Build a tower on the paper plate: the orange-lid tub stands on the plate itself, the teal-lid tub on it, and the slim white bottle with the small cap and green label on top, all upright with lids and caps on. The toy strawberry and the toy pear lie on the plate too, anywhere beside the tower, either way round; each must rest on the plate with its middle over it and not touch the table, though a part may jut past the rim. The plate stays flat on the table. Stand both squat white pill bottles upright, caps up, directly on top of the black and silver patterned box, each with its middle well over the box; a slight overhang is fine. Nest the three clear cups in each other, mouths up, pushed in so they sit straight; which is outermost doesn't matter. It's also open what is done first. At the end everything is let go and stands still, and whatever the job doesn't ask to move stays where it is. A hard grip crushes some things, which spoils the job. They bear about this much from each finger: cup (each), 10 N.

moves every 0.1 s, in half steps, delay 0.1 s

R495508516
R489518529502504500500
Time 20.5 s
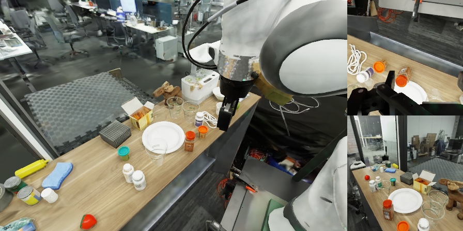C541 R538581336513598517454521414083e631510260

R481530555504506500460
R475542576504508498460
R472548590506510499460
R478538572504510498460
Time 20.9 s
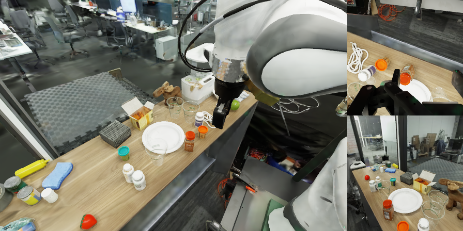C541 R536585342513598518453522415066e627507262

R476536574504510496463
R471532578506510499472
R466534589506510499482
R471528578504510498491
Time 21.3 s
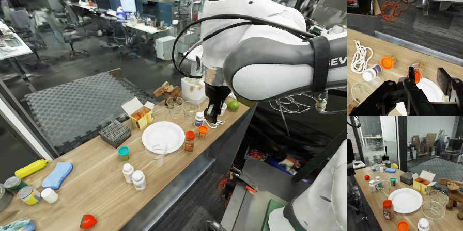C541 R533592352515597519449524417024e617502269

R471530580504510498500
R469532586506510499500
R466536593506510499500
R471530580506508499500
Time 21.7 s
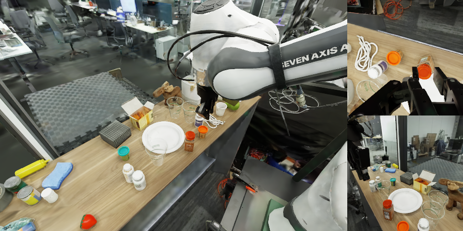C541 R530598362516597520446526420023e608499276

R469534582504510496500
R467536585506510497500
R464538593506510499500
R469532580506508499500
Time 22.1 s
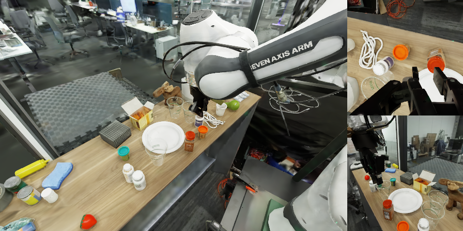C541 R526603372518596521443528423023e599498285

R469534584506510499500
R466536587506510499500
R464538595506510499500
R469532582506508499500
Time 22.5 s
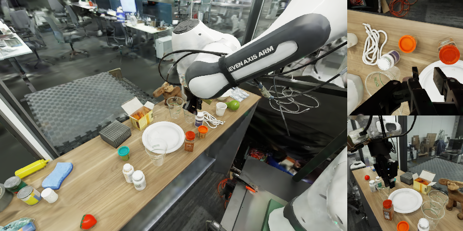C541 R523608381520596522441529425023e592498293

R469536586506510499500
R466536587506510499500
R464540595508510499500
R469532582506508499500
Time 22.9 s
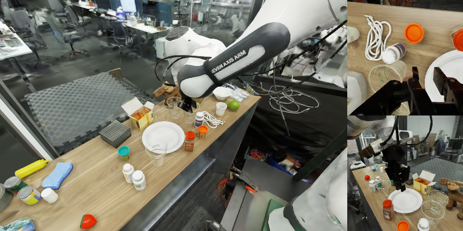C541 R520614391522595522438531428023e585500302

R471534582506508499500
R471530578506508499500
R471528576506508499500
R474524570506508499500
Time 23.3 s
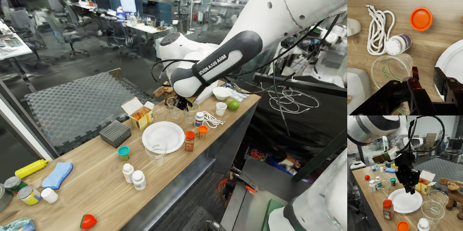C541 R517620400524594523436533431023e578504311

R477520562506506501500
R484512549506504501500
R486508541506504501500
R489504537506504501500
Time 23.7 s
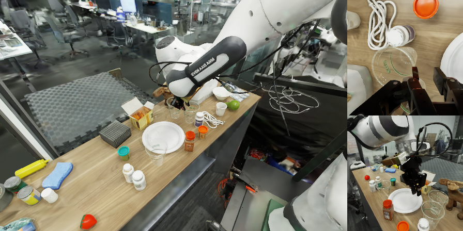C541 R514623406525594523434534433023e574507316

R489504535506504501500
R489504535
R489506535
R489506535
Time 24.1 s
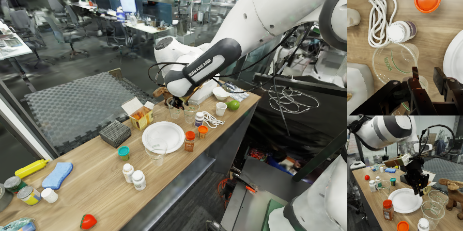C541 R513625409525594523433534434023e572508319

R491504531
R494500528
R496498522
R496496520
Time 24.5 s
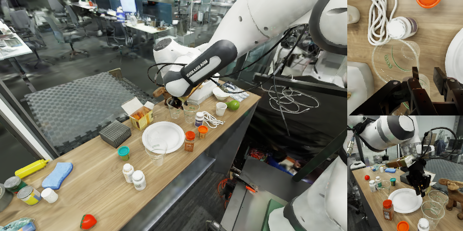C541 R512626411526594523433534434023e571509320

R496494518
R496494518
R499496514
R499498510
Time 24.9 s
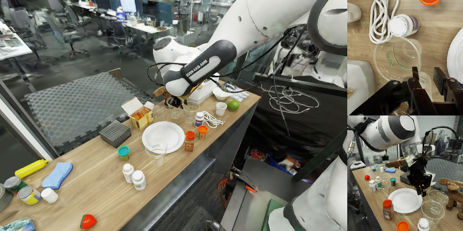C541 R512625412526594524433535434023e571510321

R500500504
hold
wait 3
R504508498500496498500
R508514499500490498500
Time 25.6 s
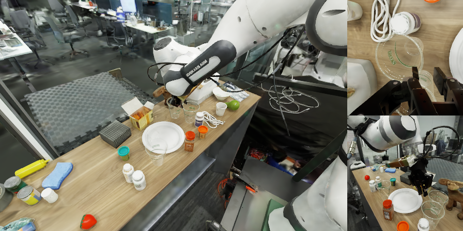C541 R512625413525593525433536435023e570510321

R514528497500480500500
R523540494498470500500
R528550496498472500500
R530552499498478500500
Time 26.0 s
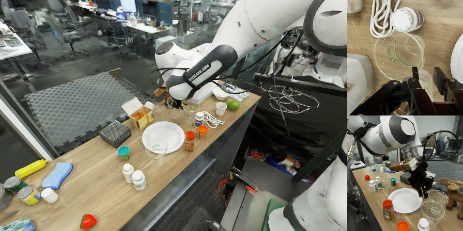C541 R513630414523593528440536429023e570511322

R524546500498484500500
R520540500496488500500
R514526497496492498500
R510520497498494498500
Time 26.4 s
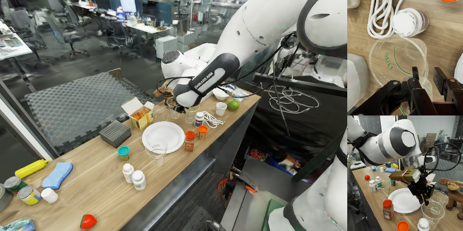C541 R516636415522593529443536426023e570511324

R510516499498494500500
R508516501
R510518501
R512520501
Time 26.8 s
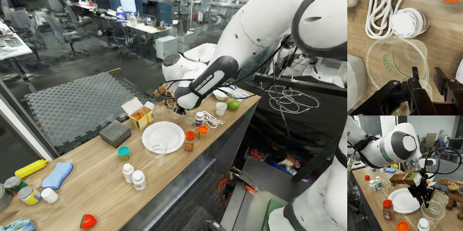C541 R516639416521593529443536426023e570513325

R512520501
R510514499
R508508497
R506502497
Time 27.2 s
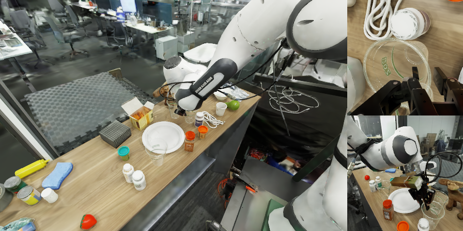C541 R517641416521593529444536425023e569513326

R506500497
R506500497
R506500497
R504498496
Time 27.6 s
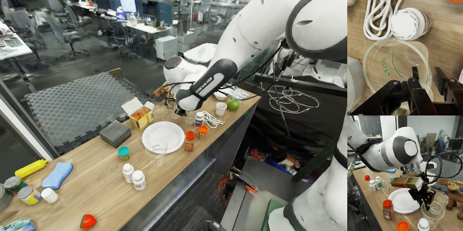C541 R517642417521593529444536425023e569513326

R502498496
R502496496
R502496496
R502494496
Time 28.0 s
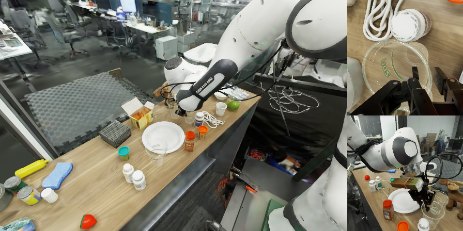C541 R517642416521593529445536424023e569513326

R500494498
R500494498
R500496498
hold
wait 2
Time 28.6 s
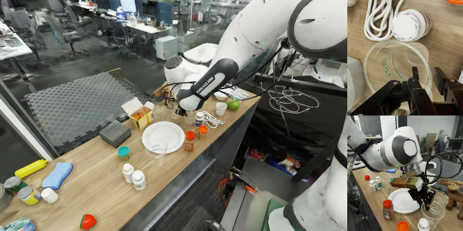C541 R518641416521593529445536424023e570513326

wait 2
R500500500500500500484
R500500500500500500484
R500500500500500500487
hold
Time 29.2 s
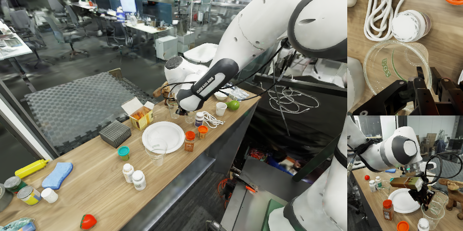C541 R518641416521593529445536424009e570513326

hold
hold
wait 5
R502500500511500491500
R502500502524500482500
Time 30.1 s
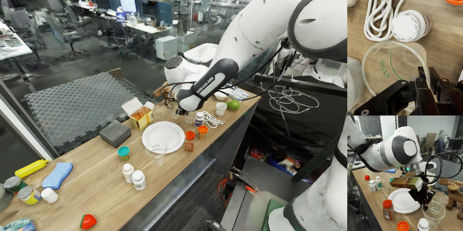C541 R518641416521593529446536424007e569513325

R506500504532502477500
R510500505536504473500
R513498509532504477500
R517496515528504480500
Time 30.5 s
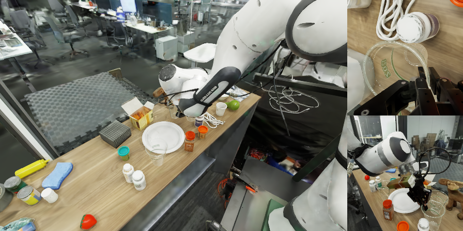C541 R519641416531585544452553430007e566513323

R514488519521504486500
R512482521517506489500
R508462521510506495500
R504440518506504499500
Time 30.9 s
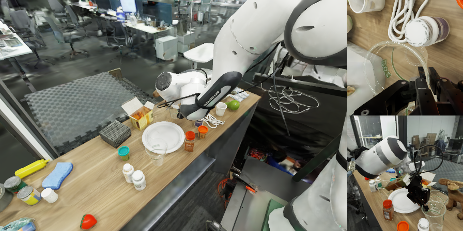C541 R521639417535580549454560434007e565513322

R501402516
R501374512
R499356506500502500500
R496350502496502500500
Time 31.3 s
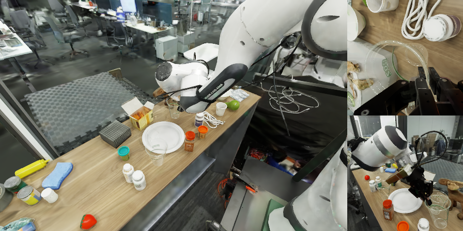C541 R521627419535579550454561436007e569509318

R470360503490502503500
R445374509483502509500
R420414517481502510500
R407452526481502508500
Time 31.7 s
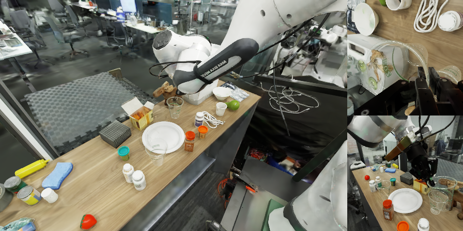C541 R518606420532583547451556433007e575505312

R405482532483502507500
R409514534483502507500
R419534535486502505500
R431540534486502503500
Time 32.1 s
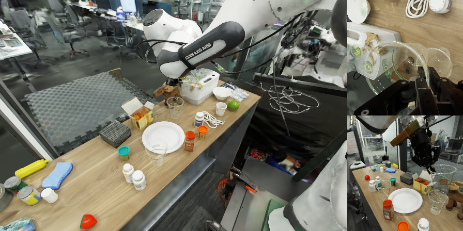C541 R506600422526587541449548429007e571507315

R443538529488504503500
R452530526490504501500
R462520521492504501500
R471520516494502499500
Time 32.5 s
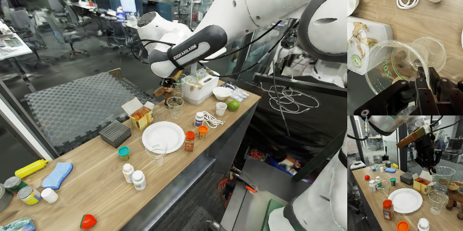C541 R500604424525590537447544427007e566511320

R477522512494502499500
R481526508494502499500
R481530508494502501500
R481530508494502501500
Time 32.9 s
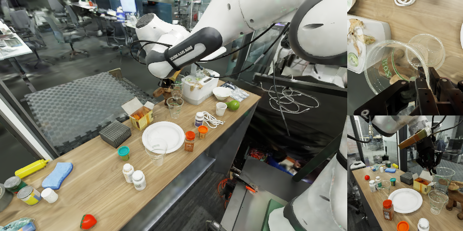C541 R498606425525590536447543427007e565513321

R481526510494502501500
R481520510
R481516510
R481512510
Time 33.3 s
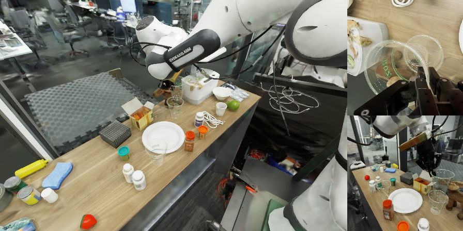C541 R498608425525591534447542427007e564513322

R481512510
R483512511
R485512509
R492508505
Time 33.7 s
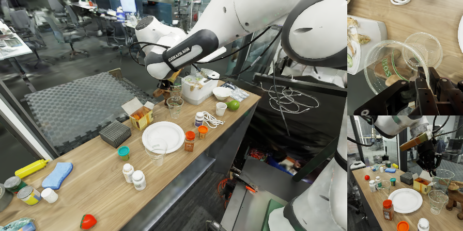C541 R496609426524591534447541426007e563514323

R496504502
hold
R502496498
R504496496
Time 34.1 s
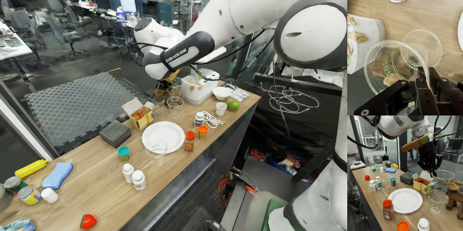C541 R496610427524591533446541426007e562516325

R504498496
R504498496
R502498496
R502498496
R502498496
R502498496
R502512498
R504524498
R504554498
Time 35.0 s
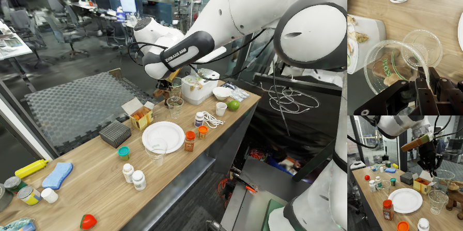C541 R496610427524591533446541426007e562516325

R502574502
R497570506
R497568510
R497560512506502503500
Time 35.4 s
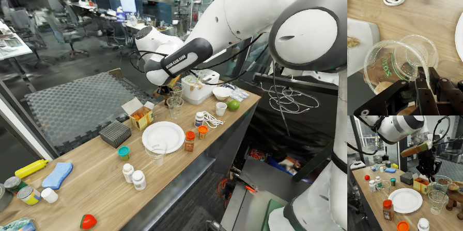C541 R497618425525592531448540425007e561517326

R497552512508502503500
R497546512508502503500
R499536514508502503500
R499530514508500503500
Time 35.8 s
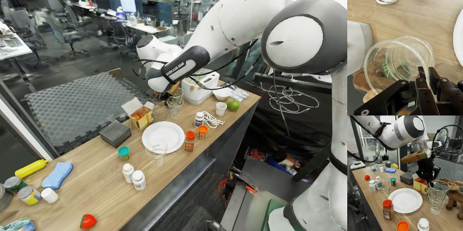C541 R496625425525592530447539425007e560519328

R499526516508500501500
R499526514508500501500
R499528514510500501500
R499530514510502501500
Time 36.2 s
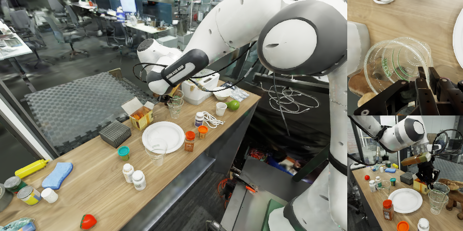C541 R496628425525592530447538424007e559520328

R499524514510502503500
R499518514508500503500
R499512514508500501500
R501508514508500501500
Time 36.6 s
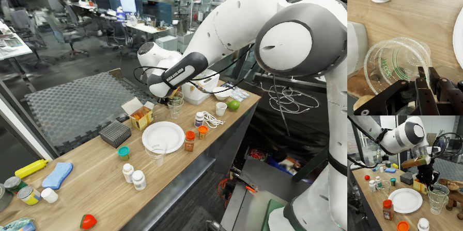C541 R496630425525592530447539425007e558521329

R501508514508500501500
R501508514508500501500
R499508510508500501500
R500506504
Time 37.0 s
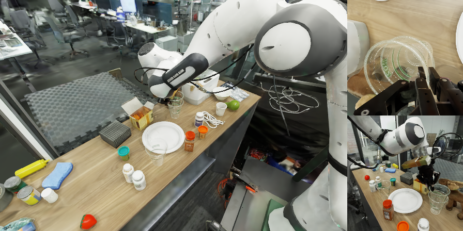C541 R496631426524592532447540425007e558521329

hold
hold
hold
hold
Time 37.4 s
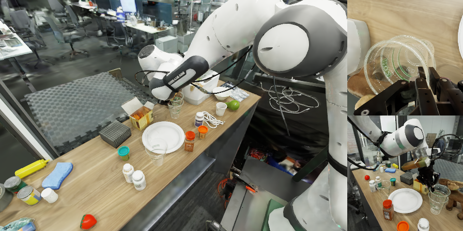C541 R496632427524591533447541426007e558521329

hold
hold
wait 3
R500498500498500500512
R500498500498500500512
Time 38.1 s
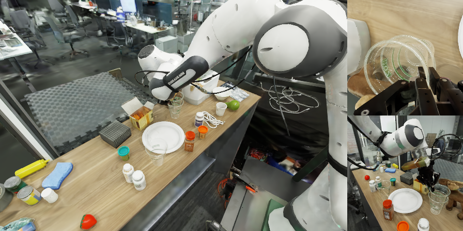C541 R496631427524591534447542426009e558521329

R500498500498500500509
hold
hold
hold
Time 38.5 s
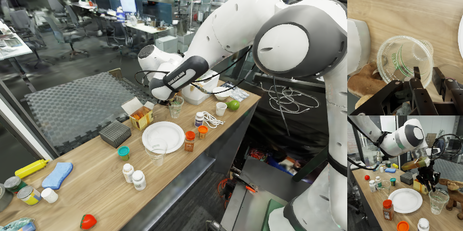C541 R496631427524591534447542426019e558521329

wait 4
R499488492
R493476483496500502500
R490472453487504509500
R488470425479506514500
R492478425479506514500
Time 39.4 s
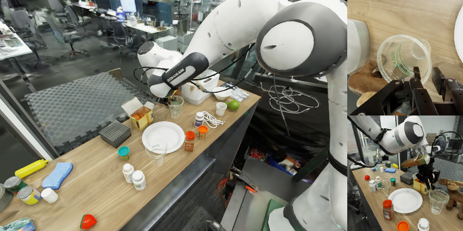C541 R494628423522593529444536426019e559520328

R501486414477506516504
R506496404474506520500
R508500404476506518500
R510502401476506520500
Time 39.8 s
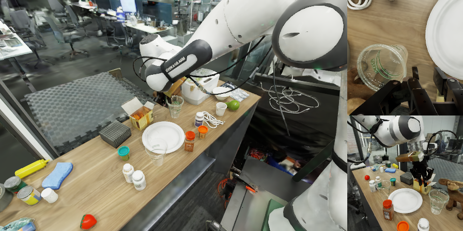C541 R492626413515597518439524424023e563516325

R507502396476506522500
R506502406478506522500
R506502404478506524500
R506502402478506524500
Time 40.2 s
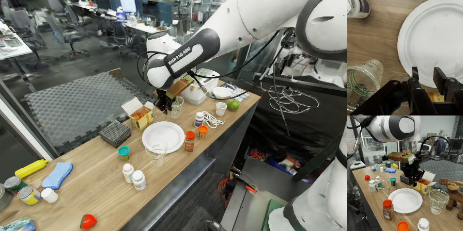C541 R492626400506600504435507424023e568512322

R506502410480506522500
R506502408480508524500
R506500406480508524500
R507502414482508523500
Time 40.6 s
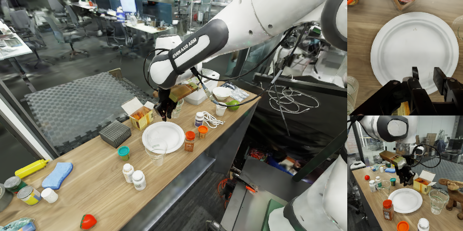C541 R491626386495599491433489427023e572508318

R509500422486508521500
R510502433488508519500
R509502443491508515500
R510502453493506513500
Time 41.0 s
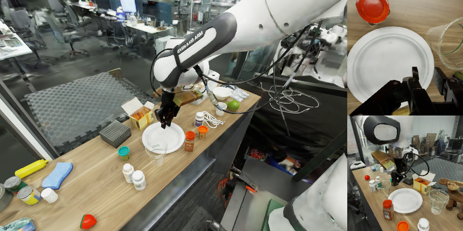C541 R490626374484597481433475431023e576505314

R509502463495506512500
R508502477497504508500
R508502481499504506500
R508502483499504506500
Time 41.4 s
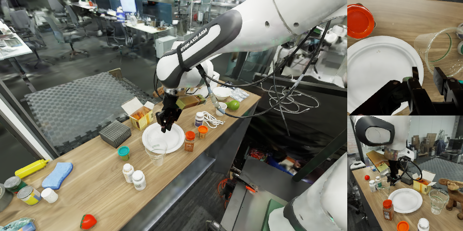C541 R491626369479595476433468433023e577504311

R506504480499506508500
R506504480499506508500
R508504481499506506500
R509502487502504504500
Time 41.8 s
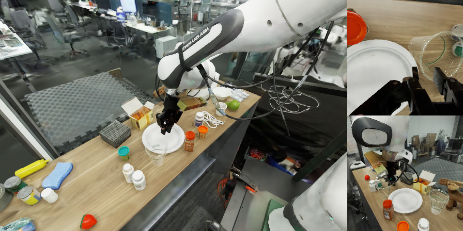C541 R490626366476594474433465434023e578503310

R508502495
R508502499
R506502501
R506504501
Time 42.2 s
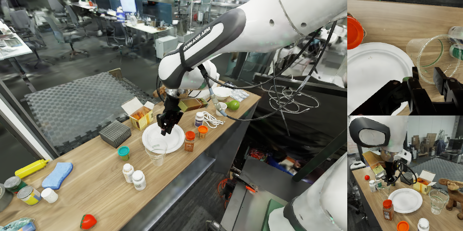C541 R491625365475593473434464435023e579503309

R506504501
R506504501
R504502500
hold
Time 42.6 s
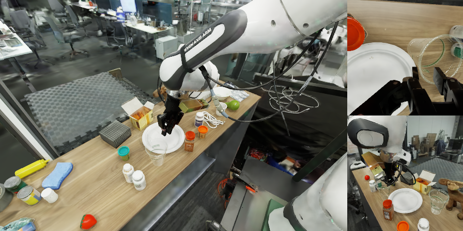C541 R491626365474593475433464435023e579503309

hold
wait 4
R496514498
R495528494
R489546489
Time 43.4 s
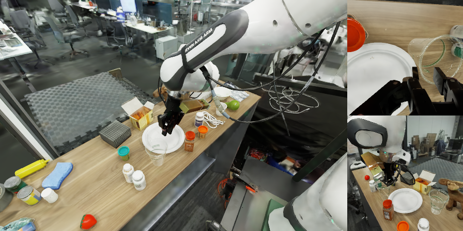C541 R491626364474593476433464435023e579503308

R485556489
R483560489
R481556490
R482544494
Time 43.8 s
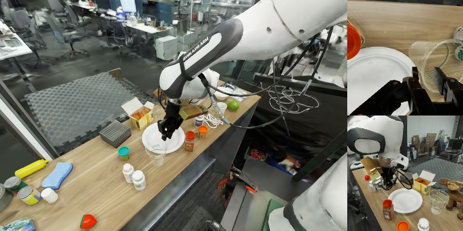C541 R491633362474594476433465435023e577504310

R482536496
R484530497
R484530497
R484530495
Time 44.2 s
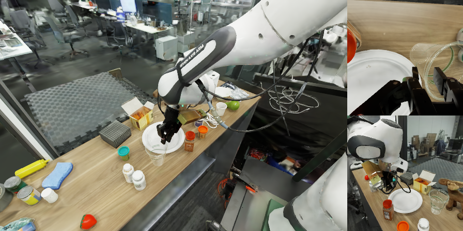C541 R490636362474594476433465435023e576505312

R484532495
R484528495
R486524497
R488518499
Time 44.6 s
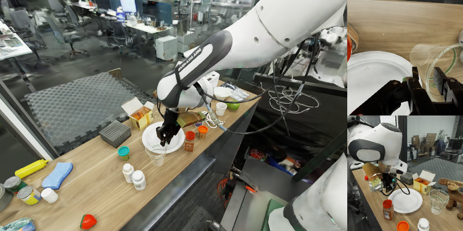C541 R489639361474593476433465435023e575505313

R488514499
R490512499
R490512499
R490510501
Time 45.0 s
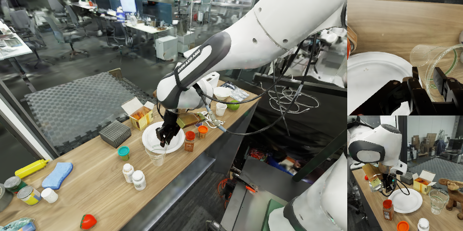C541 R489640360474593476433465435023e574506314

R492508503
R494504505
R495500508
R497498506
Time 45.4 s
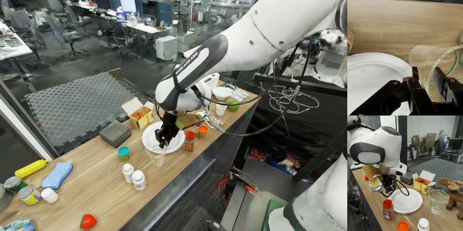C541 R488641360474593475433464435023e573506315

hold
hold
hold
hold
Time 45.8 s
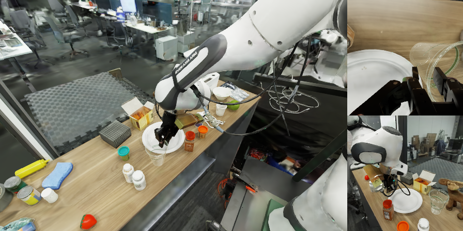C541 R487641361474593476433464435023e573507315

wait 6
R502498498498500500484
R502498498498500500484
R502498500500500500487
hold
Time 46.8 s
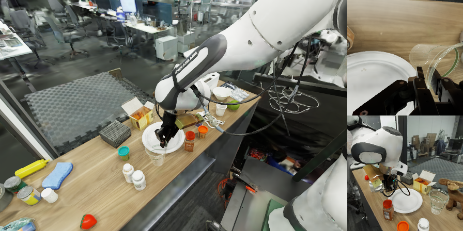C541 R488641361474593475433464435009e573507315

hold
hold
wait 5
R498498498491500511500
R496498498480500520500
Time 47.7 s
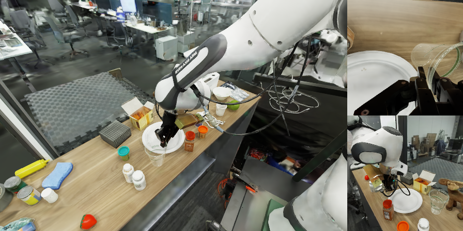C541 R488641361474593475433464435007e573507315

R498498496472500528500
R498500498469500532500
R492502499474500526500
R484504497478500520500
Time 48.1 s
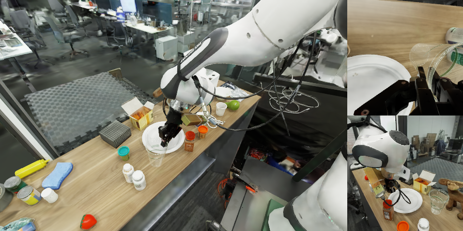C541 R488639360461585464439447441007e575507317

R481498492485498515500
R477490490489498509500
R481468490494500503500
R485448493498500500500
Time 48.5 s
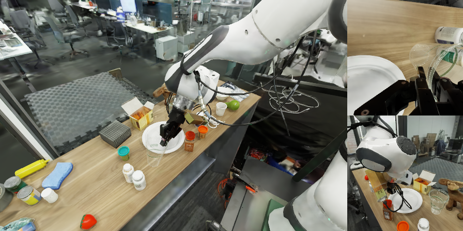C541 R486637359455579457444438445007e576507319

R497420514500514496500
R511398535503528492500
R525406554505536490500
R538424567503538488500
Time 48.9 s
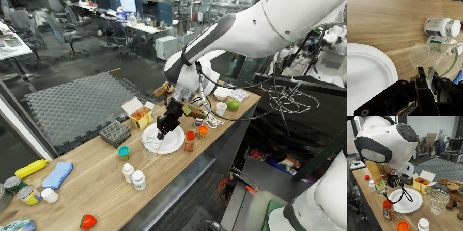C541 R484627363452579461441438448007e578505315

R547448566503536486500
R550470571501536486500
R548480574501536484500
R544486578501536484500
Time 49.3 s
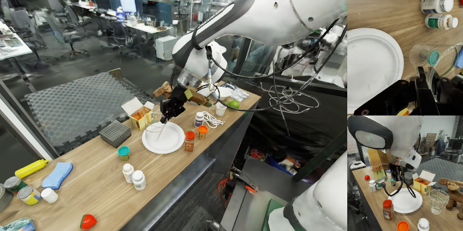C541 R489616374448580471431440458007e582502310

R541484584503536484500
R537482589503538486500
R535480587503538486500
R537480589503538486500
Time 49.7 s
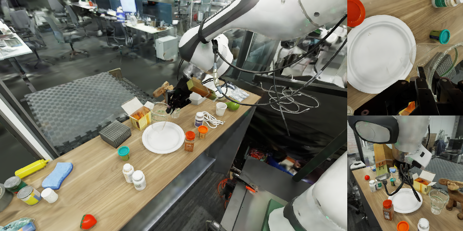C541 R494612386447583481423444471007e584502310

R536480591501538484500
R535480589501536486500
R532480591501538486500
R532482595501538486500
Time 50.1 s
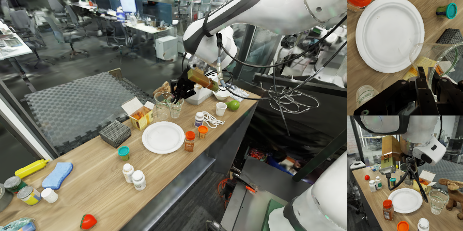C541 R499608398448585490416448484007e585502310

R530486593501538486500
R530488597499538486500
R530492601499538486500
R527496603499538488500
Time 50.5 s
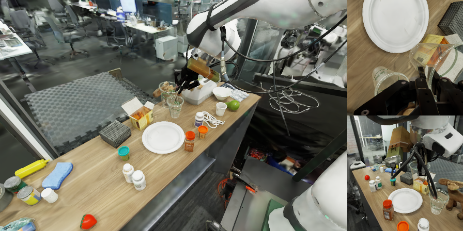C541 R504602410451587499413451499007e586502311

R524508598499536488500
R519518588499532490500
R516524576499528490500
R511526565499524490500
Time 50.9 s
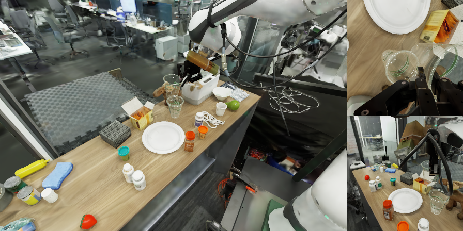C541 R509600422455589506412455513007e585504315

R509526557499520492500
R504522545501514492500
R503526536501512494500
R502530528501510494500
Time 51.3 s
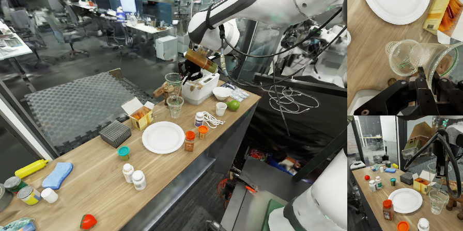C541 R510601427457590509412456520007e584505319

R500534526501510494500
R500536524501510494500
R500538524503510494500
R500534522503508494500
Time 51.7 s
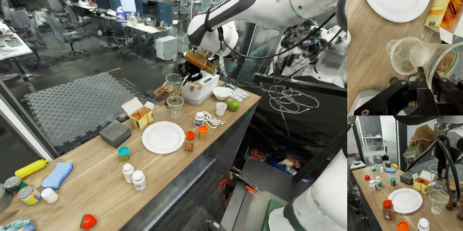C541 R511603429458590509413457523007e583506320

R500528518503508494500
R499522516501506494500
R499518514501506494500
R499518514503506494500
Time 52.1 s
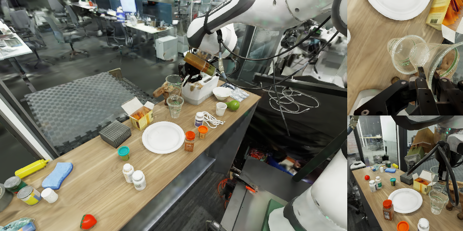C541 R511605429458590510413457524007e583506321

R499518514503506494500
R497516512
R497512508
R497506506
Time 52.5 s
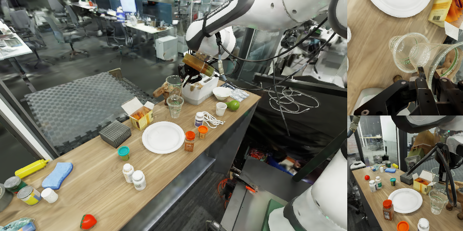C541 R511607431460591511412459525007e582507322

hold
hold
hold
hold
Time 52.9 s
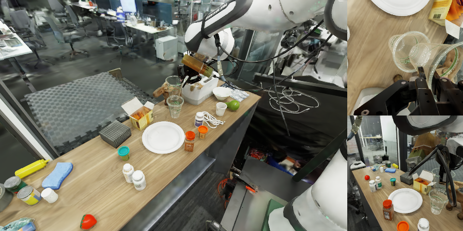C541 R510608431461591512412459526007e582507322

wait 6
R504512496
R506526495
R508554495
R508574495
R506568497
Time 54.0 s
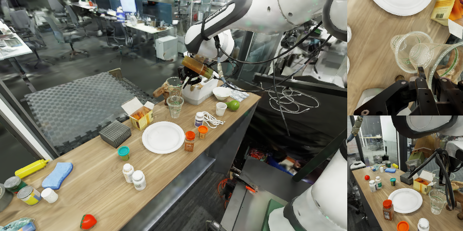C541 R511611431462592512412460526007e581508323

R502564496
R498554498
R494548496
R494542496499498506500
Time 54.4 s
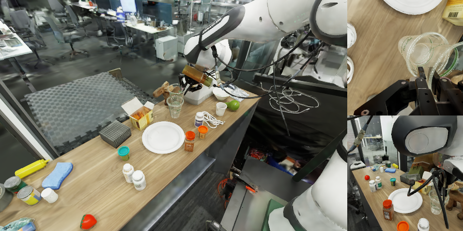C541 R513621431463592512412461527007e580510327

R492534495499498506500
R492528495
R492522497
R494522497
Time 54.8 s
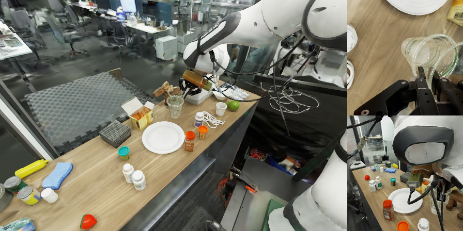C541 R513626431463592511412461527007e579511329

R494522497
R494522496
R494518496
R494514496
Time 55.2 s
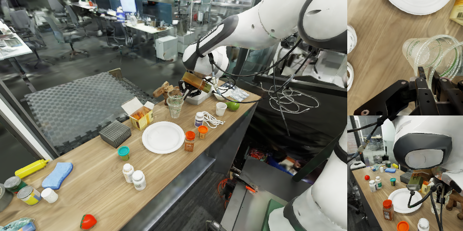C541 R512628431462592511412461527007e578512330

R496508496
R496504496
R496504496
R496504496
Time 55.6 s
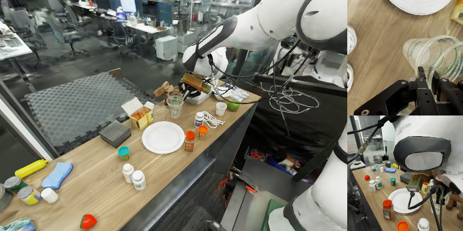C541 R512629431462592511412461527007e578513330

R498504496
hold
hold
hold
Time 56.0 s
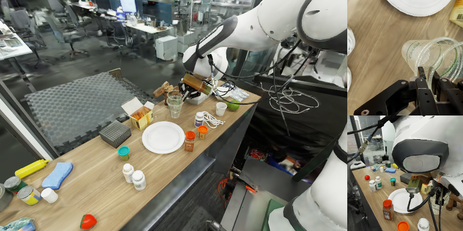C541 R512629431460591511413459526007e578513330

hold
hold
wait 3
R500498500500500500512
R500498500500500500512
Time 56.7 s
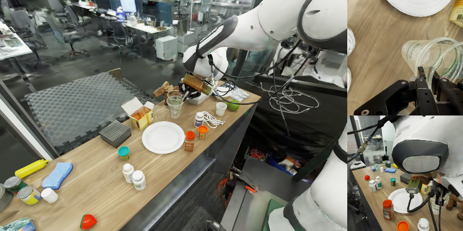C541 R512629431460591511413459526009e579513330

R500498500500500500510
hold
hold
hold
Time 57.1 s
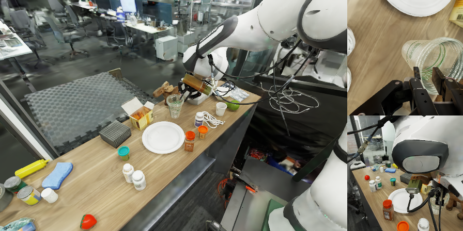C541 R512629431460591511413459526020e579512330

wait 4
R506486499
R512472495502500498500
R534468479507496487500
R554468460510492473500
R570488438515490463540
R573506422518490457540
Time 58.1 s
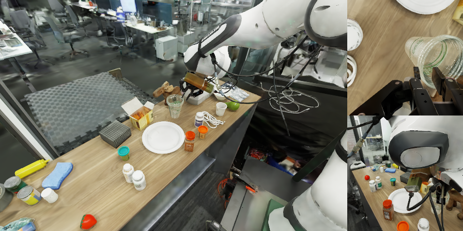C541 R516626430466593514409463521021e580510327

R554512430515494469540
R554522430515496469538
R554526436517498469530
R551524446516498471521
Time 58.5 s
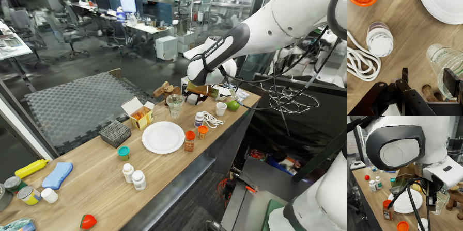C541 R523629421481596520403478514054e581506320

R544522450514500475512
R538518455514500479500
R535514463511500483500
R531510468511500487500
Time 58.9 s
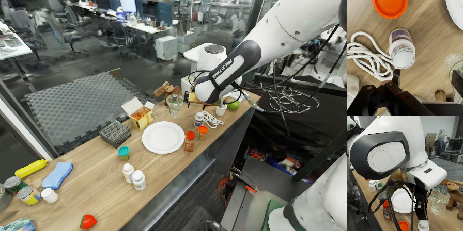C541 R529633415494596526401490511070e581505316

R526506474509500489500
R520502482507502491500
R517500483507502493500
R517500485507502493500
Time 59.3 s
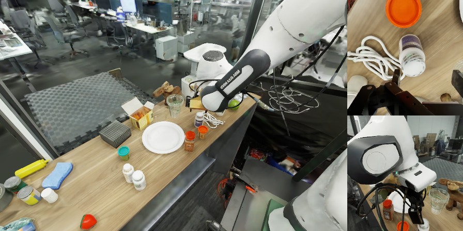C541 R531635411499595530401496510070e581504315

R519502484507502493500
R519502484509502493500
R515500485506502495500
R513498489504502496500
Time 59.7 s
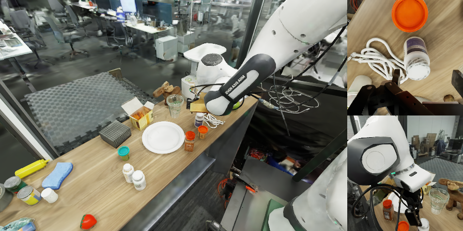C541 R533636409502595532401499510070e582504314

R509494493
R508492497
R508492499
R508494499
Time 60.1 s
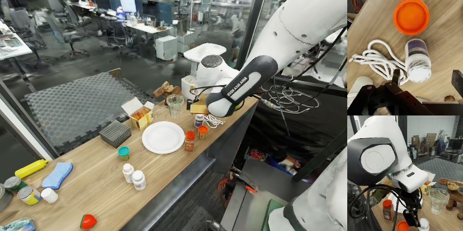C541 R533637409503594533401499510070e582504314

R508494497
R506496497
R504498498
hold
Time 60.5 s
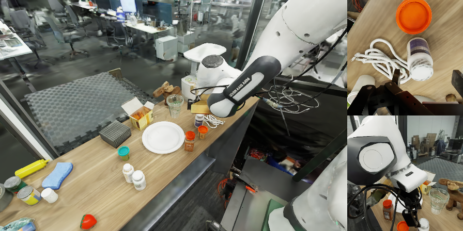C541 R534636408503594534401500511070e582503313

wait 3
R499516506
R501532510
R500550518
R500562524
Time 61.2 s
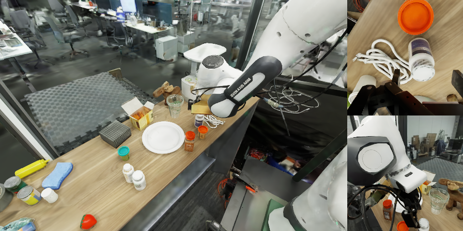C541 R535637408504594534401500511070e582504314

R496564528
R493560532
R489548531
R489540533
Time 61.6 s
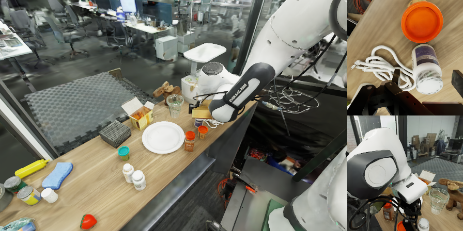C541 R536644409504594533401500511070e579506317

R489534531
R489532529
R489532529
R490532527
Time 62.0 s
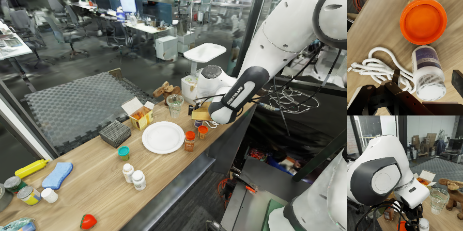C541 R536647410504594533401501511070e577508320

R490532527
R490526525
R490520523
R490516521
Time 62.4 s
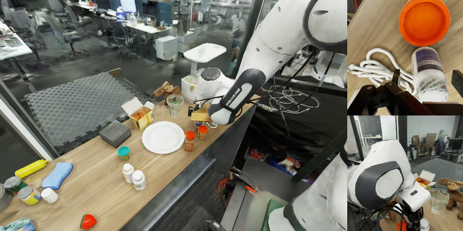C541 R536649411504594533401501511070e575509322

R490514519
R492514519
R493514515
R495510512
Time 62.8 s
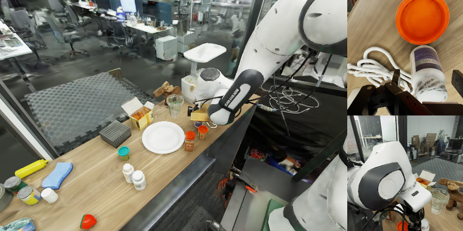C541 R535651413504594533401500511070e574510323

R497506506
hold
hold
R502496498
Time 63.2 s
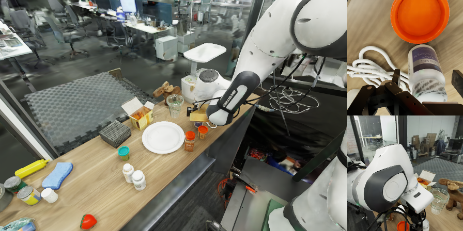C541 R535652414504594534401500511070e573511325

R502496498
R502496498
R502496498
R500496496
R500496496
R500496496
R500496496
R500496496500498500460
R500496496500498500460
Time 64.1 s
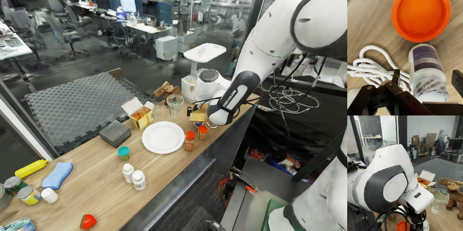C541 R535652414504594534401500511069e573511325

R500498496500500500460
R500498496500500500460
R500500496500500500460
R502500496500500500460
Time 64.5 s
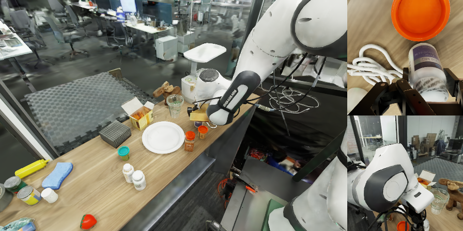C541 R535651414504594534401500511047e573511325

R502500496500500500460
R500500496
hold
hold
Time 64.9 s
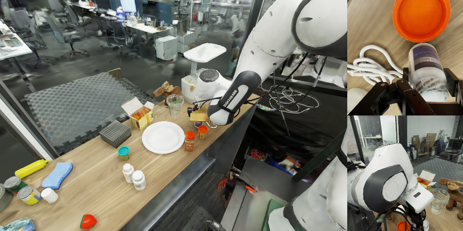C541 R535651414504594534401500510047e573510324

hold
R500484500
R500468500
R484430497500494500490
R471398491498486498490
R449400484498482498490
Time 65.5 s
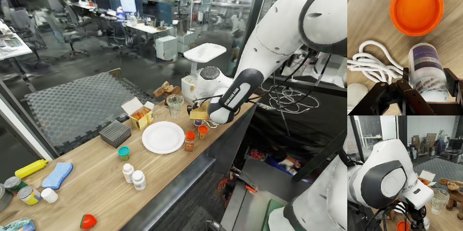C541 R533647414502594535400499509047e575509322

R436412478496480498490
R428434476496480498490
R449464484494484496490
R443478487494486496490
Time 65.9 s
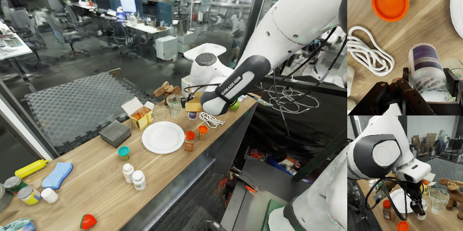C541 R522632411498593536400498499047e579505315

R431484490494484496490
R415484489496482496490
R428488494496486496490
R424490494496486496490
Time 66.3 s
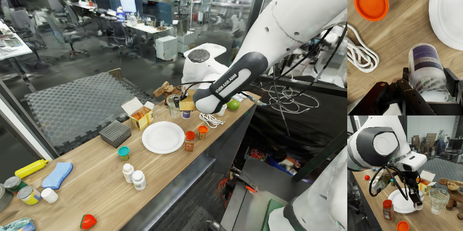C541 R514629409496593536400498492047e579504313

R420492495494484496490
R406492494494482496490
R424500500494486496490
R418500499494486496490
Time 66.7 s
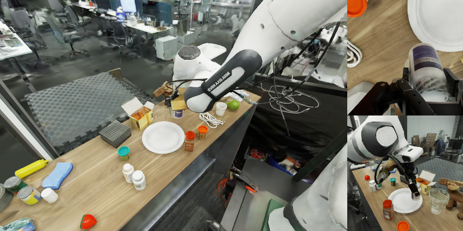C541 R502625406493593536401499484047e576505313

R414500499494484496490
R402498496494482496490
R420502497494486496490
R416502497494486496490
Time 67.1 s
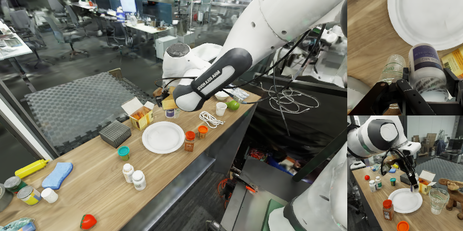C541 R492623404491593536403499477047e573506313

R412500497494484496490
R400498494494482496490
R418502495494484497490
R414502495494484497490
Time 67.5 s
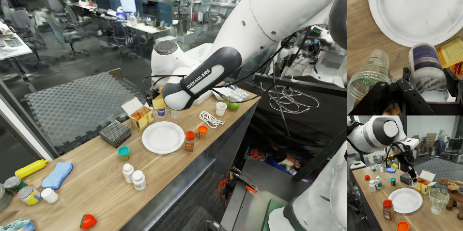C541 R482621402489593535404500471047e570507314

R410502494494484496490
R398498491494482496490
R414502493492486495490
R410504492492484497490
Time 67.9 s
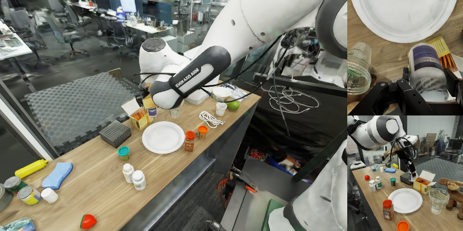C541 R472618400486593535407500464047e567509315

R406504492492482497490
R396500491494480497490
R416504493494486496490
R410504490492486495490
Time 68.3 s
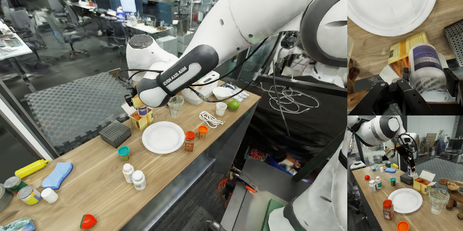C541 R461616399484593534410500457047e562512317

R407504488492484495490
R393502487492480497490
R412506491492484497490
R410506490492484497490
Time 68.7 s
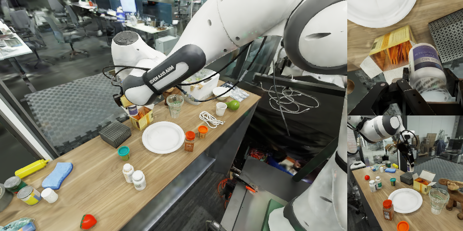C541 R450613396482593533413501451047e558515318

R407506490492482497490
R393502487492480497490
R413506489492484497490
R407512486492484497490
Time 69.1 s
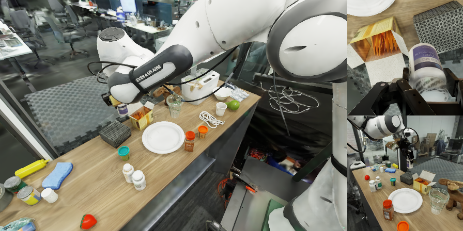C541 R439611395480593532417501444047e553519320

R403518486492482497490
R391520483492480497490
R411522486492484497490
R421550489492484497490
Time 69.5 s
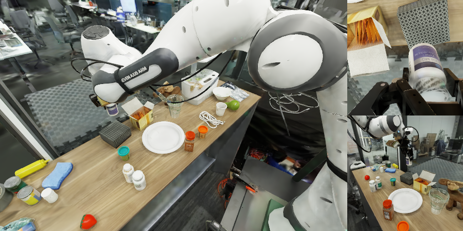C541 R428609393478593530421502438047e547525322

R430576492492484497490
R434592492490482499490
R446600493492486499490
R458596496492490501490
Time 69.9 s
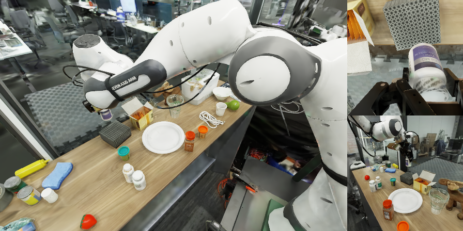C541 R420618391478593528426503433047e541533324

R468584499494492501490
R474570500494494501490
R476558500496496502490
R480544502
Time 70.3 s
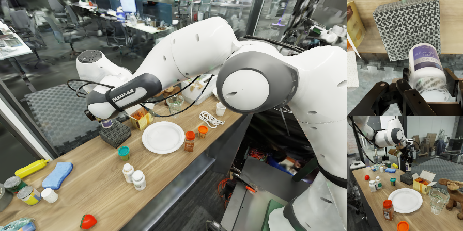C541 R418628391478594526427502432047e538538325

R480540502
R482536502
R484538503
R484538503
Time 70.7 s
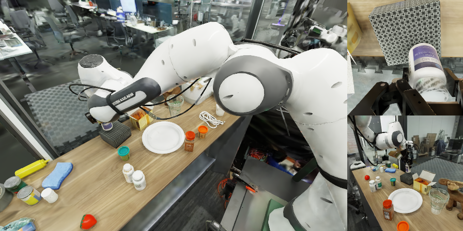C541 R418631390477594526427501432047e537540326

R484540503
R484540503
R484534503
R484528503
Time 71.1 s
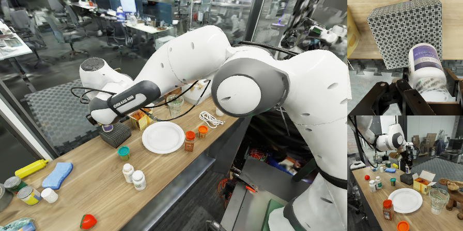C541 R418633390477594525427501432047e537541326

R484522503
R484520503
R486518501
R490514501
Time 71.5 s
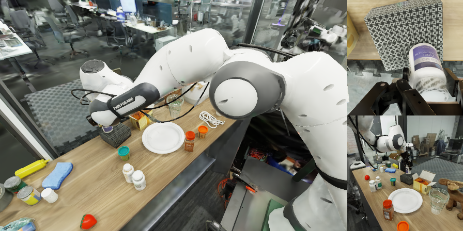C541 R417635391477594526427501431047e536542327

R494508499
R498504500
hold
R502502498
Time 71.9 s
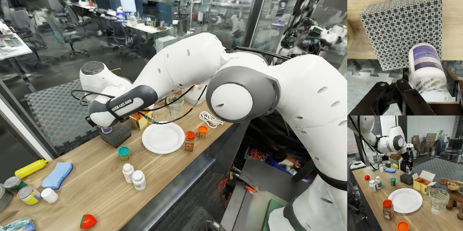C541 R416636391476594525428500431047e535544327

R502502498
R504502496
R504502496
R504502498
R504502498
R504502498
R504502498
R502502496500500500515
R502502496500500500515
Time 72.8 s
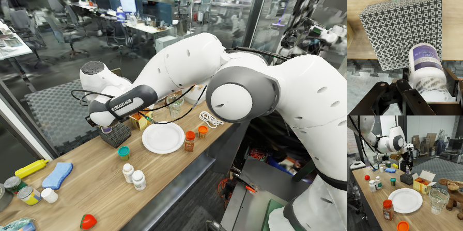C541 R416636391476594525428500431047e535544327

R504502498500500500515
R502500498500500500509
R500496500
R500492502
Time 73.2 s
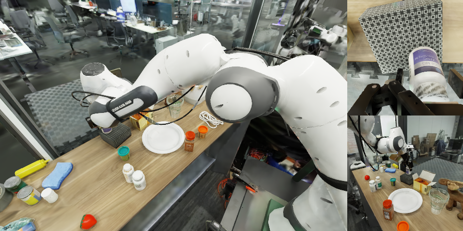C541 R416637391477594525428500431062e535545327

R500492502
R500492502
R502494500
R502494500
R502494500
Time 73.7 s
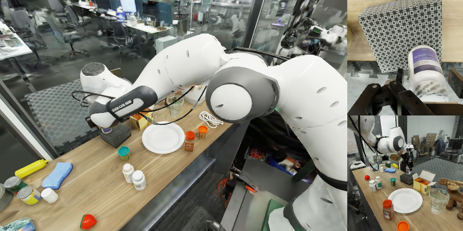C541 R416637391476594525428500431062e535544327

R508482495
R515470487500498500500
R533468465498492498500
R551472442496488496500
R564476427496484496500
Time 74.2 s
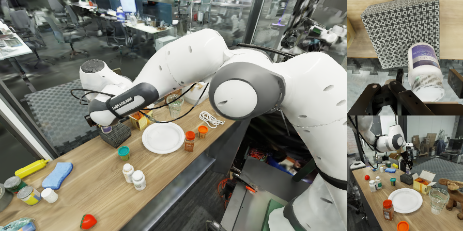C541 R417634389476594525429500430062e537541326

R573484416494482496500
R580490410494480496500
R584494407494480496500
R566496427496484498500
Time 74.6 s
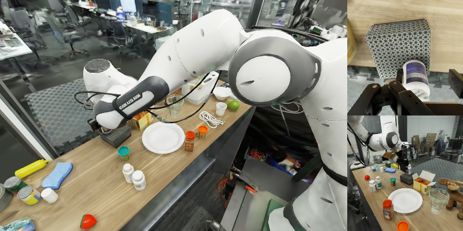C541 R425632378476595521435501424062e543530322

R566496427496484498500
R567496425496482498500
R571496418496480498500
R556494434498484498500
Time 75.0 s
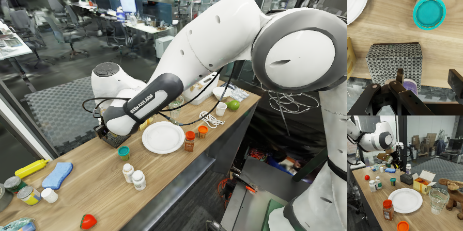C541 R433632370475595519440500420062e548522319

R558492433498484498500
R560492429498482498500
R565492419496480498500
R552492436498484500500
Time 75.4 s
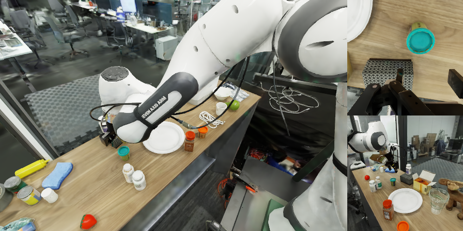C541 R440632361476596516446501416062e554516316

R554490436498484500500
R556490432498484498500
R563490423498480498500
R547490438500484498500
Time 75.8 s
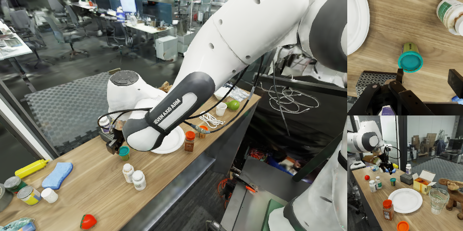C541 R449632350476596513453500412062e560511312

R550488436500484500500
R554488434500482500500
R559490425498480500500
R547488442500484500500
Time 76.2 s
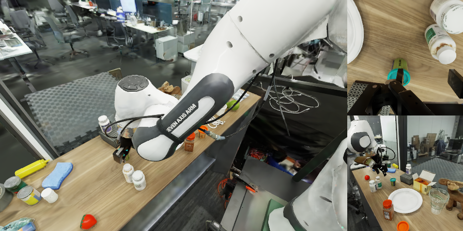C541 R457632341476597510460499408062e565507307

R543490445500486498500
R538492451502486500500
R534496453502486500500
R530496456502486500500
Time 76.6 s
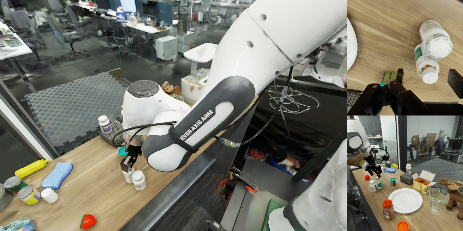C541 R463633334477597508464500407062e569504304

R525496462500488500500
R516492471500490500500
R508496479502492502500
R502500482502492502500
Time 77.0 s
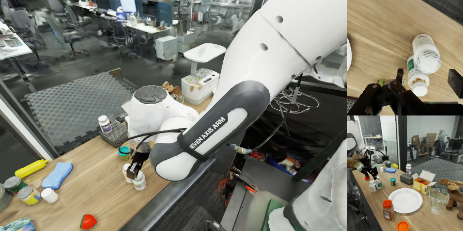C541 R467634329478597507468500405062e572503301

R499504484502492502500
R497506484502492502500
R495506484502492502500
R493506485502492502500
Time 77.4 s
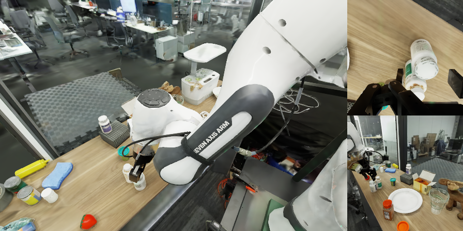C541 R469635327478597507469500405062e572503300

R491502489502494502500
R489498491502494502500
R487496493502494502500
R487496493502494502500
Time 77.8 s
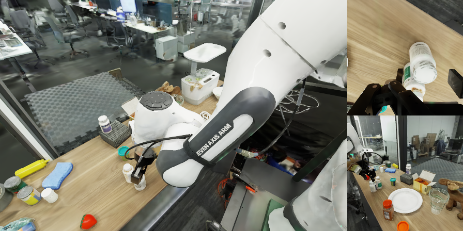C541 R470636327477597507470499405062e572503300

R487496493502494500500
R488496495
R490496499
R492498503
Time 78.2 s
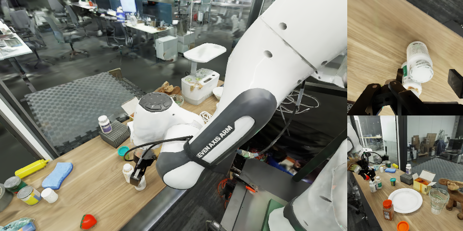C541 R469636325477597507472500404062e572503300

R494498505
R496500504
R496502502
R498504498
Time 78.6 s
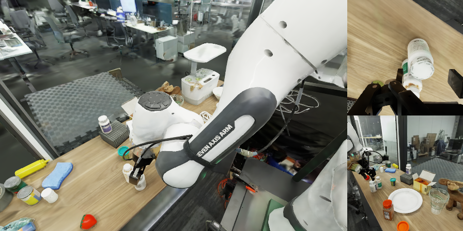C541 R468635326476597507473501404062e572503300

R500504498
R500504498
hold
hold
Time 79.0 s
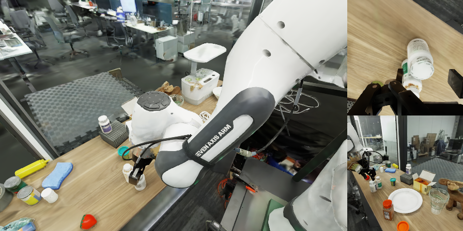C541 R468635326477597507473500404062e572503301

hold
hold
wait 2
R498516500
R494530501
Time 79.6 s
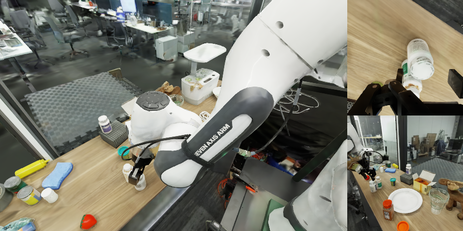C541 R468636326477597507472500404062e571503301

R490548503
R484556505
R479556506
R480550504
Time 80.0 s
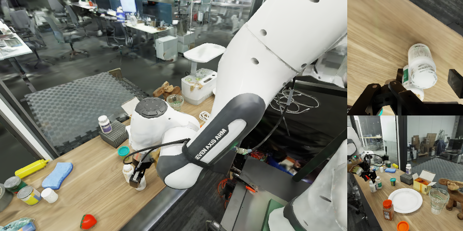C541 R468641326479598507472501404062e568505304

R480538502
R482530502
R482522502499500506500
R484520501499500506500
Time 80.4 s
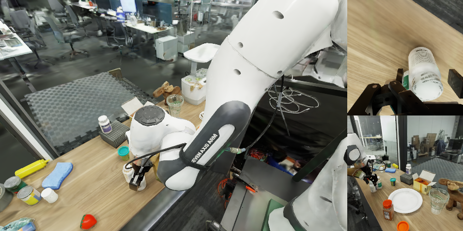C541 R466647327479598507472501404062e563508307

R486520501
R488520501
R488520501
R488514501
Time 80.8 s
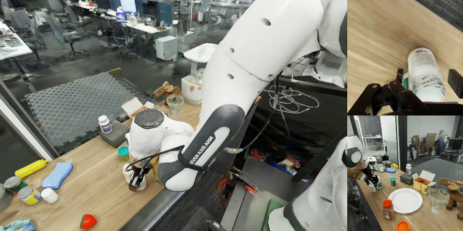C541 R466650327479598506472500404062e561510309

R490508501
R490504501
R492500501
R492500501
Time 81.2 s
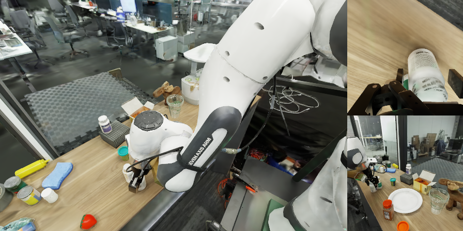C541 R465651327479598506472500404062e560510309

R494500501
R496500500
hold
hold
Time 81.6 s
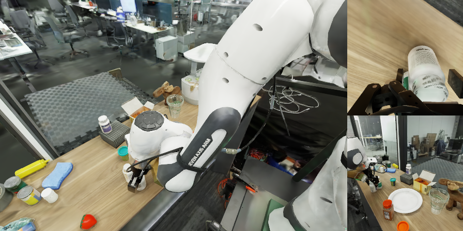C541 R464651327477597506472500404062e559510309

hold
hold
R504500500
R504500500
R504500500
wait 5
R502498500500500500460
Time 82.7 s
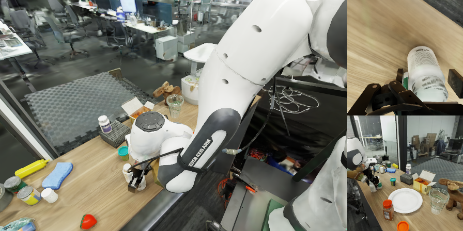C541 R464652327477597506472500404062e559511309

R502498500500500500460
R502498500500500500460
R502498500500500500460
R502498500500500500460
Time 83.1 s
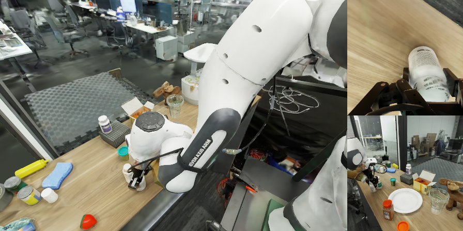C541 R464652327477597506472500404047e559511309

R502498500500500500460
R502498500500500500460
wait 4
R503482492
R503464486
R503420486
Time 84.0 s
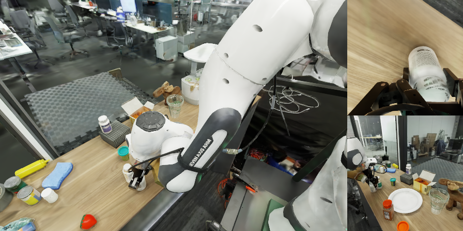C541 R464651327476597506472500404047e560510309

R505382488
R508352495
R510336497
R502342518502490496490
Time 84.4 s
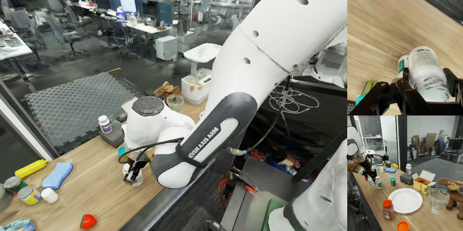C541 R463636326475597506471499404047e568505303

R491354537502482496490
R473404560500478498490
R458452571496478498490
R449492578494478497490
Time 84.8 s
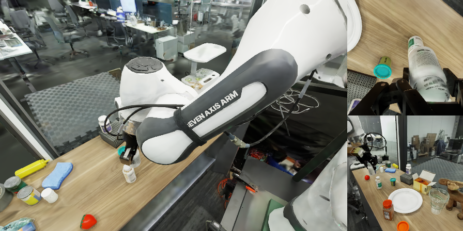C541 R463614334475596509478503402047e578501296

R453512556492482497490
R445524558490482497490
R439528561490480497490
R434528571492478497490
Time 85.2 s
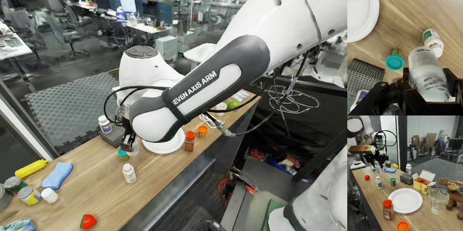C541 R460615343475597507485503401047e575502301

R441524559492482497490
R440526565494482497490
R440528569494480497490
R435530579496478498490
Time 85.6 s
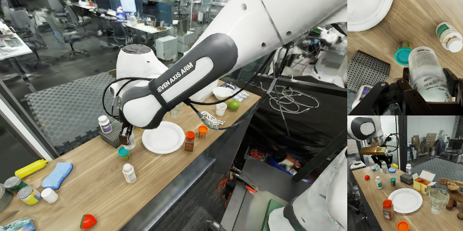C541 R454618354475597504493502400047e568506310

R444526566496482498490
R442530569496482498490
R442532571496480498490
R437532581496478498490
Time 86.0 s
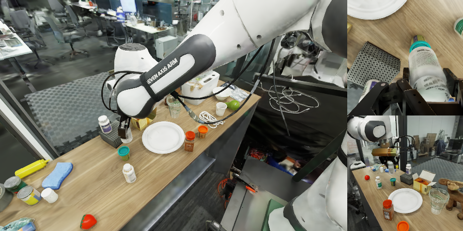C541 R449621363475597502500502400047e564511316

R444530568496482498490
R444532571496482498490
R442534573496482498490
R437536581496480498490
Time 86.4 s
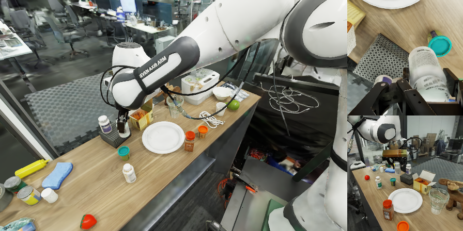C541 R443624374475597500508502400047e559518325

R446532568496482498490
R446538566496482498490
R451540560496484498490
R453540556496484498490
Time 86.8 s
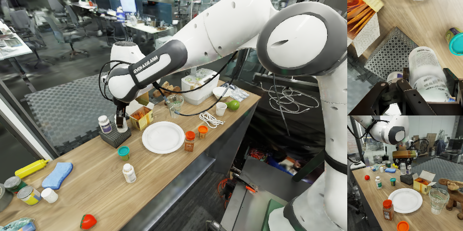C541 R438627383475597498515501401047e554526331

R456538550496486498490
R460536543498486498490
R467530533498490498490
R472530524498490498490
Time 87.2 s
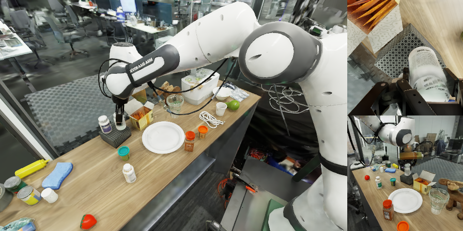C541 R435630390475597496520501402047e551533335

R477530514498492498490
R479532510498492498490
R479534506498492498490
R481534506498492498490
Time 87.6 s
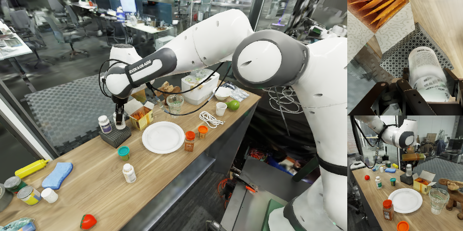C541 R434632392475597496521501402047e549536337

R481534506498494496490
R484528505498494496490
R484522503498494498490
R486518501
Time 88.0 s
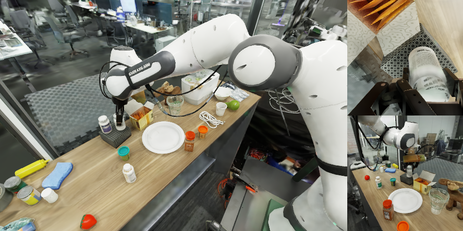C541 R433634393475597495522501402047e548538338

R488516499
R488516499
R488516499
R488514499
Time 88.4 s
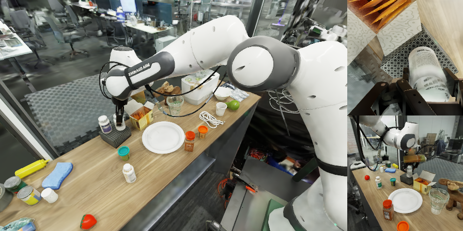C541 R433635393476597495523500403047e548539338

R490510501
R494504501
hold
hold
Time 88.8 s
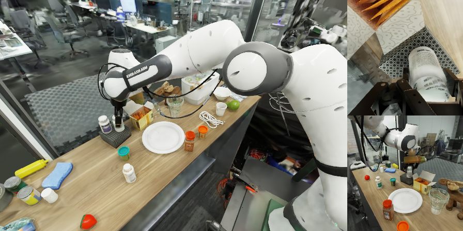C541 R431637393476597494524500403047e546541338

hold
hold
hold
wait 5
R502500498500500500520
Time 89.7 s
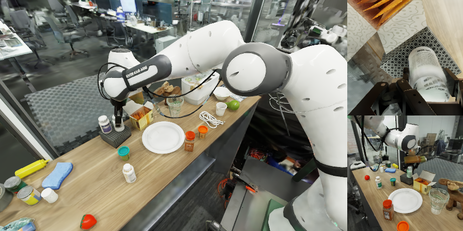C541 R431636393476597494524500403047e546541338

R502500498500500500520
R502500498500500500520
R502500498500500500513
hold
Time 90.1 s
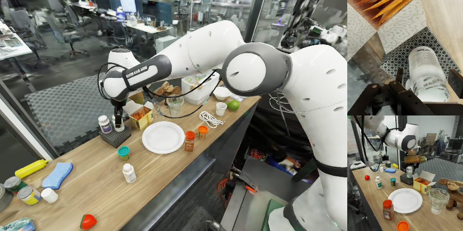C541 R431636393476597494524500403064e546541338

hold
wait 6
R506482501
R508466503
R520426504
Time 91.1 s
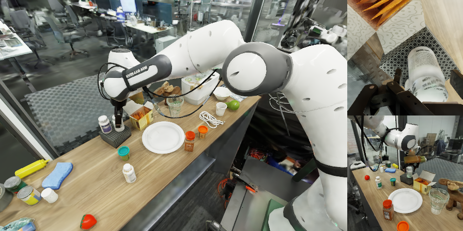C541 R431635393476597494524500403066e547540338

R530394507
R536380479497500494500
R538378449495500492500
R525424418495498490500
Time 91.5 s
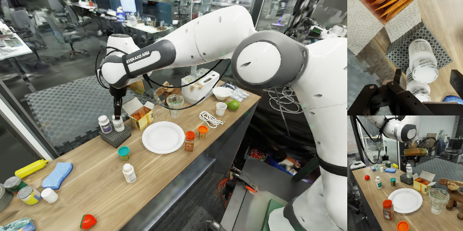C541 R434622393477597494524500403066e549534335

R512470401495500490500
R503510396495502490500
R500522424495502492500
R498528428495502494500
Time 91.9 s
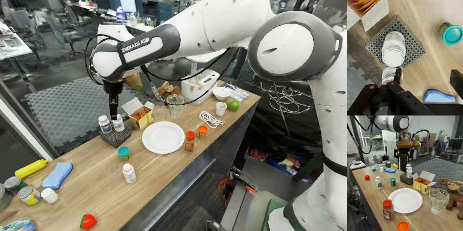C541 R435615378482598491527496404066e551527330

R496526429497504494500
R491526421497504494500
R489518437
R486518433500504498500
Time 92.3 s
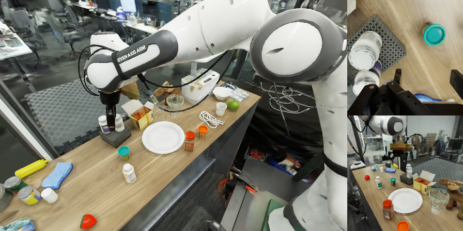C541 R435619368486598489527493404066e551526327

R486520431500504496500
R485524420498504496500
R485516439
R483518436500504498500
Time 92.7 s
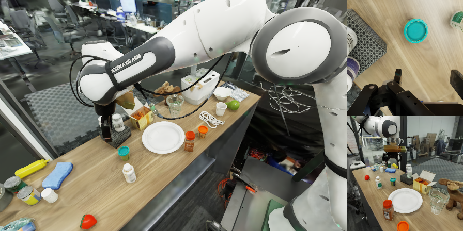C541 R434624356489599487527490404066e549525324

R483520434500504496500
R483524422500504496500
R483518440
R481520436500504498500
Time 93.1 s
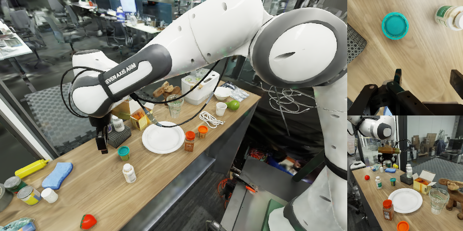C541 R433627346492599485526488404066e547525322

R482522434500504496500
R480526424500504496500
R479520440
R477524436500502496500
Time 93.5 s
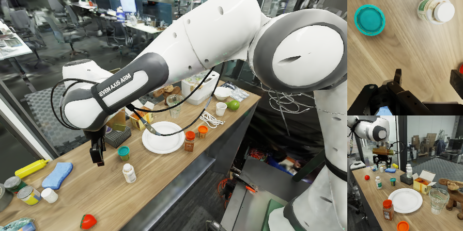C541 R432630336495599484526486404066e546525319

R476526434
R472532423500504496500
R473528441
R471532437500504496500
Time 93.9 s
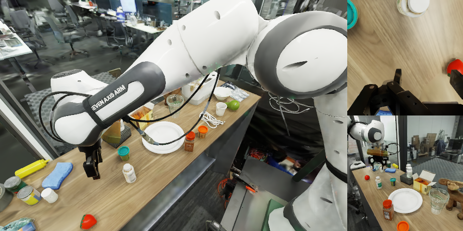C541 R432632325498598483525484405066e544525316

R470534433500502496500
R468538423498502496500
R469532441
R469530445500502498500
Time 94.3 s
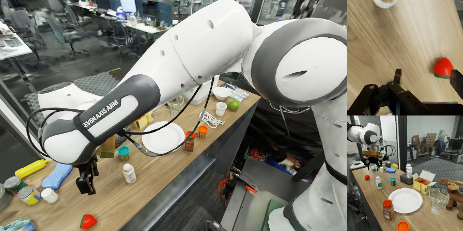C541 R431636313501598481525481405066e541526314

R466526451500504498500
R466526453
R464524457500504498500
R463522463
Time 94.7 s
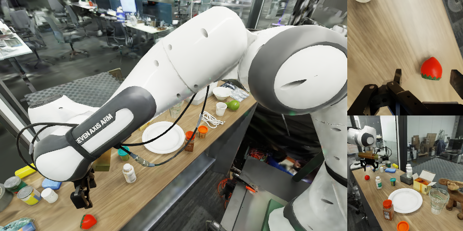C541 R431639305504598480525480405066e539528312

R464518475
R465516481
R467514485
R467514485502502500500
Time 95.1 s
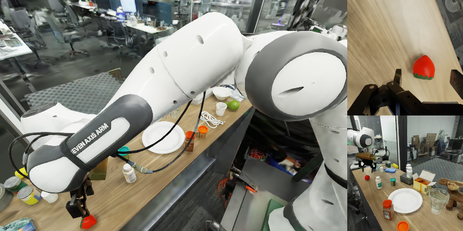C541 R430641300505598479524479405066e537529310

R467514483
R467514481
R467514481500504500500
R469512487
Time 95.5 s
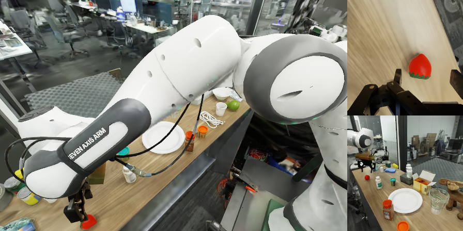C541 R430642298505598479524479405066e537530310

R470510493
R470508499
R472508500
R472508500
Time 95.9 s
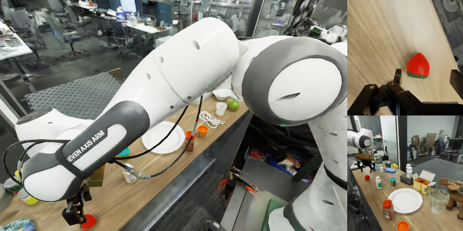C541 R429642297505598479524478405066e536531310

R474508500
R476506500
R482502500
R490498503
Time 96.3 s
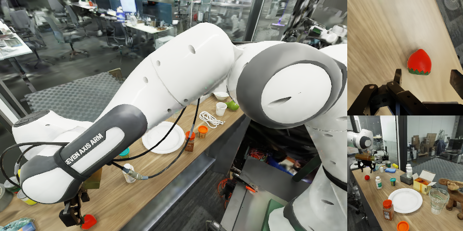C541 R427643296505598479523479405066e535532310

R496496504
R502496502
R504496500
R504498500
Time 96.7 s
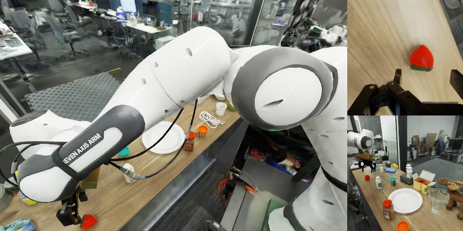C541 R425643297504598479522479405066e534534310

R504498498
R504498500
R504498500
R504500500
R504500500
R504500500
R504500500
R506504499502504500500
R506510497502510500500
R506522495502522500500
R507530493502530500500
R505542490502528502500
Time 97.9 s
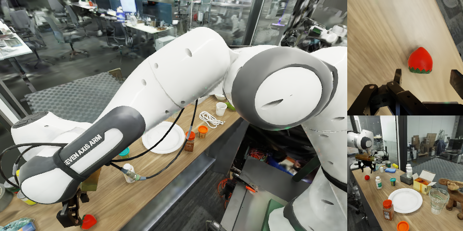C541 R426645296505598479517478404066e534534310

R503548490502522502500
R499548490502516504500
R495544490500512504500
R493538491500508504500
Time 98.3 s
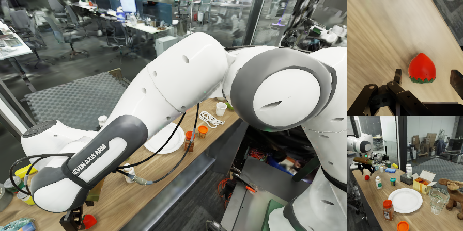C541 R428650295503598479507479402066e533534310

R493534493500506504500
R490530495500504504500
R490528495
R488528495
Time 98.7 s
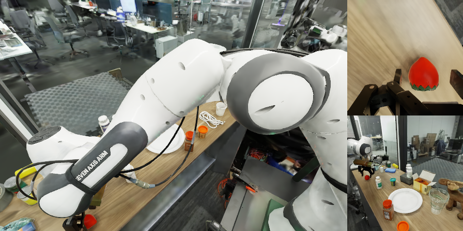C541 R428655294503598479506479402066e532536310

R489528493
R488524495
R488520497
R488514499
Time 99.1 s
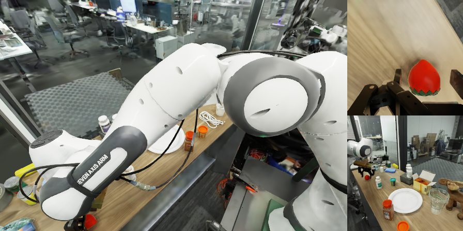C541 R428657293503598479506478403066e532537310

R488510499
R488510499
R488510499
R492508499
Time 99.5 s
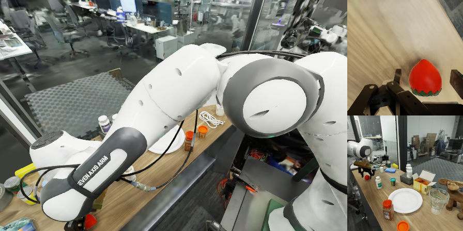C541 R427658293502598479506479402066e531537310

R494506497
R498502498
hold
hold
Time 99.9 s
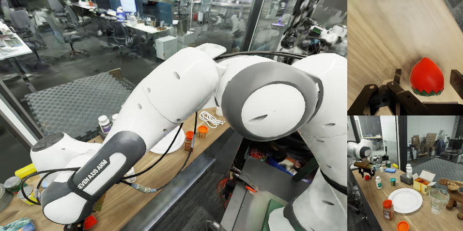C541 R427659293501598479505479402066e531538309

hold
hold
R500498500500500500460
R500498500500500500460
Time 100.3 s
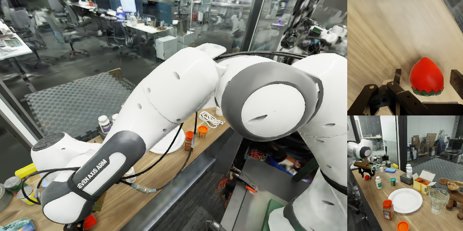C541 R427659293501598479504479402065e531538309

R500498500500500500460
R500498500500500500460
R500498500500500500460
R500500500500500500460
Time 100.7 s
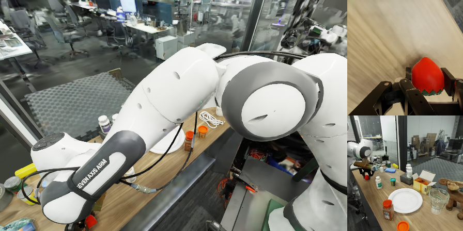C541 R427658293501598479504479402040e531538309

R500500500500500500460
R500500500500500500460
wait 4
R502484500
R502468500
R502426500
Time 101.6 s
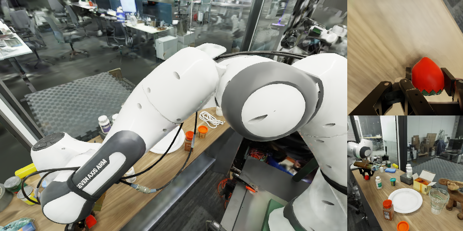C541 R426658293501598479504479402040e531537309

R502386500
R508354499
R512336499
R527336512500504496490
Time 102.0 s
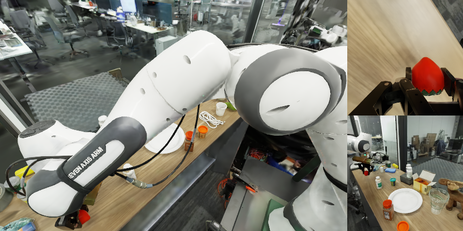C541 R425645293499598479504479402040e535532308

R538346527500510496490
R556394551498514496490
R571438566499516494490
R584474573499516494490
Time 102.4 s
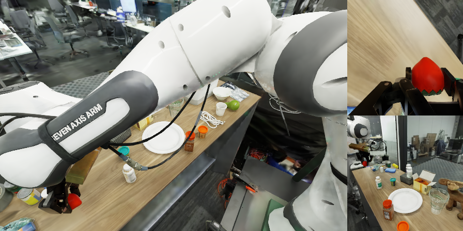C541 R426623298497598479500479402040e542522307

R588498574499516494490
R588508572500516496490
R582512571500514498490
R564506550502508500490
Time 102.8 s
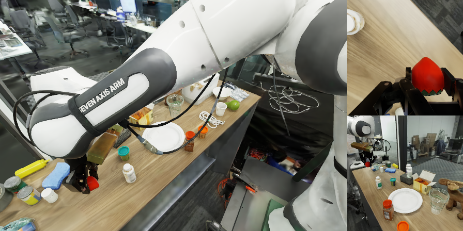C541 R437623311498598478488478403040e550517309

R562506549502508500490
R564506554502510500490
R569508562502512502490
R556504549502508502490
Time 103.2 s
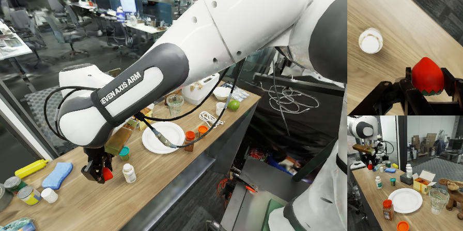C541 R444625318497598479483479404040e554514310

R560504551502508502490
R562504553502508500490
R567508562502510500490
R554504547502508502490
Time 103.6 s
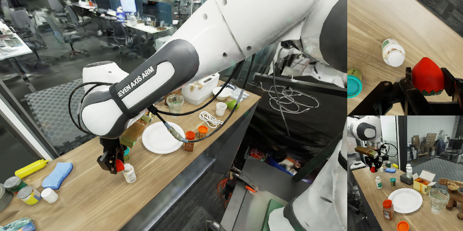C541 R451627327496598479476479405040e558512311

R556506549500508502490
R560506551500508502490
R565508562502510502490
R552504547502508500490
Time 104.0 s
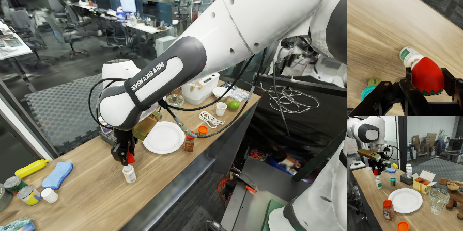C541 R458629336494598480470479407040e561510311

R554504549502508500490
R556504549500508502490
R561508559500510502490
R550504544502506502490
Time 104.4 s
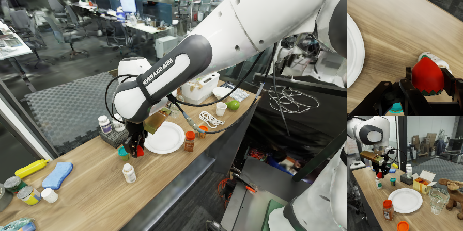C541 R466631346493598480463479410040e564509313

R552506549502508502490
R554506549502508502490
R559508557500510500490
R549504542500506500490
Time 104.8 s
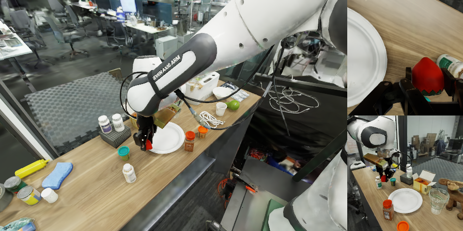C541 R474633355491598481457479412040e567509314

R548506546500508502490
R550510548502508502490
R557514557502510502490
R547510542502506500490
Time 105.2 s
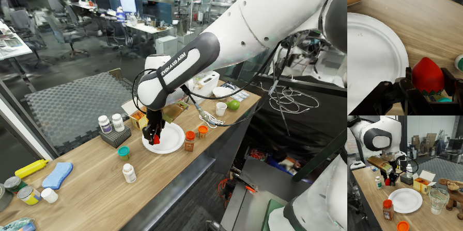C541 R480635363490598482452479415040e568508316

R545522540500506500490
R541536538500508502490
R542552544500510502490
R531546533500506502490
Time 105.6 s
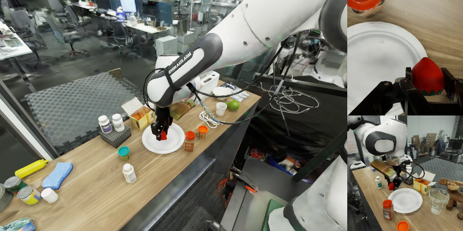C541 R487638371489598483446480418040e570509318

R518556522500504500490
R505560508
R500562504500500502490
R498558502498500502490
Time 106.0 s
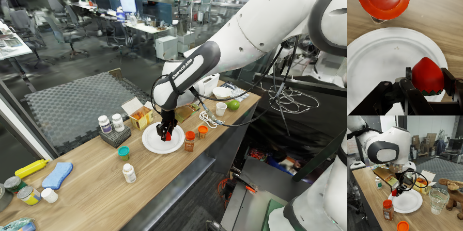C541 R491645375488598484443480421040e569511321

R500552502
R498536504
R498530504
R496524502
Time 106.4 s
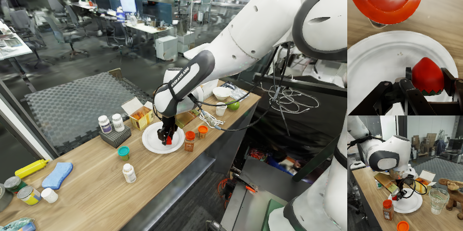C541 R491652375488598483441480422040e566513324

R494524501
R494526501
R494526501
R494526501
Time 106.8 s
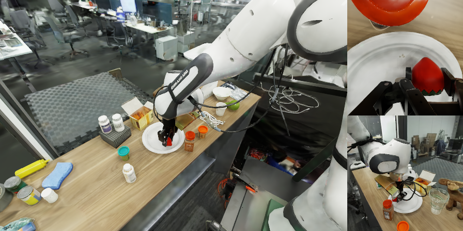C541 R491655375488598483441480422040e565514325

R494520501
R492514501
R492510501
R492506501
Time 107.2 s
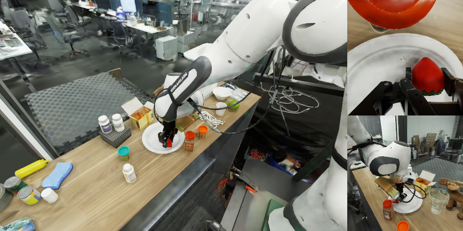C541 R492657375488598483441480422040e565515326

R492506501
R492506501
R492506501
R492506501
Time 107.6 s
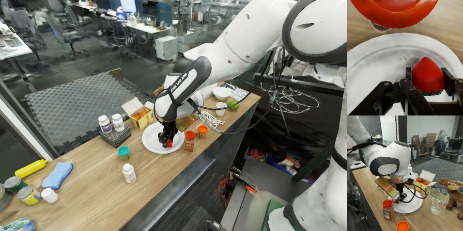C541 R492657375488598483442480421040e565516326

R494504501
R494502499
hold
hold
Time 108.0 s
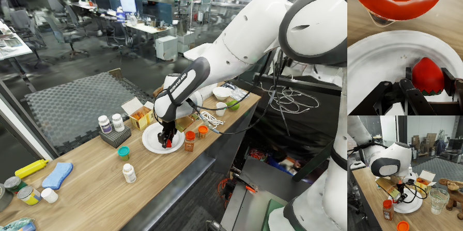C541 R491658375488598483443479421040e564516327

hold
hold
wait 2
R502498500500502500515
R502498500500502500515
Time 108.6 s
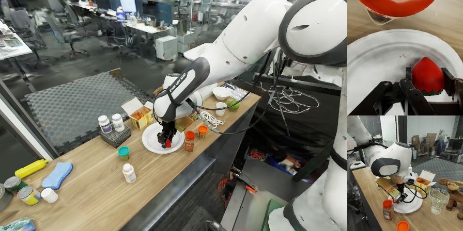C541 R490658375488598483443479421040e564516327

R502498500500502498515
R502498500500502498509
hold
hold
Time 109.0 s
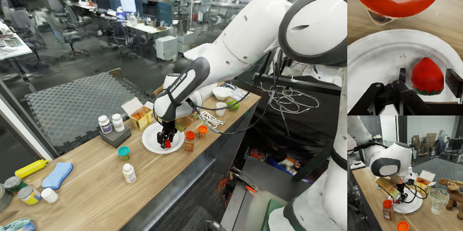C541 R490658375487598483443479421055e564516327

hold
hold
hold
hold
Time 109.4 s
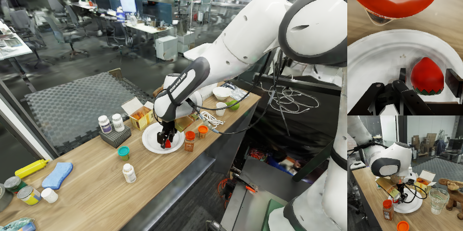C541 R490658375487598483442479421055e564516327

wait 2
R504484500
R508470505
R519436518502498498500
R532406531504496496500
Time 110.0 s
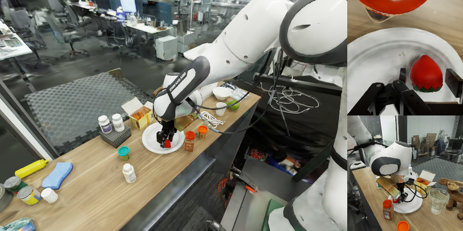C541 R490656376487598483442479421055e565515327

R550390550504494496528
R565386564504494496528
R574398573504494496525
R580414577504492496516
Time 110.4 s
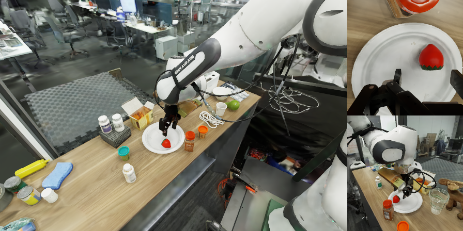C541 R495641384489598485442482421071e570511322

R567440564502492496507
R552458549502492496500
R530478527500492498500
R515492509500492498500
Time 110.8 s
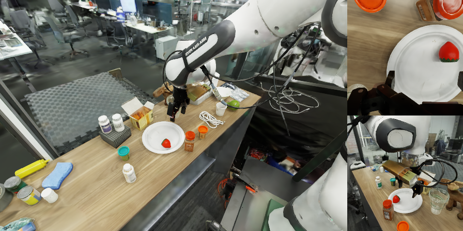C541 R505631394490599488442484420083e575508320

R508498501498492498500
R508500499498492498500
R506500499498494500500
R506500501500494500500
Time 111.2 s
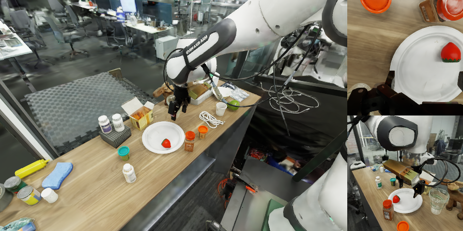C541 R505630394491599488443485420083e576508320

R504500500
R504500500
hold
hold
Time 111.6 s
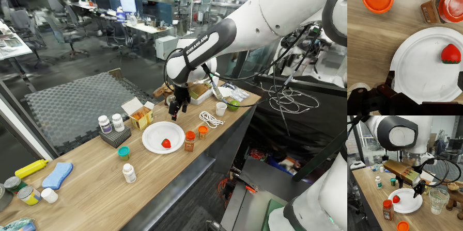C541 R506630394491599487444485418083e576508320

hold
hold
hold
hold
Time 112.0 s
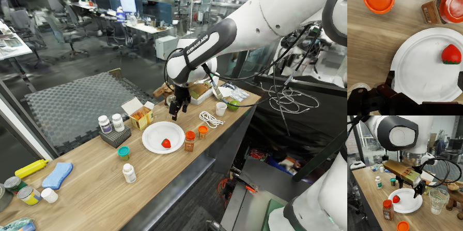C541 R506630395491599487445485418083e576508320

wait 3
R504502500e500500500
R510506503498500500500e496502500
R520514506498498500500e492502499
R529522511498496500500e486504499
R537530515498494502500e480506496
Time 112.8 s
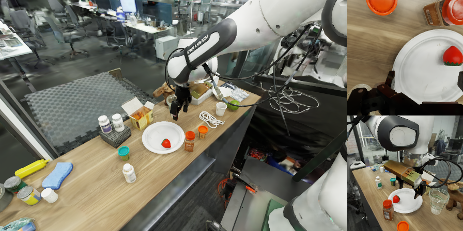C541 R509631396492599487445485418083e575508320

R541534516498494502500e472506496
R546536520500494502500e468508493
R552532526502492502500e465508489
R555526535506492504500e463508485
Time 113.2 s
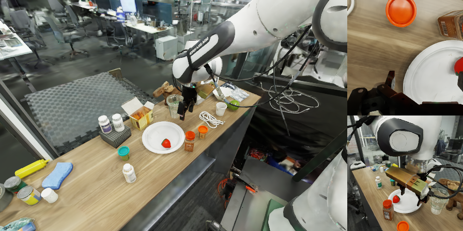C541 R516634399493599486448485416083e573508319

R557514543510492505500e461506481
R556502549514492505500e462504475
R554490553518492506500e462504471
R549480556520490506500e465502467
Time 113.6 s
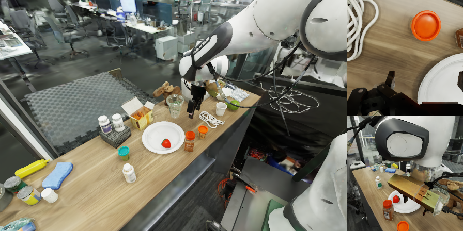C541 R526634404492599489452486413083e570508316

R543470558524490506500e467500465
R539464558524492506500e469500463
R532462553526492506500e473500464
R526462548524494506500e475500466
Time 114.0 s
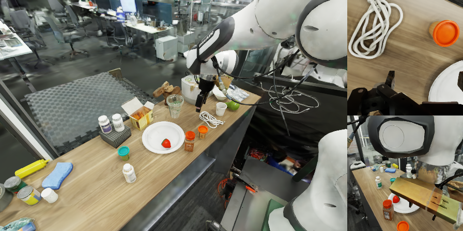C541 R535628411489599496457492410083e567507311

R519468542522496504500e478500470
R511478533518498502500e480502478
R504488526514498501500e481504484
R498494520512500501500
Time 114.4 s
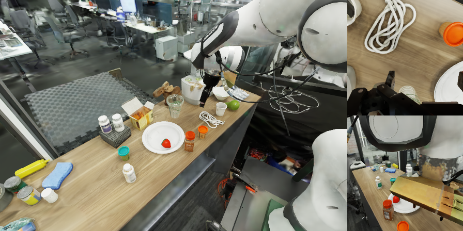C541 R538624414488599501459496409083e566507309

R496498518510500501500
R496498518510500501500
R496498518510500501500
R496498520510502501500
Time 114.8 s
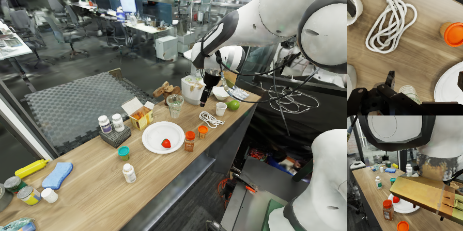C541 R538624415487599502460496409083e566507308

R497498516508502501500
R497500510
R500500504
hold
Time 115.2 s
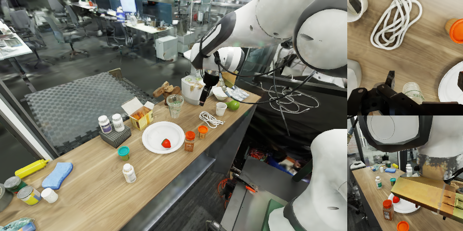C541 R537624417487599505459500409083e564507307

hold
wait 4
R506500504503498494500
R513502511505498488500
R532504525510496477500
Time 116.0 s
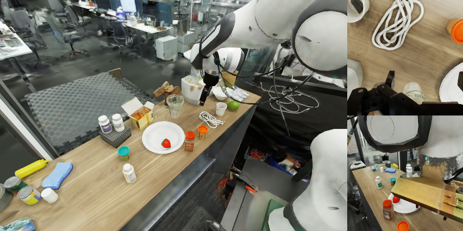C541 R538624417488599506459501409083e563508307

R549508536513496465500
R560510545516494455500
R562510549518494451500
R562508553520494450500
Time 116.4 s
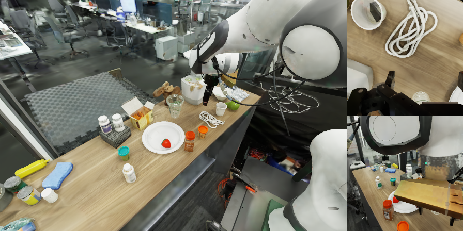C541 R544625421499599512463511408083e559510307

R561506557520494450500
R563504558520494450500
R563502558522492450500
R563500558522492452500
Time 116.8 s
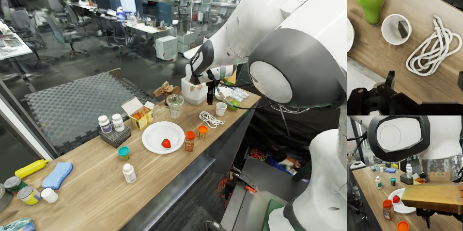C541 R552627427519596521472526408083e549516306

R561500557522490452500
R564502556522488452500
R564504556522488452500
R574512554518488453500
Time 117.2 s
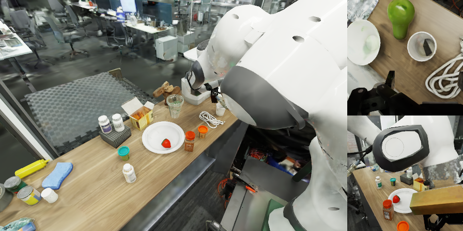C541 R560627435536587533486540409083e540524305

R584518555514490455500
R590530554505496462500
R592540550494500471500
R582544547488502479500
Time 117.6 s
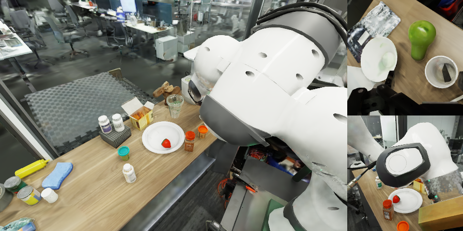C541 R573630441551576540499547412083e533534309

R570542548485504485500
R545530538489504489500
R534528529489504491500
R526528522489504493500
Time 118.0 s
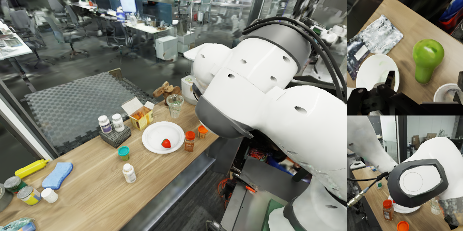C541 R582634446555575536500544410083e532539316

R525528518487504493500
R525526516489504493500
R523524516489504493500
R521522514491504493500
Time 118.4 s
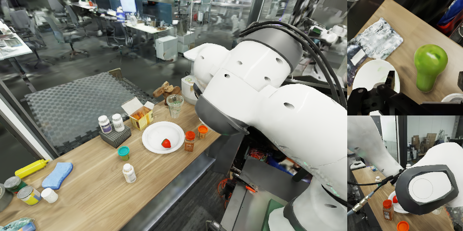C541 R586636448557575534500541409083e533541320

R519522512490504495500
R517522511490504495500
R517522509490506495500
R517520509490504495500
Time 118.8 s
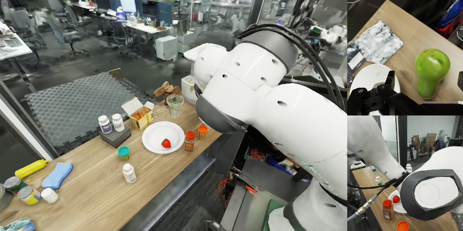C541 R588638449559574532500539408083e533543322

R511516509490504495500
R507514507492504495500
R504512504492504497500
R504512504494502497500
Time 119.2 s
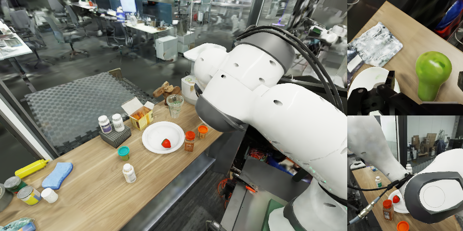C541 R589638450560574530500538407083e534544324

R504512502494502497500
R504512502494502497500
R504510502
R502506502
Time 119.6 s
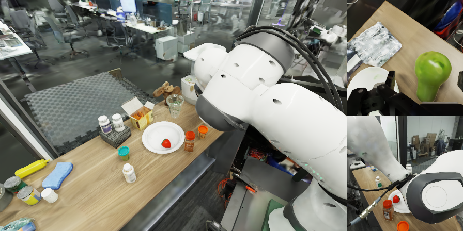C541 R590640450560574528500536407083e534544325

hold
hold
hold
hold
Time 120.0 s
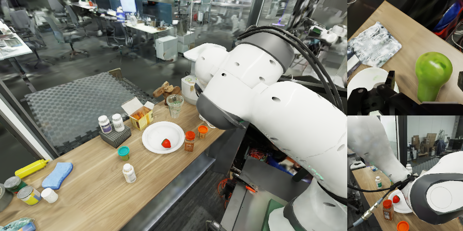C541 R590640451561574528500535406083e535544326

hold
hold
hold
R502506498498502504500
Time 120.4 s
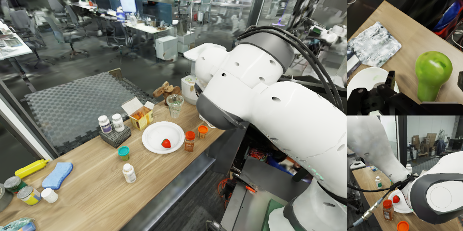C541 R590640451561574528499535406083e535545326

R504512496495504508500
R508520497493506513500
R508528499491506517500
R506530501488506523500
R502530500486506527500
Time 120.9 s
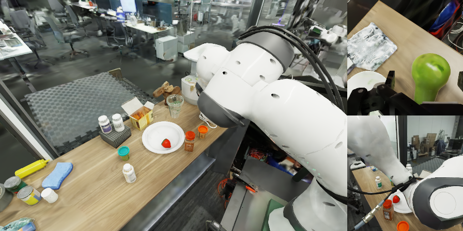C541 R593644450560577523495532405083e537544329

R498526500486504527500
R496524500486504527500
R494522497486502527500
R492522495486502527500
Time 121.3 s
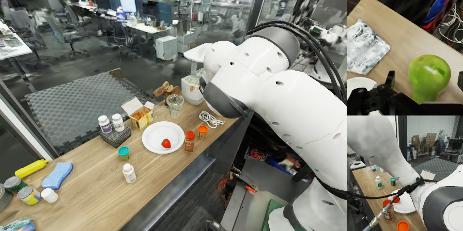C541 R595648450555582517490527404083e541543334

R492522495486502527500
R492522495486500525500
R492520497486500525500
R492520497488500523500
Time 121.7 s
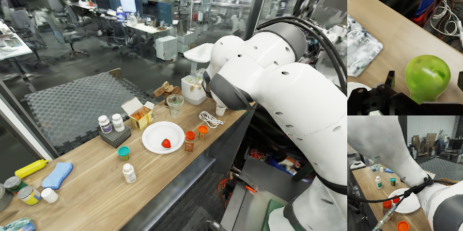C541 R596651450549587511485520403083e546542338

R492520497488500523500
R492518497488500523500
R490512497490498519500
R490512497490498519500
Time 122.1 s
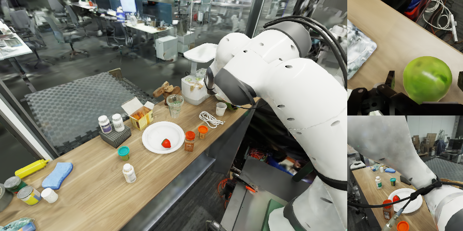C541 R597654450543590505482514403083e550542342

R490512497490498519500
R490514495490498519500
R492514497492498519500
R490510497495498516500
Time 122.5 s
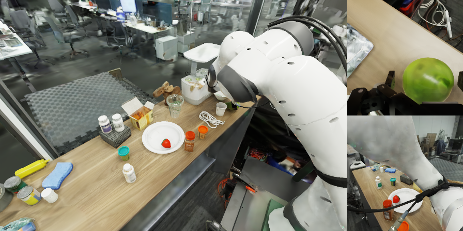C541 R597656449539592502481510402083e552542344

R488506497495498514500
R486502497497496512500
R484500497497496512500
R486500495497496510500
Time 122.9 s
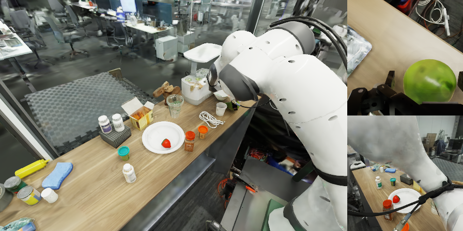C541 R598657450538593500481508402083e554542345

R486500495497498510500
R490500495499498510500
R494500497499498506500
hold
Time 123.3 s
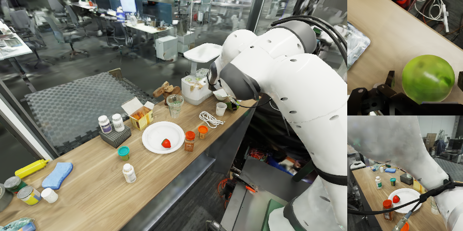C541 R596657450534594500481507402083e555541345

R500500496
R500502496
R501504494
R502502496
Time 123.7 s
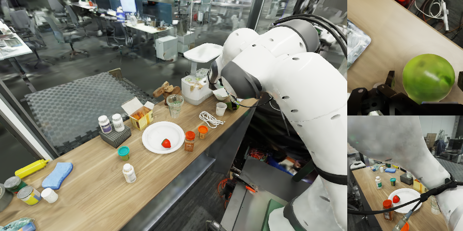C541 R596657450533594500482506402083e555541345

R502502496
hold
hold
hold
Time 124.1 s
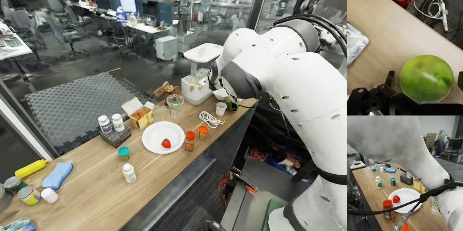C541 R596657449533594499482506402083e555541345

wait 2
R500498502502500500460
R502498502502500500460
R502498502502500500460
R502498502500500500460
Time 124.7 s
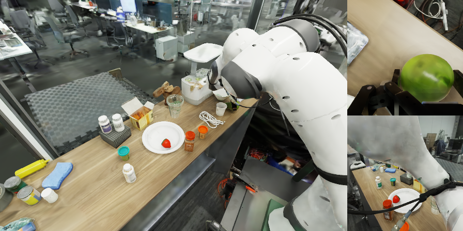C541 R596657449533594500482506402068e555540345

R502500500500500500460
R502500502500500498460
R502500502500500498460
R502500502500500498460
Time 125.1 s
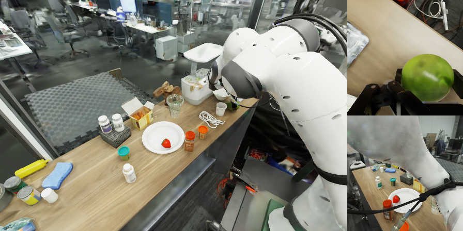C541 R596657449533594500482506402064e555540345

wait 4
R502496502502500496490
R500490502505500492490
R498484502509498489490
R494478501511498485490
R494476499513498483490
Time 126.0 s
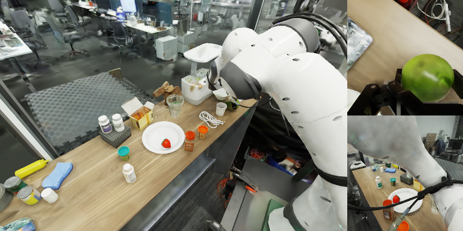C541 R595655450535593504483510402064e553540343

R496474500514498481490
R498472500514498479490
R500470500514498479490
R500470502514498479490
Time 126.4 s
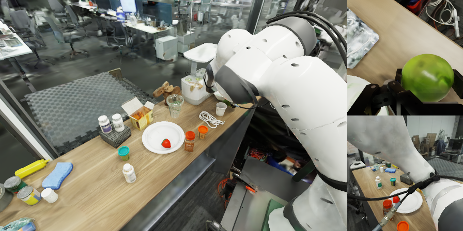C541 R593651450541591510486517402064e548539339

R502468502514498477490
R502468504516496477490
R501468506516496475490
R500468504516494475490
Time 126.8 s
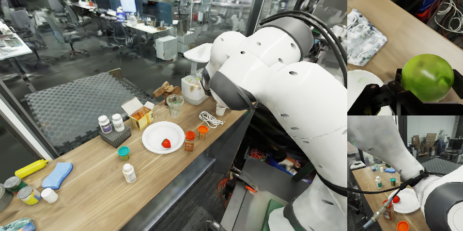C541 R592646450548586517490524404064e544539333

R498466504516494475490
R492464503516494475490
R488460501518494477490
R474460494517494483490
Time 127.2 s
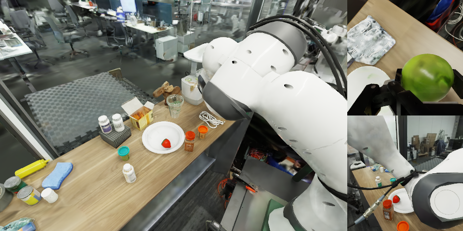C541 R590640450555580525496532405064e538540327

R465460487519494490490
R456462480516494495490
R452464476516494499490
R446464473516496503490
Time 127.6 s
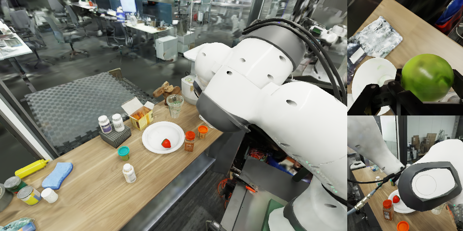C541 R583635448556576533501540408064e533540319

R442464469515496507490
R433464462513498511490
R425466456511500515490
R439476463507500515490
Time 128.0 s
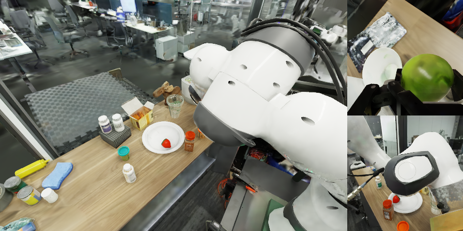C541 R573628443554573541503548412064e531538309

R438486455497506516490
R436494446489512517490
R433496438482518519490
R423494435480520520490
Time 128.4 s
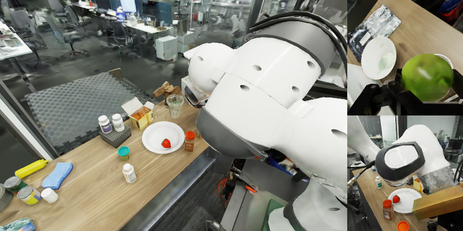C541 R566627437552576540499547412064e531535302

R415490435478522520490
R413490434476522520490
R432490454481518516490
R434488454483516515490
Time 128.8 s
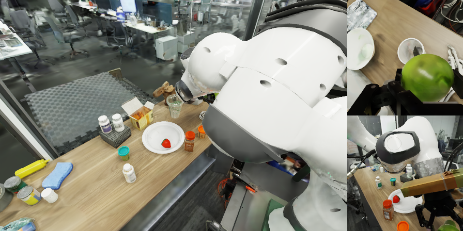C541 R554627425549583526487536408064e533530298

R430490450483518517490
R421490441481520516490
R433490456485516515490
R427492456487516513490
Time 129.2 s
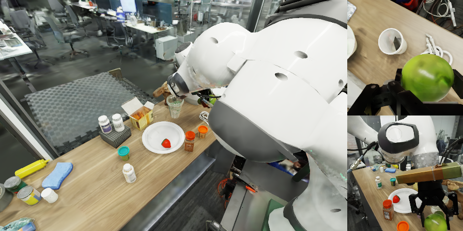C541 R547627419546587517479529407064e534528297

R424496453487516513490
R414500447485518513490
R407500442485518513490
R405498440485518511490
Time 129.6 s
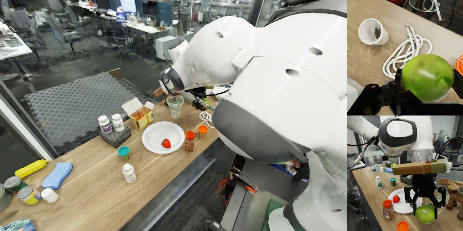C541 R538627412542590509472522407064e535527296

R409496442487518511490
R406502450489518511490
R403508458489518509490
R407512466489516509490
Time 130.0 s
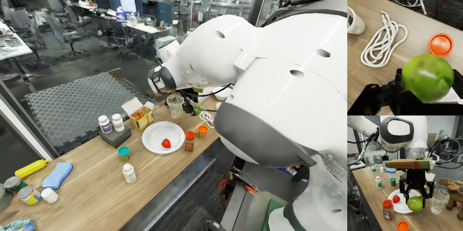C541 R524629403538593501464515408064e535527295

R406518474489516507490
R407524484492514505490
R414524491492514503490
R416534495494512501490
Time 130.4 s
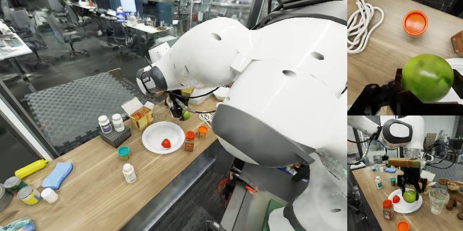C541 R512632398533594495459510409064e534529296

R416542497494512499490
R424542500494512497490
R436558503496510496490
R447568508496508496490
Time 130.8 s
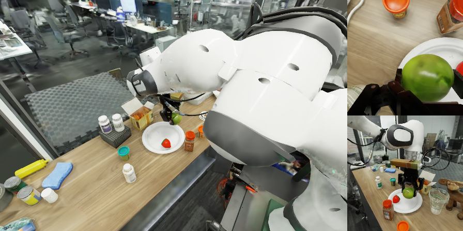C541 R501637396530595492455507411064e531533299

R461562509499506494490
R471562510499504494490
R477554510498504496490
R481550510
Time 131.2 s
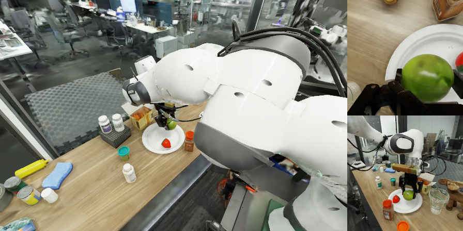C541 R496646395531595491454506411064e528540302

R483544513
R485532513
R487528513
R487526511
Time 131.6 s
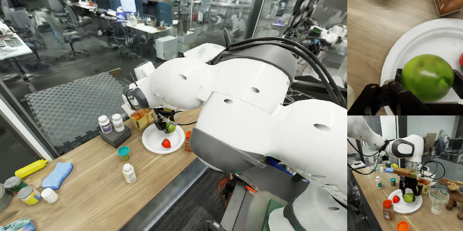C541 R495651395531594490454506411064e526543303

R487528511
R487530511
R489532511
R489530511
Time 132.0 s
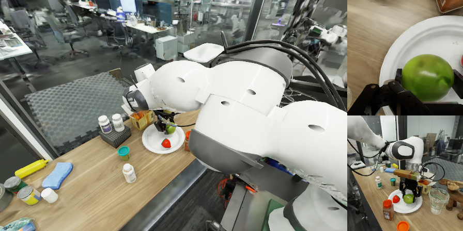C541 R495653395531595490454506411064e526544303

R489524509
R489518509
R489514509
R489512509
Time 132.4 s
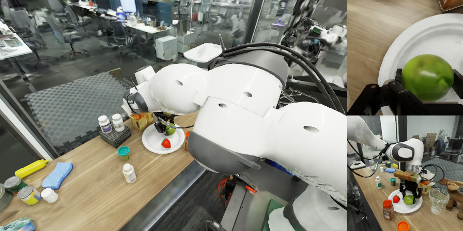C541 R495655395531594490454506411064e525545304

R489512509
R491510509
R494508505
R498504504
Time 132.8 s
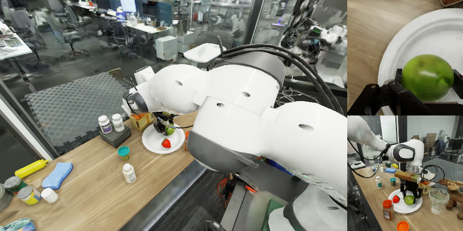C541 R494656396531595490453506412064e525546305

hold
hold
R502500496
R502500496
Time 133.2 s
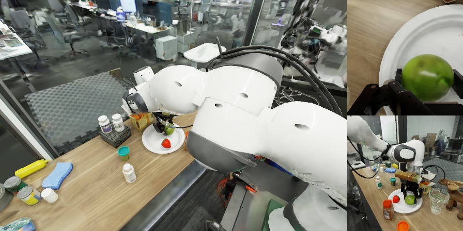C541 R494656397531595490453506412064e525547306

R502500496
R502500496
R502500496
R502500496
R502500496
R502500496500500498516
R502500498500500498516
R502500498500500498516
R502498500500500500511
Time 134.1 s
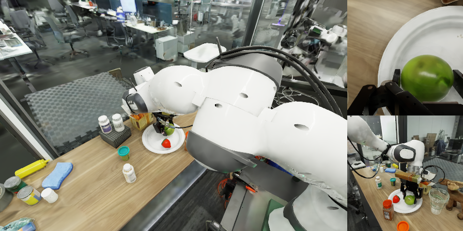C541 R494657396532594489452506412074e525547306

R500496502
R500494502
R500494502
R500494502
R500496502
R500496502
R500496502
R502496502
R496482502
R492470501
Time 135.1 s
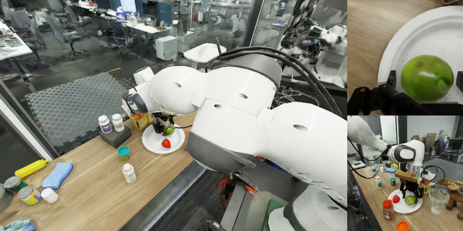C541 R494656397532594490453506412080e525547306

R496434502503494510500
R502400500506490521500
R535382493507484531495
R566378480507480539495
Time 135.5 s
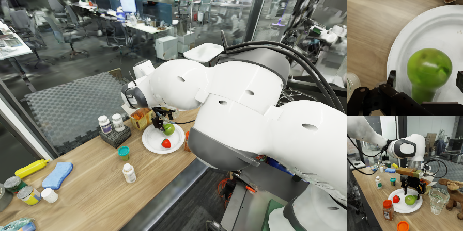C541 R492648400528596494454508412079e527542304

R593396466503480540500
R606414453500478542500
R593442448499480536500
R573462448497482530500
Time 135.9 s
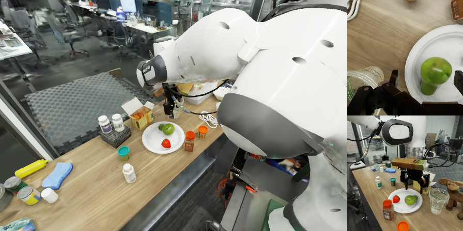C541 R504630402511599501459505409075e538525297

R540484451496486520500
R517498463499488512500
R504504474501490508500
R501506484502492504500
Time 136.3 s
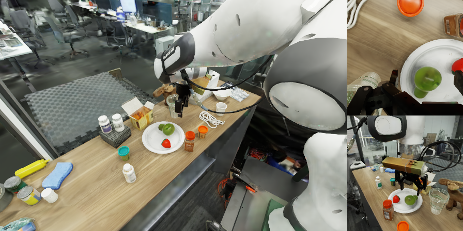C541 R511626398501600499462500407075e549514295

R503504490502492502500
R504502494504492502500
R502500496502494502500
R502498496
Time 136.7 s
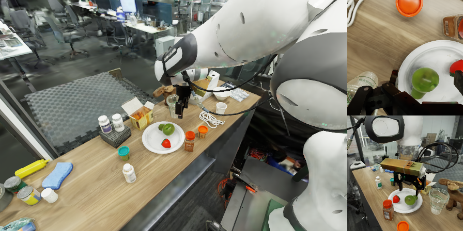C541 R511627396501600500465500406075e550513295

hold
hold
hold
hold
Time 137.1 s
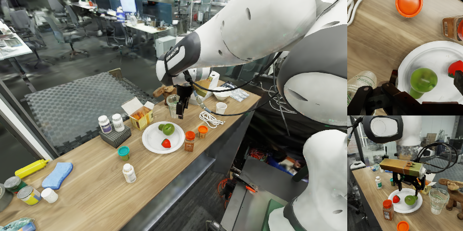C541 R511626396500600500466499406075e552512295

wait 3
R510510501e500500504
R536530503498502496500e512494521
R570554500495502494500e532486543
R597574496492502495500e559476565
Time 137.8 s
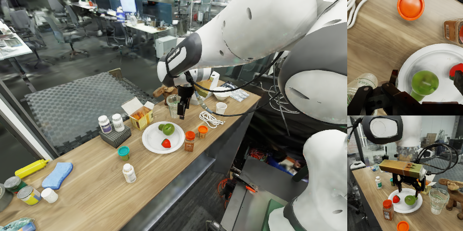C541 R514628396502600500466500406075e553512296

R605576487490502499500e586466578
R596562478494500505500e612458576
R575538472497496512500e627454561
R551512470501494514500e629456539
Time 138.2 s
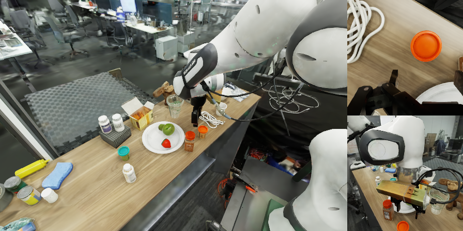C541 R532642396507600498470500405075e562508305

R530494472505494516500e617462520
R518486477505498514500e590470506
R509488483501502510500e558482501
R505496484499504506500
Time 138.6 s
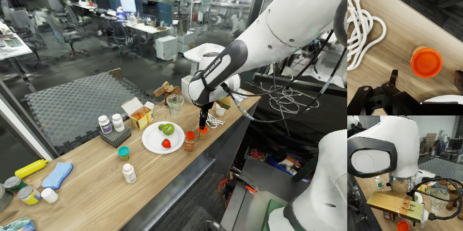C541 R536641394501600501475501403075e574504309

R505502490498506502500
R508506495498506500500
R510508497498508498500
R510506499498506498500
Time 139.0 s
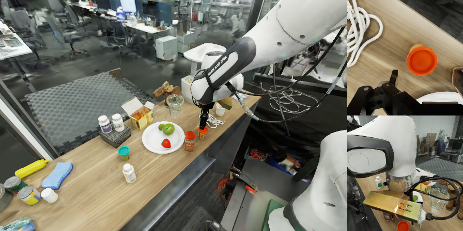C541 R535640393499600500474500403075e578503309

R508504499
R504502500
hold
hold
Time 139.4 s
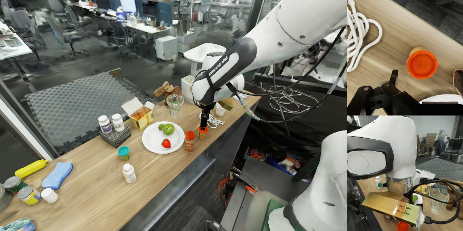C541 R537641392500600500472500404075e578503309

hold
R500512500
R500522500
R500536500
R500546504
R499550506
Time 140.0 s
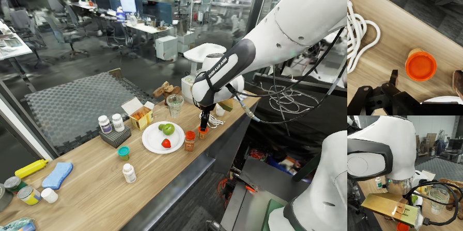C541 R537642391500600500472500404075e577504310

R499548508
R499540510
R499534510
R497530510
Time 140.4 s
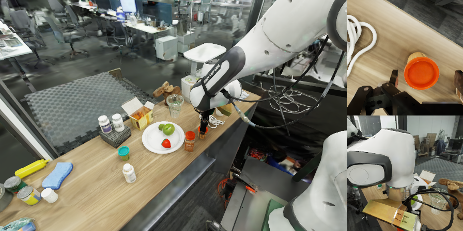C541 R537648391501600499471500404075e573505311

R497528510
R497528510
R497524512
R497520512
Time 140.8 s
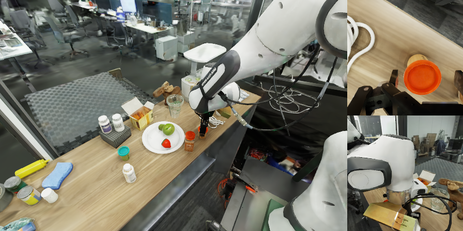C541 R537651391501600499471500404075e570506312

R497514512
R495510512
R495508512
R495508512
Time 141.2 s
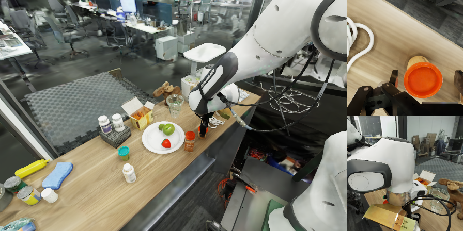C541 R537652391501600499471500404075e569507313

R497508512
R497506510
R497504506
R498502504
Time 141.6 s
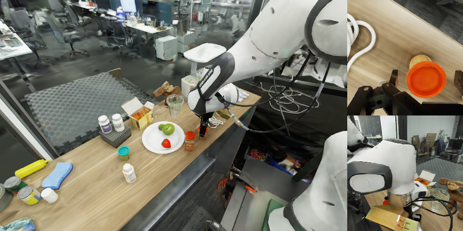C541 R537653392500600500472500404075e568508313

hold
hold
hold
hold
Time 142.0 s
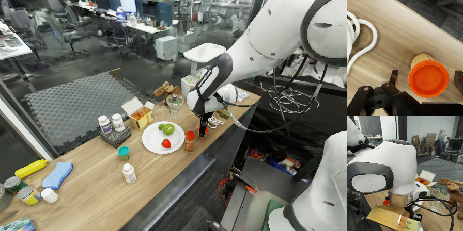C541 R537653393500600500473500404075e567508314

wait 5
R500498498500500500460
R500498498500500500460
R500498498500500500460
R500498498500500500460
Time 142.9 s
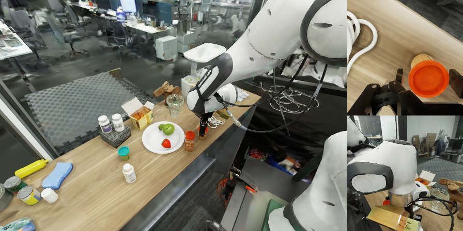C541 R537653393500600500473500404058e567508314

R500498498500500500460
R500498498500500500460
R500498498500500500460
R500498498500500500460
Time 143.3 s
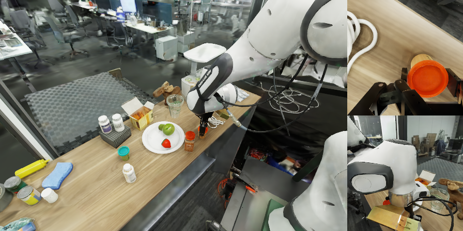C541 R537653393500600500473500404051e567508313

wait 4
R500480498
R500462498
R500418496
R501380494
R473360488498498502490
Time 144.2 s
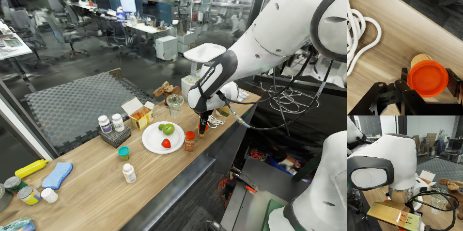C541 R536648394501600501474502404051e571506312

R445354483496496504490
R423390481496496504490
R413430485498496500490
R412466491498496496490
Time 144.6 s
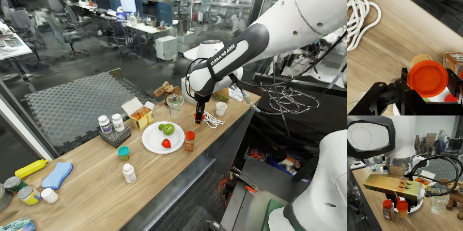C541 R527629391497600500476500403051e583501306

R434490496499496492490
R430500500499498492490
R423504504499498492490
R409506504499498494490
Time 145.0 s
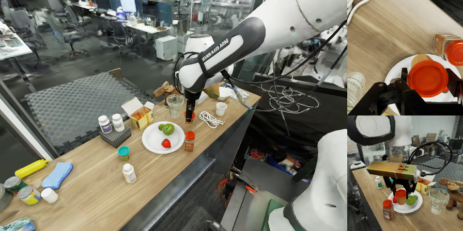C541 R516625389497600500480500402051e581501305

R423508506499498494490
R419508505499498492490
R415508505499498492490
R405506504499498494490
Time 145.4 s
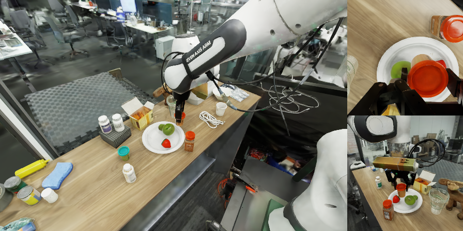C541 R505624387497600501483500401051e574503305

R419508503499500494490
R417514503499500494490
R413520503499498494490
R403522502499498494490
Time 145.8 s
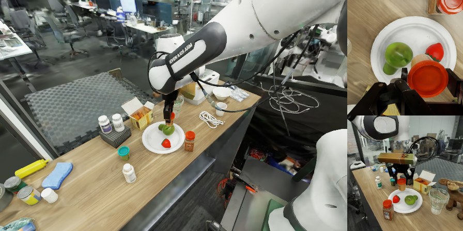C541 R493624386497600501486501401051e566506306

R419522503499498494490
R429546504499498494490
R437568505497498494490
R439586505497496494490
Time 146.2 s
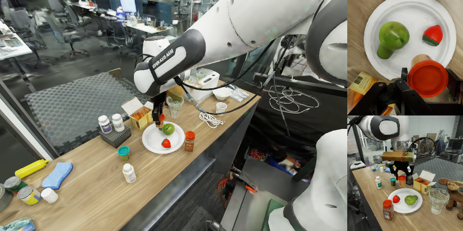C541 R482626385498600501488501401051e558510306

R451574508498496496490
R465580513
R478578518
R487576517
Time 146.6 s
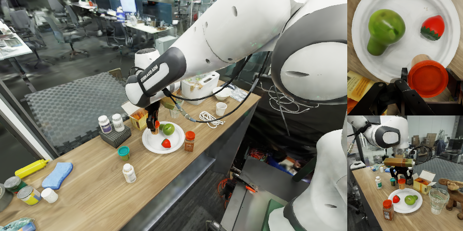C541 R476637384500600500489500401051e550516308

R489570517
R489562515
R487548513
R487542511
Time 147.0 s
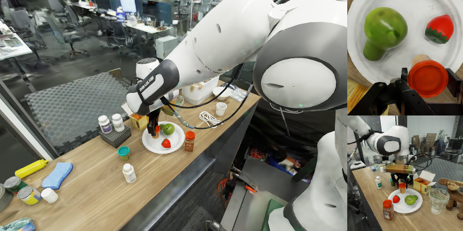C541 R477644384500600500489500401051e547519309

R487538511
R487538509
R487538509
R489538511
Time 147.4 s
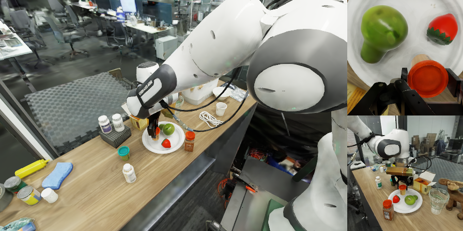C541 R476647384500600500489500401051e546520309

R489538511
R489534511
R489530511
R489524509
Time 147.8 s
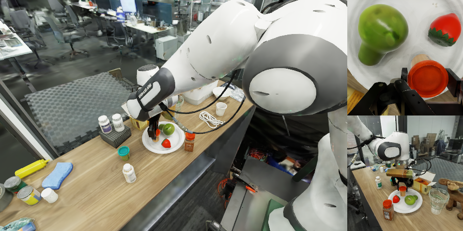C541 R476649385500600501489501401051e545521310

R489520509
R489520509
R489520509
R491518509
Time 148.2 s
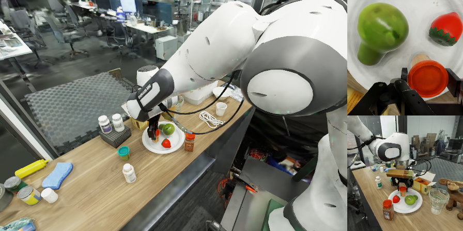C541 R476650385500600500489500401051e544522310

R493514507
R496508504
hold
hold
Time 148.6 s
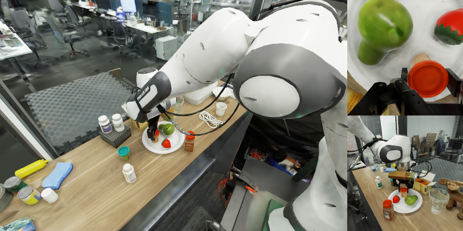C541 R475652386500600500490500401051e542524311

hold
hold
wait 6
R502498498500500500518
R502498498500500500518
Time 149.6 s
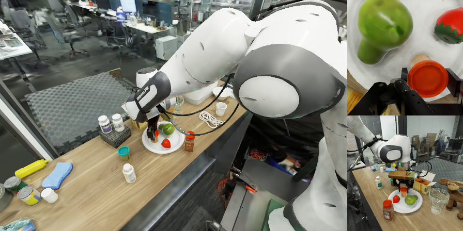C541 R475652386500600500490500401051e542524311

R502498498500500500518
R502498498500500500512
hold
hold
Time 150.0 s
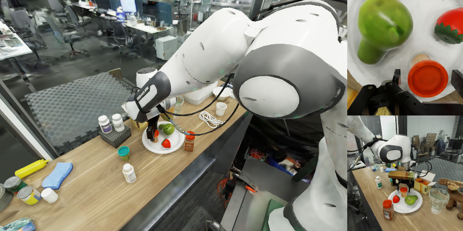C541 R475652386500600500490500401069e542524311

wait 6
R502482498
R502466498
R484436481500510500500
R467412465498518498500
R450424446498524496500
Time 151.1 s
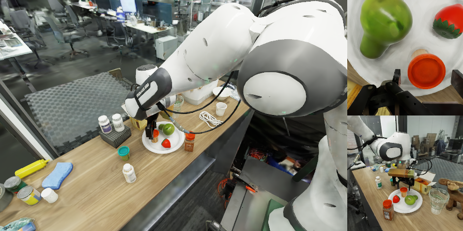C541 R473648385498600500488500401069e544522310

R437442438499524494500
R433466438501524492500
R455486464503518492500
R455498468503518490500
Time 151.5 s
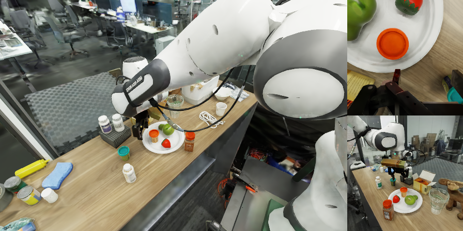C541 R463639375496600498478498403069e545519305

R450502470503520490500
R439506465503524490500
R448508476505518490500
R448514476505516490500
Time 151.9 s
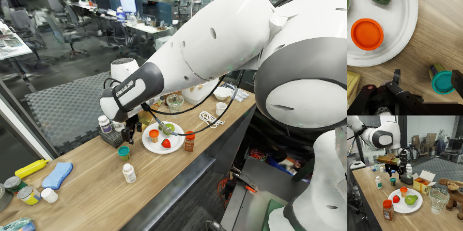C541 R455637367496600498468497405069e543520302

R452518480505516492500
R453520482503516492500
R455518484503514492500
R459518486503514492500
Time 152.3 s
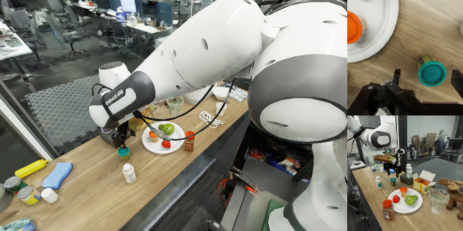C541 R450638363497600499464498407069e540522300

R467516491503512494500
R472520494501510494500
R478522496501508494500
R478524496501508494500
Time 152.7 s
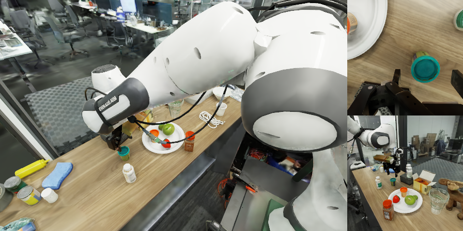C541 R446639361498600500460499408069e538525299

R478526494501508494500
R477528492501508494500
R479526492500506496500
R482520496500506496500
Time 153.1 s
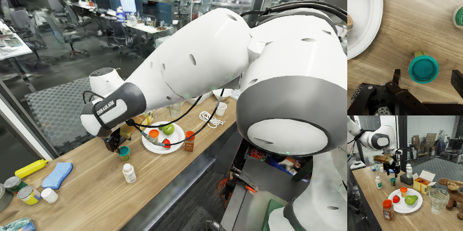C541 R445641360498600500458499409069e537526299

R484516499500506496500
R486512503500506496500
R486512503
R488512501
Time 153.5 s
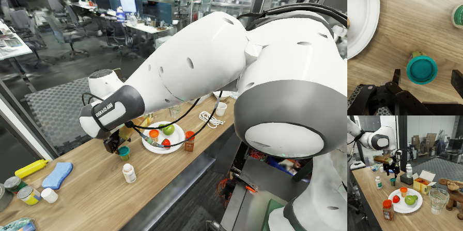C541 R444642359498600500457499410069e536527299

R490512501
R494510501
R496504504
hold
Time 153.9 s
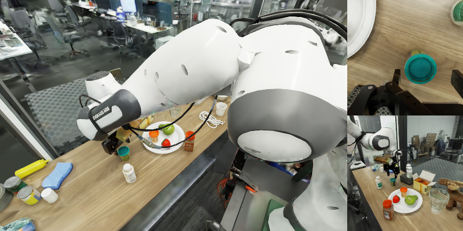C541 R443644359500600500456500410069e534529299

R502496504
R504496502
R504496502
R504498498
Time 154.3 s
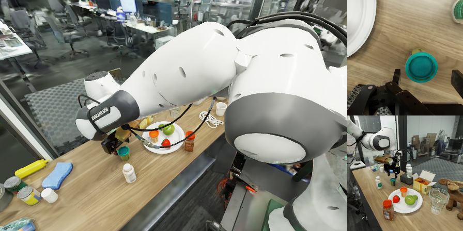C541 R442644360500600500456501410069e534530299

R502498498
R502498498
R502498498
R502498498
R502498498
R502514498
R504526500
R504534502
R502540502
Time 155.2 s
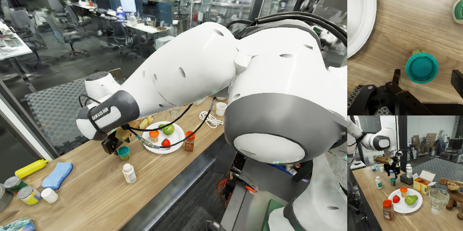C541 R443645360501600500455500411069e533530299

R500538502
R496536502
R492532503502496504500
R492530503502496504500
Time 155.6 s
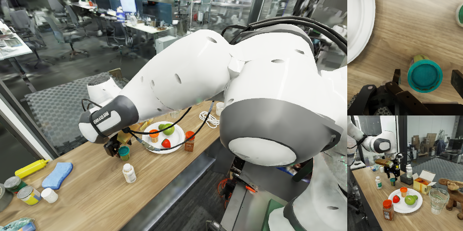C541 R444649359502600499454500411069e532532300

R492530505502496504500
R492526505502496504500
R490520505502496504500
R490516505504496504500
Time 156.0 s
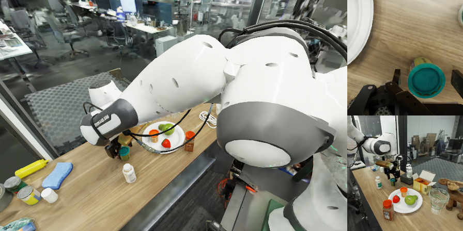C541 R444651359502600499454500411069e532533300

R488512505503496506500
R488510505503496506500
R490510503502496504500
R494510501
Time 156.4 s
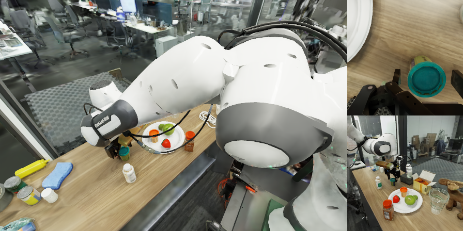C541 R443652360501600499455500411069e531533300

R498508502
R498504502
hold
hold
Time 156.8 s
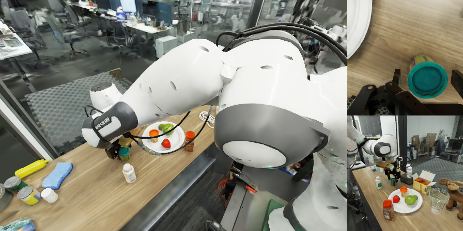C541 R443653360500600500456500410069e531534300

hold
hold
R500498500500500500460
R500498500500500500460
R500498500500500500460
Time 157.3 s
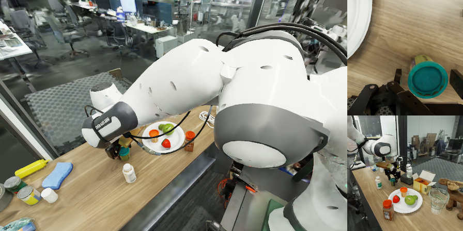C541 R443653360500600500456500410061e531534300

R500498500500500500460
R500498500500500500460
R500498500500500500460
R500498500500500500460
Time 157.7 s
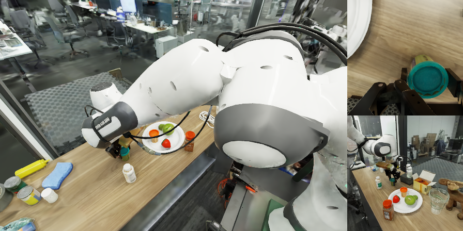C541 R443653360500600500456500410051e531534300

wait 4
R502482500
R502464500
R528436520
R557412541
R582414553
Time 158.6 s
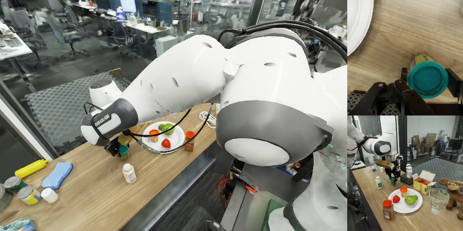C541 R443648363498600501456500410051e533531301

R598426554
R602440549
R584462529499498494490
R580468525499498494490
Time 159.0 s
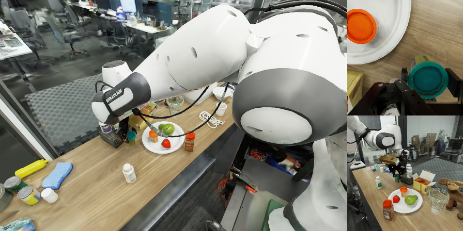C541 R452639372498600500455499411051e538525303

R582468527499498494490
R589464538501498494490
R576468531
R574478528
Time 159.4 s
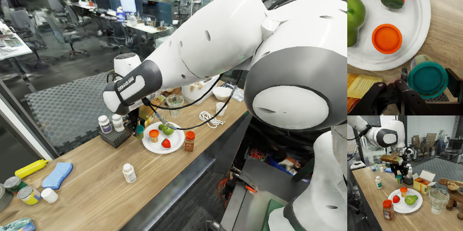C541 R461635378498600501456500410051e543521304

R570488524
R566494524
R560496523
R552496521
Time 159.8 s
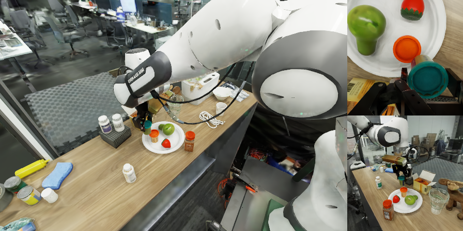C541 R469634383499600500455499410051e546519306

R541494512
R530500507
R522504502
R520510502
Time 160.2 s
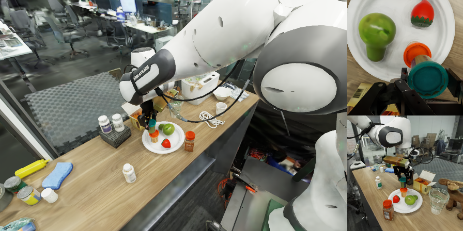C541 R473635386499600499456499410051e547518307

R518514502
R516516501
R514518503
R510514503
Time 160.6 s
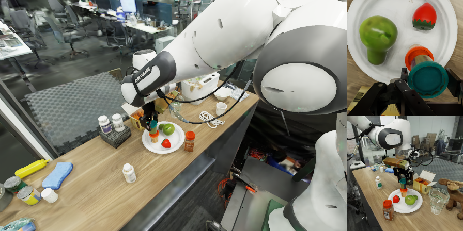C541 R474636386500600499456499410051e547518307

R508510503
R506508503
R506506504
R506506504
R506506504
R504506502
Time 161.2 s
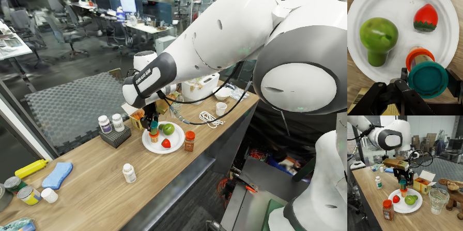C541 R475637386500600500456499410051e547518307

R504504502
hold
hold
hold
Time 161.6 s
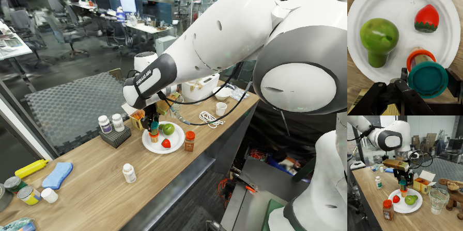C541 R475638386500600500456500410051e547518307

hold
hold
hold
hold
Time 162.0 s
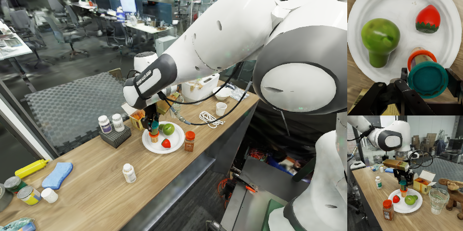C541 R475638386500600500456500410051e547518307

R500500500500500500514
R500500500500502500513
R500500500500502500513
R500500500500502500508
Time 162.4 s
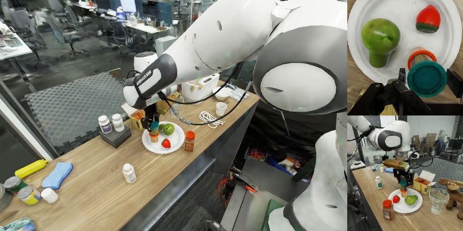C541 R475638386500600500456500410061e547518307

hold
hold
hold
hold
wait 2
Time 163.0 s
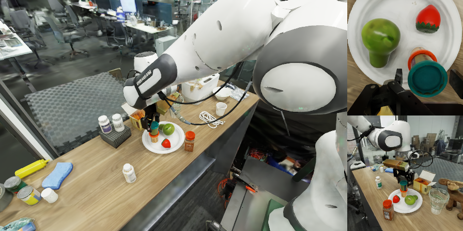C541 R475638386500600500456500410065e547518307

hold
R498486498
R498470498
R495436488
R490402473
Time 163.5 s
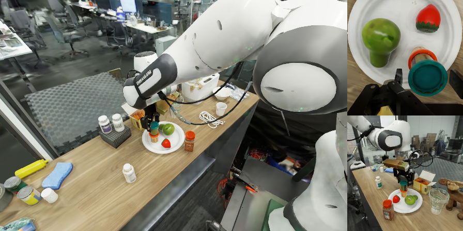C541 R475637387500600501456501410065e548517306

R483402444
R479416420
R480440410
R482472404
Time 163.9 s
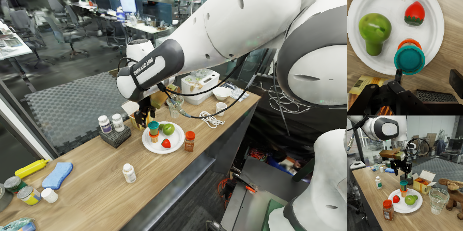C541 R470625381499600502456501410065e551514304

R486492402
R488502405
R486504404
R482502404
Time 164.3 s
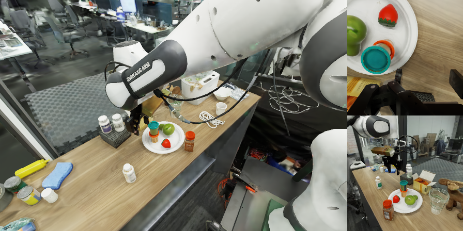C541 R465625366500600501456501410065e553512299

R482500406
R480500406
R478502406
R480502410
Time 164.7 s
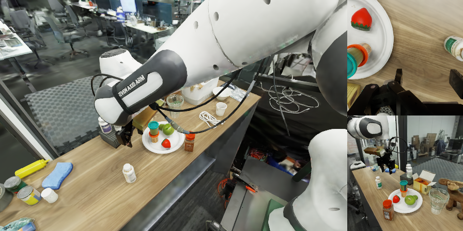C541 R460626354501600501456501410065e553511295

R483506418
R488508431
R493508445
R496508455
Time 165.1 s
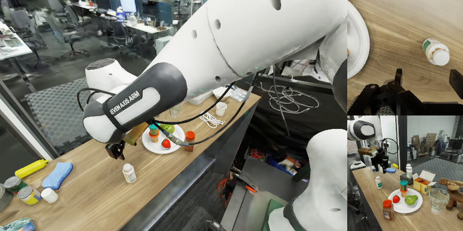C541 R456628342500600501456501410065e552511292

R497506466
R500504474
R502508482
R501510486
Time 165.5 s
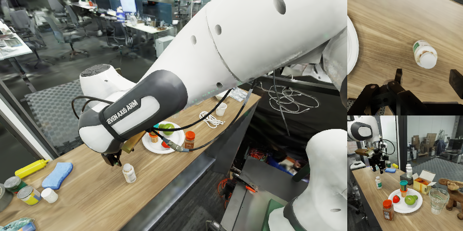C541 R454629337500600500456500410065e552511291

R501514486
R501518486
R499520486
R499518488
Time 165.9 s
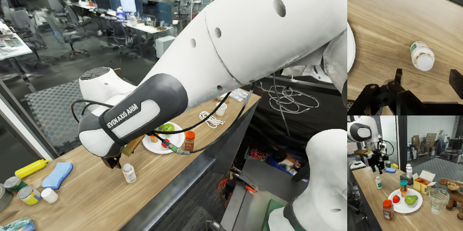C541 R454630335500600500456500410065e552512291

R499514492
R501508494
R501506494
R501504494
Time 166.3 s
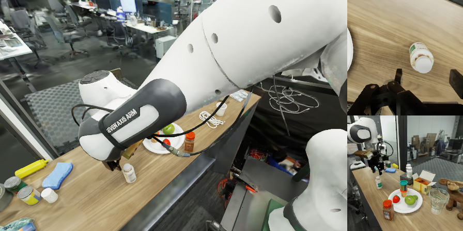C541 R454631334500600501456501410065e551512290

R501504494
R500504496
R500504498
hold
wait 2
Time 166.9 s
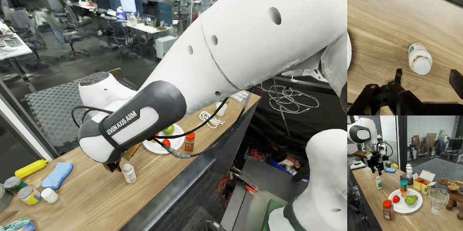C541 R454632334500600501456501410065e551512290

hold
hold
hold
R500514500
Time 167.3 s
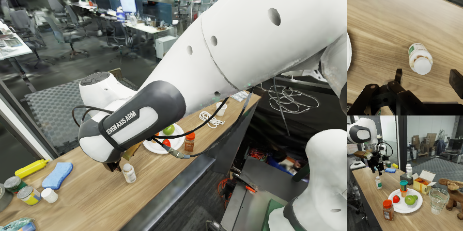C541 R454632334500600500455500411065e551513290

R500530500
R500548500
R500556500
R500556498
R498548498
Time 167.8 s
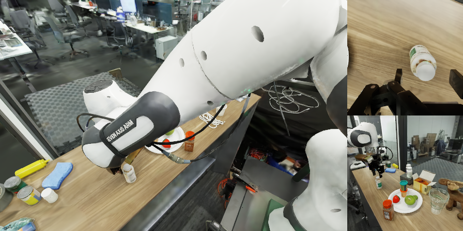C541 R454639334500600501454501411065e548514289

R498534498
R496526498
R496520498
R496520498
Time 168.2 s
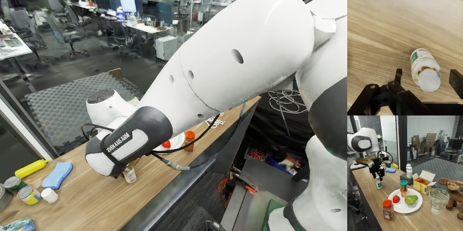C541 R454644334501600502454502411065e545516289

R498520498
R498522498
R498520498
R498514498
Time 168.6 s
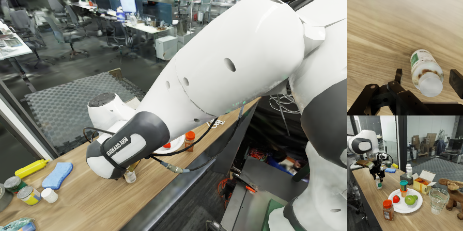C541 R454646334501600502454502411065e544518289

R498508498
R498504498496496502500
R498500496496496502500
R498500498
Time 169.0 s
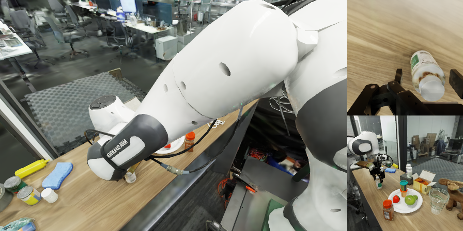C541 R454648334500600501455501411065e543518289

hold
R498496498
R498494498
R498494498
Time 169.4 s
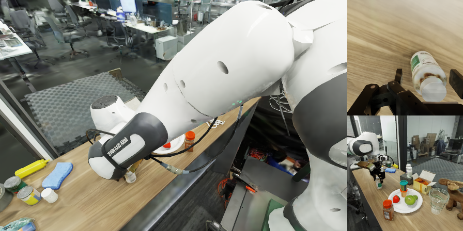C541 R454649334500600500456500410065e543518290

R498494498
R498494498
R500496498
hold
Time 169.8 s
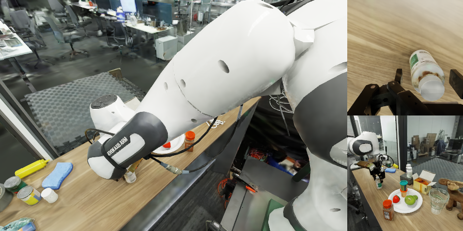C541 R454648334500600500456500410065e543518290

hold
hold
hold
R504500498500500498460
R504500498500500498460
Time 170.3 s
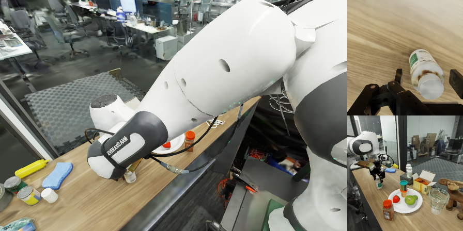C541 R454648334499600500456500410061e544518290

R504500498500500498460
R504500498500500498460
R504500498500500498460
R502500500500500498460
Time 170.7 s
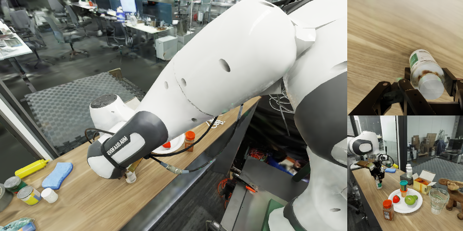C541 R454648334500600500456500410043e544518290

R502500500500500500460
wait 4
R502484500
R502468500
R507428515
R511390531
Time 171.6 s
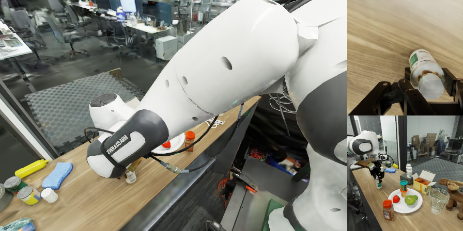C541 R454646334500600499456499410043e545517290

R525376564
R535376589
R540404598
R540432598
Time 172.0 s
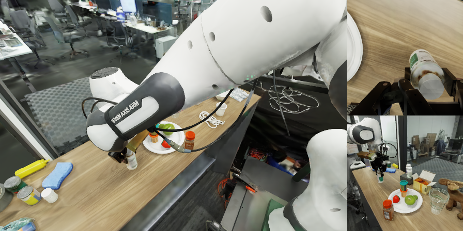C541 R458628344499600499455499411043e553511293

R536452593
R522472566
R518474566
R518470570
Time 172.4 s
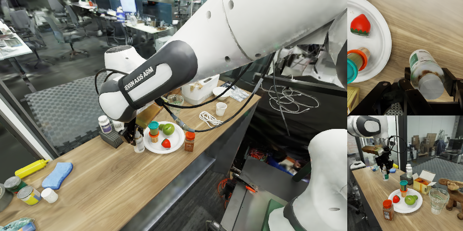C541 R464623355499600498455498411043e557509296

R523462582
R518466570
R520464574
R520464576
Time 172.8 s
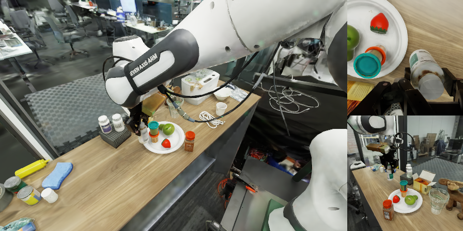C541 R468619365499600498455498411043e558509299

R523460586
R518468570
R516480570
R513492563
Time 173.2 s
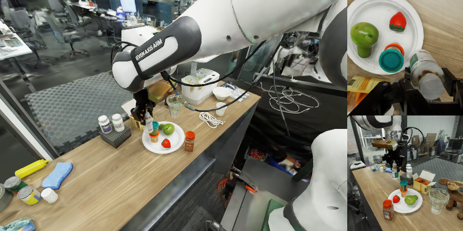C541 R472615374499600498455498411043e559509301

R511498561
R509502561
R503504554
R496504544
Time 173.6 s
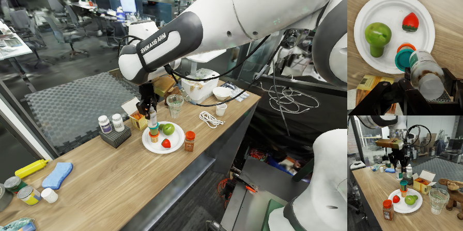C541 R476614382499600499455498411043e559509304

R489512531
R486518523
R486522521
R484524521
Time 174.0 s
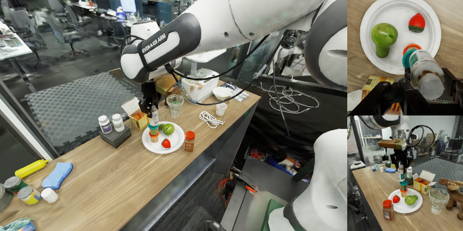C541 R477615383500600499456499410043e558510304

R484524523
R484524525
R482518525
R480512524
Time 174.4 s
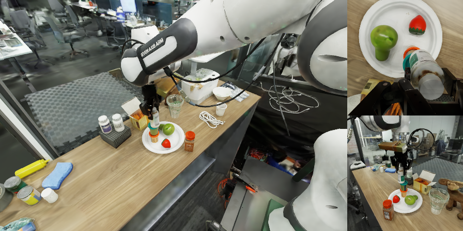C541 R478617383501600498456499410043e557511305

R478508522
R478506522
R482506519
R489506513
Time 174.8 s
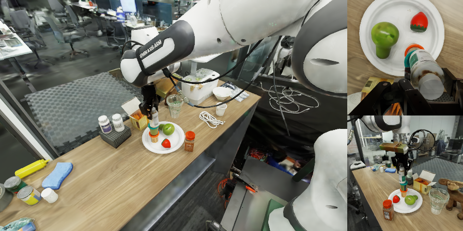C541 R476618385500600499456499410043e555512305

R493504507
R498500504
hold
hold
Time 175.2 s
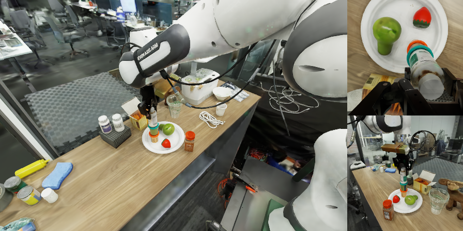C541 R475619386500600500456500410043e554513305

R502498498
R502498496
R502498496
R502498496
R502498496
R502498496
R502498496
R502498496498500500516
R502498496498500500516
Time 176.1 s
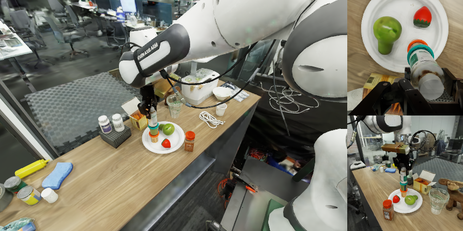C541 R475619387500600500456500410043e554513305

R502498496498500500516
R504498496500500498510
R504498496
R504498496
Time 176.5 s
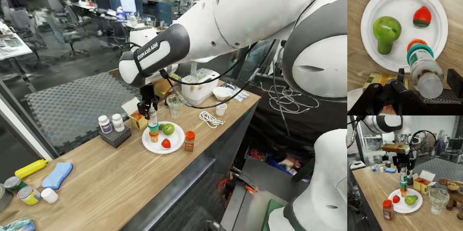C541 R474619387499600500456500410059e554513305

R504500496
R504500496
R504500498
hold
hold
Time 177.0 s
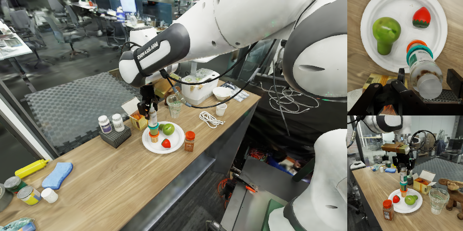C541 R475619386500600500456500410058e554512305

hold
R502484500
R504468498
R515432489
R526400480
R537380469
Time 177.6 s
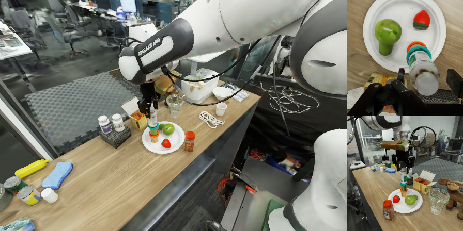C541 R476614386501600500457501410058e557511304

R543372462
R541396461
R537424465
R524462474
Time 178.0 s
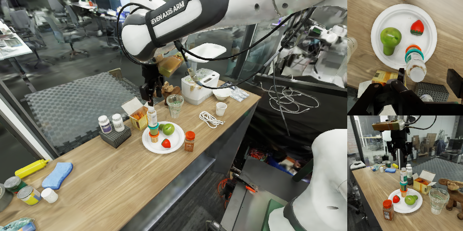C541 R481595382501600501457501410058e567505302

R513490485
R505504492
R500510496
R498508498
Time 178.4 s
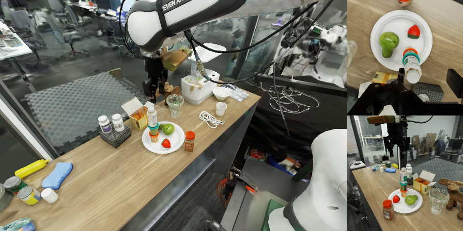C541 R484592379500600500457500410058e573503302

R496506500
R496504502
R496502504
R496500504
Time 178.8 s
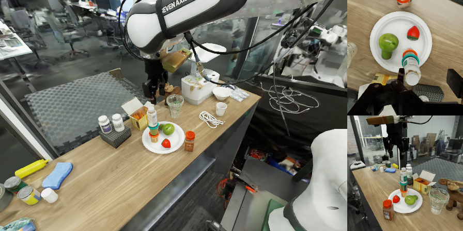C541 R484592379501600500456500410058e573503302

R496500506
R496502504
R498502504
hold
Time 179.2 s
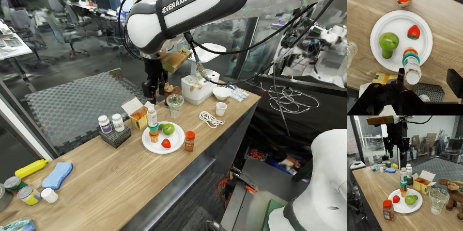C541 R484592379500600500456500410058e573503302

hold
hold
hold
hold
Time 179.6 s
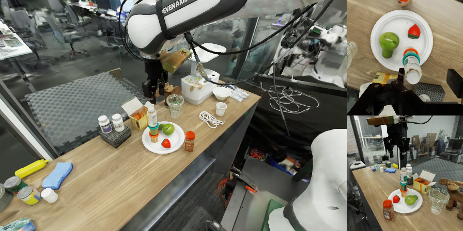C541 R484592379500600500456501410058e573503302

hold
hold
hold
hold
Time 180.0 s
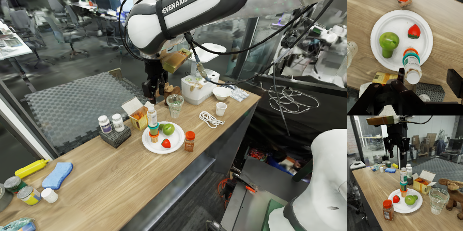C541 R484592379500600500456501410058e573503302

hold
hold
hold
hold
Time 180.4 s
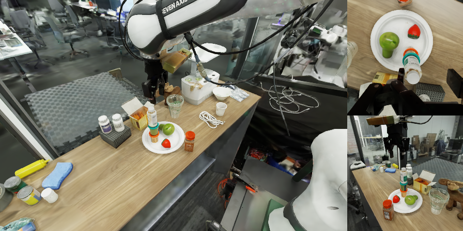C541 R484592379500600500456501410058e573503302

done
